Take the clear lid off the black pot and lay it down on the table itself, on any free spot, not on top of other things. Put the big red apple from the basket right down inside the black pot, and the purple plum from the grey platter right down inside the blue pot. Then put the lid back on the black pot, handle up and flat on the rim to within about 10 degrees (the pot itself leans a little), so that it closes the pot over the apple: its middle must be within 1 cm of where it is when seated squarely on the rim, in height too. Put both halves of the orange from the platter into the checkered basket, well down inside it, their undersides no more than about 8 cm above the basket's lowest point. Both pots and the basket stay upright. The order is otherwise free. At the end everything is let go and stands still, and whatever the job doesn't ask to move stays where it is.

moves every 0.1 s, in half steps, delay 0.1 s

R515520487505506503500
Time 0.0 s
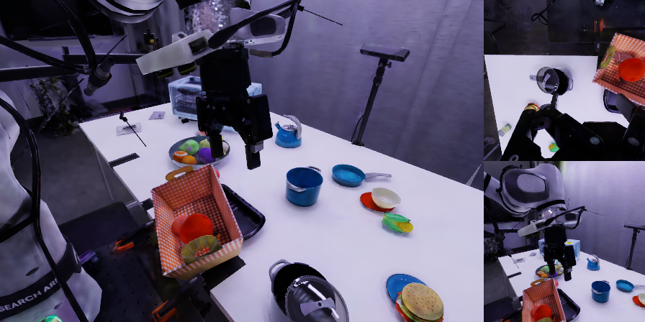C531 R499555334509597477436523573088e392456292

R530542474510514505500
R545560460515520508500
R555572451515524511500
R561572449516524512500
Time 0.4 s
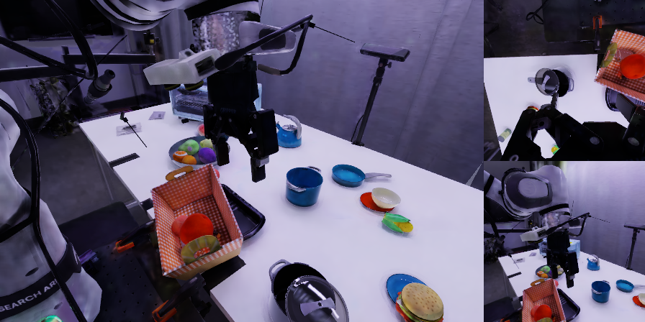C531 R501559331507598482440518578088e395454293

R564572449516524512500
R568568450516524512500
R572562452516524512500
R577560451516524512500
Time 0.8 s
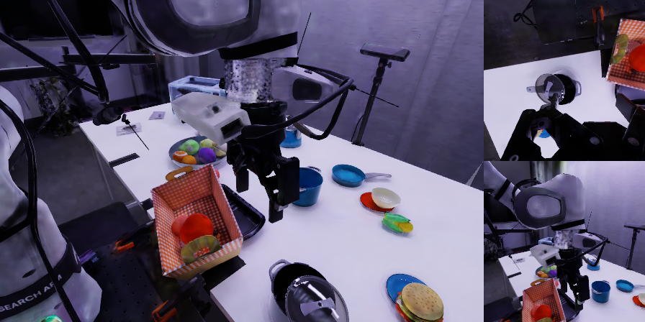C531 R508570324500600490450508586088e407451297

R581562450515522514500
R580560448515522514500
R584562447513522512500
R586562446513522512500
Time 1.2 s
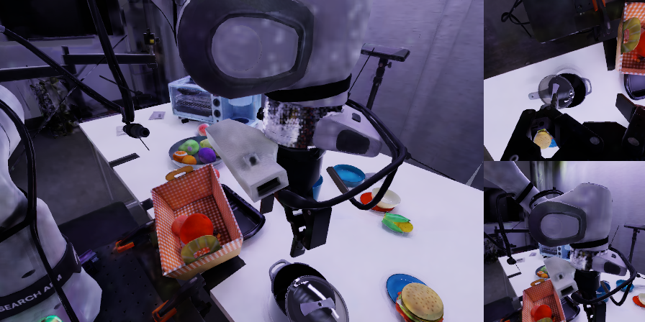C531 R517578318493600500461497592088e421449301

R583558448512520511500
R566544460508514506500
R560538465505510506500
R553532472507510505500
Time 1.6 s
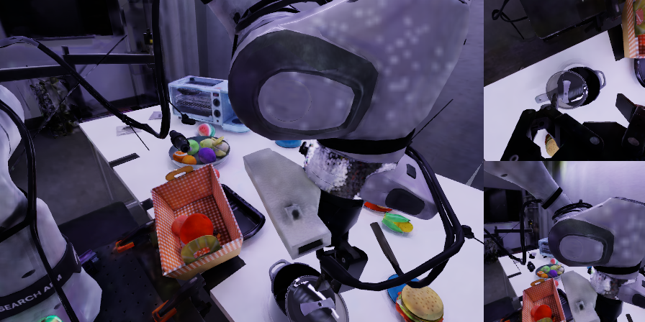C531 R526585312489599508471489595088e436449306

R548528473507510505500
R543526473507508505500
R537522475505506506500
R530522479504504504500
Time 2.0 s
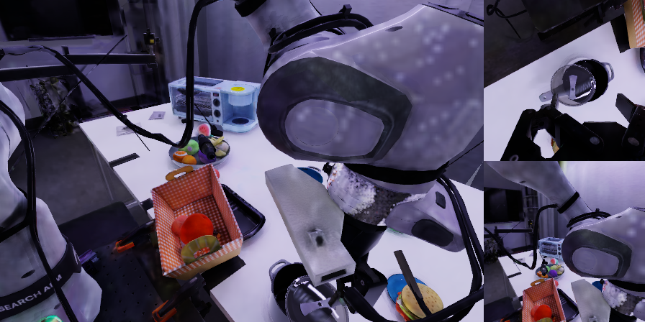C531 R531589309488599512477486596088e444451310

R524520484504504504500
R519518488507504505500
R518518490507504505500
R518518487507504505500
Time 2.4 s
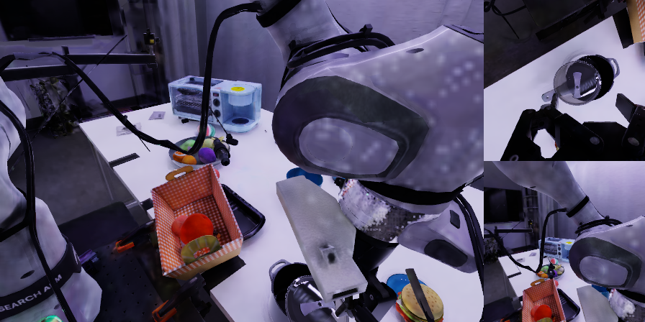C531 R533592308487598514480484597088e449453311

R513512488504502504500
R512508489
R510502494
R507500496
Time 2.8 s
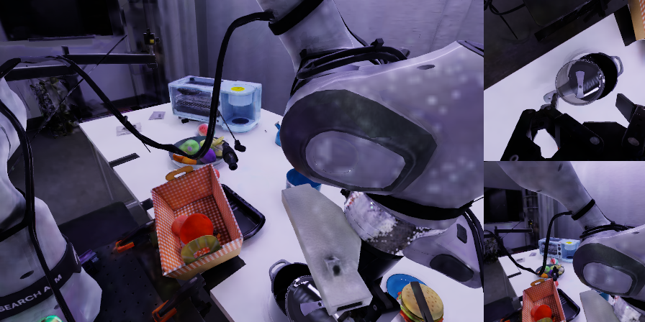C531 R534594307487598515481483597088e452454312

R507498496
R506498498
R507500496
R504502496
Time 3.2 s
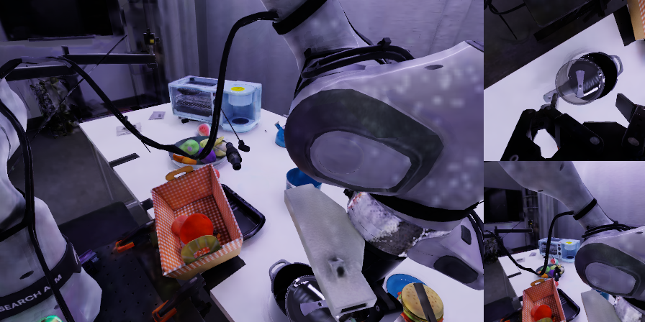C531 R535593306486598515481482597088e453454312

hold
hold
hold
R500498503
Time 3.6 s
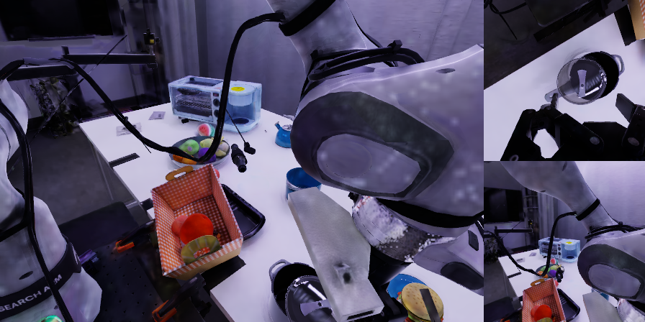C531 R536594306485598516481482596088e454455312

hold
hold
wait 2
R498524507501498499460
R498544513503496497460
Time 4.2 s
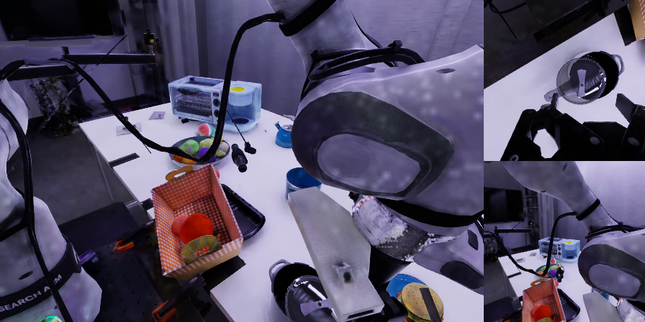C531 R536594306485598516481482596088e454455312

R495554512500496497460
R495562507499496496460
R496558504497496497468
R496550501497496497478
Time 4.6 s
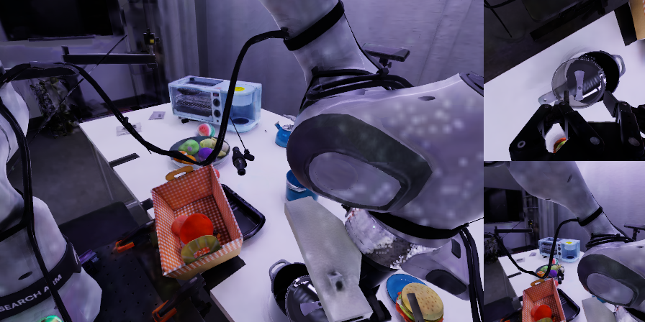C531 R535600309485597518479479596053e458456314

R499540499497498497487
R500534497
R502522496
R502520496
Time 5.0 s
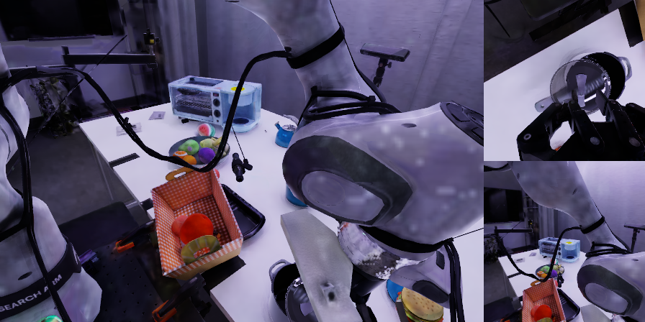C531 R534605310484597518479479595035e461459316

R502520496498500494500
R502524496498500494500
R499526496
R498522494
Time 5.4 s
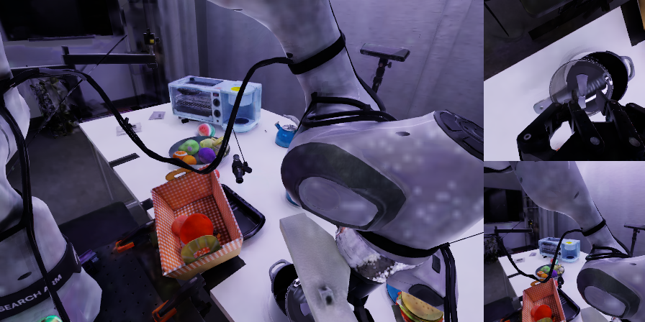C531 R534607310485597518479479595035e463459316

R498516494
R499510493
R499506493
R498504494
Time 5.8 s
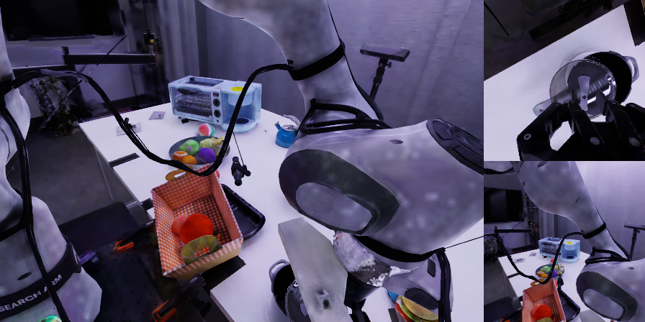C531 R534609310485597517479480596035e464460317

R497502497
hold
hold
hold
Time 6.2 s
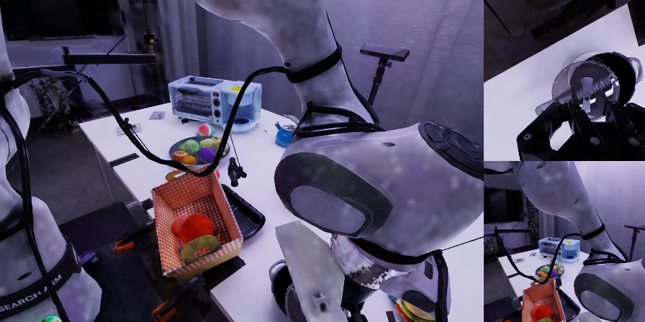C531 R534610309487598516478481596035e464460317

hold
hold
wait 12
R499500501500500500465
R499500501500500500465
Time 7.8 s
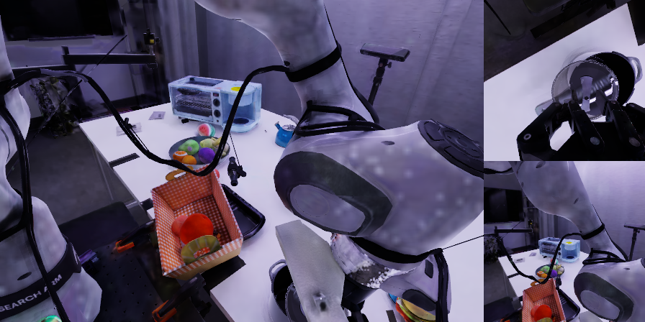C531 R534610309487598517478481596034e464460317

R500500500500500500468
R500500500500500500477
R500500500500500500486
R500500500500500500488
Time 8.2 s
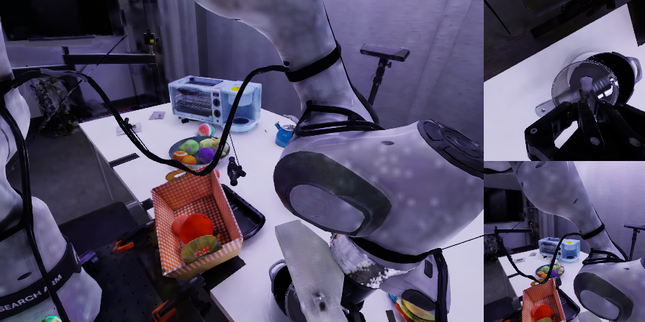C531 R534610309487598517478481596012e463460317

R500500500500500500488
R500500500500500500488
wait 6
R504480499500498500490
R506458498
R507444523497490497490
R504436544495486497490
R497444569492484497490
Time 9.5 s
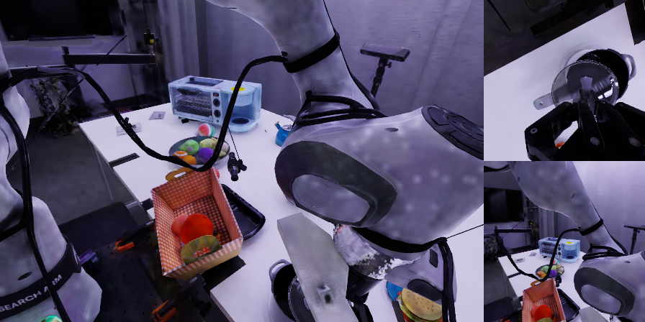C531 R536605311488598517475481595012e461458316

R491456583492484497490
R486468587490486498490
R485482588490486498490
R486490584490486495490
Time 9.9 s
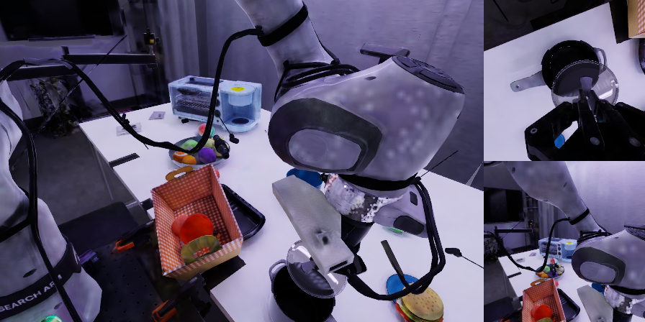C531 R535599325490598514465483592012e454455317

R488496583489486494490
R488510580488486492490
R488520580488484492490
R487528579489484491490
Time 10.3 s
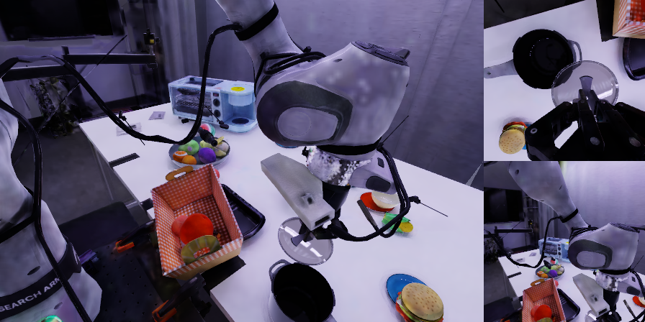C531 R533598339491599510457487589012e452455320

R490548567489486491490
R494568556488486492490
R496584546486486493490
R499600533486486493490
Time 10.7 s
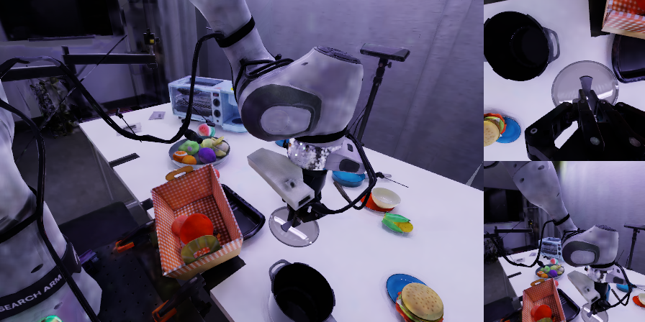C531 R530602351495600507448491585012e453456325

R506606522488486495490
R509604513489486494490
R511582506492490497490
R517570504495490497490
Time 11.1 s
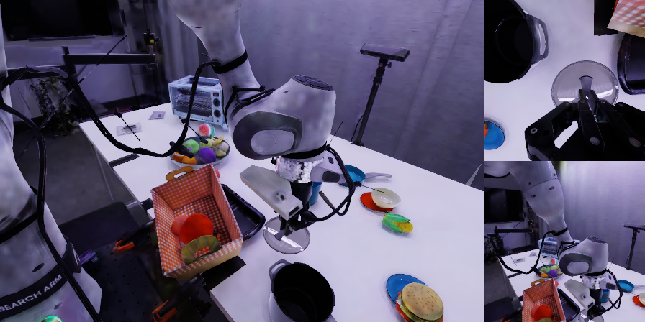C531 R528615355497600503442496582012e459461332

R518560503495492497490
R521554503497492497490
R520550501497494497490
R518546503
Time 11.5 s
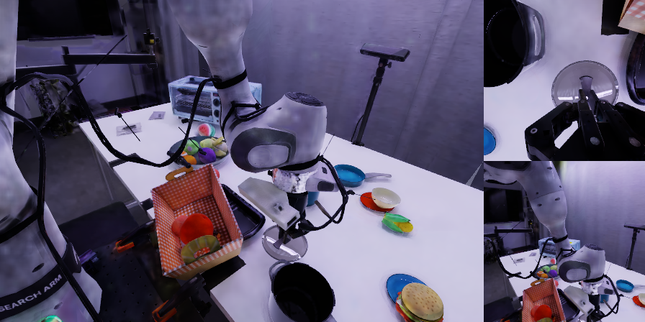C531 R527621356499600501439499579012e463464335

R518538500
R517536501
R517536501
R517536501
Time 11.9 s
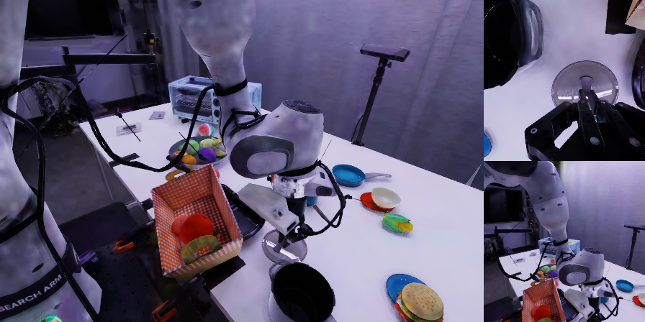C531 R528625356500600500438500579012e466467337

R517538501
R516534500
R516528500
R516524500
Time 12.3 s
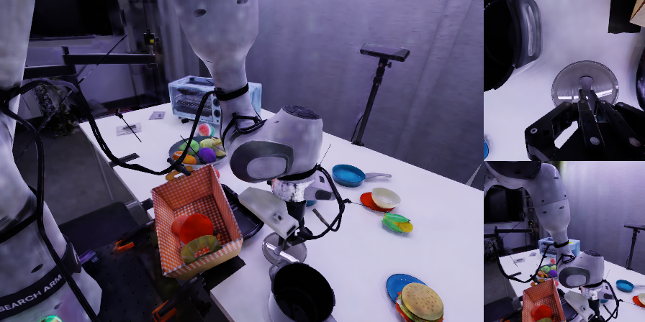C531 R528627356500600500438500579012e467468338

R515520502
R515518502
R513516502
R508514501
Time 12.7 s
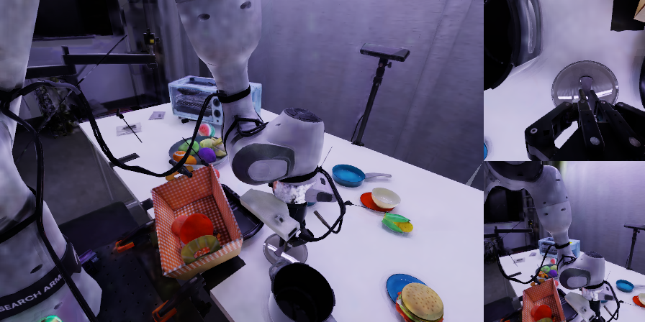C531 R529629356500600500438500579012e469469338

R506508500
hold
hold
hold
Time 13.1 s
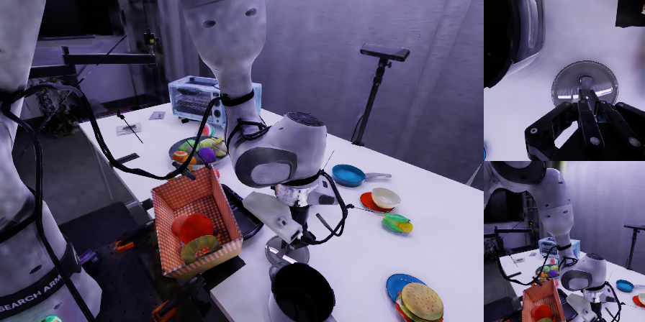C531 R530630356500600500438500579012e470471338

hold
R497498500500498500523
R497498500500498500523
R497498500500500500523
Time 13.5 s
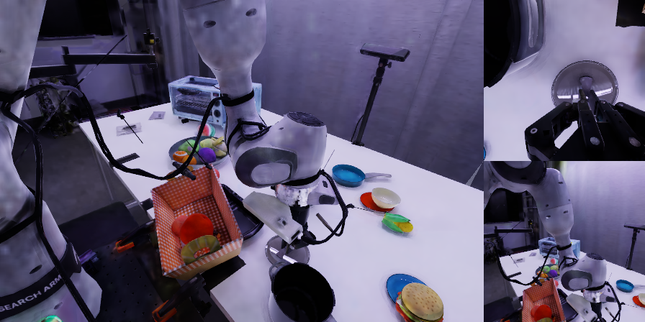C531 R530630356500600500438500578016e470471338

R499498499500500500514
R499498499500500500506
hold
hold
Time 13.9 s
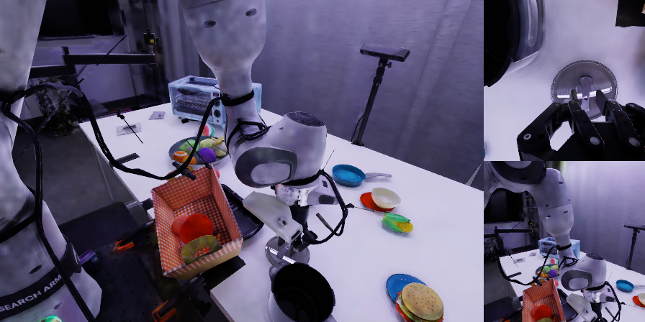C531 R530630356500600500438500578035e470470338

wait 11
R497468500
R497436500
R483394502498496504500
R466362501498494507500
R434352507498494510540
R406354511498494510540
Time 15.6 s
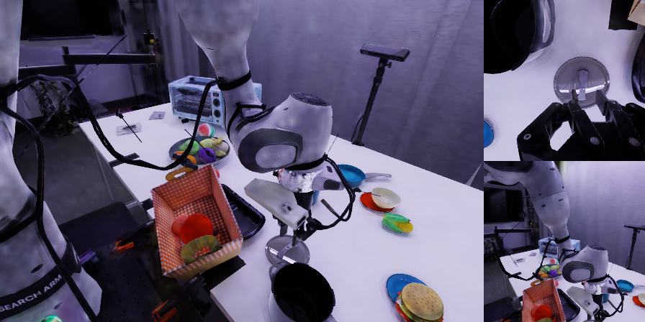C531 R530618356499600500435499576036e463464334

R377374512496494511540
R359392510496494511540
R362420504497496508533
R372440501497498508524
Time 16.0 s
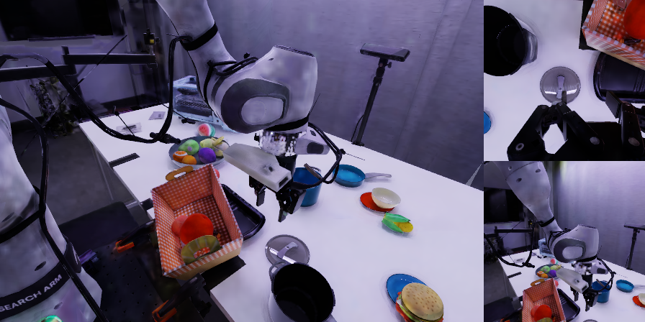C531 R516601359494600500431496572068e446453324

R381454498498498507515
R415468498497500505507
R416476499497500505500
R412482500497500505500
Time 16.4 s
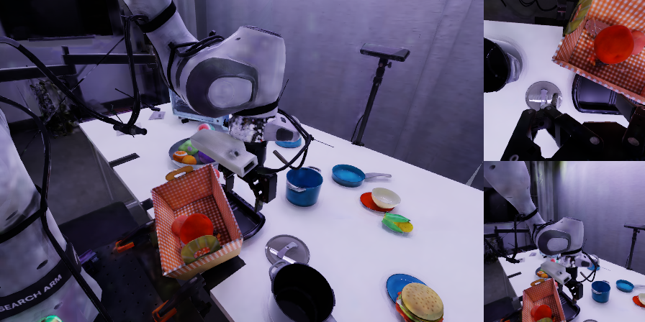C531 R501595359491600500429494570088e434449315

R405484501497498505500
R423486501
R431490500
R438494499497502503500
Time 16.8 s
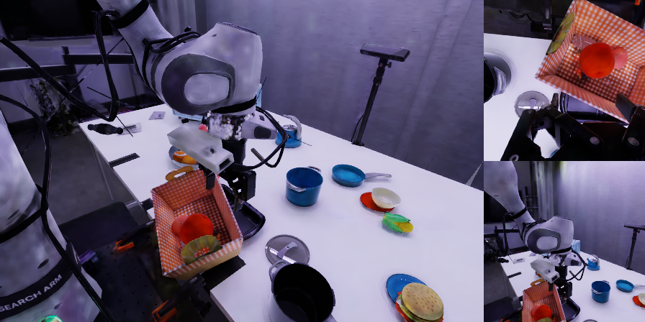C531 R490594360489599499428493569088e428448310

R441498499496500504500
R446500499
R456500502
R464502502
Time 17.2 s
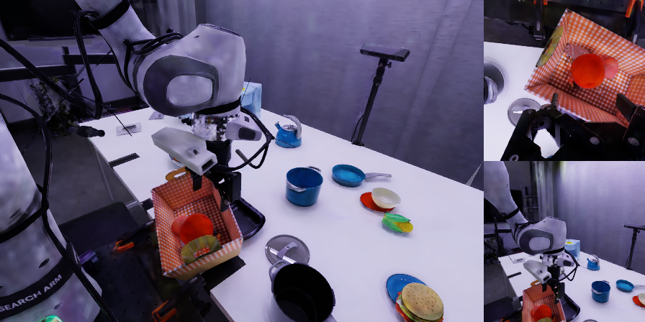C531 R482595359488599498427492568088e424448307

R470504502497502503500
R474506504
R477508507
R480508507
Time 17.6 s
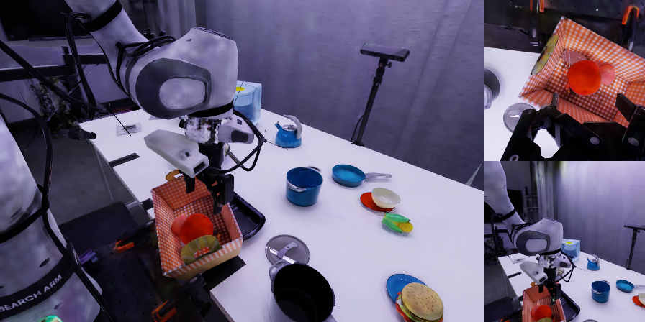C531 R479596358487599497426492567088e423448307

R481508509
R487506509
R490502509
R494500511
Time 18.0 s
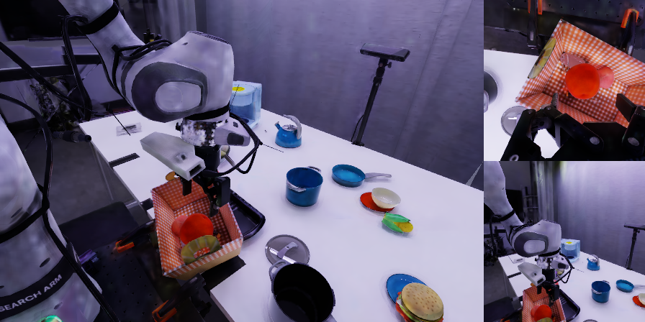C531 R477597358487599497426492567088e423448307

R494500511
R494500511
R494500511
R495500510
R497500508
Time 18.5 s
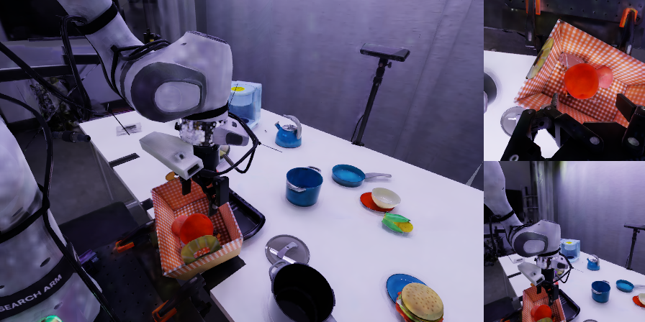C531 R476597358487599497427493567088e423448307

hold
hold
hold
hold
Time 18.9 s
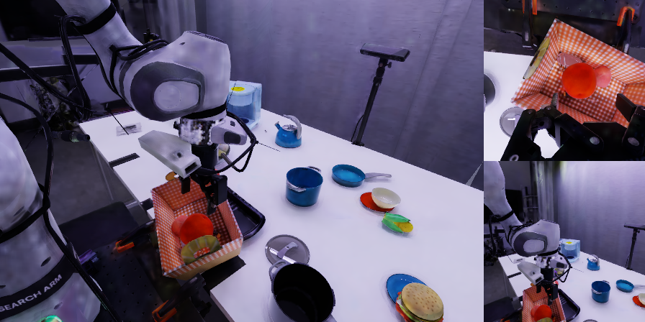C531 R476597359487599497427493568088e423448307

hold
hold
hold
hold
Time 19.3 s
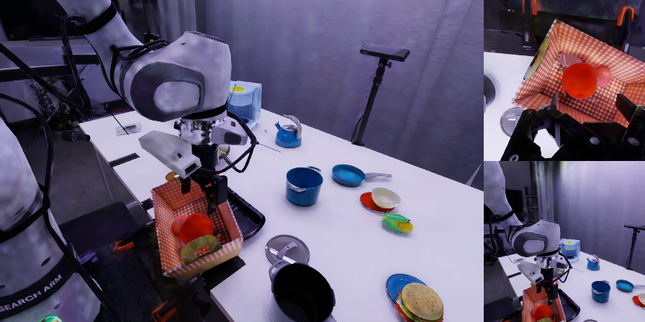C531 R476597359487599497428492569088e423448307

R499524499501502501500
R497548497500506503500
R493572495499506501500
R489584491497504503500
R489582491
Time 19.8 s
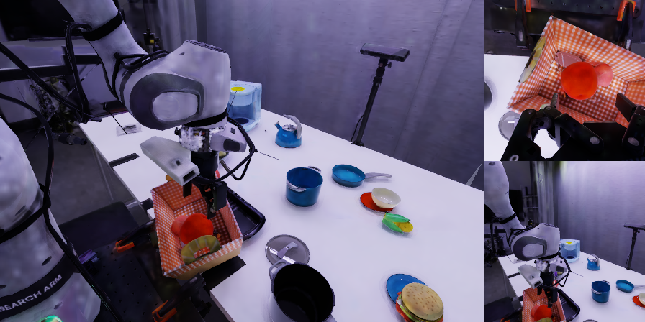C531 R476602360487599499431491571088e427448311

R494562490
R498552491
R500542494
R501538499
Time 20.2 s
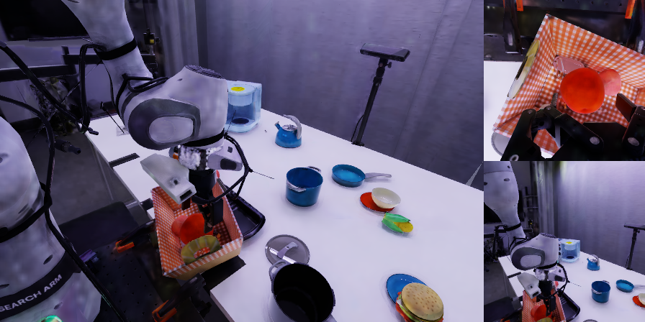C531 R474611359486599498432492573088e435450320

R501534499
R501530499
R500528500
R500528500
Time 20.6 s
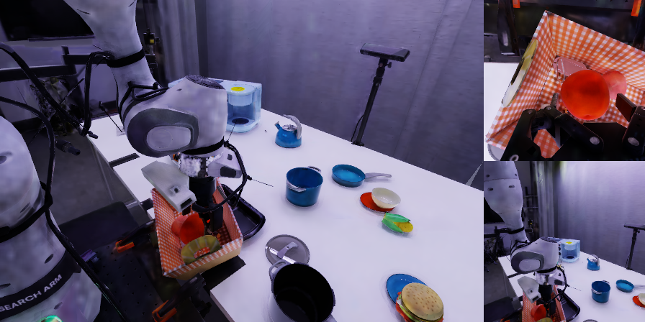C531 R474614358486599498432492573088e438451324

R499528501
R499524501
R499518501
R500512503
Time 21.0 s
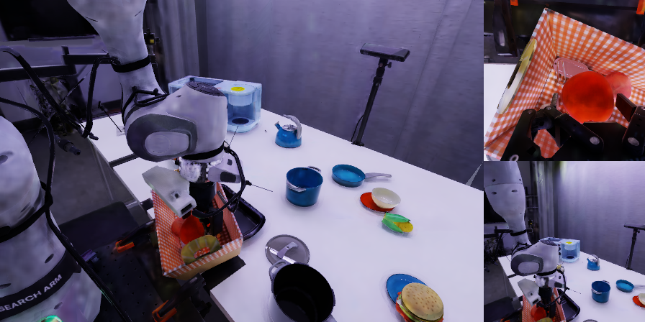C531 R474617358486599498432492573088e440452328

R500508503
R500506503
R500506503
R500506503
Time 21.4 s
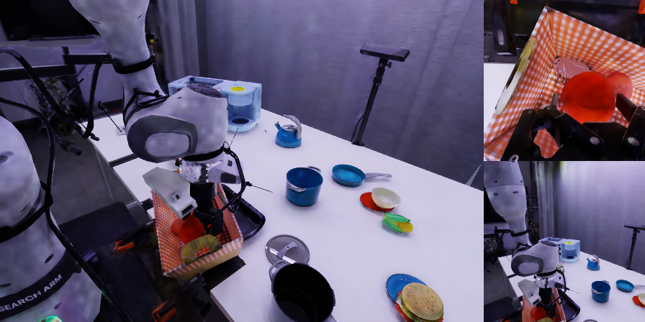C531 R474618358486599498431492572088e441453329

R500506500
R501504499
hold
R503500497
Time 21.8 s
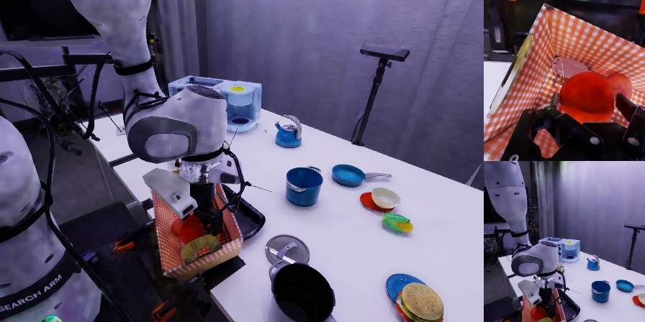C531 R473619359486599497430492571088e441453330

R503498497
hold
hold
hold
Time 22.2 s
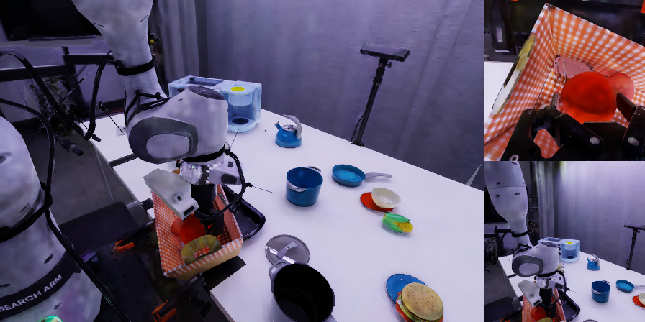C531 R474619358486599497430492571088e442453330

hold
hold
R499498501500502500460
R499498501500502500460
R499498501500502500460
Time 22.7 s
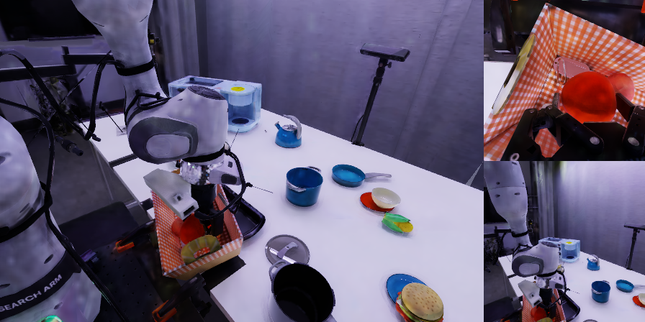C531 R474619358486599497430492571080e442453330

R499498501500502500460
R497498500500502500460
R497498500500502500460
R497498500500502500460
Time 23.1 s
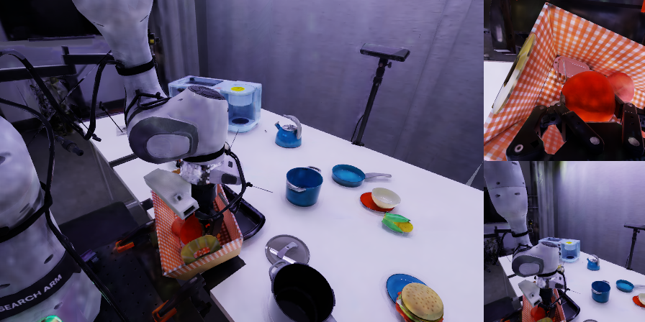C531 R474619358486599497430492571067e442453330

hold
hold
hold
hold
hold
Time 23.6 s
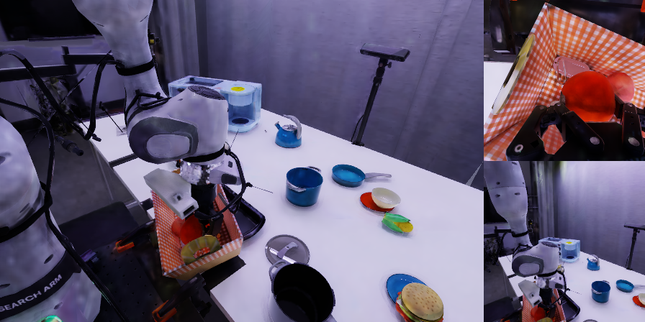C531 R474619358486599497431492572067e442453330

hold
R503468500
R506438500
R514396498
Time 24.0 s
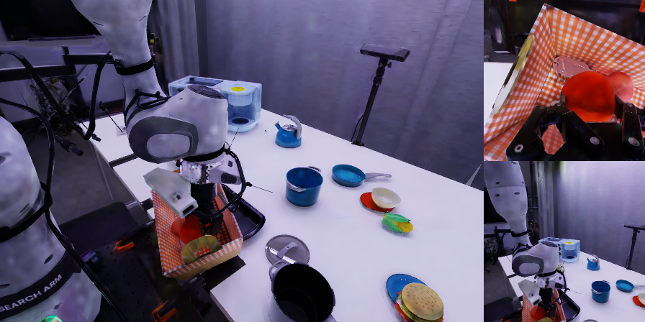C531 R474618359486599497431492572067e440453328

R520364496504500499490
R534350478506502498490
R546348462507504496490
R556376443506504495490
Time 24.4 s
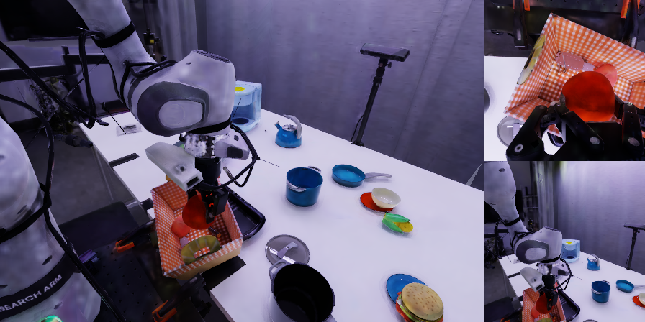C531 R477604360485599497431492572067e431449314

R561408433504502496490
R563434429503500497490
R567460428
R574476427501496499490
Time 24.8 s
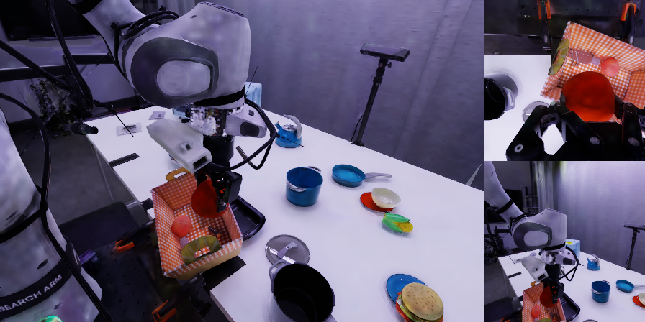C531 R486587351488599502434490575067e416449298

R578486426
R581496423500496500490
R584506423
R587514423497496503490
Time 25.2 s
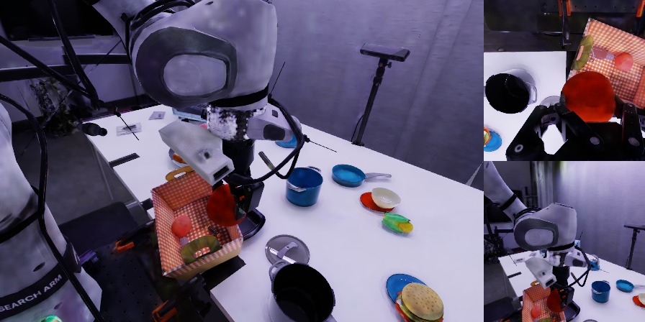C531 R494584343490599505435489576067e415449296

R591522422497496503490
R595530424497494503490
R597534425499496501490
R599540428
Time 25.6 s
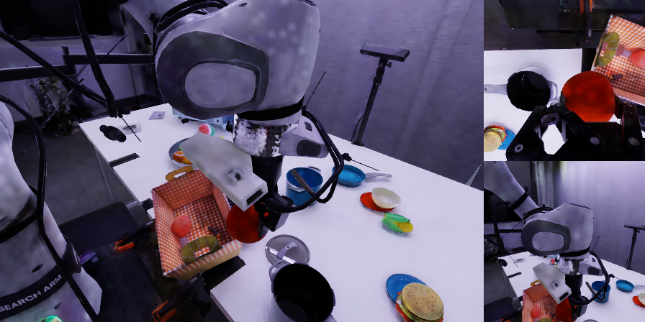C531 R506585332490599508436488576067e421449298

R601544433
R598546435497496500490
R578540450
R569540455497496500490
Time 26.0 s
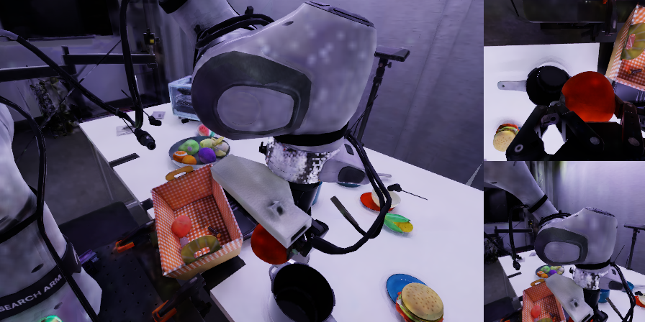C531 R515588325490599510437486577067e431449303

R562536461497494500490
R559534464497494500490
R556532464496496498490
R550530466496496498490
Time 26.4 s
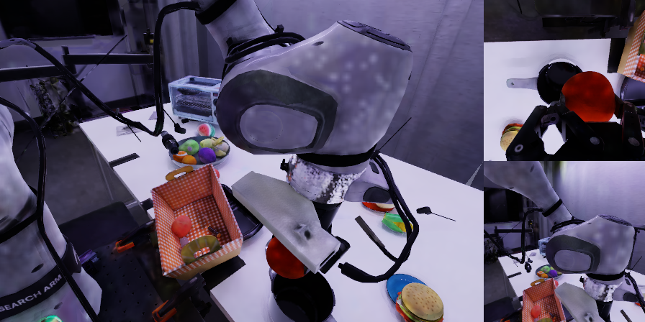C531 R523592321490599511438486577067e439450308

R543528470496496498490
R537528473496494498490
R534528475496494498490
R533528477496494498490
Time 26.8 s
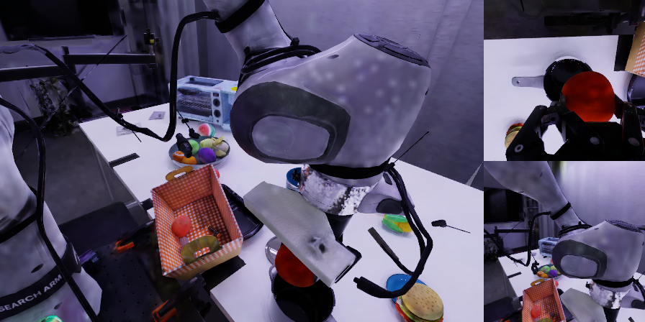C531 R526594319491599511438486577067e444451311

R533528477496496498490
R531526478496496498490
R527520479496494498490
R524516482497494500490
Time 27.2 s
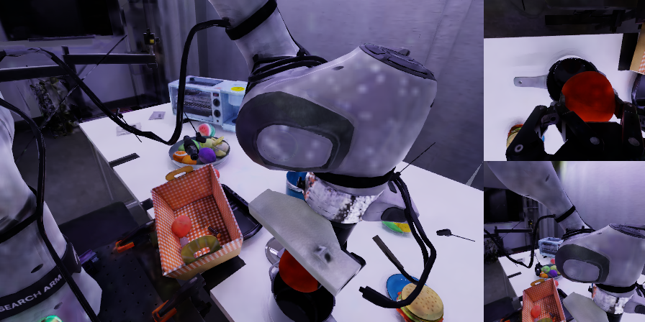C531 R528597318491599511438486577067e447452313

R521512484497494500490
R521512484497494500490
R519510486497494500490
R515510487
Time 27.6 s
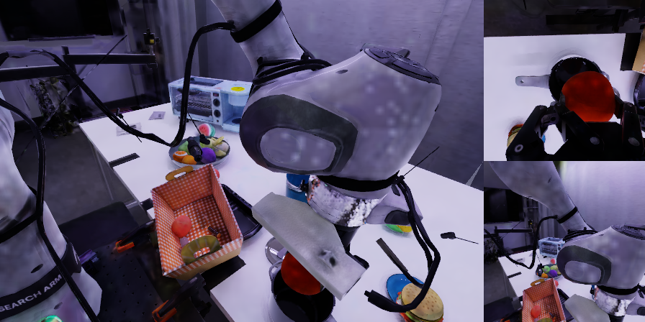C531 R529597317491599511437486577067e448452314

R510508491
R506506495
hold
hold
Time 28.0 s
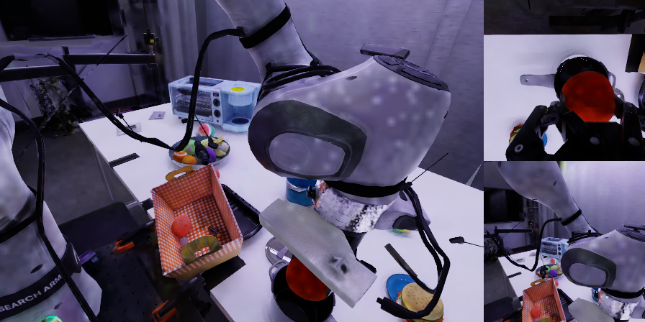C531 R531599316491599509436487576067e451454316

R499496501
R497496503
R497496503
R497496503
R497496503
R497496503
R497496503
R497496503
R497496503
R497496503
R496496501
R496498501
R494500500
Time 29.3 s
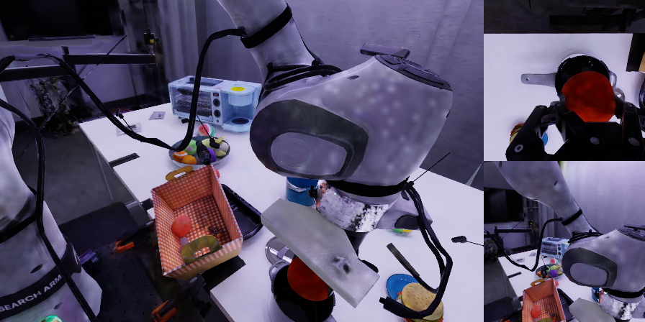C531 R531599316491599509436487575067e451454316

R494500500
R494500500
hold
hold
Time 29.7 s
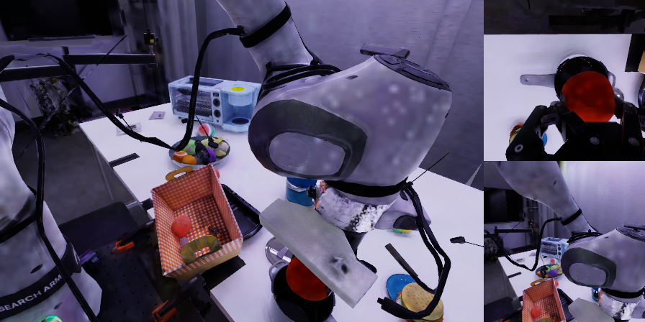C531 R531598316491599509436487576067e450454316

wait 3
R499524501
R496546501
R496568504
R500580503
R504584499493498498490
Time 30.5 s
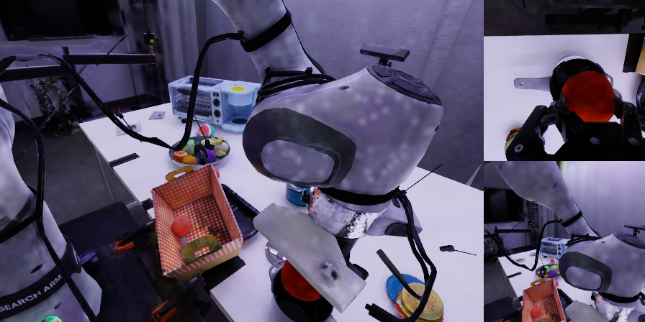C531 R529602317490599512437485576067e452454317

R507568493493498498490
R510560491495498497490
R513550491
R515544492
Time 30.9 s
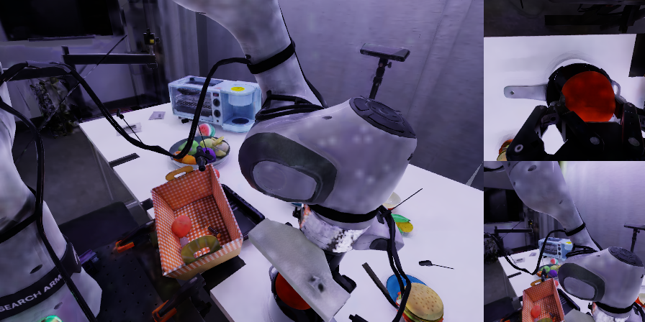C531 R527610318490599510437485576067e457457321

R515542492
R516538494
R516538494
R517538495
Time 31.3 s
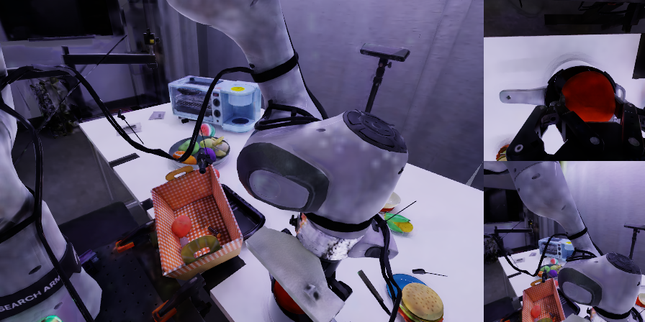C531 R527613318490599511437485577067e460459323

R517538495
R517534493
R517528493
R517524493
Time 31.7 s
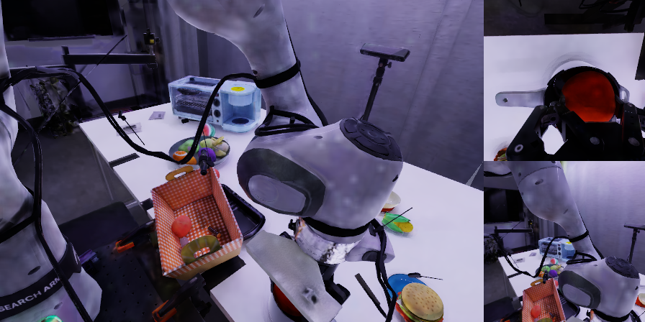C531 R527616318490599511437486577067e462460324

R517520493
R516520494
R516520494
R513518494
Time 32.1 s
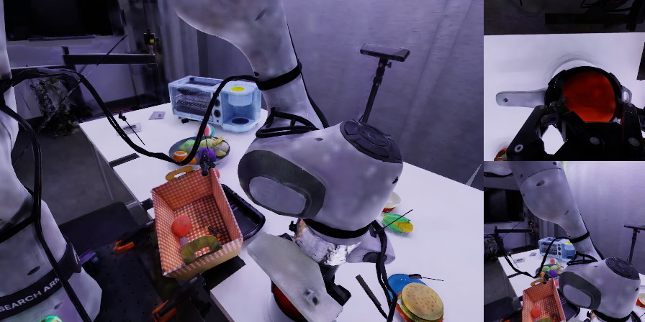C531 R527616318491599510437486576067e463461324

R509514495
R506508498
R503502500
hold
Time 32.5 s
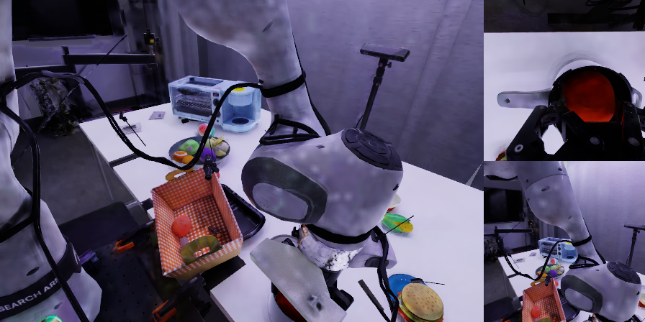C531 R529619317491599509436487576067e465462325

R500496500
R499494501
R499496501
R499496501
R499496501
R499496501
R499496501
R499496501
R499496501
R499496501
R499496501
R497496500
R497498500
R494498500
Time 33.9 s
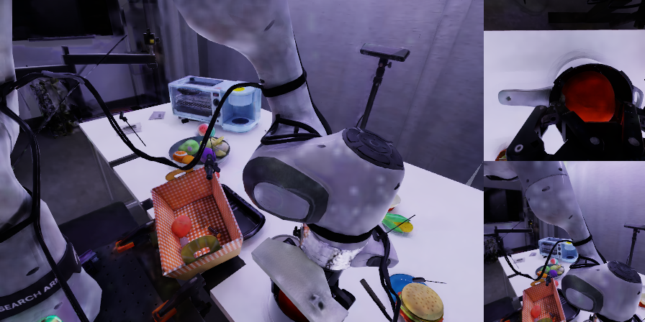C531 R529618317492599509436488576067e465462325

R494500500
R494500500
hold
R497500500499500501514
R500500500499500501512
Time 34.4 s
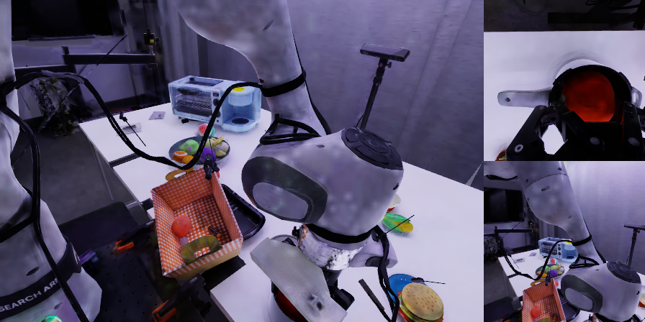C531 R529618317491599509436487576067e465462325

R500500500499500501512
R500500500499500501506
hold
hold
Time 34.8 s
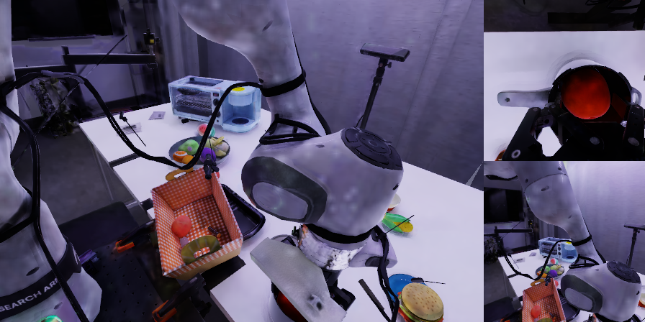C531 R529618317491599509436487576079e465462325

hold
hold
hold
hold
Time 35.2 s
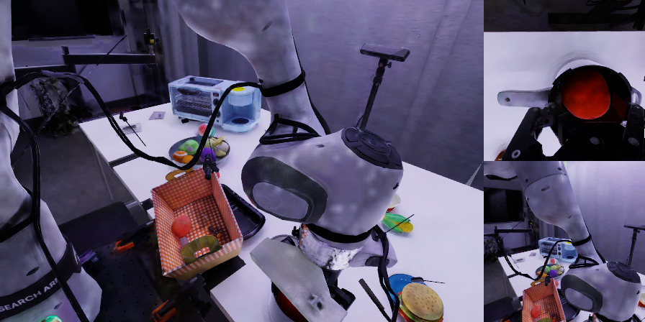C531 R529618317491599509436488576079e465462325

hold
hold
hold
hold
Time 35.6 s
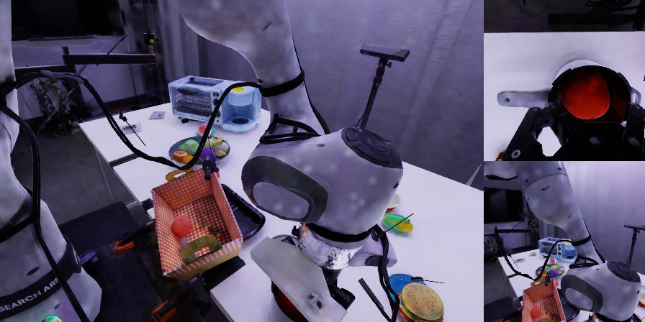C531 R528618317491599509436488576079e465462325

hold
R504468496
R507436493
R507408502503500500500
R504392510506500500500
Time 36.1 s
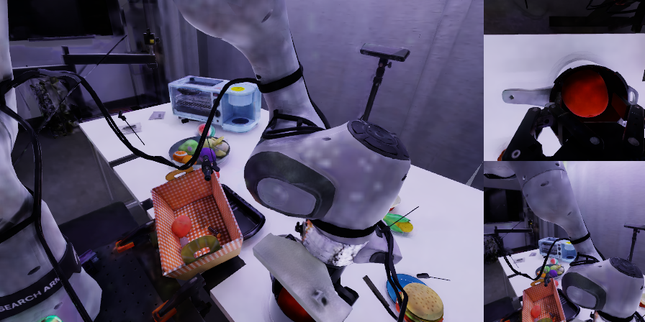C531 R529615316490599507436488576079e462460324

R489406539508500501500
R476426564508500501500
R467450574507500502500
R459468584507500502500
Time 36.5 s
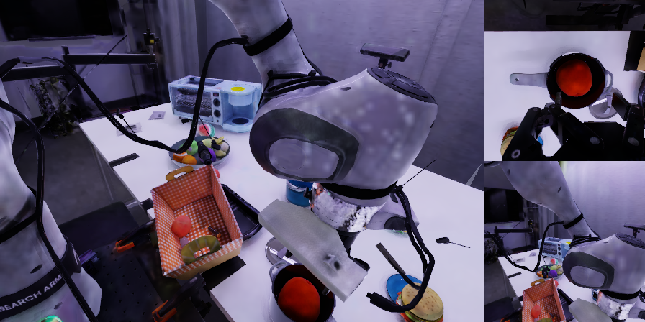C531 R530601321489599510436485576079e452455318

R458480588505500503500
R456484592505500503500
R464490571
R466490573504500502500
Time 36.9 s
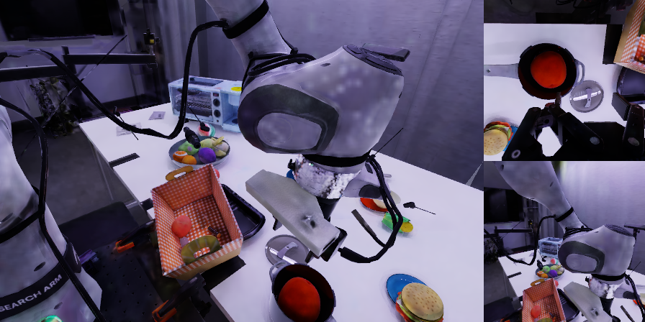C531 R525598333487598512437482575079e447452317

R466490576505500503500
R462490587507500502500
R469492573507500502500
R467494577508502503500
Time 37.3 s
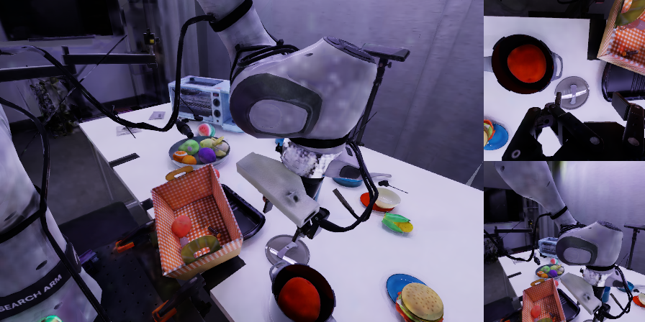C531 R520596344485598513436481575079e445452318

R465494581508502503500
R463492591508502503500
R467494577508502503500
R467494580508502503500
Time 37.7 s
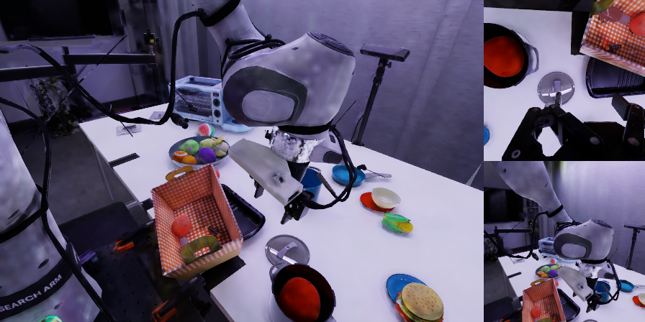C531 R516595355484598515437478574079e443452319

R467494583508504503500
R464492593508504503500
R473492578508502503500
R474492582508502503500
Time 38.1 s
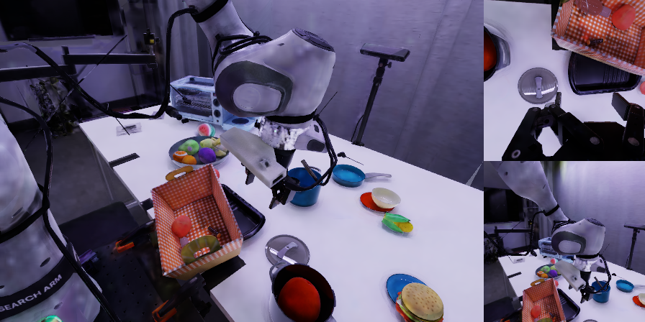C531 R512595365482597517437475574079e442451320

R473492585508502503500
R471492595508502503500
R477496579508502503500
R475496583507502505500
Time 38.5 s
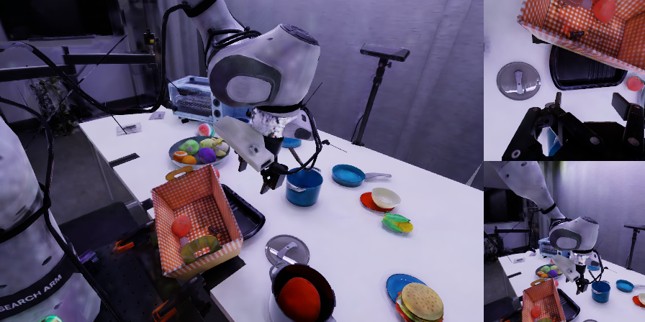C531 R507593377481596520437472573079e441451322

R473498585507502505500
R471500595507502505500
R478504581507502505500
R478506584505502506500
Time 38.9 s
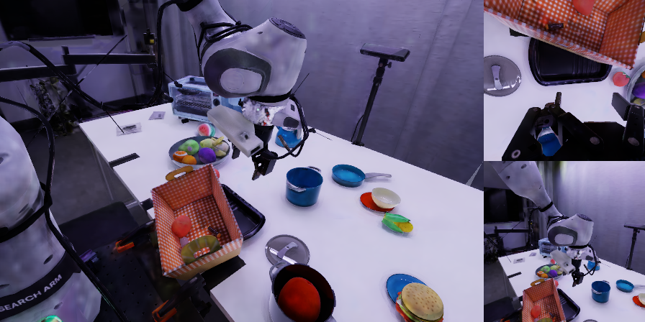C531 R502590389480595523438469572079e440452324

R478508586505504506500
R476506596505504506500
R479508582504502504500
R479508585505502506500
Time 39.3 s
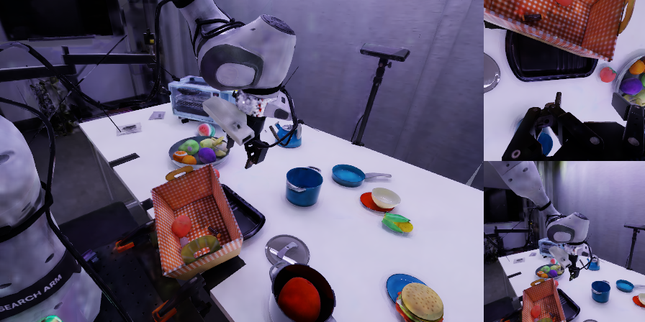C531 R498589400478594525439467572079e440452327

R477508589505502506500
R476508596507502507500
R479510582505502506500
R480512577505502506500
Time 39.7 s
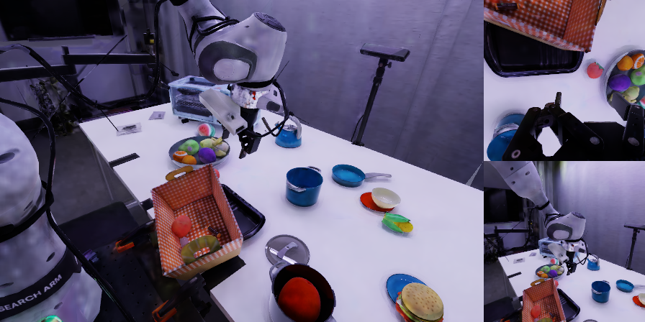C531 R494587411477593527439464571079e440453331

R482512570504502504500
R483512566504502504500
R485512561504502504500
R487514554504504504500
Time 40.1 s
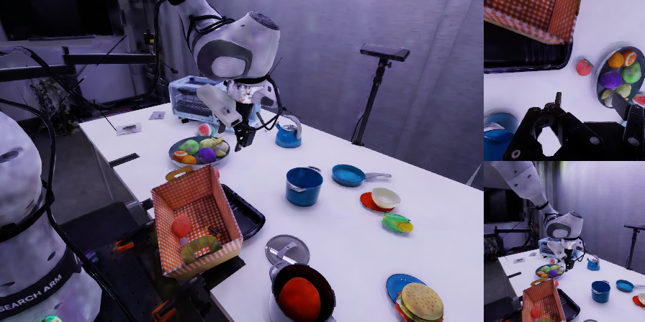C531 R491587419476593528439463570079e441454334

R491516548504504504500
R493518541504502504500
R493520538
R492522536
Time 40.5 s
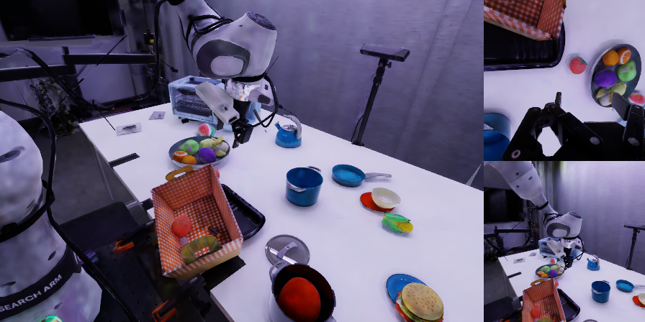C531 R490587423475592529440461570079e441455336

R492522536
R492520536
R495518531
R498518525
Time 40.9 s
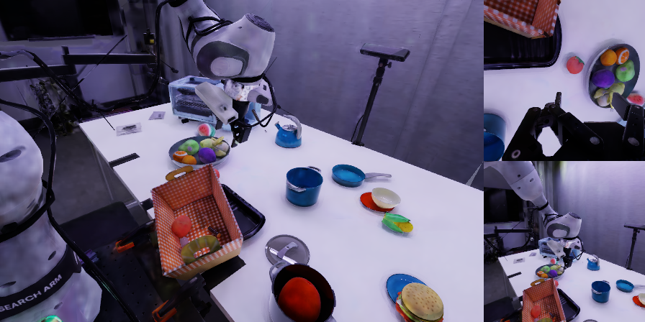C531 R489588426474592529440461569079e442456338

R499516520
R500516518
R500516518
R500516518
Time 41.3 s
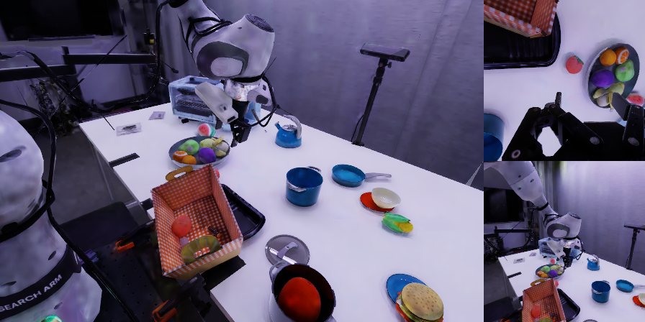C531 R488588427474592529440461570079e442456338

R500514516
R504512510
R505508506
R504502502
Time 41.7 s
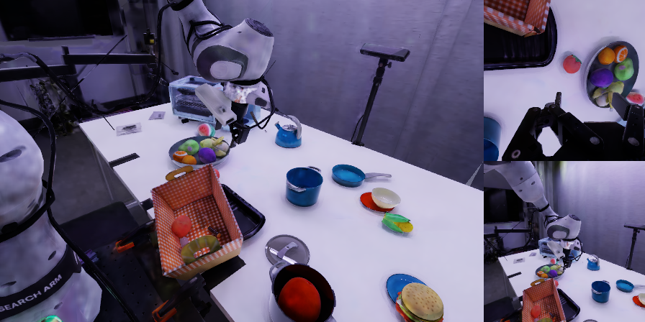C531 R488590429473592530441460570079e443457340

R504498499
R503496497
R502496496
R499496496
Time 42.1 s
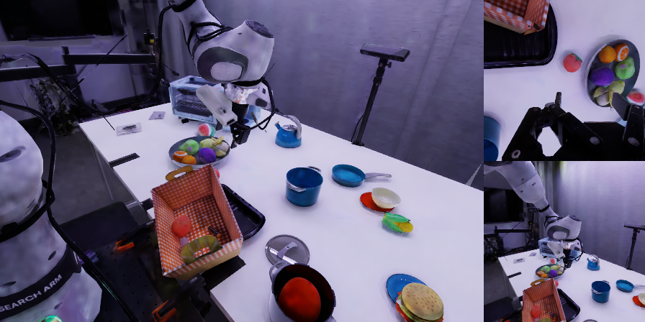C531 R488590429474592530441460570079e443457341

R497496497
R497498497
R497498497
R497498497
R497498497
R497498497
R497498497
R497498497
R497498497
R497498497
R497498497
R481498514499492499500
R464500532498482494500
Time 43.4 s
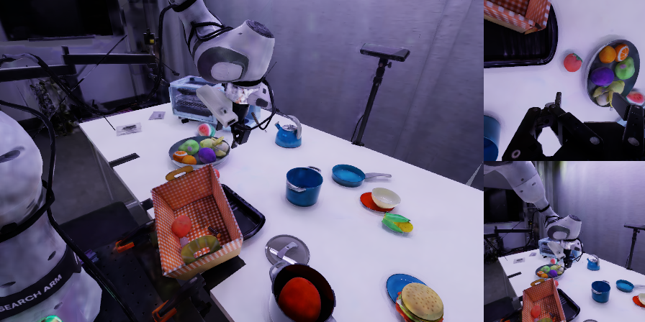C531 R488590429474592530441460570079e443457341

R451498554496472490500
R449496572494464487500
R460498570494468487500
R467502580491470487500
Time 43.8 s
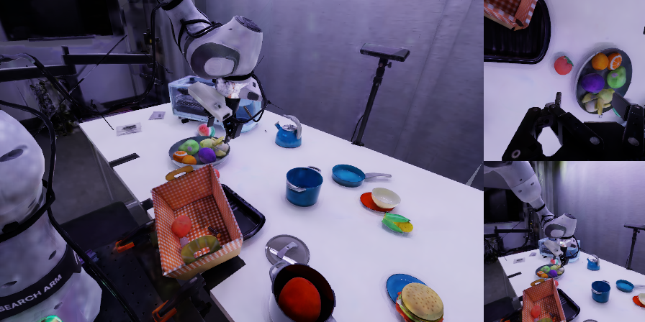C531 R481588435473592527430462561079e442458342

R473510585489468488500
R481514578489472488500
R482526585489472488500
R483538590488470487500
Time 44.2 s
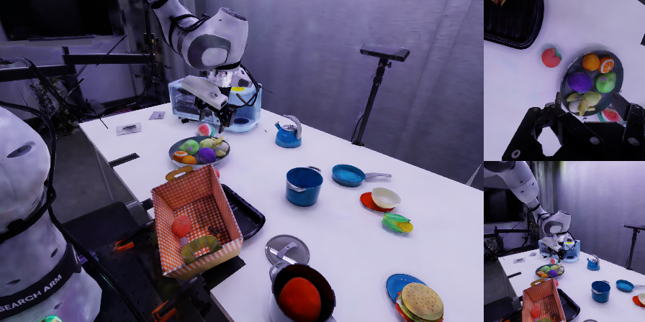C531 R475586445476594522419468549079e441459346

R486540581488472489500
R487560576487470488500
R490574567487470488500
R495578558488474487500
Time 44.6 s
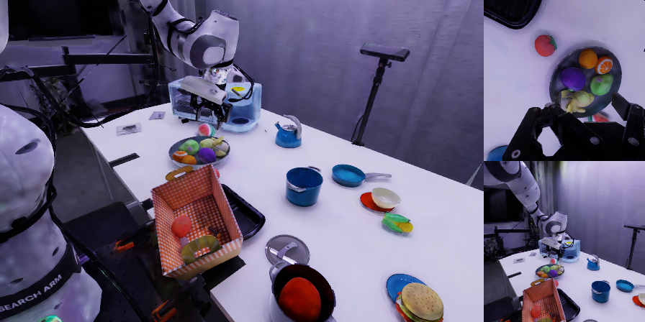C531 R471590455478596516411474536079e442464354

R499578547489476488500
R501572537491478490500
R505564530492478491500
R507554526495482491500
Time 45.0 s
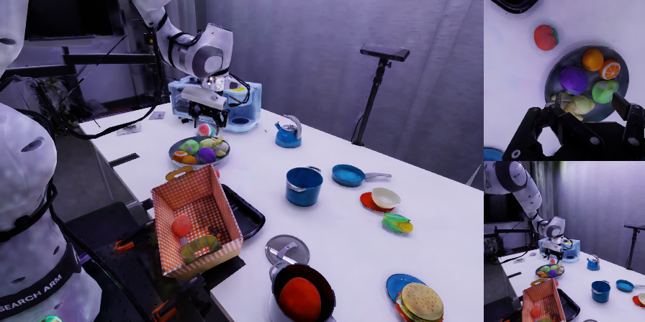C531 R469599460481598510406479527079e443470361

R506544522495486491500
R506538519496488493500
R506536519496488493500
R506536519498488491500
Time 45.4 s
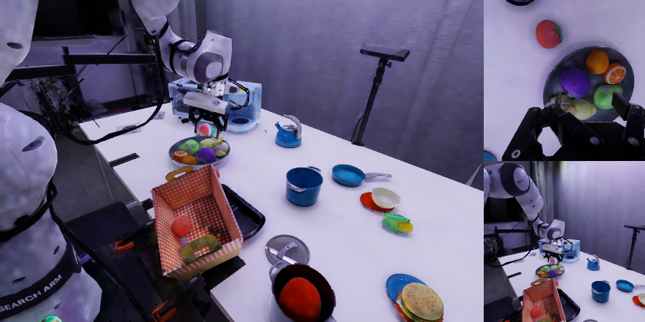C531 R469603461481598508404480522079e444473364

R505538517496488490500
R505538517496488490500
R505534517498490491500
R506528519498492494500
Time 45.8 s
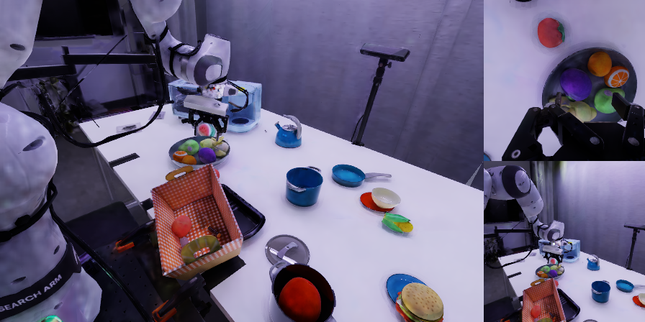C531 R468606461482598506403482518079e444474365

R509524516498494494500
R509520516498496494500
R508518515498496494500
R509518513498496494500
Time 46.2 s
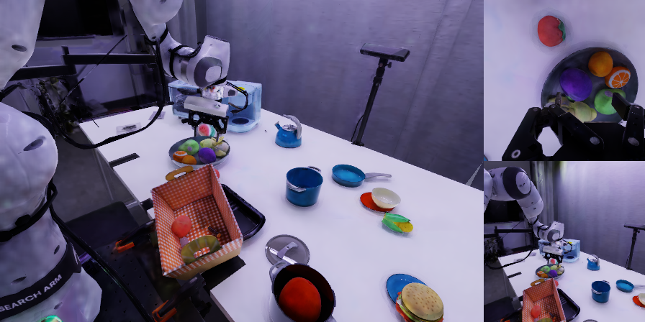C531 R468607461483598506403482516079e444475366

R508518512498498494500
R505514509
R504508504
R504502502
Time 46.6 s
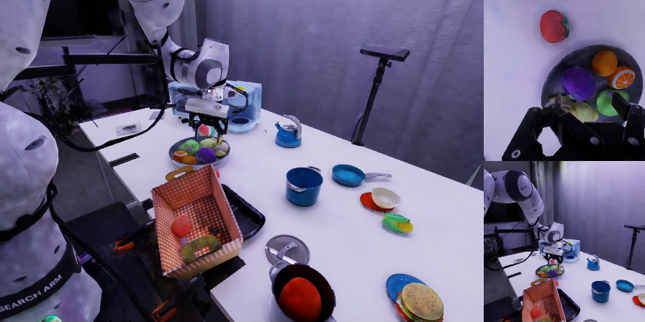C531 R469609463484599505402484514079e444477368

R503496500
R501494499
R500496497
R499496496
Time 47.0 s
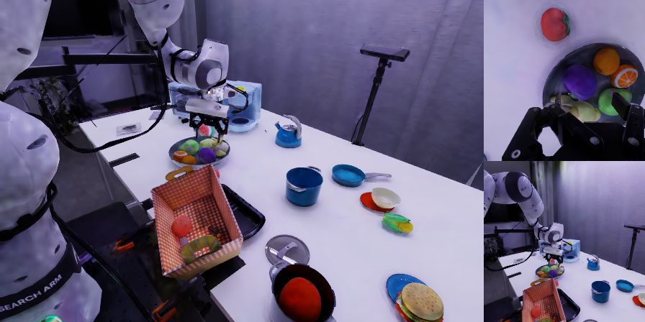C531 R470609464485599505402485515079e444478368

R499498496
R499498496
R499498496
R499498496
R499498496
R499498496
R499498496
R499498496
R499498496
R499496496
R499496496
R497496497
hold
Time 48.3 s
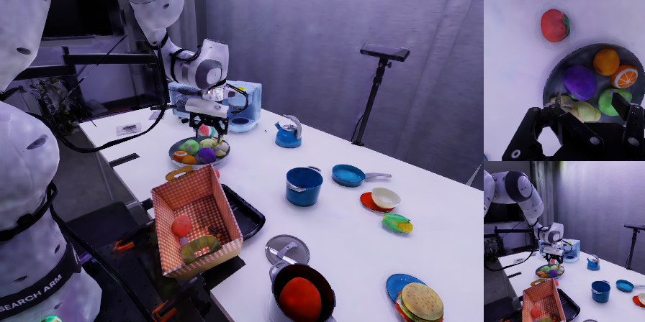C531 R469609463485599505402485515079e444478368

hold
hold
hold
hold
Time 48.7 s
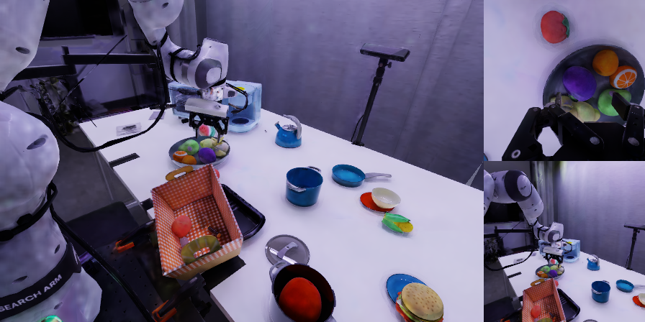C531 R469609463485599505402485515079e444478368

R497530505
R495554507
R494562508
R492572512
R492570515
R492562518
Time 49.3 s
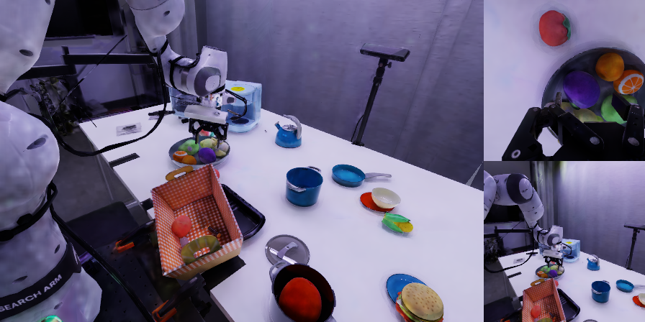C531 R469614462486599504402485516079e444479369

R493554519
R496546522
R499534523
R499530523
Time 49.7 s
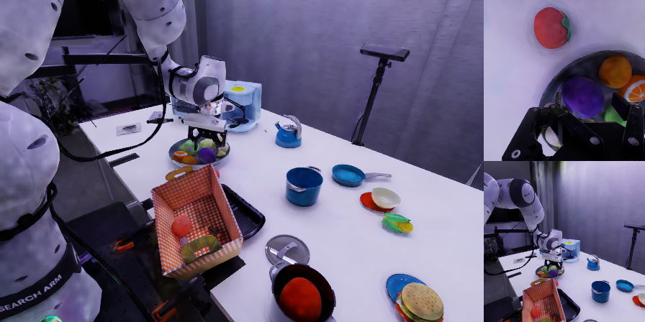C531 R467621461486599504402485516079e445483372

R499530523
R499532523
R499536523
R499534523
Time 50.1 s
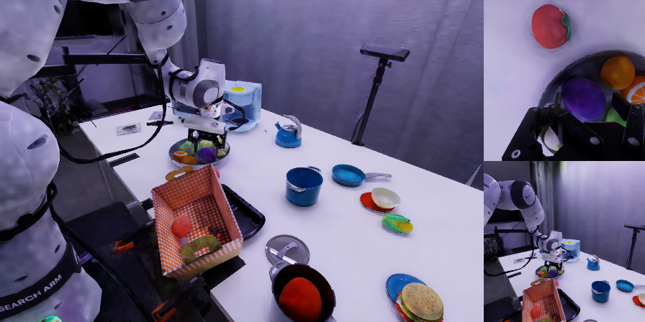C531 R467623461486599504402485516079e445484373

R500530521
R500524521
R500518521
R502516520
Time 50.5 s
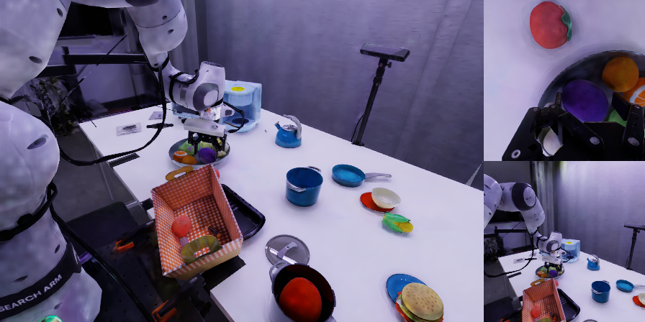C531 R467625462486599504402485516079e445486374

R502516520
R502516517
R501514513
R501508507
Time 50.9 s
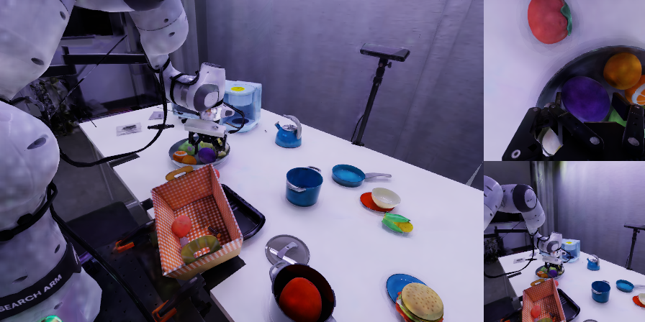C531 R467627464486599504402485515079e446487375

hold
hold
R500494497
R500494497
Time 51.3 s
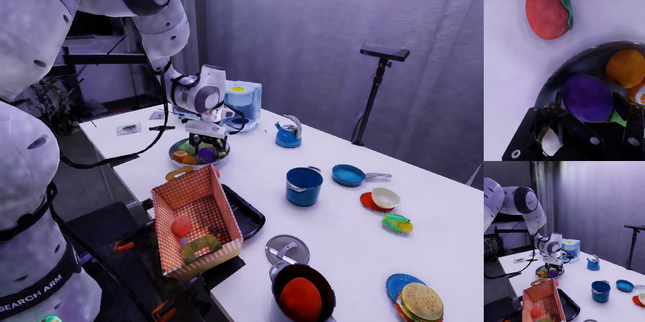C531 R467628465486599505402485515079e446489376

R499496496
R499496496
R499496496
R499496496
R499496496
R499496496
R499496496
R497496497
R496496496
R496496496
R499496496
R499498496
R499498496
R499500496
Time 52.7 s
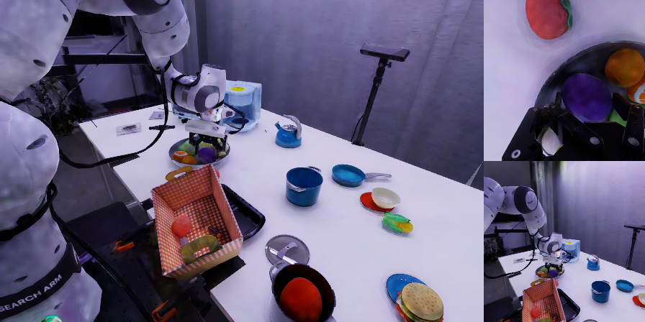C531 R467627465485599505402485515079e446488375

hold
hold
hold
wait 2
R501500501500500500460
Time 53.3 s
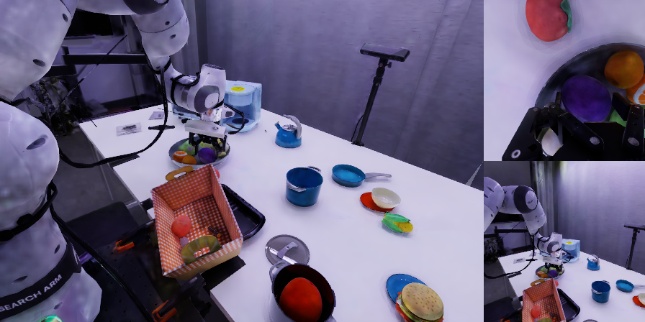C531 R467627464485599505402485515079e446488375

R501500501500500500460
R501500501500500500460
R500500500500500500460
R500500500500500500460
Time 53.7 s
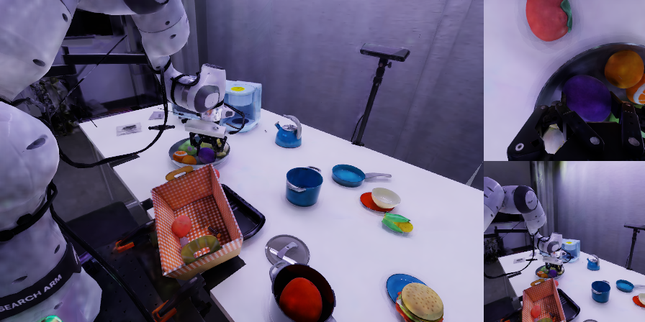C531 R467627464485599505402485515064e446488375

R500500500500500500460
R500500500500500500460
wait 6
R506468498
R510436496
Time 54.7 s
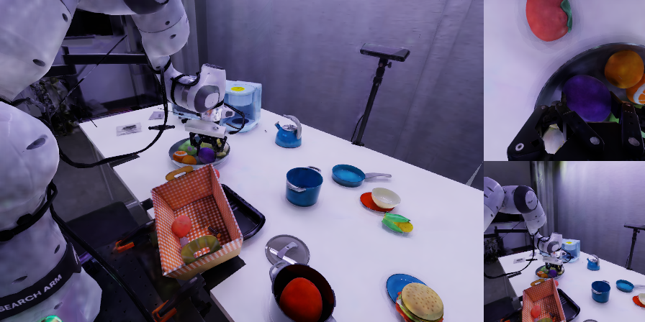C531 R467627464485599505402485515064e446487375

R532406485499496499490
R550386472499494496490
R568402456499494496490
R580428445498492494490
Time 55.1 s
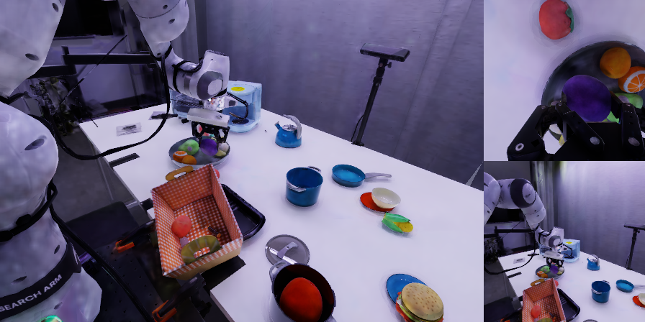C531 R471615464485599505402484515064e446482371

R583452440496492493490
R562476453496494493490
R561486454496494493490
R564490454498492491490
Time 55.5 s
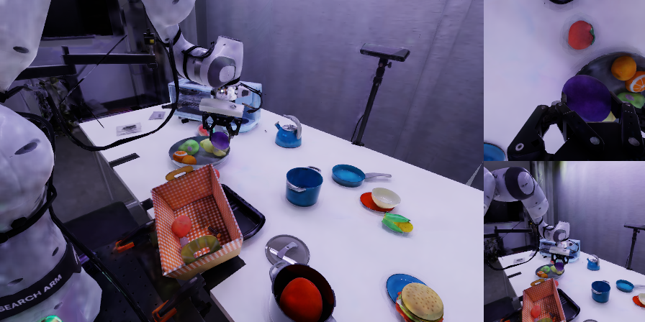C531 R482607457486599504402486513064e448476365

R575488449498492491490
R564488457499492493490
R568488456499492493490
R571490453498492494490
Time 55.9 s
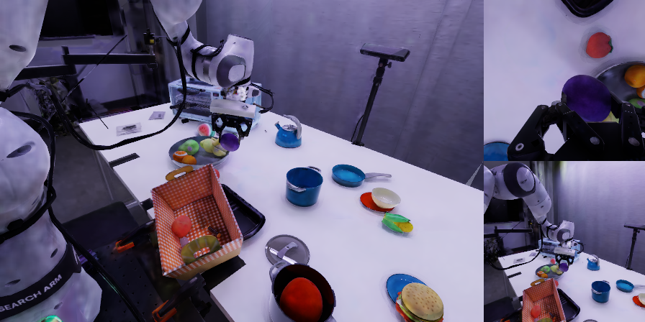C531 R492605451488599504401488511064e451474362

R577490448496492493490
R564492457496494493490
R566492457496494493490
R569492455496492493490
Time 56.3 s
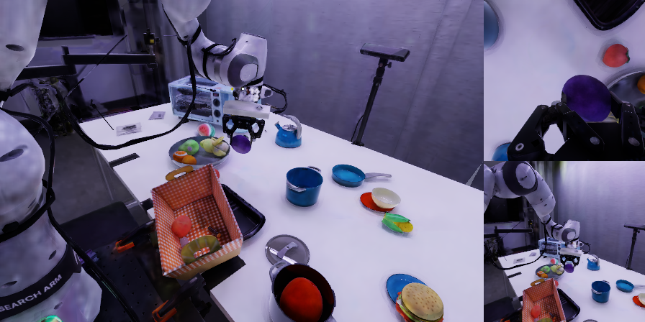C531 R502604444489599503401489509064e454474359

R578492450498492491490
R565494459499492493490
R568494456498492494490
R569494455498492494490
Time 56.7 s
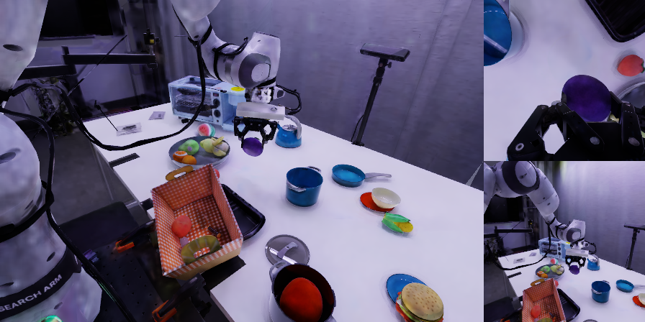C531 R511603438491600503401491507064e456473357

R578494450496492493490
R563494460496494493490
R568494459496492493490
R572492461496492493490
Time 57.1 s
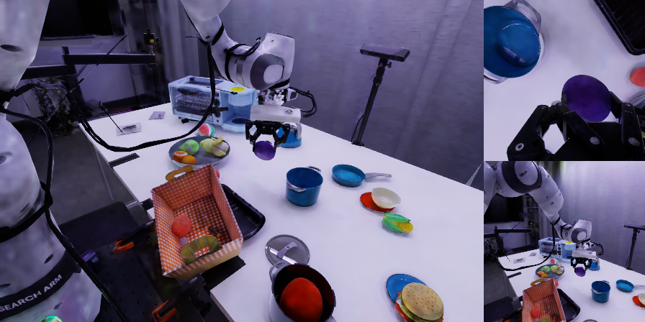C531 R521603431493600502400493505064e459473355

R582492454498492491490
R570492465498494494490
R573494462498492494490
R578496461496492493490
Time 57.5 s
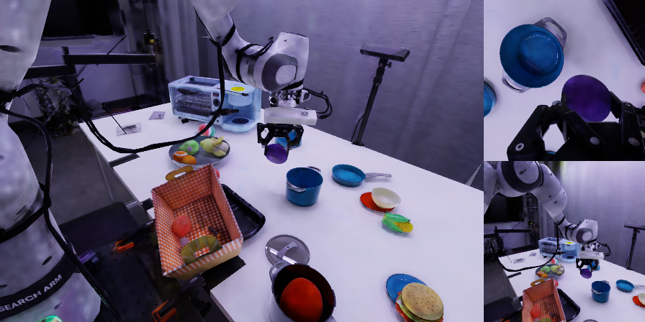C531 R530602424494600502400494503064e462473352

R583496458496492493490
R570500467496494493490
R568504472498494494490
R562508477498492494490
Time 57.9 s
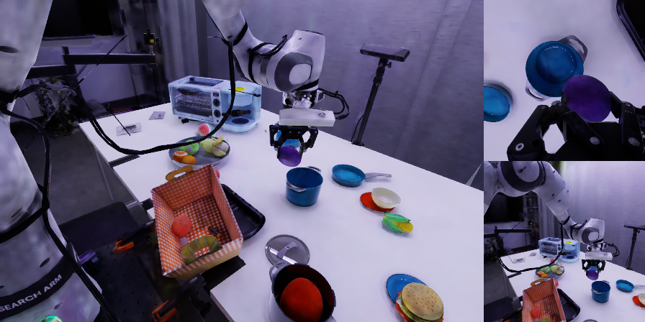C531 R539600417496600501400496501064e464473350

R559510480498492494490
R556512482496494496490
R552512486496494496490
R546516492496496496490
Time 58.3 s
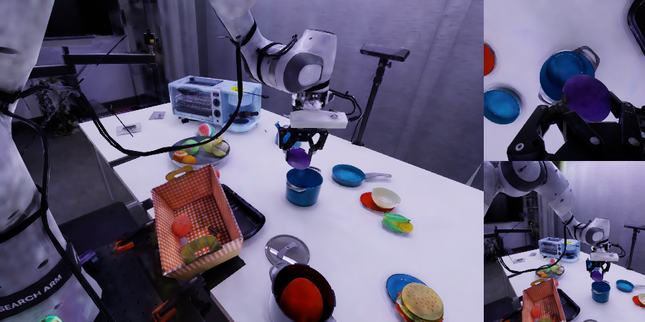C531 R545600413497600502400497499064e466473349

R541518495496496496490
R537520497496496496490
R537520497496494496490
R537520497495494494490
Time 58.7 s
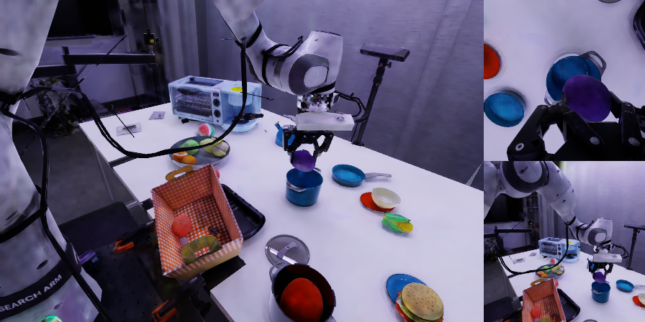C531 R547601411497600501400497498064e467474348

R537518497498496494490
R533516501498496494490
R530514503498496494490
R527514506498496494490
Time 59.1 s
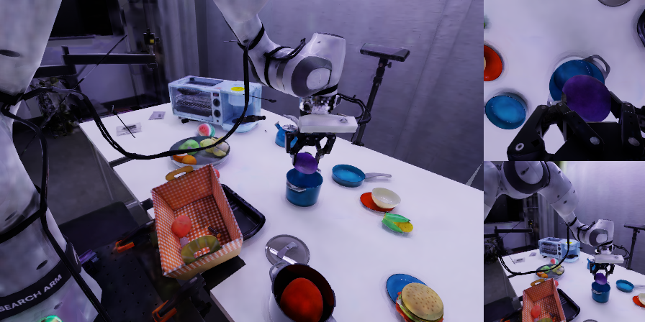C531 R549602409497600501400497498064e468475348

R526514509498498494490
R526514509498498494490
R526512509498498494490
R522512507
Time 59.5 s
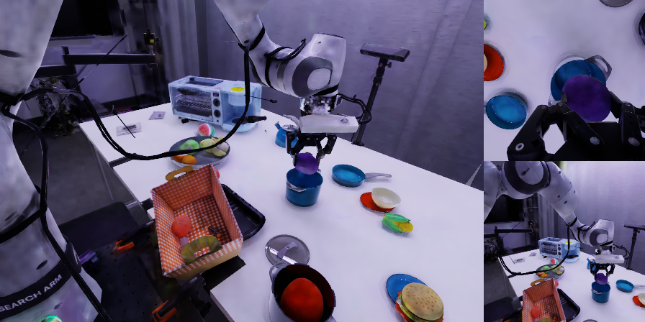C531 R550602409498600500400498497064e469475349

R517510507
R511506504
R505502503
hold
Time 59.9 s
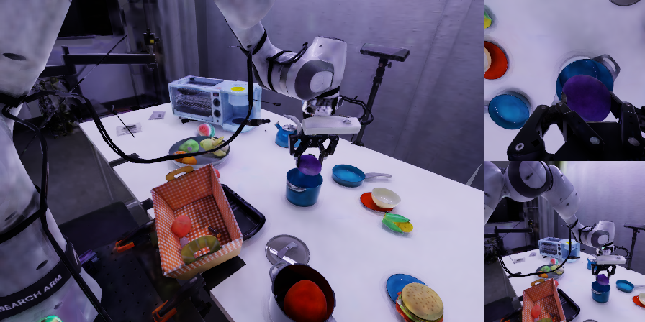C531 R552604410500600499400499496064e470477350

R497496500
R496496498
R496496498
R496496498
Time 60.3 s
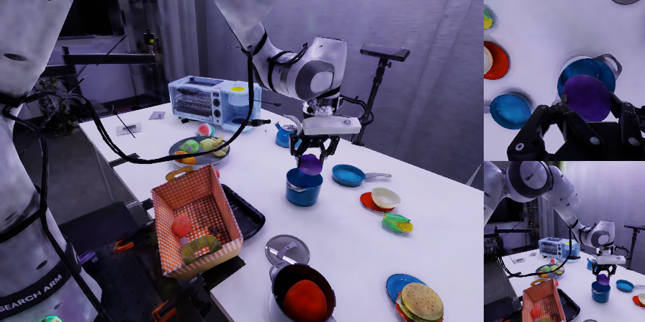C531 R553604410500600499400500496064e470478350

R496496498
R496496498
R496496498
R496496498
R496496498
R496496498
R496496498
R495498497
R495500497
R495500497
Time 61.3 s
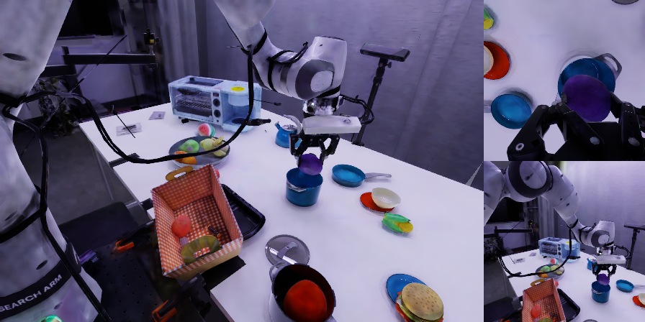C531 R553603410500600500400500497064e470478350

R496500498
hold
hold
hold
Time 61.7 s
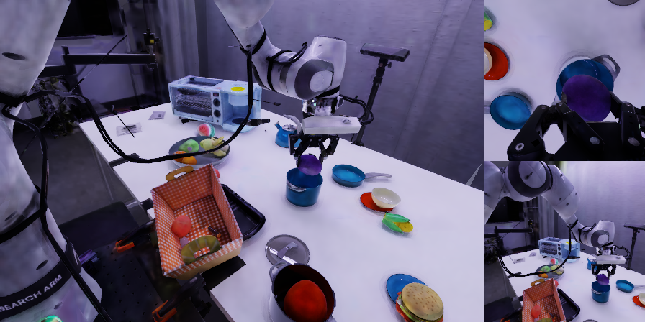C531 R552603410500600499400500497064e470477349

hold
R494522502
R487542503
R488564505
R494576505
R502578506
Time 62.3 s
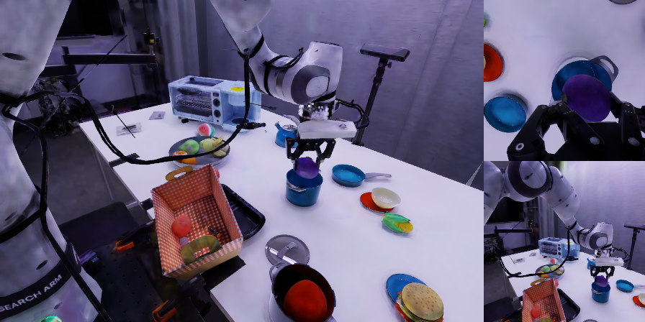C531 R550607410500600500400500496063e470478350

R508562506
R511552506
R512544508
R514540509
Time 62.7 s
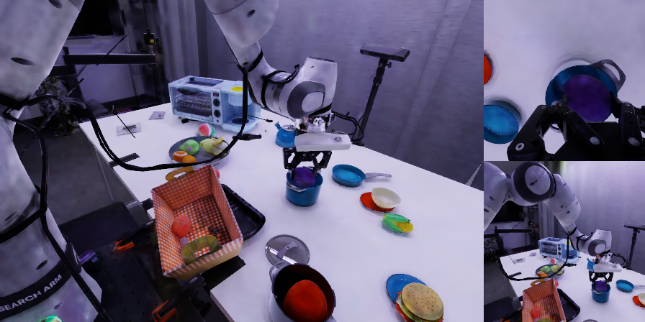C531 R549615409500600499400500496063e472481352

R514538509
R514536509
R515536511
R515536511
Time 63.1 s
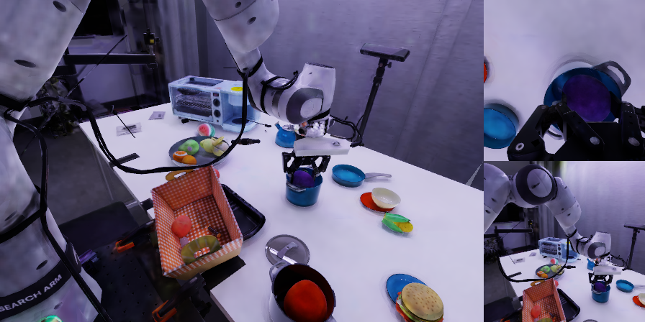C531 R549618409500600499400500496063e473483352

R515536511
R515532511
R515528511
R515522511
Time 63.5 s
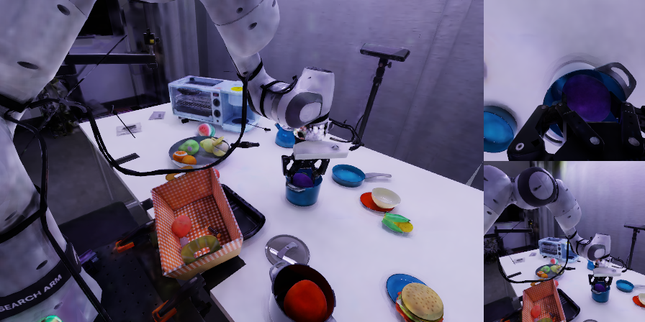C531 R549620409500600499400500496063e473484353

R515518511
R515518511
R514518509
R512516508
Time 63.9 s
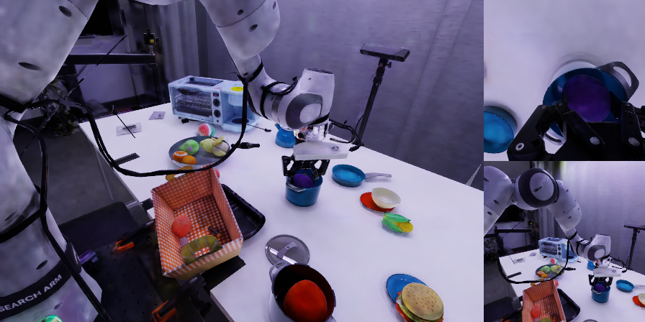C531 R549621410500600499400500496063e474485353

R510512505
R508506503
R504500502
hold
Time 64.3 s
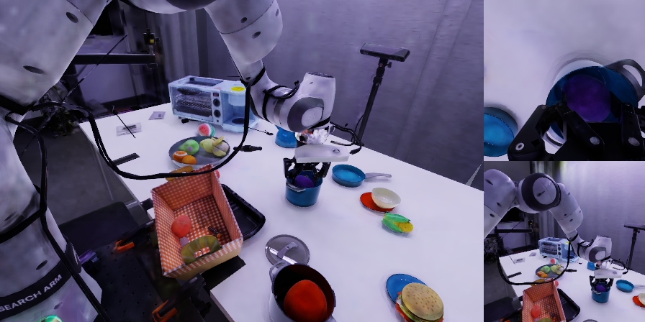C531 R551624411500600499400500497063e475487354

R499496499
R496496498
R495496497
R495496497
R496496496
R496496496
R496496496
R496496496
R497496497
R497496497
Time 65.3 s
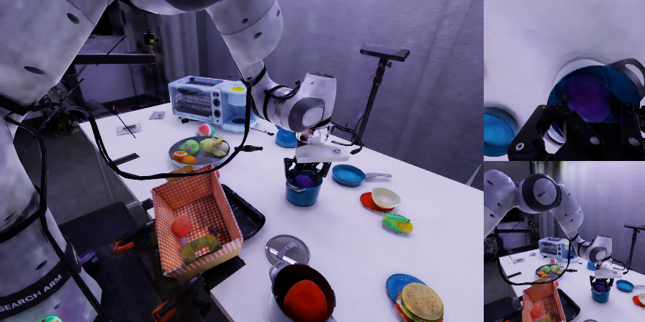C531 R551624411500600500400500497063e475487354

R497496497
R497496497
R497496497
R497498497
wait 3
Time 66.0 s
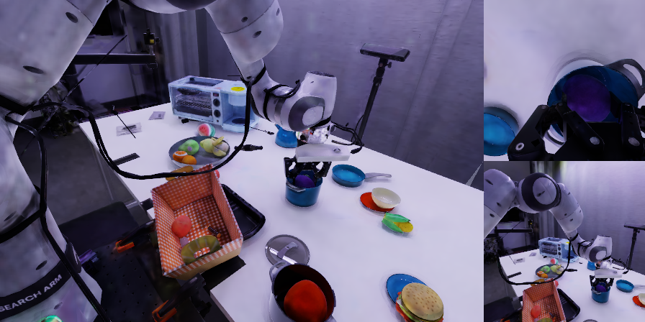C531 R551623411500600499400500497063e475487354

R500500500500498500514
R501500501500498500511
R501500501500498500511
R501500501500498500505
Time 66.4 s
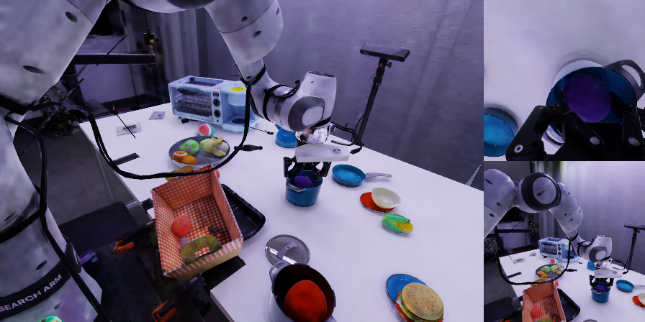C531 R550623410500600499400500497071e475487354

hold
hold
hold
hold
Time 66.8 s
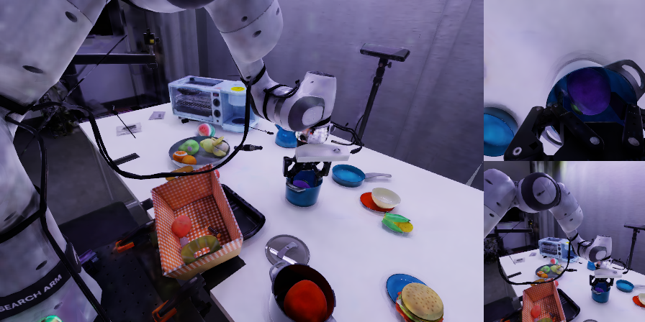C531 R550623410500600499400500496073e475487354

hold
hold
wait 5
R501466501
R501434501
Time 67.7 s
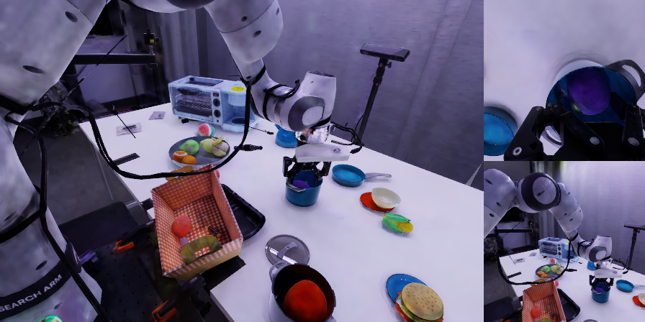C531 R550623410500600499400500496073e475486354

R499398501
R493374501500502503500
R467388511
R442412519500502506500
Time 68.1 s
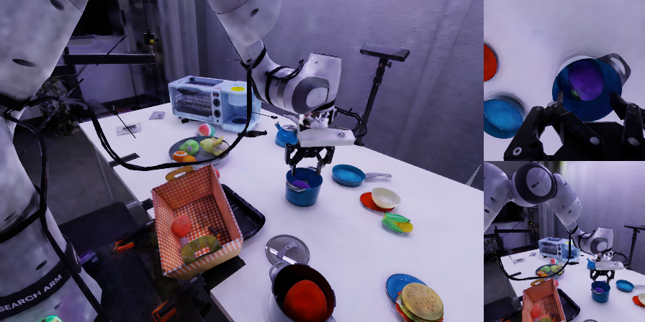C531 R551610412499600499400499495073e472481351

R438450517500502506500
R424480522498504507491
R416498526495506507491
R407504534495506507493
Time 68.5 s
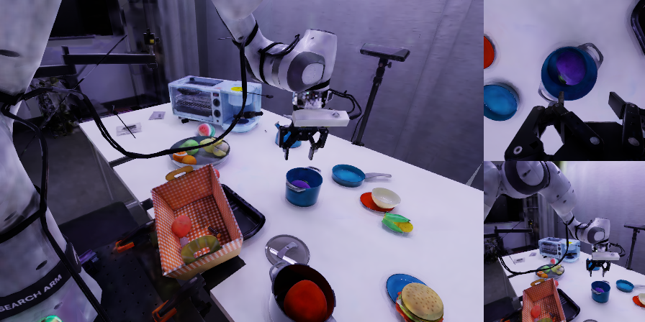C531 R543600415496600500400496494068e467475349

R423502528497506505500
R422502529498506504500
R419502529498506504500
R412506533498508507500
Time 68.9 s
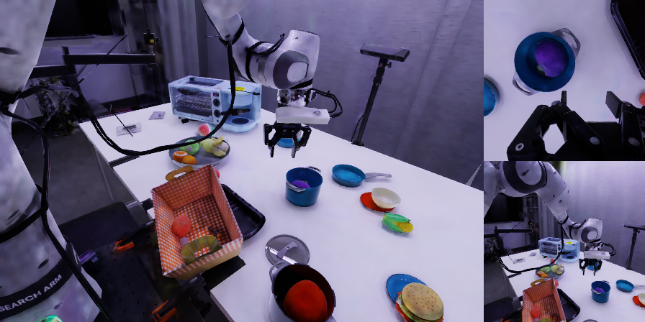C531 R532601421492600498401492493064e464473350

R425504527498508504500
R423506528497508505500
R420506530498508507500
R411508536498508507500
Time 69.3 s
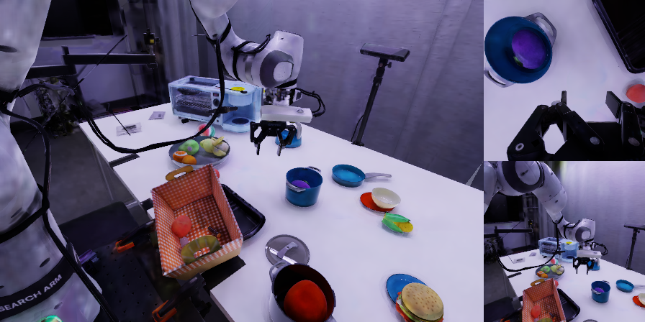C531 R521602426489599497401489493064e462473352

R426508531500508506500
R422508532501508507500
R417508533499508508500
R410510537499508508500
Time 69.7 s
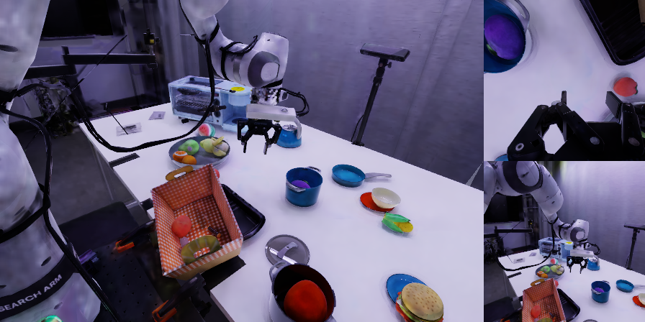C531 R512603430487599496401487493064e460472353

R426508531498508507500
R423508533498508507500
R419510535499510508500
R411514541499510508500
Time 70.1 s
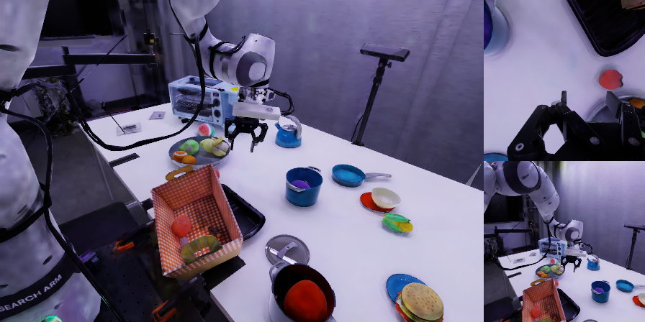C531 R500604436483599495402483493064e458472355

R426514534499508508500
R424516535498508507500
R421518538499508508500
R412520543498510510500
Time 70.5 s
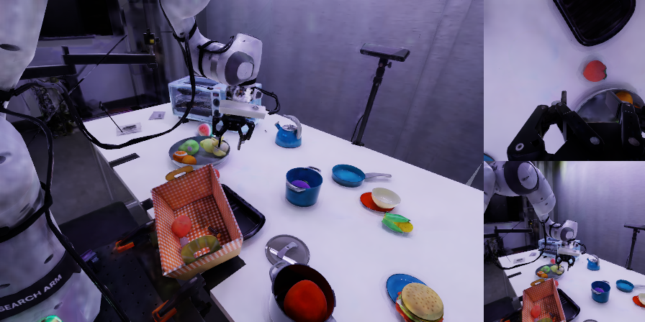C531 R489604441480598495402480493064e455472357

R428520537497510508500
R425522539497508508500
R424522543498508510500
R416522550498508510500
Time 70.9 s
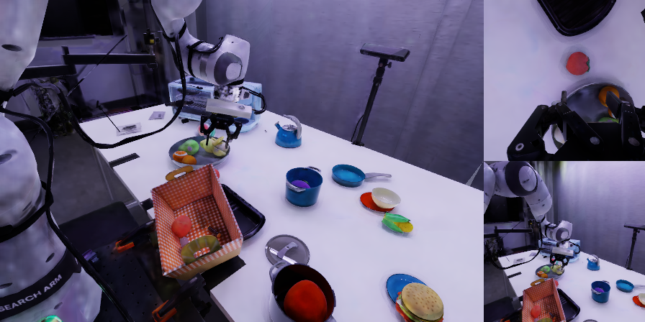C531 R478605445477597495403477493064e453473359

R431522545498510507500
R436522543498510507500
R442522540498510507500
R448522538498508507500
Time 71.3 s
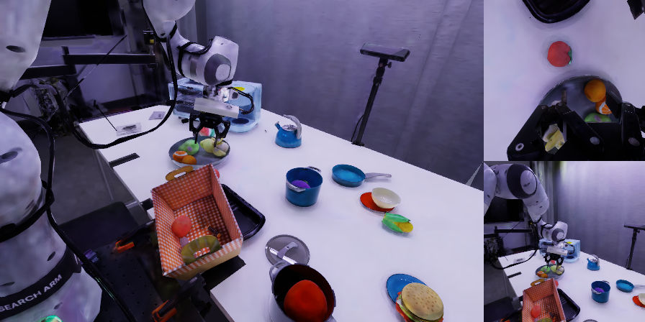C531 R468606450475597494404474493064e452474361

R454520535498508507500
R460520533498508507500
R466522528498510507500
R470522524497510505500
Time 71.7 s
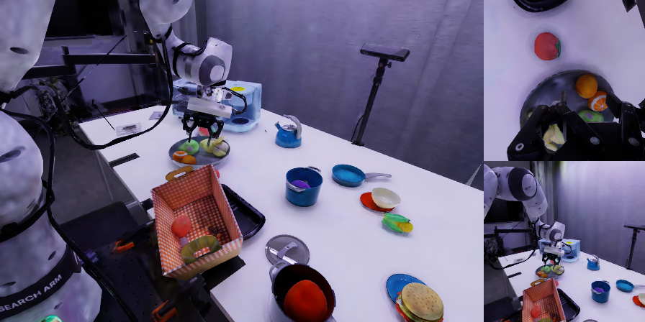C531 R462607453473596494404472493064e451476363

R473524521497508505500
R473524521497508505500
R473524521498508504500
R473522521498508504500
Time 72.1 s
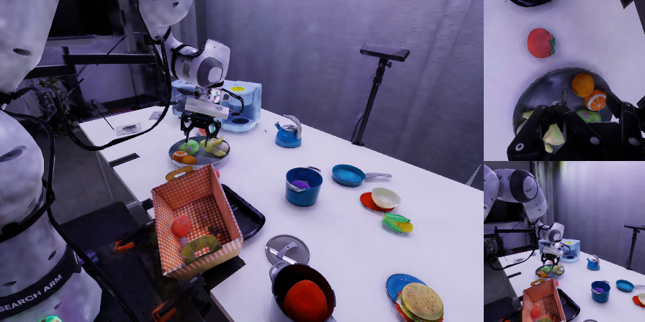C531 R459608455472596494404471493064e451477364

R479520519498508504500
R485518519498510504500
R488516516500510503500
R489516515500510503500
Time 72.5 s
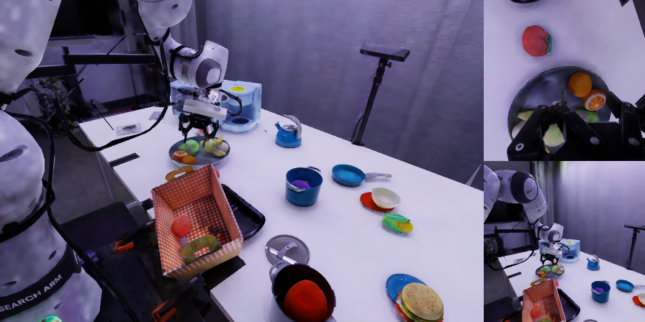C531 R457609455471595493405470493064e451477365

R491516514500508503500
R491516514500508503500
R493514514499508501500
R496512511
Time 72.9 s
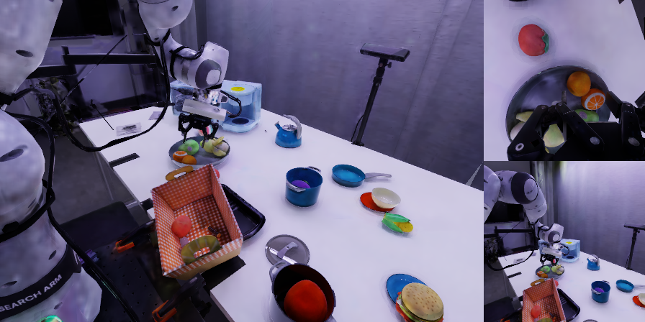C531 R457609456470595494405469495064e451478365

R501508507
R504504504
R506500500
R504498499
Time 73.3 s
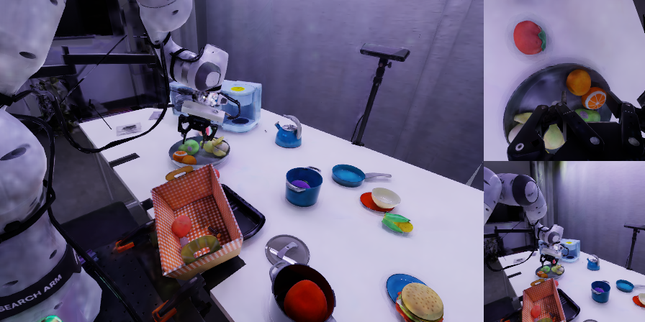C531 R456611457469595494405469498064e450479367

hold
hold
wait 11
R493518495
R486540496
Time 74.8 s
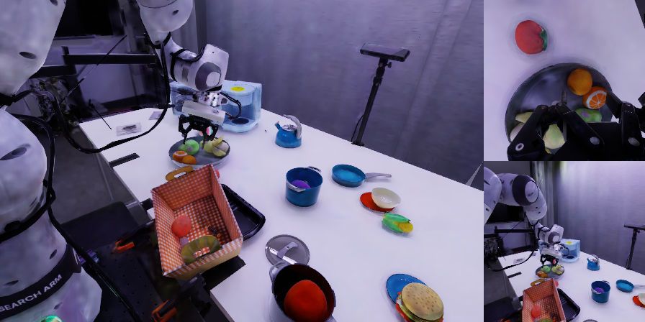C531 R456611457469595494405469498064e450480367

R480560496
R477570499
R480572502
R488556505
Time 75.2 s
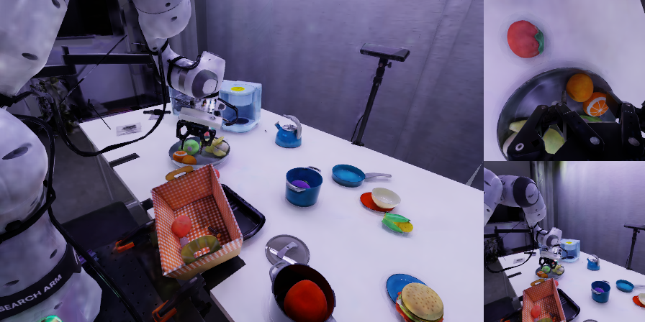C531 R453617456470595494405470498064e450481368

R493548507
R495540507
R494536508
R494534508
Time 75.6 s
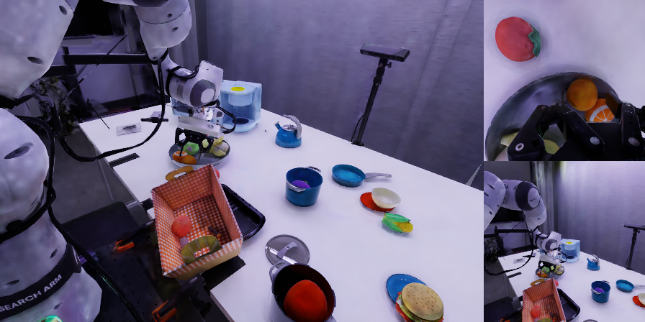C531 R452623455470595494405470498064e451484370

R494532508
R494530508
R494530508
R494532508
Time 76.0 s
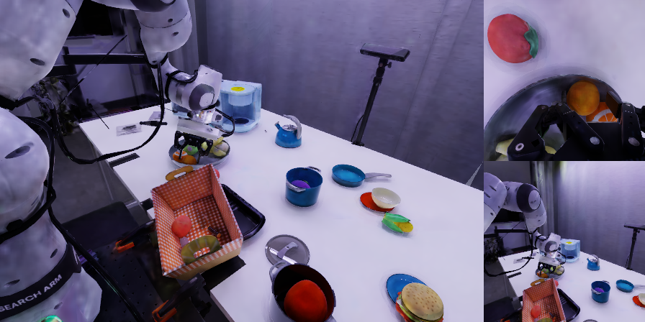C531 R451626455470595494405470498064e451485371

R497528508
R499522508
R501516510
R501514510
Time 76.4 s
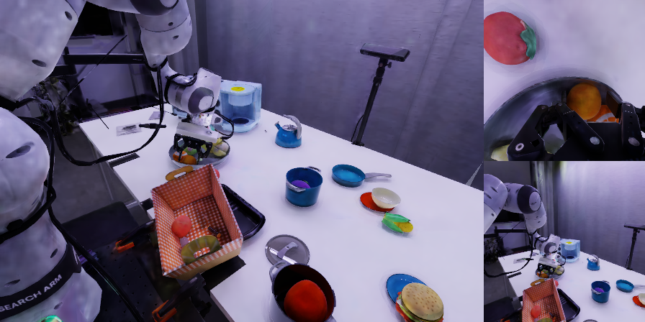C531 R450628455470595494405470498064e451487372

R501512510
R501510510
R501506507
R500502506
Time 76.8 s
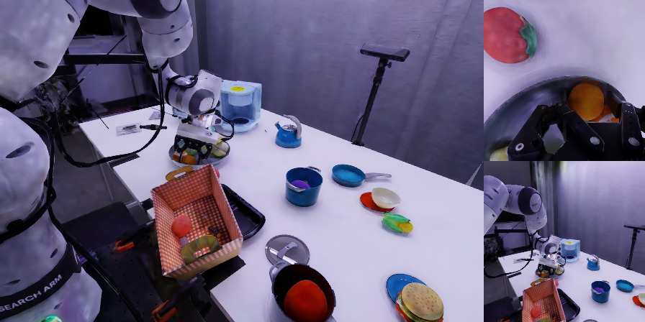C531 R450630455469595494405469498064e451488373

hold
hold
hold
R500498497
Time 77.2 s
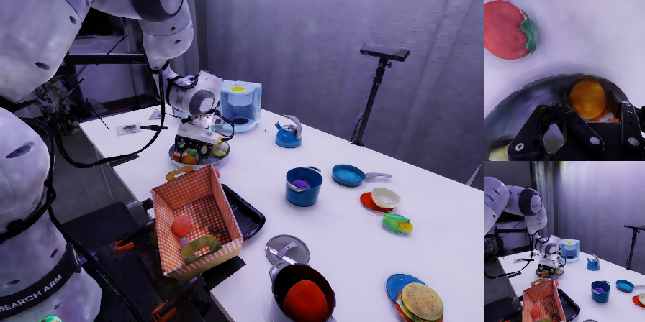C531 R450630456470595494405469498064e451489373

R499498496
R502498496
R500498497
R499498496
R500498497
R500498497
R500498497
R499498496
R500498497
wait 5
R501498499500500500460
R499498499500498500460
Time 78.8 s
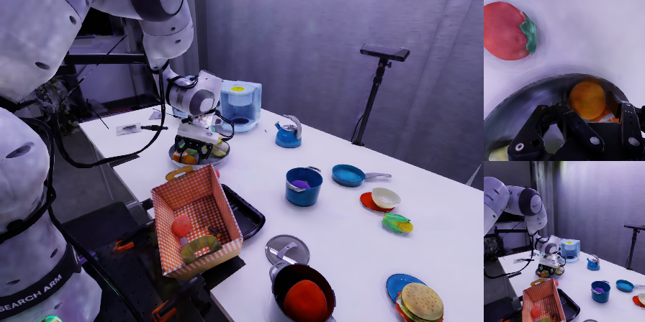C531 R450630456470595494405469498063e451489373

R499498499500498500460
R499498499500500500460
R499498499500500500460
R499498499500500500460
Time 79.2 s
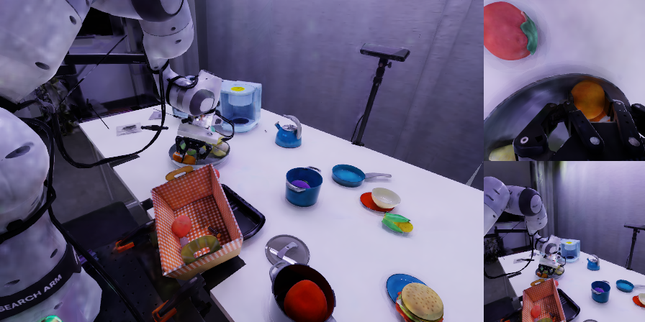C531 R450630456470595494405469498046e452489373

R499498499500500500460
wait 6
R510470499
R520438501
R533406486500512497490
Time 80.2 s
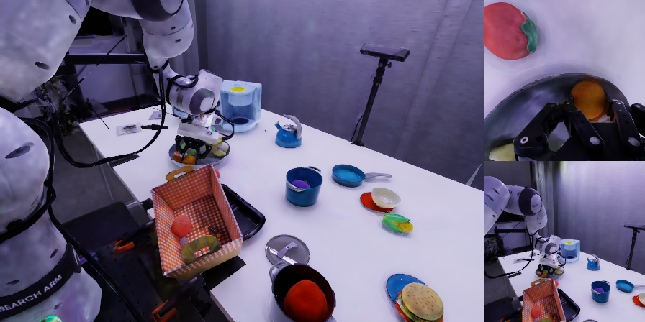C531 R450629456470595494405469497046e451487372

R544384469499524493490
R548378436496534490490
R547380408496538490490
R543388385495540488490
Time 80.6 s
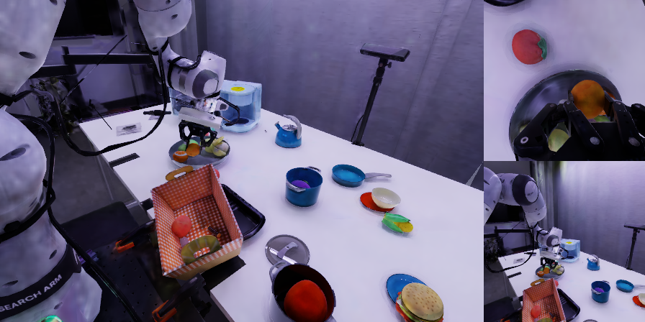C531 R456616455472596496404472505046e451479367

R539396372495542488490
R534404363497544487490
R530408362498544489490
R525422374501540489490
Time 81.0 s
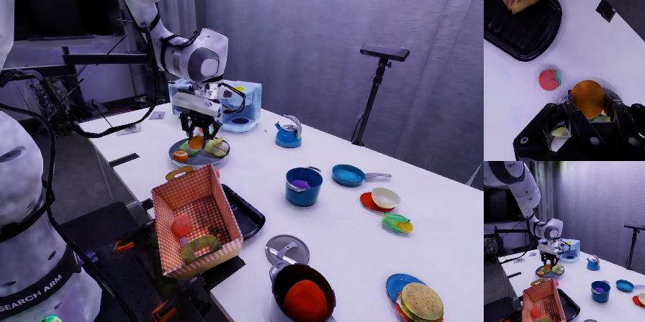C531 R464599436478597497406479527046e444463350

R521436388502536490490
R517446402504534489490
R512464436505524493490
R514470437506524492490
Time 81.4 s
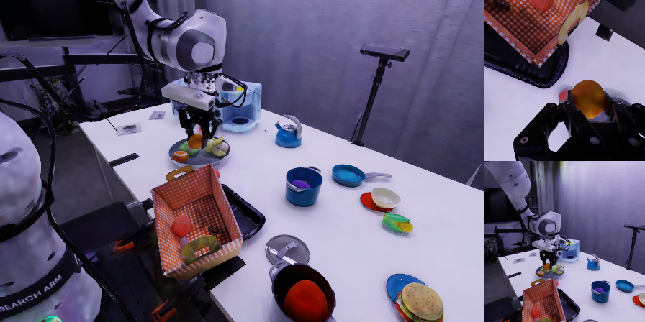C531 R467589419482598497411485543046e436454335

R517472434505524490490
R520470423505528490490
R519474440503522492490
R520476435505522490490
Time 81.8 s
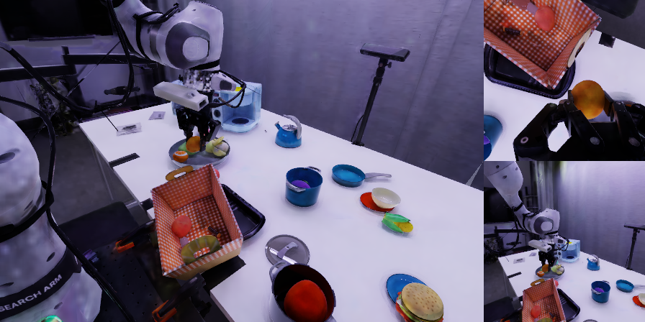C531 R468586408484599499416488553046e431450326

R520482429504522489490
R522486416502524487490
R520488435504518489490
R520500435504520489490
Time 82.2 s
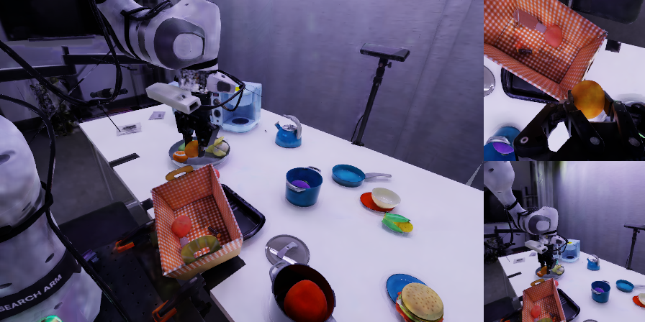C531 R470584397487599499422491562046e426449318

R518512433504522489490
R519524422502526487490
R518518442504520489490
R517534453504520489490
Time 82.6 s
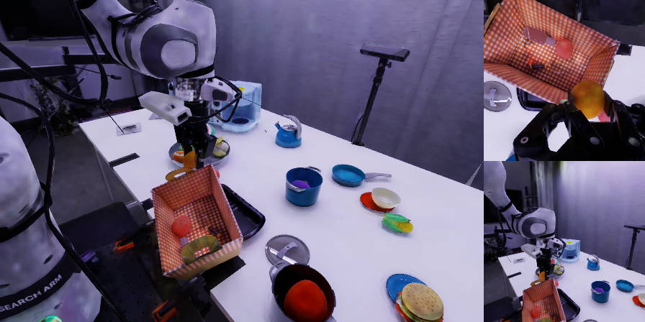C531 R471587386490600499429494570046e422448312

R515548463504522489490
R517568461502524487490
R514556474501518492490
R515568487501518492490
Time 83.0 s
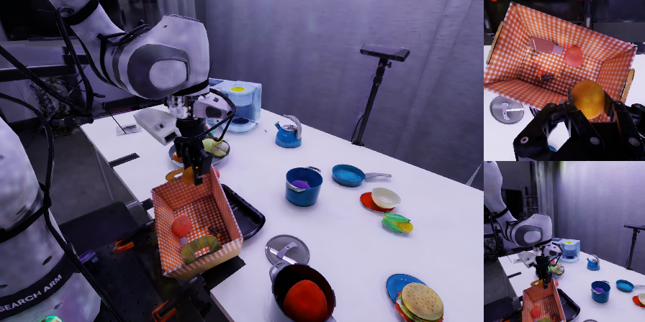C531 R471593378495600500437497577046e421448311

R517576501501520492490
R517586507501520492490
R512576508500516494490
R513570512500510497490
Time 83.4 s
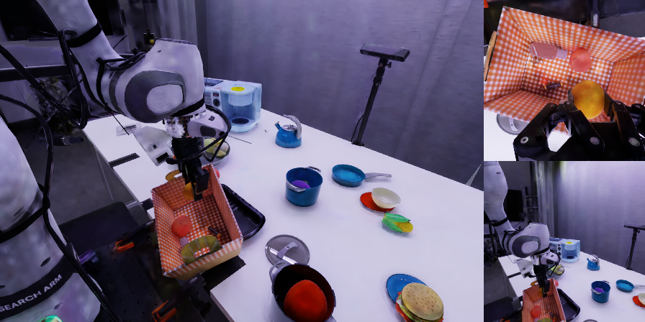C531 R471603375499600499444500583046e426449317

R513562515
R516554518
R516548521
R517542522
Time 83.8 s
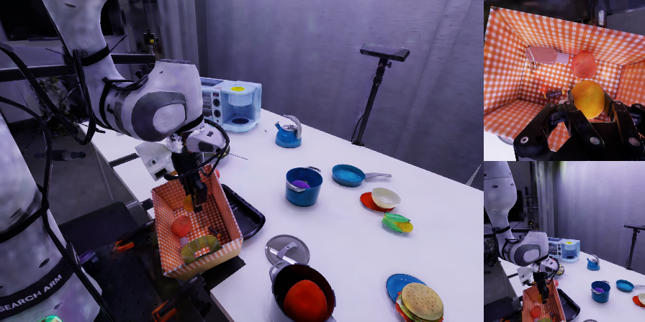C531 R470610373500600498446501584046e434450325

R519532521
R520530520
R522528518
R522530518
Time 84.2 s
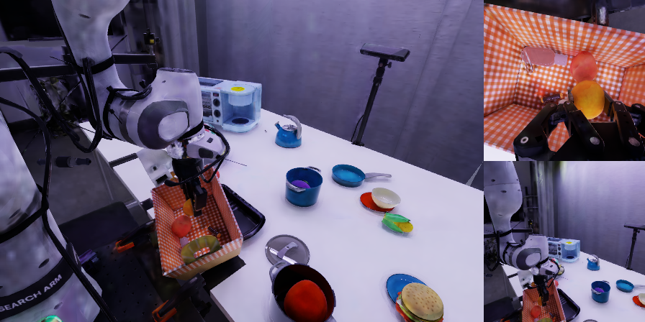C531 R470614374499600498446501584046e438452328

R520530517
R519528518
R517522519
R516518521
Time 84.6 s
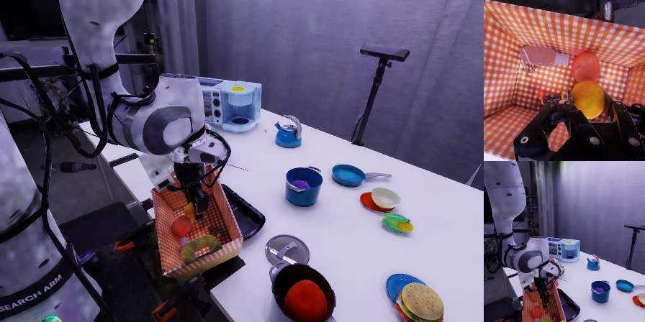C531 R471616374499600498447501585046e441453331

R514514522
R513512521
R513510521
R514510519
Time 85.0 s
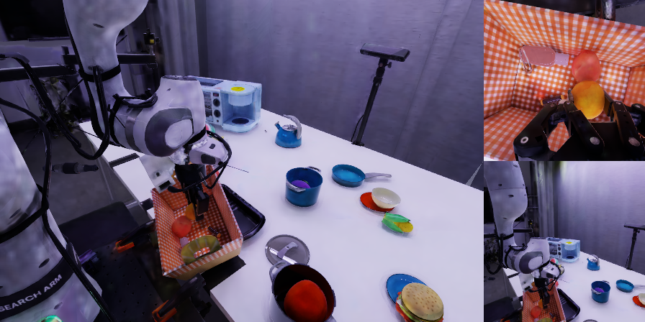C531 R471617374499600498447501585046e442454332

R512510516
R509508510
R504506504
hold
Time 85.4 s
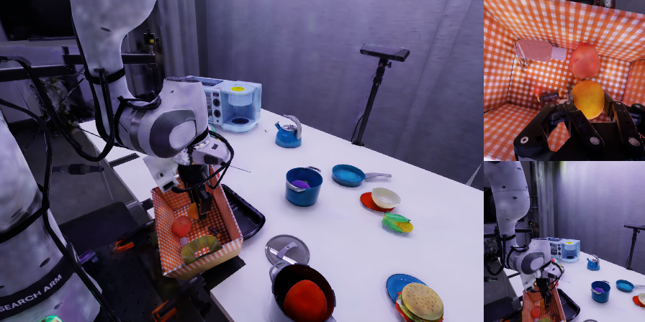C531 R473618376500600499447500585046e444455333

hold
R499496499
R499496499
R499496499
R499496499
R499496499
R499496499
R499496499
R499496499
R499496499
R499496499
R499496499
R499496499
hold
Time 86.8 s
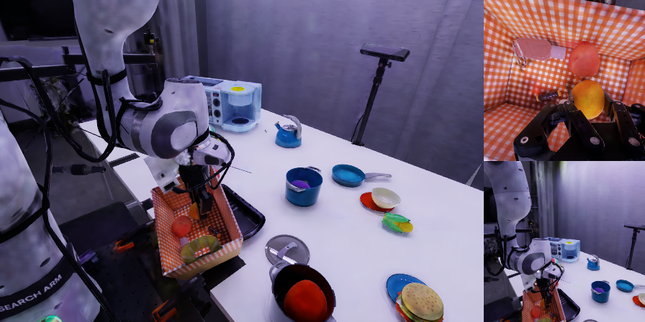C531 R473619376500600500447500585046e444455334

hold
hold
hold
R500500500500500500517
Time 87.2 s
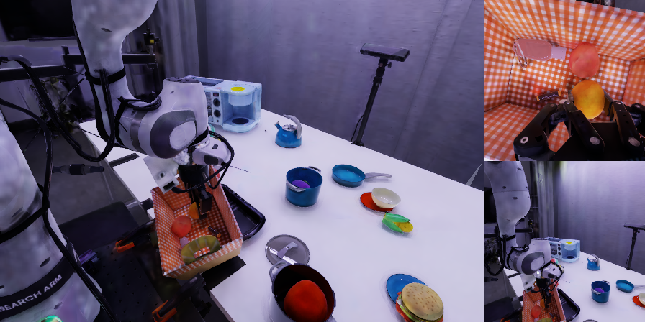C531 R473618376500600500447500585046e444455334

R500500500500500500517
R500500500500500500517
R500500500500500500511
hold
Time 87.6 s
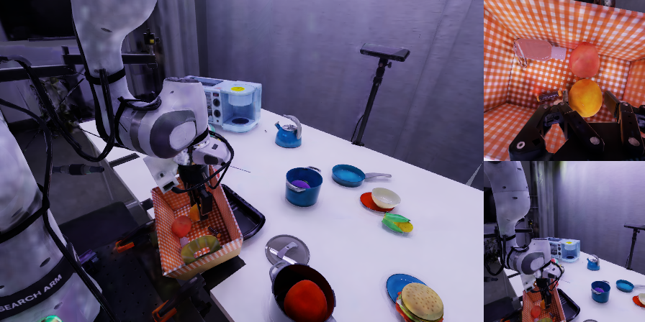C531 R473618376500600500447500585061e444455334

hold
hold
hold
hold
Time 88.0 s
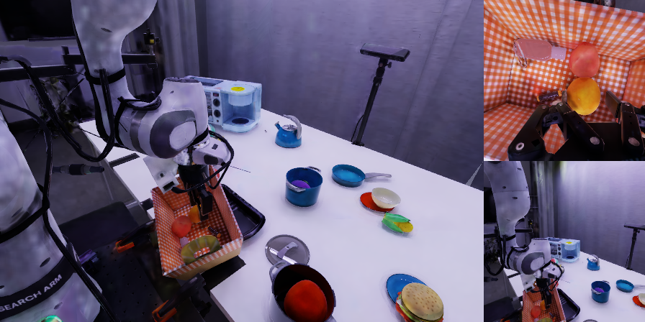C531 R473618376500600500447500585063e444455334

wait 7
R500470500
R500438500
R496396501504500499500
R494362500507498496500
R481346506510496494504
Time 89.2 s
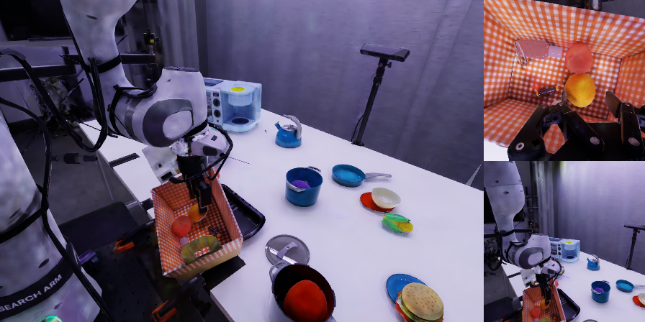C531 R472611378500600501448499586063e436452327

R465342512510496494500
R437364534513496494500
R417386554512494495500
R412430564510496496500
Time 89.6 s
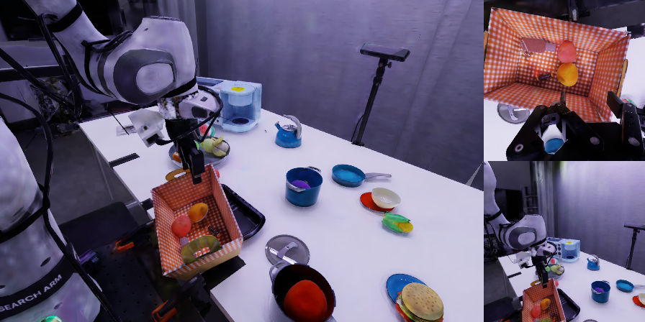C531 R468590382503600505447497585066e416448309

R418464570507498496500
R425490572
R447502552
R455512564503502503500
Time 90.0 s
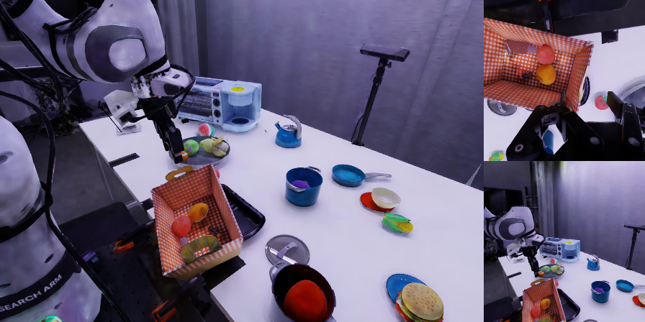C531 R457583391508599509445496584066e408450301

R456520577504502504500
R449528593504502504500
R458528577
R461534583
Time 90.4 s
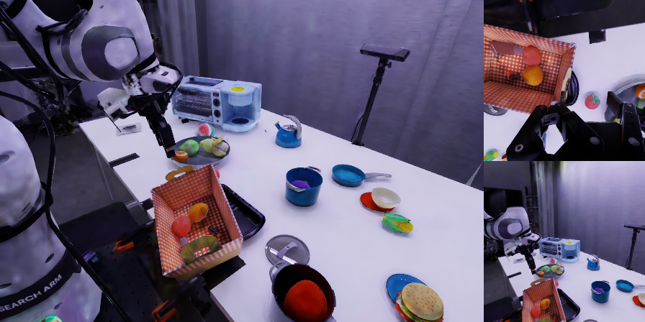C531 R450583399509599511446496584066e409449305

R465538587500500503500
R464542598
R472538580
R472542586
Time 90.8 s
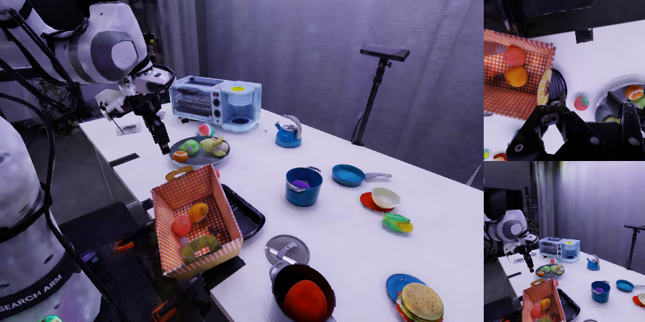C531 R445586408511599511446497584066e413449314

R474544592500500506500
R471546606
R473540588500502506500
R473544593499502508500
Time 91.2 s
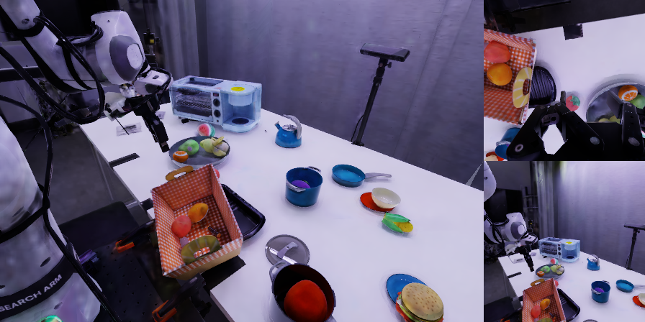C531 R442590417514598511445498584066e420450324

R476546596498502507500
R474548606497502505500
R479542585497502508500
R479546588494502508500
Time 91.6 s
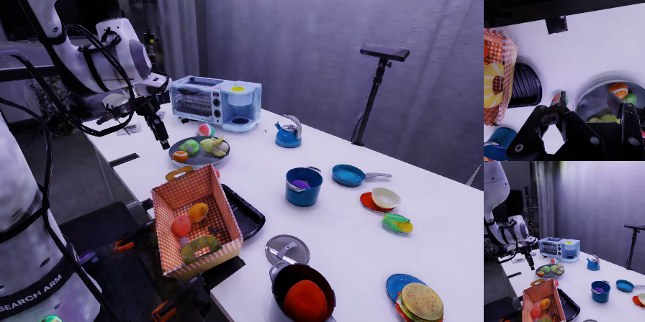C531 R439594428515598512446498584066e430453335

R483548592493500507500
R484550602493500504500
R485544583493500504500
R488548586493500504500
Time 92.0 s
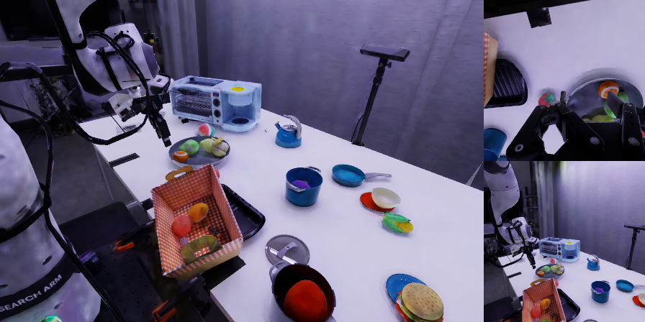C531 R438597439514598510446499584066e437458344

R493550592491500502500
R497550599491500502500e547576592
R495546582491502502500e540568579
R497548575493502504500
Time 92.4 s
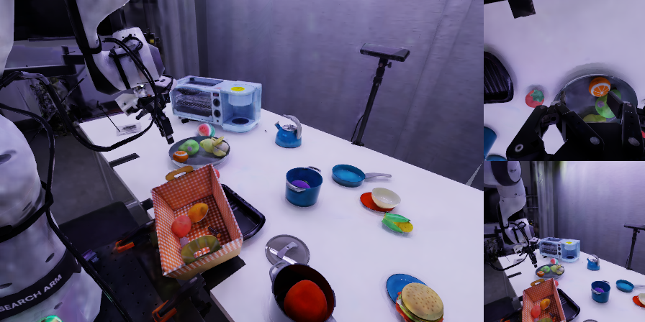C531 R437601449515599508446502584066e441464353

R499546568493502504500
R497542564494500502500
R498538558494500502500
R497536551494500502500
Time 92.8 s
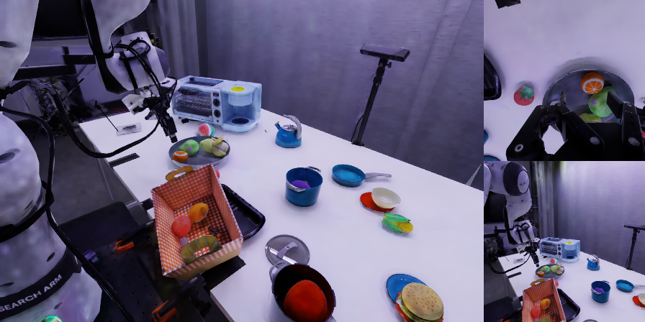C531 R438604457515599506446504584066e444470360

R497536542494500502500
R499536535
R501536531
R501534528
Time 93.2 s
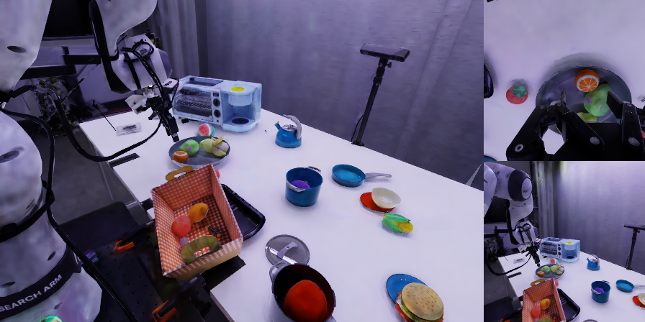C531 R438606462516599505447504584066e445473364

R501534528496498501500
R498532525494498500500
R497528521496498501500
R495526515
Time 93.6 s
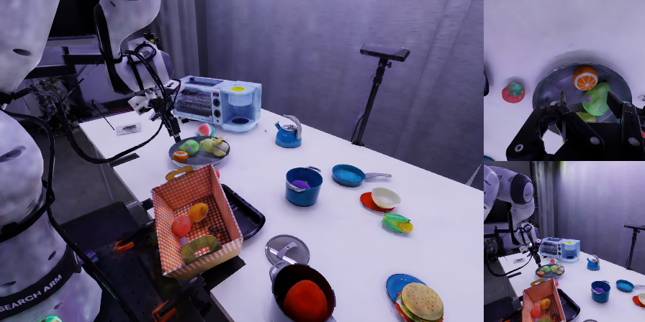C531 R439607464516599504447505584066e446476366

R495524512
R496522511
R496522511
R495520510
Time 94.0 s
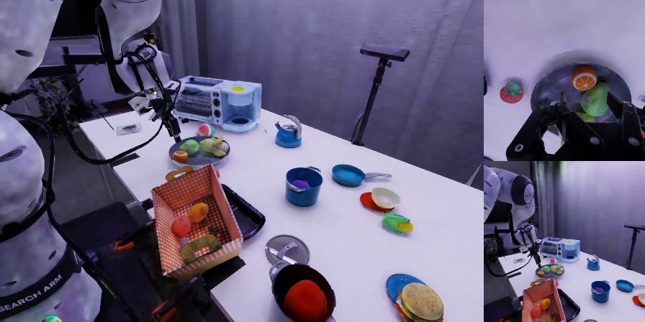C531 R439608465516599504447505585066e446477367

R498514507
R498508504
hold
R500496500
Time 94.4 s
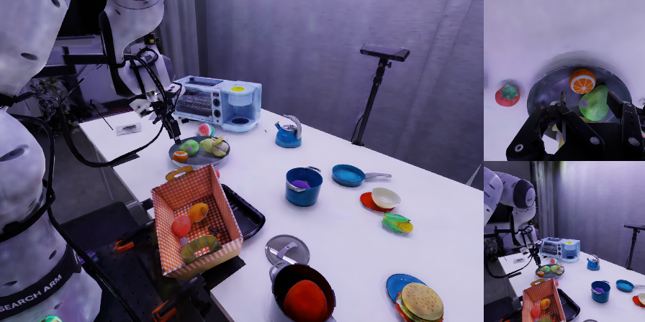C531 R438611466515599503447506584066e446479368

R500494497
R500496497
R499496496
R499496496
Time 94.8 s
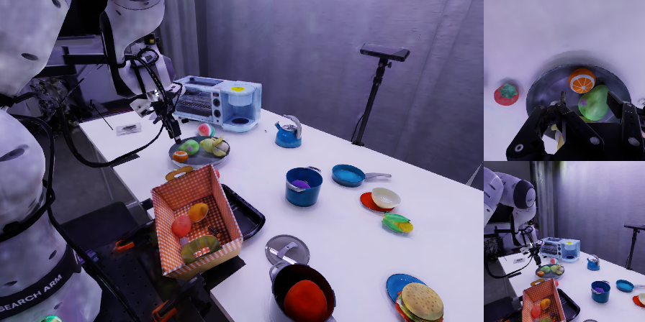C531 R439611466515599503446506584066e446479369

R499496496
R499496496
R499496496
R499496496
R499496496
R499496496
R500496494
R500496494
R499498496
R499500496
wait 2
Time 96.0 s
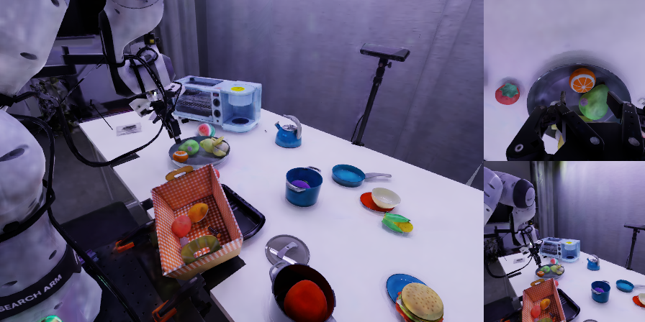C531 R439610466516599503446506584066e446479368

hold
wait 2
R501522504499492499500
R500544506499484499500
R502566509500480497500
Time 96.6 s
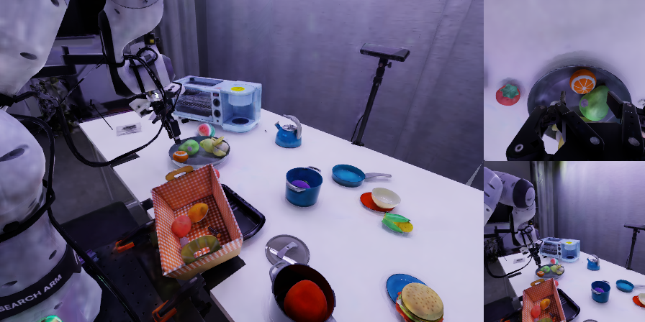C531 R438611466515599503446506584066e446479368

R505580514500480497500
R503582519501482499500
R501566523503486500500
R504556529504490499500
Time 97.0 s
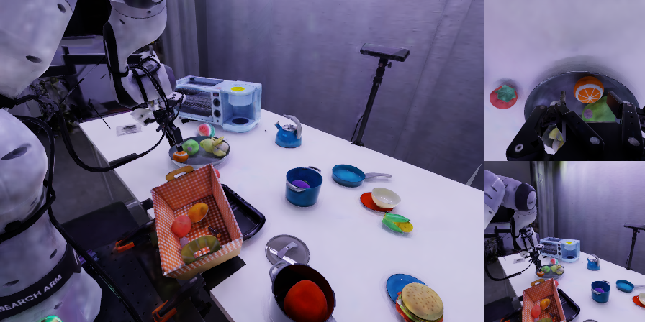C531 R439619463516599501439509579066e447482371

R504546531506492500500
R504544531506494500500
R502542530506496500500
R501540528504496499500
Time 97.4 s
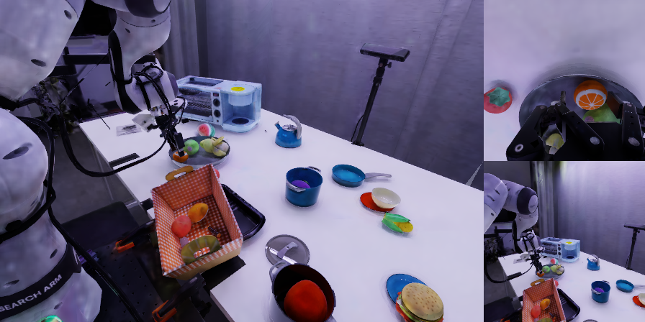C531 R440623464516599501438509578066e447485373

R501540528504496499500
R501538528504496499500
R503540527506496500500
R501534526507496499500
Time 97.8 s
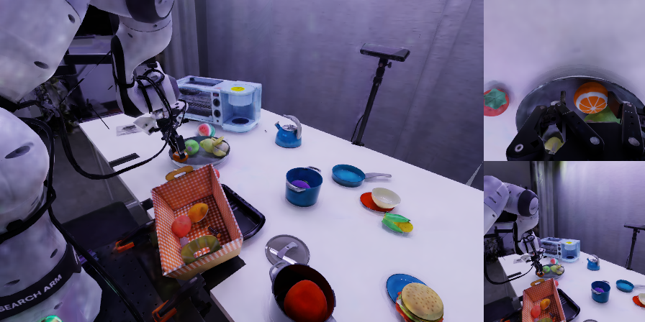C531 R440626464516599501437510577066e448487374

R501530526506496500500
R500526524506498500500
R499522523
R499522523
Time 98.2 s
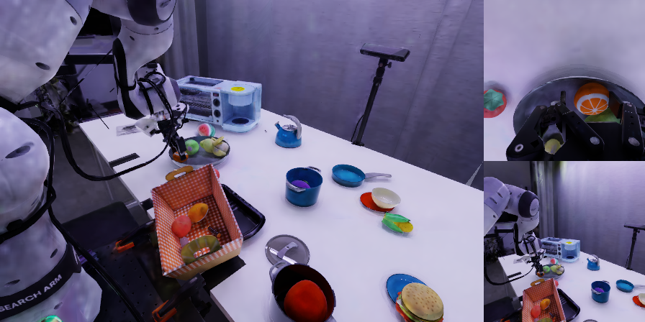C531 R440627464516599502437509577066e448488375

R499522523
R499520520
R499516514
R499508508
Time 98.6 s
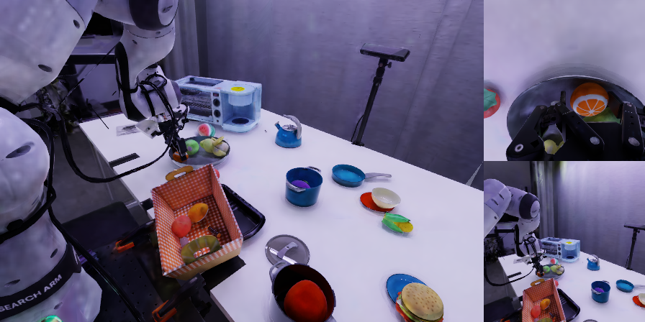C531 R440630466516599503436508576066e448490376

R500502506
R499496501
R500494500
R500494497
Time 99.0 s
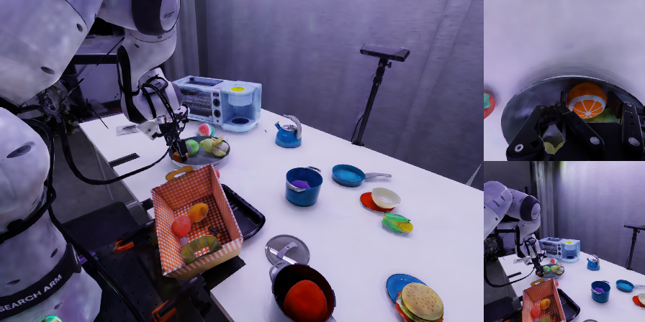C531 R440631468516599504436507577066e449492376

R502494496
R502496496
R502496496
R502496496
R502496496
R502496496
R502496496
R502496496
R500496494
R500496494
R500498494
R500498494
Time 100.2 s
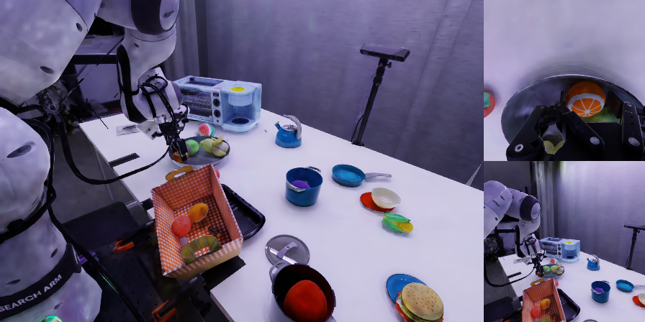C531 R440630468516599504436507577066e448491376

R499500496
hold
hold
hold
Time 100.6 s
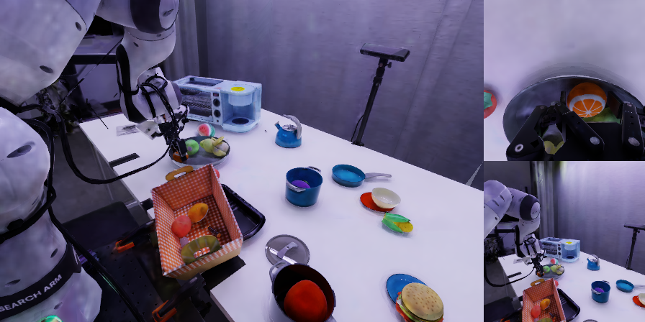C531 R440630467516599504436507577066e448491376

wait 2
R500500500500500500460
R500500500500500500460
R500500500500500500460
R500500500500500500460
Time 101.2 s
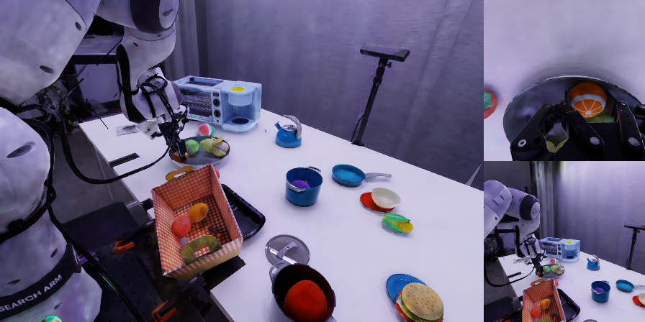C531 R440630467516599504436507577054e448491376

R500500500500500500460
R500500500500500500460
R500500500500500500460
hold
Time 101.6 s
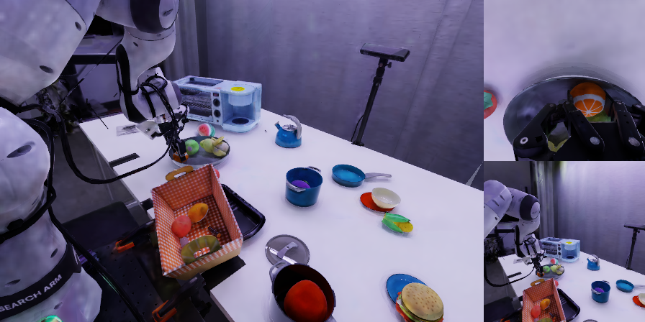C531 R440630467516599504436507577047e448490376

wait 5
R496472498
R490444498
R490420480
R489408457496504501490
R498398419493506504490
R505394391491508505490
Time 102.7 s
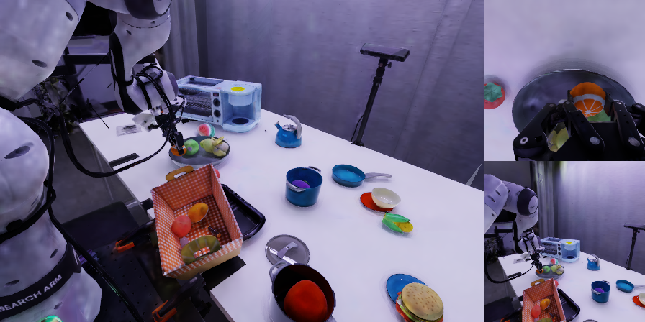C531 R439621466517598505437507577047e447484372

R512394369493506507490
R519396358493506507490
R523400351493504507490
R525404350494504505490
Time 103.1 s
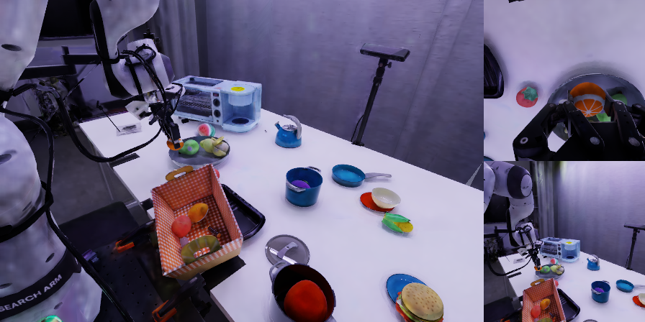C531 R441607451515599501442508581047e446470359

R525416366496502504490
R524428380
R522438395500500503490
R516456427
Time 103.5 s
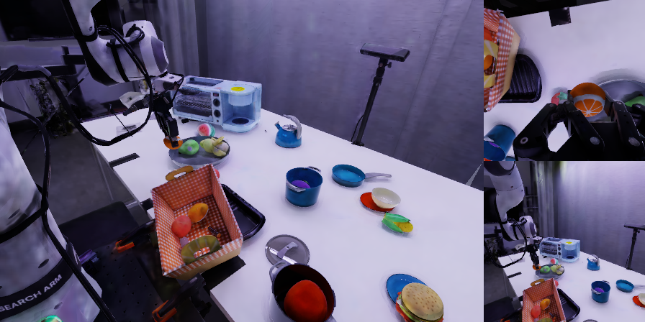C531 R445596432512599496445510583047e439457342

R518460433501498501490
R520460432500498503490
R523458426501500504490
R519464443
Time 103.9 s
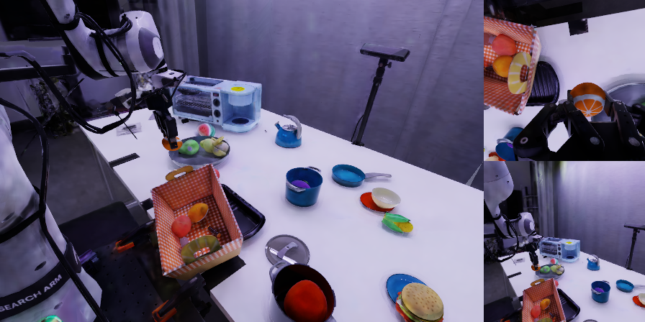C531 R448591420511599494447511584047e429452332

R525464438
R528464432501498501490
R534464424
R529468442500498500490
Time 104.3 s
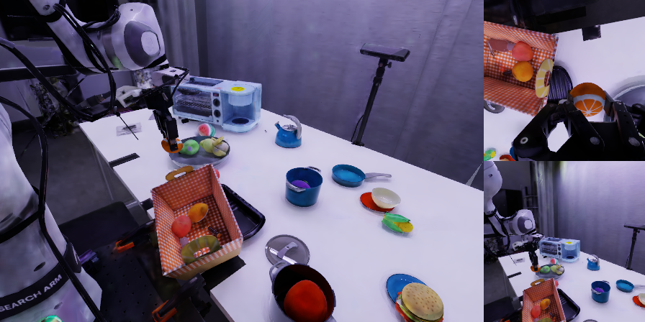C531 R451587410510599494448510585047e420449324

R528470438499498501490
R524474433
R529474424498500504490
R521478442
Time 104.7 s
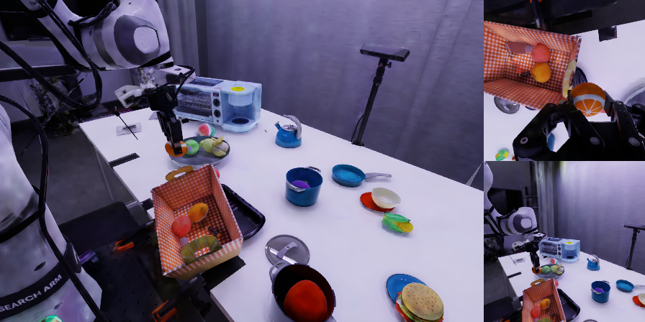C531 R457584399510599492450511586047e412449317

R524482439
R525486438500498506490
R530490428500498506490
R523490445
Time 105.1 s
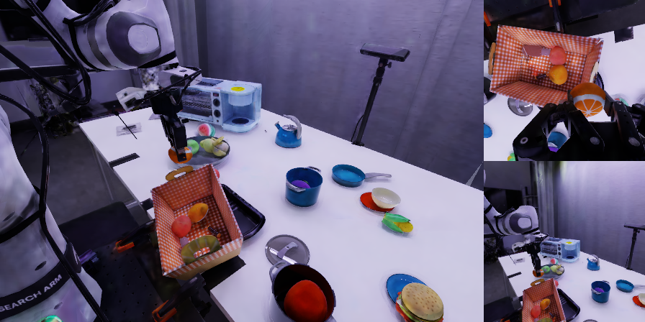C531 R462583388509599491452512587047e407449310

R526498445500498506490
R529504442
R537512433500498506490
R532508448
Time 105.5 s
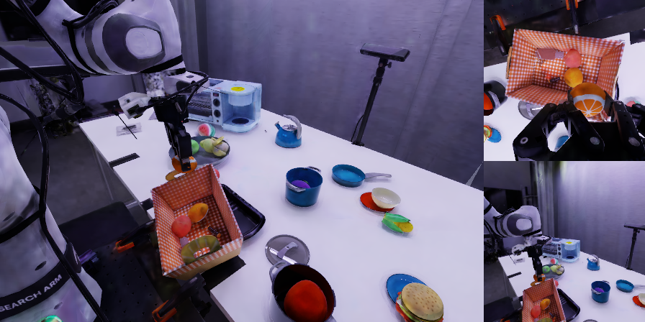C531 R466584378507599490454512588047e405450306

R539518450500498503490
R544528450499498501490
R553538442499498501490
R545532457
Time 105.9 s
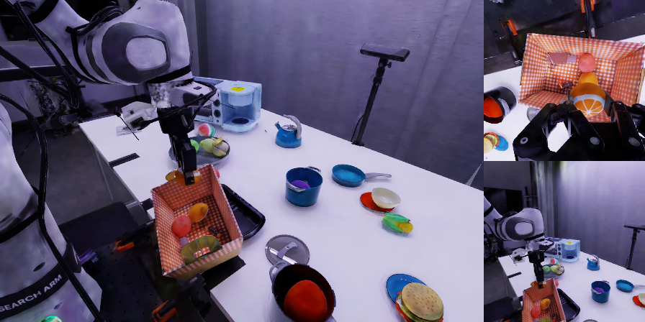C531 R470587369505599489456512589047e405450305

R542548463500498503490
R539560468498498504490
R542576466
R535564477498498504490
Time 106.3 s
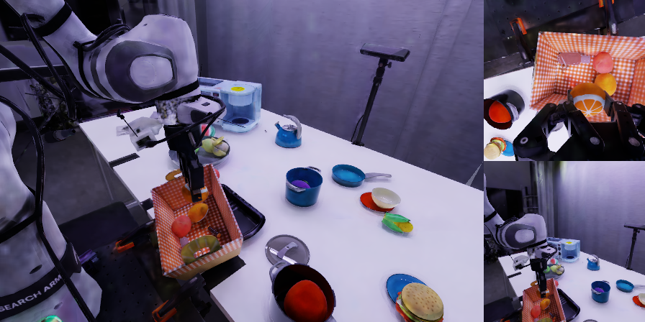C531 R475593361506599488457514589047e408449308

R529574485498500507490
R525582492498500507490
R523588493
R517576501500502506490
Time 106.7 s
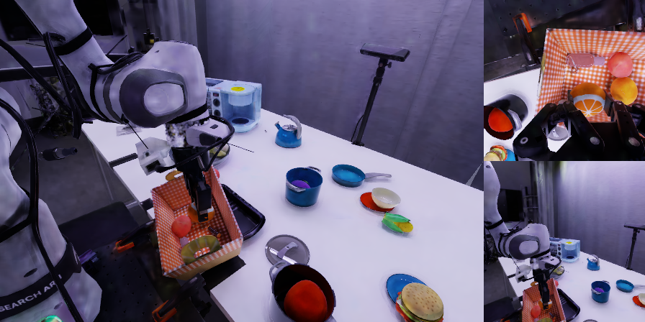C531 R478602355505599486458515589047e419448315

R512572511502502506490
R512562519502500506490
R513556523504500504490
R513552523504500504490
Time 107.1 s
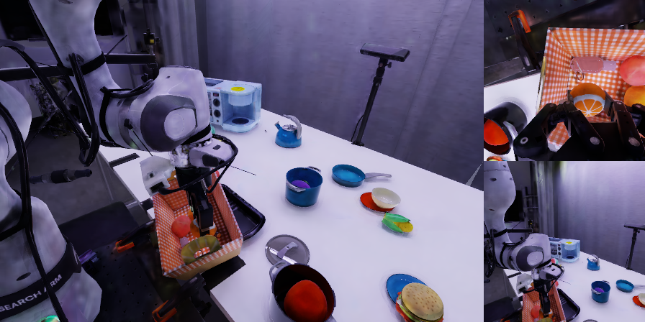C531 R478611352504599484458516589047e432450321

R513546523504500504490
R514536522505500506490
R514532519507500505490
R516530518505500503490
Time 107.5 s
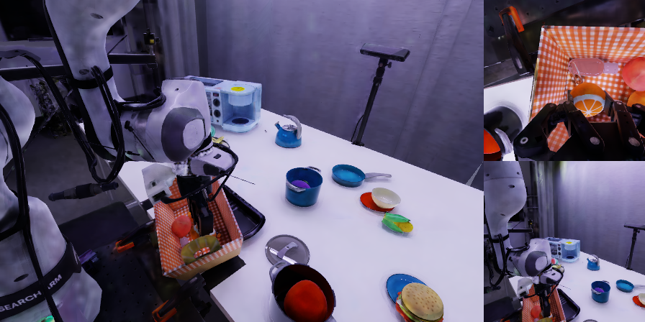C531 R478616353503599484458516589047e441452322

R516530515
R516530515
R515528516
R513524518
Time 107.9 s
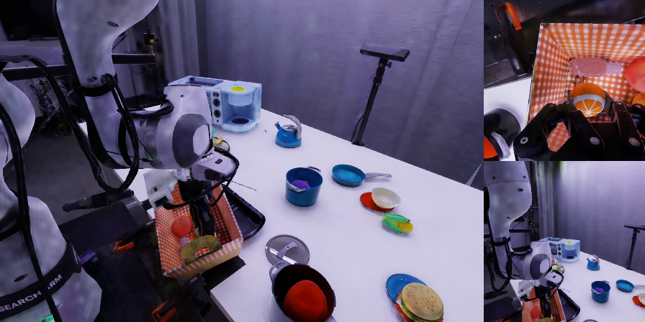C531 R478618352503599484458516589047e446453323

R512518519
R511514522
R511512522
R510510520
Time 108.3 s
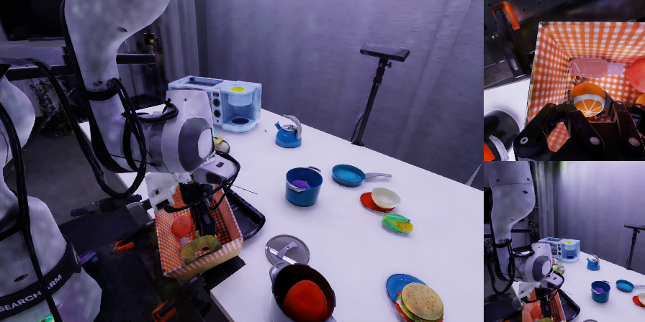C531 R479619352503599484459515590047e449454323

R510510520
R509510516
R505508512
R502506506
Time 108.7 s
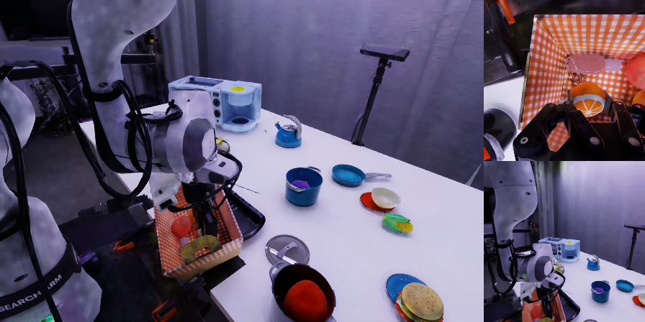C531 R480620354503599486458514590047e450455324

hold
hold
hold
hold
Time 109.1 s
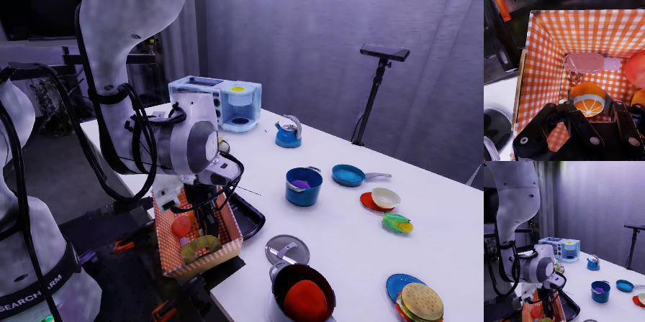C531 R480621355502599486458513590047e452455324

hold
hold
hold
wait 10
R500500500500500500515
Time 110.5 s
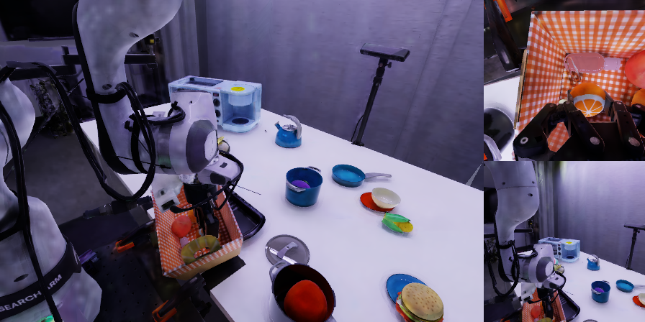C531 R480621354502599486458513590047e451455324

R500500500500500500515
R501502501500500500515
R500502500500500500510
hold
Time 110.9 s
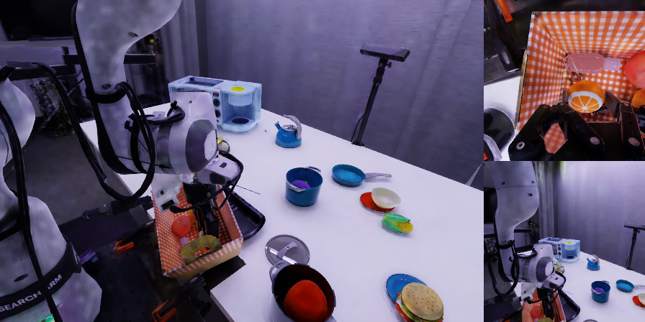C531 R480621354502599486458514590061e451455324

hold
hold
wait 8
R500468506
R499434511
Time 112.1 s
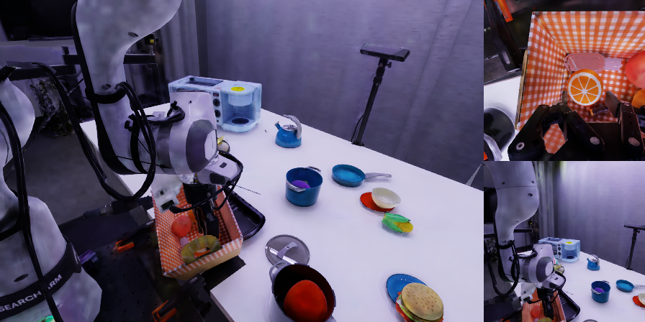C531 R480621354502599486458514590062e450454324

R506386510501496501500
R514348498500490500500e264454441
R545336476501484499473e278462427
R569336469504478499473e311476422
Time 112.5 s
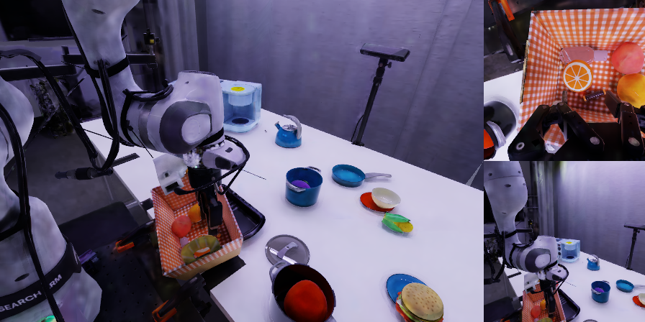C531 R483610358500599487459511590061e437451322

R583376467507480499476
R587426469507482502485
R584468474507486507494
R562492483504490510500
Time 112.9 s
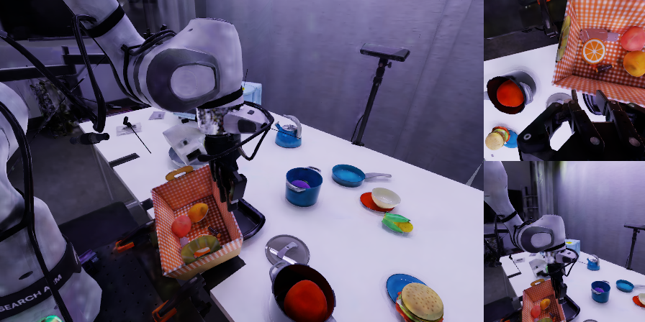C531 R496592354505599491452510587035e420448314

R567514489504490510500
R574530496504488510500
R587542498504488510500
R577542499502488509500
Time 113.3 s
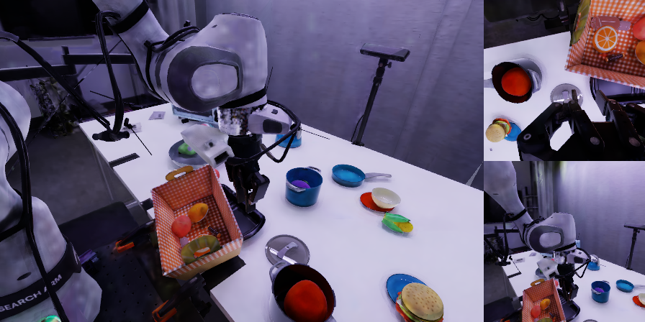C531 R505591353504600493448507585035e426448315

R576554502504488507500
R578562506504488507500
R583570509505486506500
R569560509504488504500
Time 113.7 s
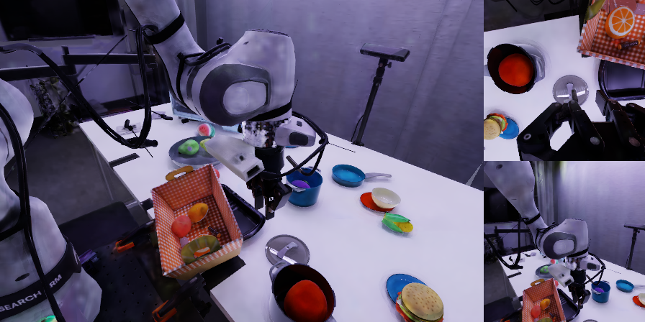C531 R515597353502600495445505583035e439450318

R562562509504488504500
R553560509504490504500
R548554509504490504500
R542550508504490504500
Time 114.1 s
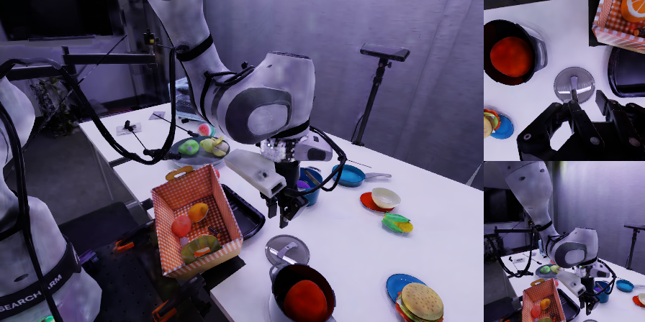C531 R523605354501600497442503582035e451454321

R538542507503490503500
R531536505503492503500
R525532504503492503500
R521528503503492503500
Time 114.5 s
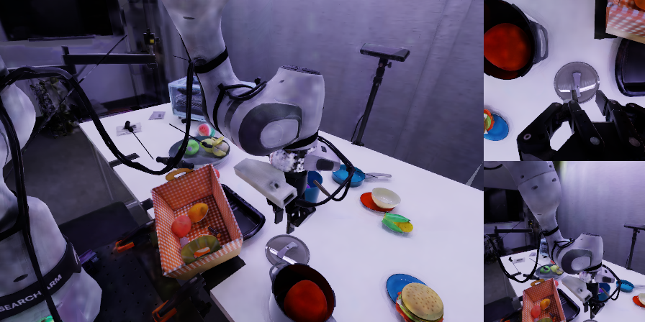C531 R526610355500600498441502580035e458458323

R518526503504494502500
R517526501503494500500
R517526501503494500500
R514522501501494501500
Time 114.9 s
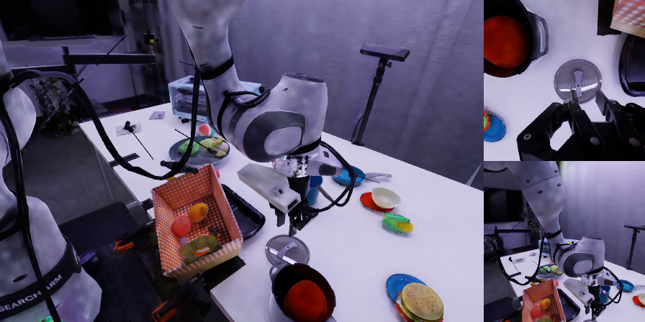C531 R528612356500600499440501580035e461459323

R511516501501494501500
R511510501501494501500
R510508499
R508506501
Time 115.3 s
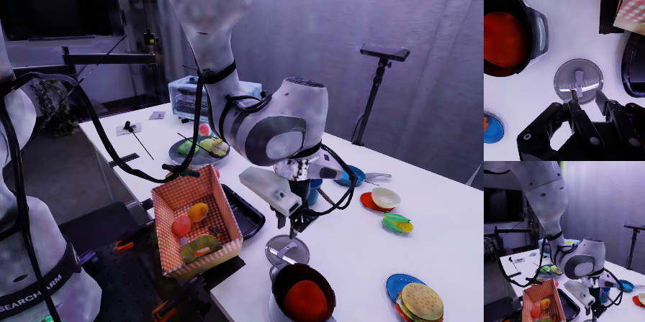C531 R529614356500600499439501580035e463461324

R507506499
R507506499
R506504500
R501504501
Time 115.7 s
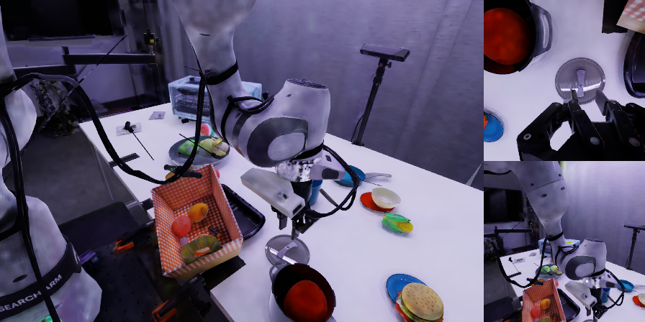C531 R529615355500600499438501578035e463461324

R498500504
R497500505
R497498505
R497498503
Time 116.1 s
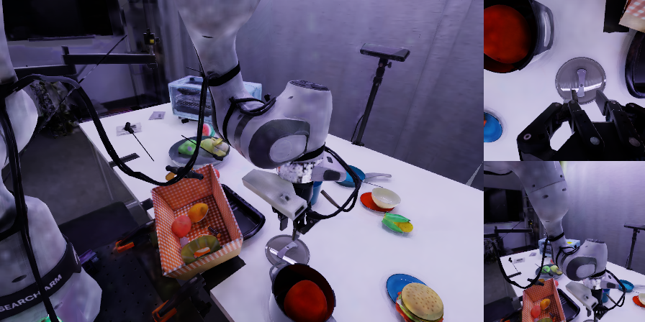C531 R530615356500600499437501578035e465462324

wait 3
R500522500
R500540500
R501550501
R503556500
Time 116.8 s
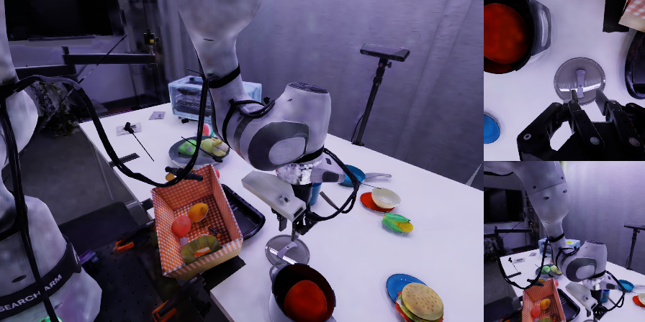C531 R530616356500600500437500578035e465462324

R507552499
R509546498
R510538499
R510530499
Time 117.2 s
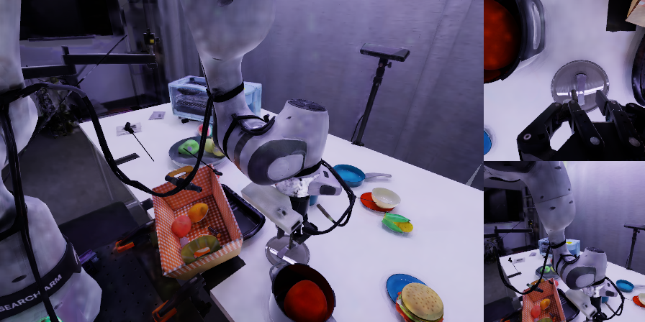C531 R529624356499600501438499578035e471466325

R507526499
R507524499
R506524500
R506522500
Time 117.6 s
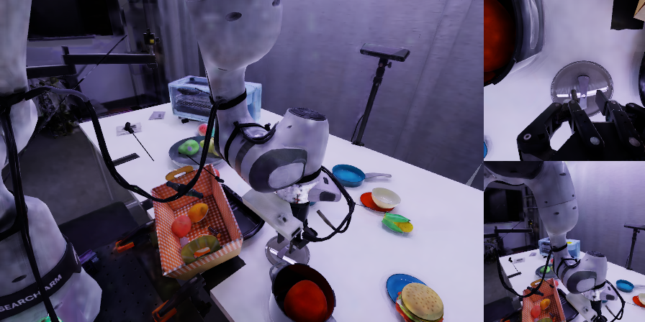C531 R529628356499600501438498578035e474469326

R506516500
R506510500
R504506499
R504504499
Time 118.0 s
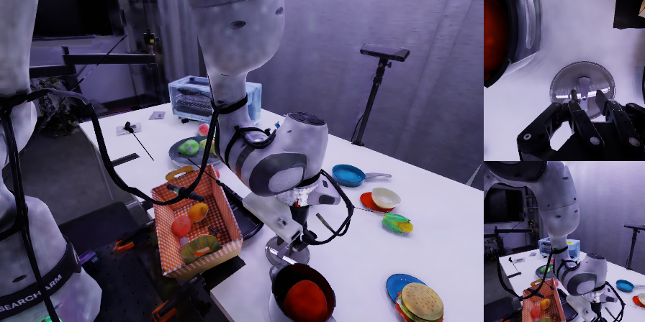C531 R529630356499600501437498578035e475470327

R504504499
hold
hold
hold
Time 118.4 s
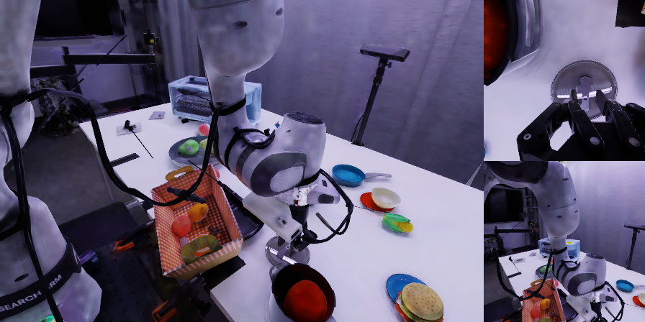C531 R530630356500600500438500578035e475470328

hold
hold
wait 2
R499500501501500501465
R499500501501500501465
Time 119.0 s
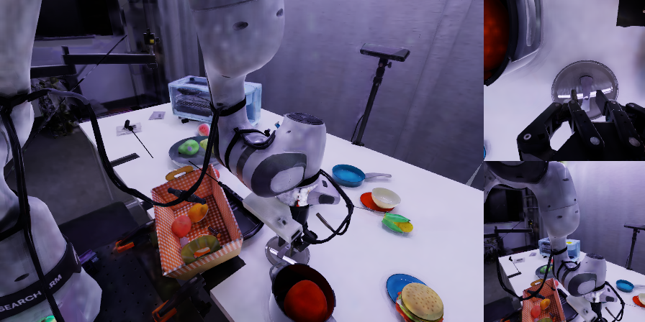C531 R530630356500600499438500578034e475471328

R499500501501500501468
R499500501501500501477
R499500501501500501486
R499498501501500501488
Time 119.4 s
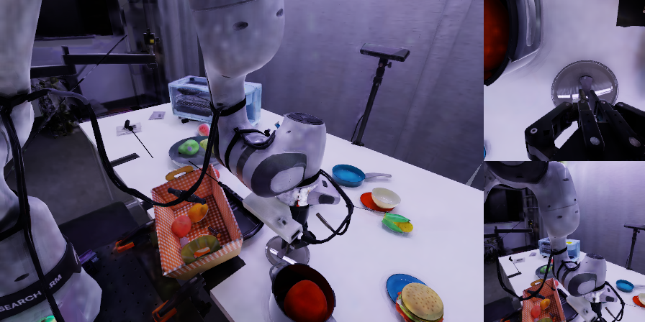C531 R530630356500600499438500578012e475471328

R499500501501500501489
R500500500500500500489
R499500499
hold
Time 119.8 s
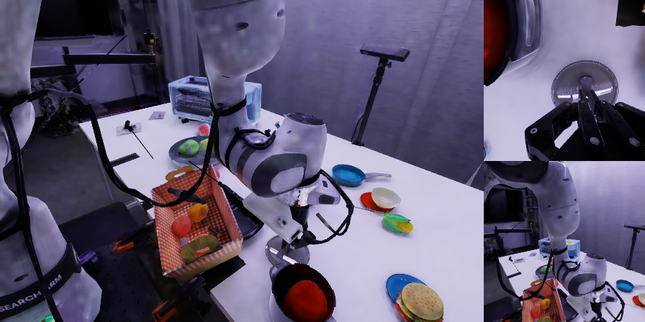C531 R530630356500600500438500578012e475471327

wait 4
R499468499
R499438499501500501490
R498394491503500503490
R497358481505500506490
R493340453505500506490
R486338430505498506490
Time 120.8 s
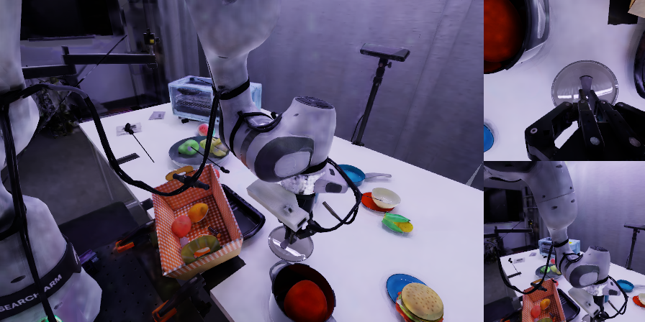C531 R532620356498600502438497579012e469465324

R479370409504498504490
R473402403504498504490
R472430405504498504490
R475458405504498504490
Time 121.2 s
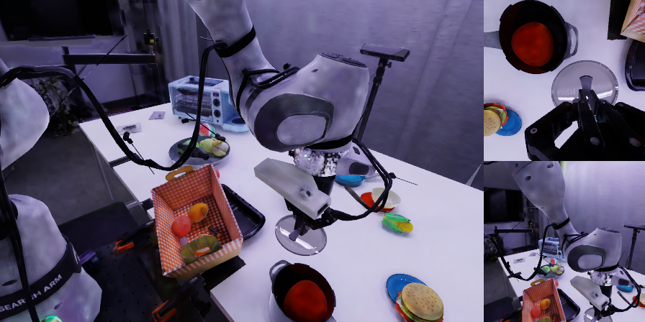C531 R533602344496600504438494579012e456456317

R478474402504498504490
R481484400504498504490
R483496403505500506490
R484502413505500506490
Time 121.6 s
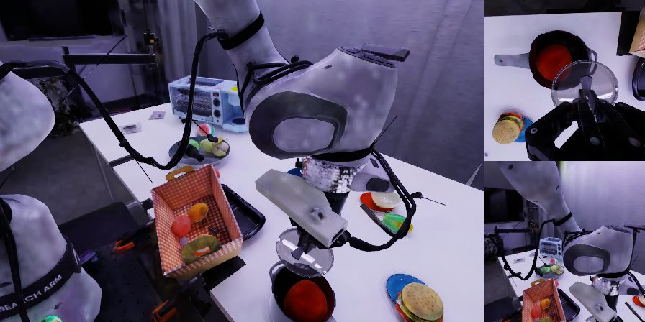C531 R532599330494600506438491578012e452454313

R486506427504500504490
R486506451
R486516469
R488522481
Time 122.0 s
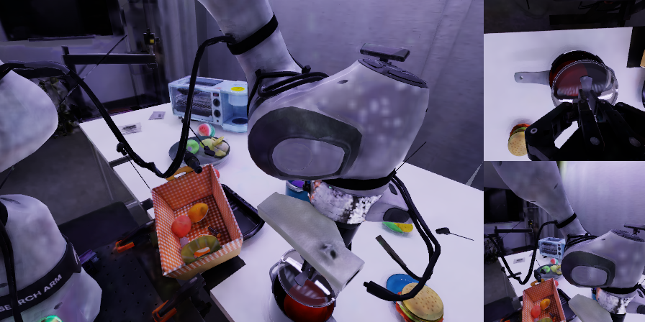C531 R531600319492599507439490578012e452454311

R491528487504498502490
R495528486
R499522487
R499520490
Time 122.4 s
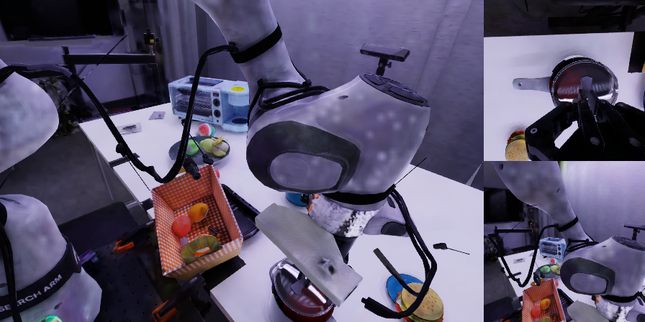C531 R530604317490599508438488578012e454455310

R500518494
R500518497
R500520497
R500516497
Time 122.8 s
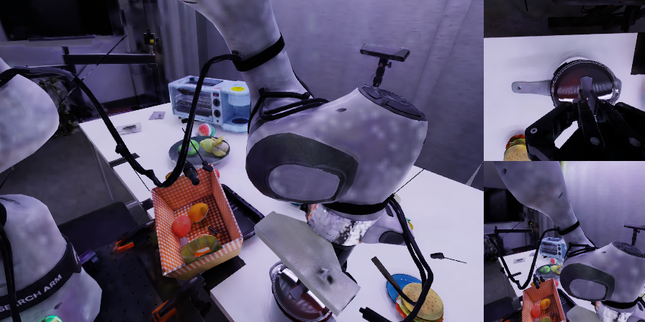C531 R529607317490599508438488577012e456456309

R501510499
R501506499
hold
hold
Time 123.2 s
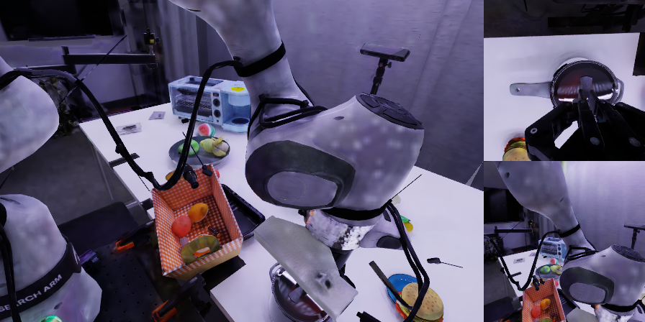C531 R529608317490599508438487577012e458456309

hold
hold
hold
hold
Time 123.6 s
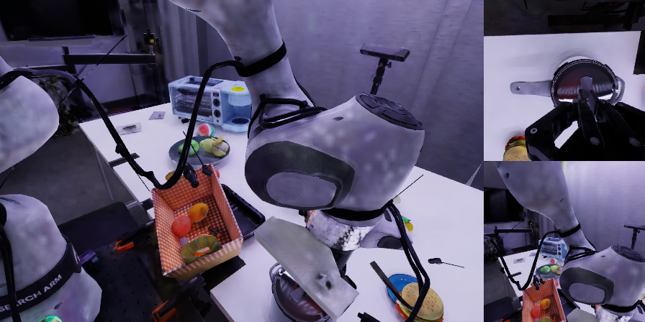C531 R530608317491599509438488577012e458456309

hold
hold
hold
hold
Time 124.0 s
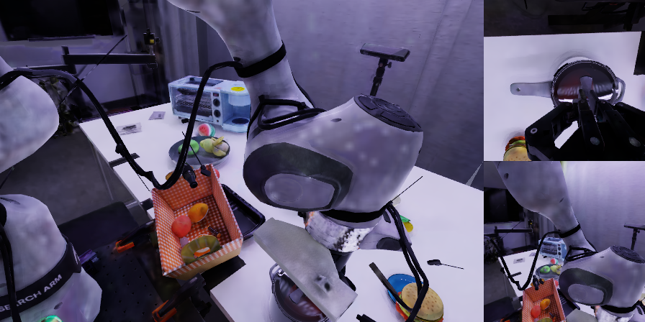C531 R529609317491599509438488577012e458456309

hold
R500498500500500500524
R500498500500500500524
R500498500500500500523
R500498500500500500515
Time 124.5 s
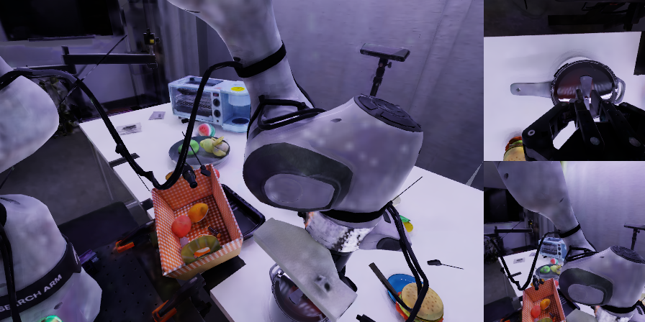C531 R529609316491599509438488577020e458456309

R500498500500500500506
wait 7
R503470497
R506442495
R506414492501500501540
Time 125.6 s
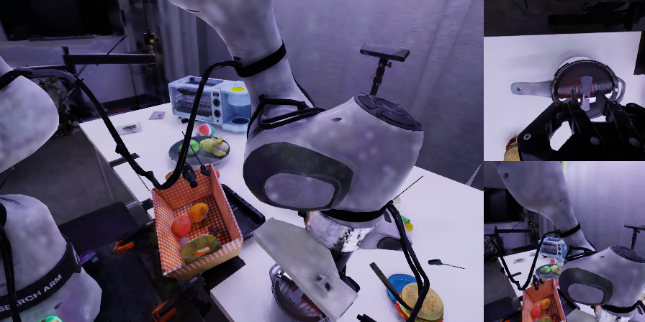C531 R530608316491599509438488577035e458456309

R505394490500500503540
R503400492500500503540
R501414492500500503540
R496446493500500503533
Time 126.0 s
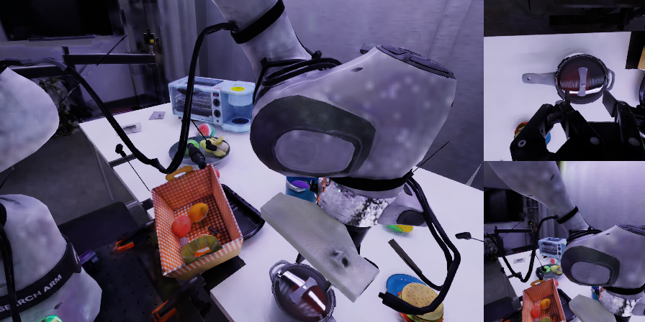C531 R532595316492599509438488577059e449453310

R495472494500502503524
R493490495500502503516
R492498497498500504507
R492500497
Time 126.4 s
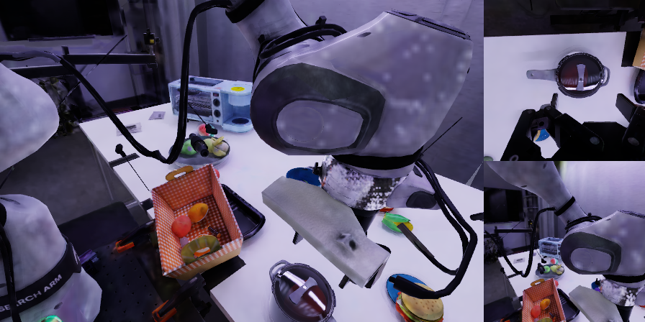C531 R532590315493599509438488577088e444451310

R492500497
R495500497
R497498497
hold
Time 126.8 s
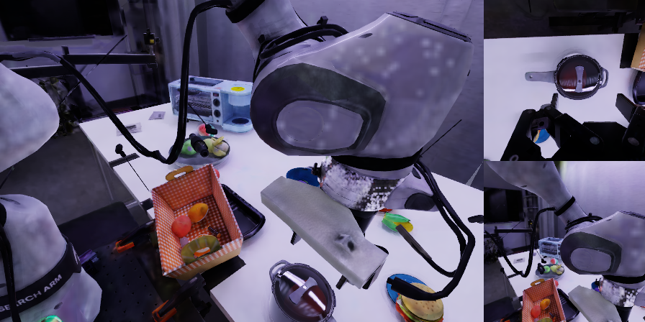C531 R531590315491599509438487577088e444451310

hold
hold
hold
hold
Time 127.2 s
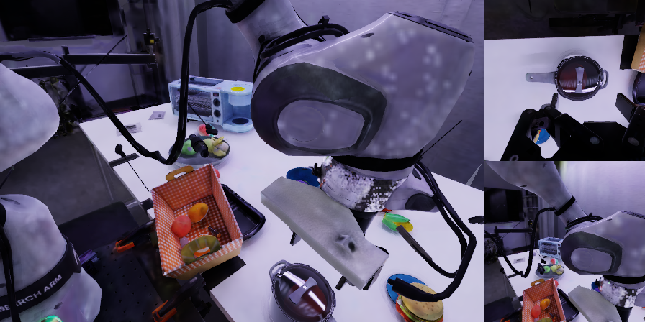C531 R531590315491599509438487577088e444451310

hold
hold
hold
hold
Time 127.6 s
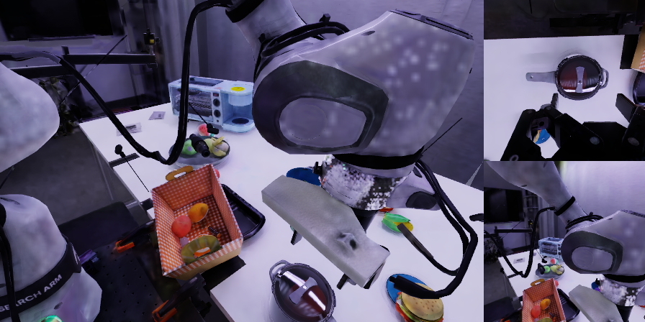C531 R531590315491599508438488577088e444451310

hold
hold
hold
hold
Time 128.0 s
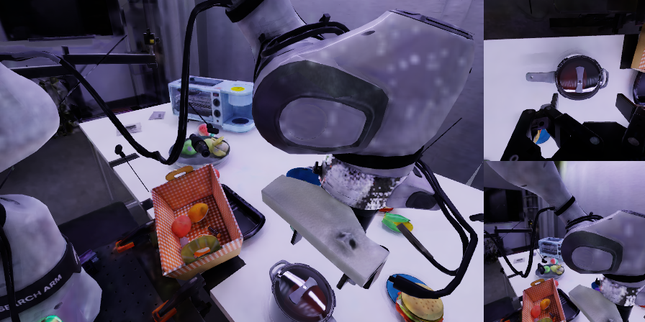C531 R531590315491599508438488578088e444451310

hold
hold
hold
hold
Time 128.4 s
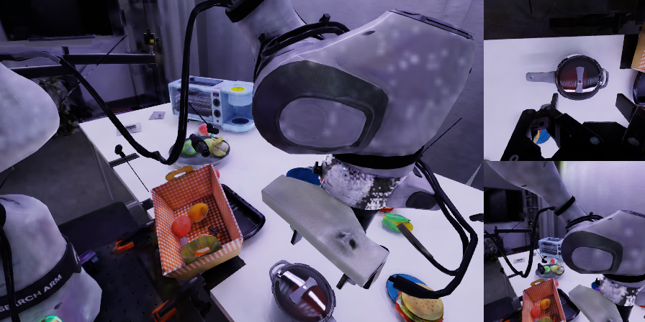C531 R531590315491599508438488578088e444451310

hold
hold
hold
hold
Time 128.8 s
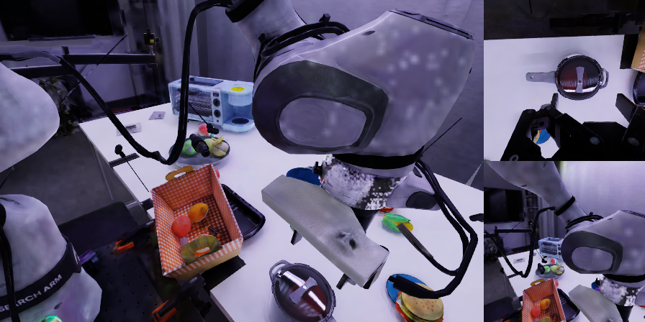C531 R531590315491599508438488578088e444451310

done
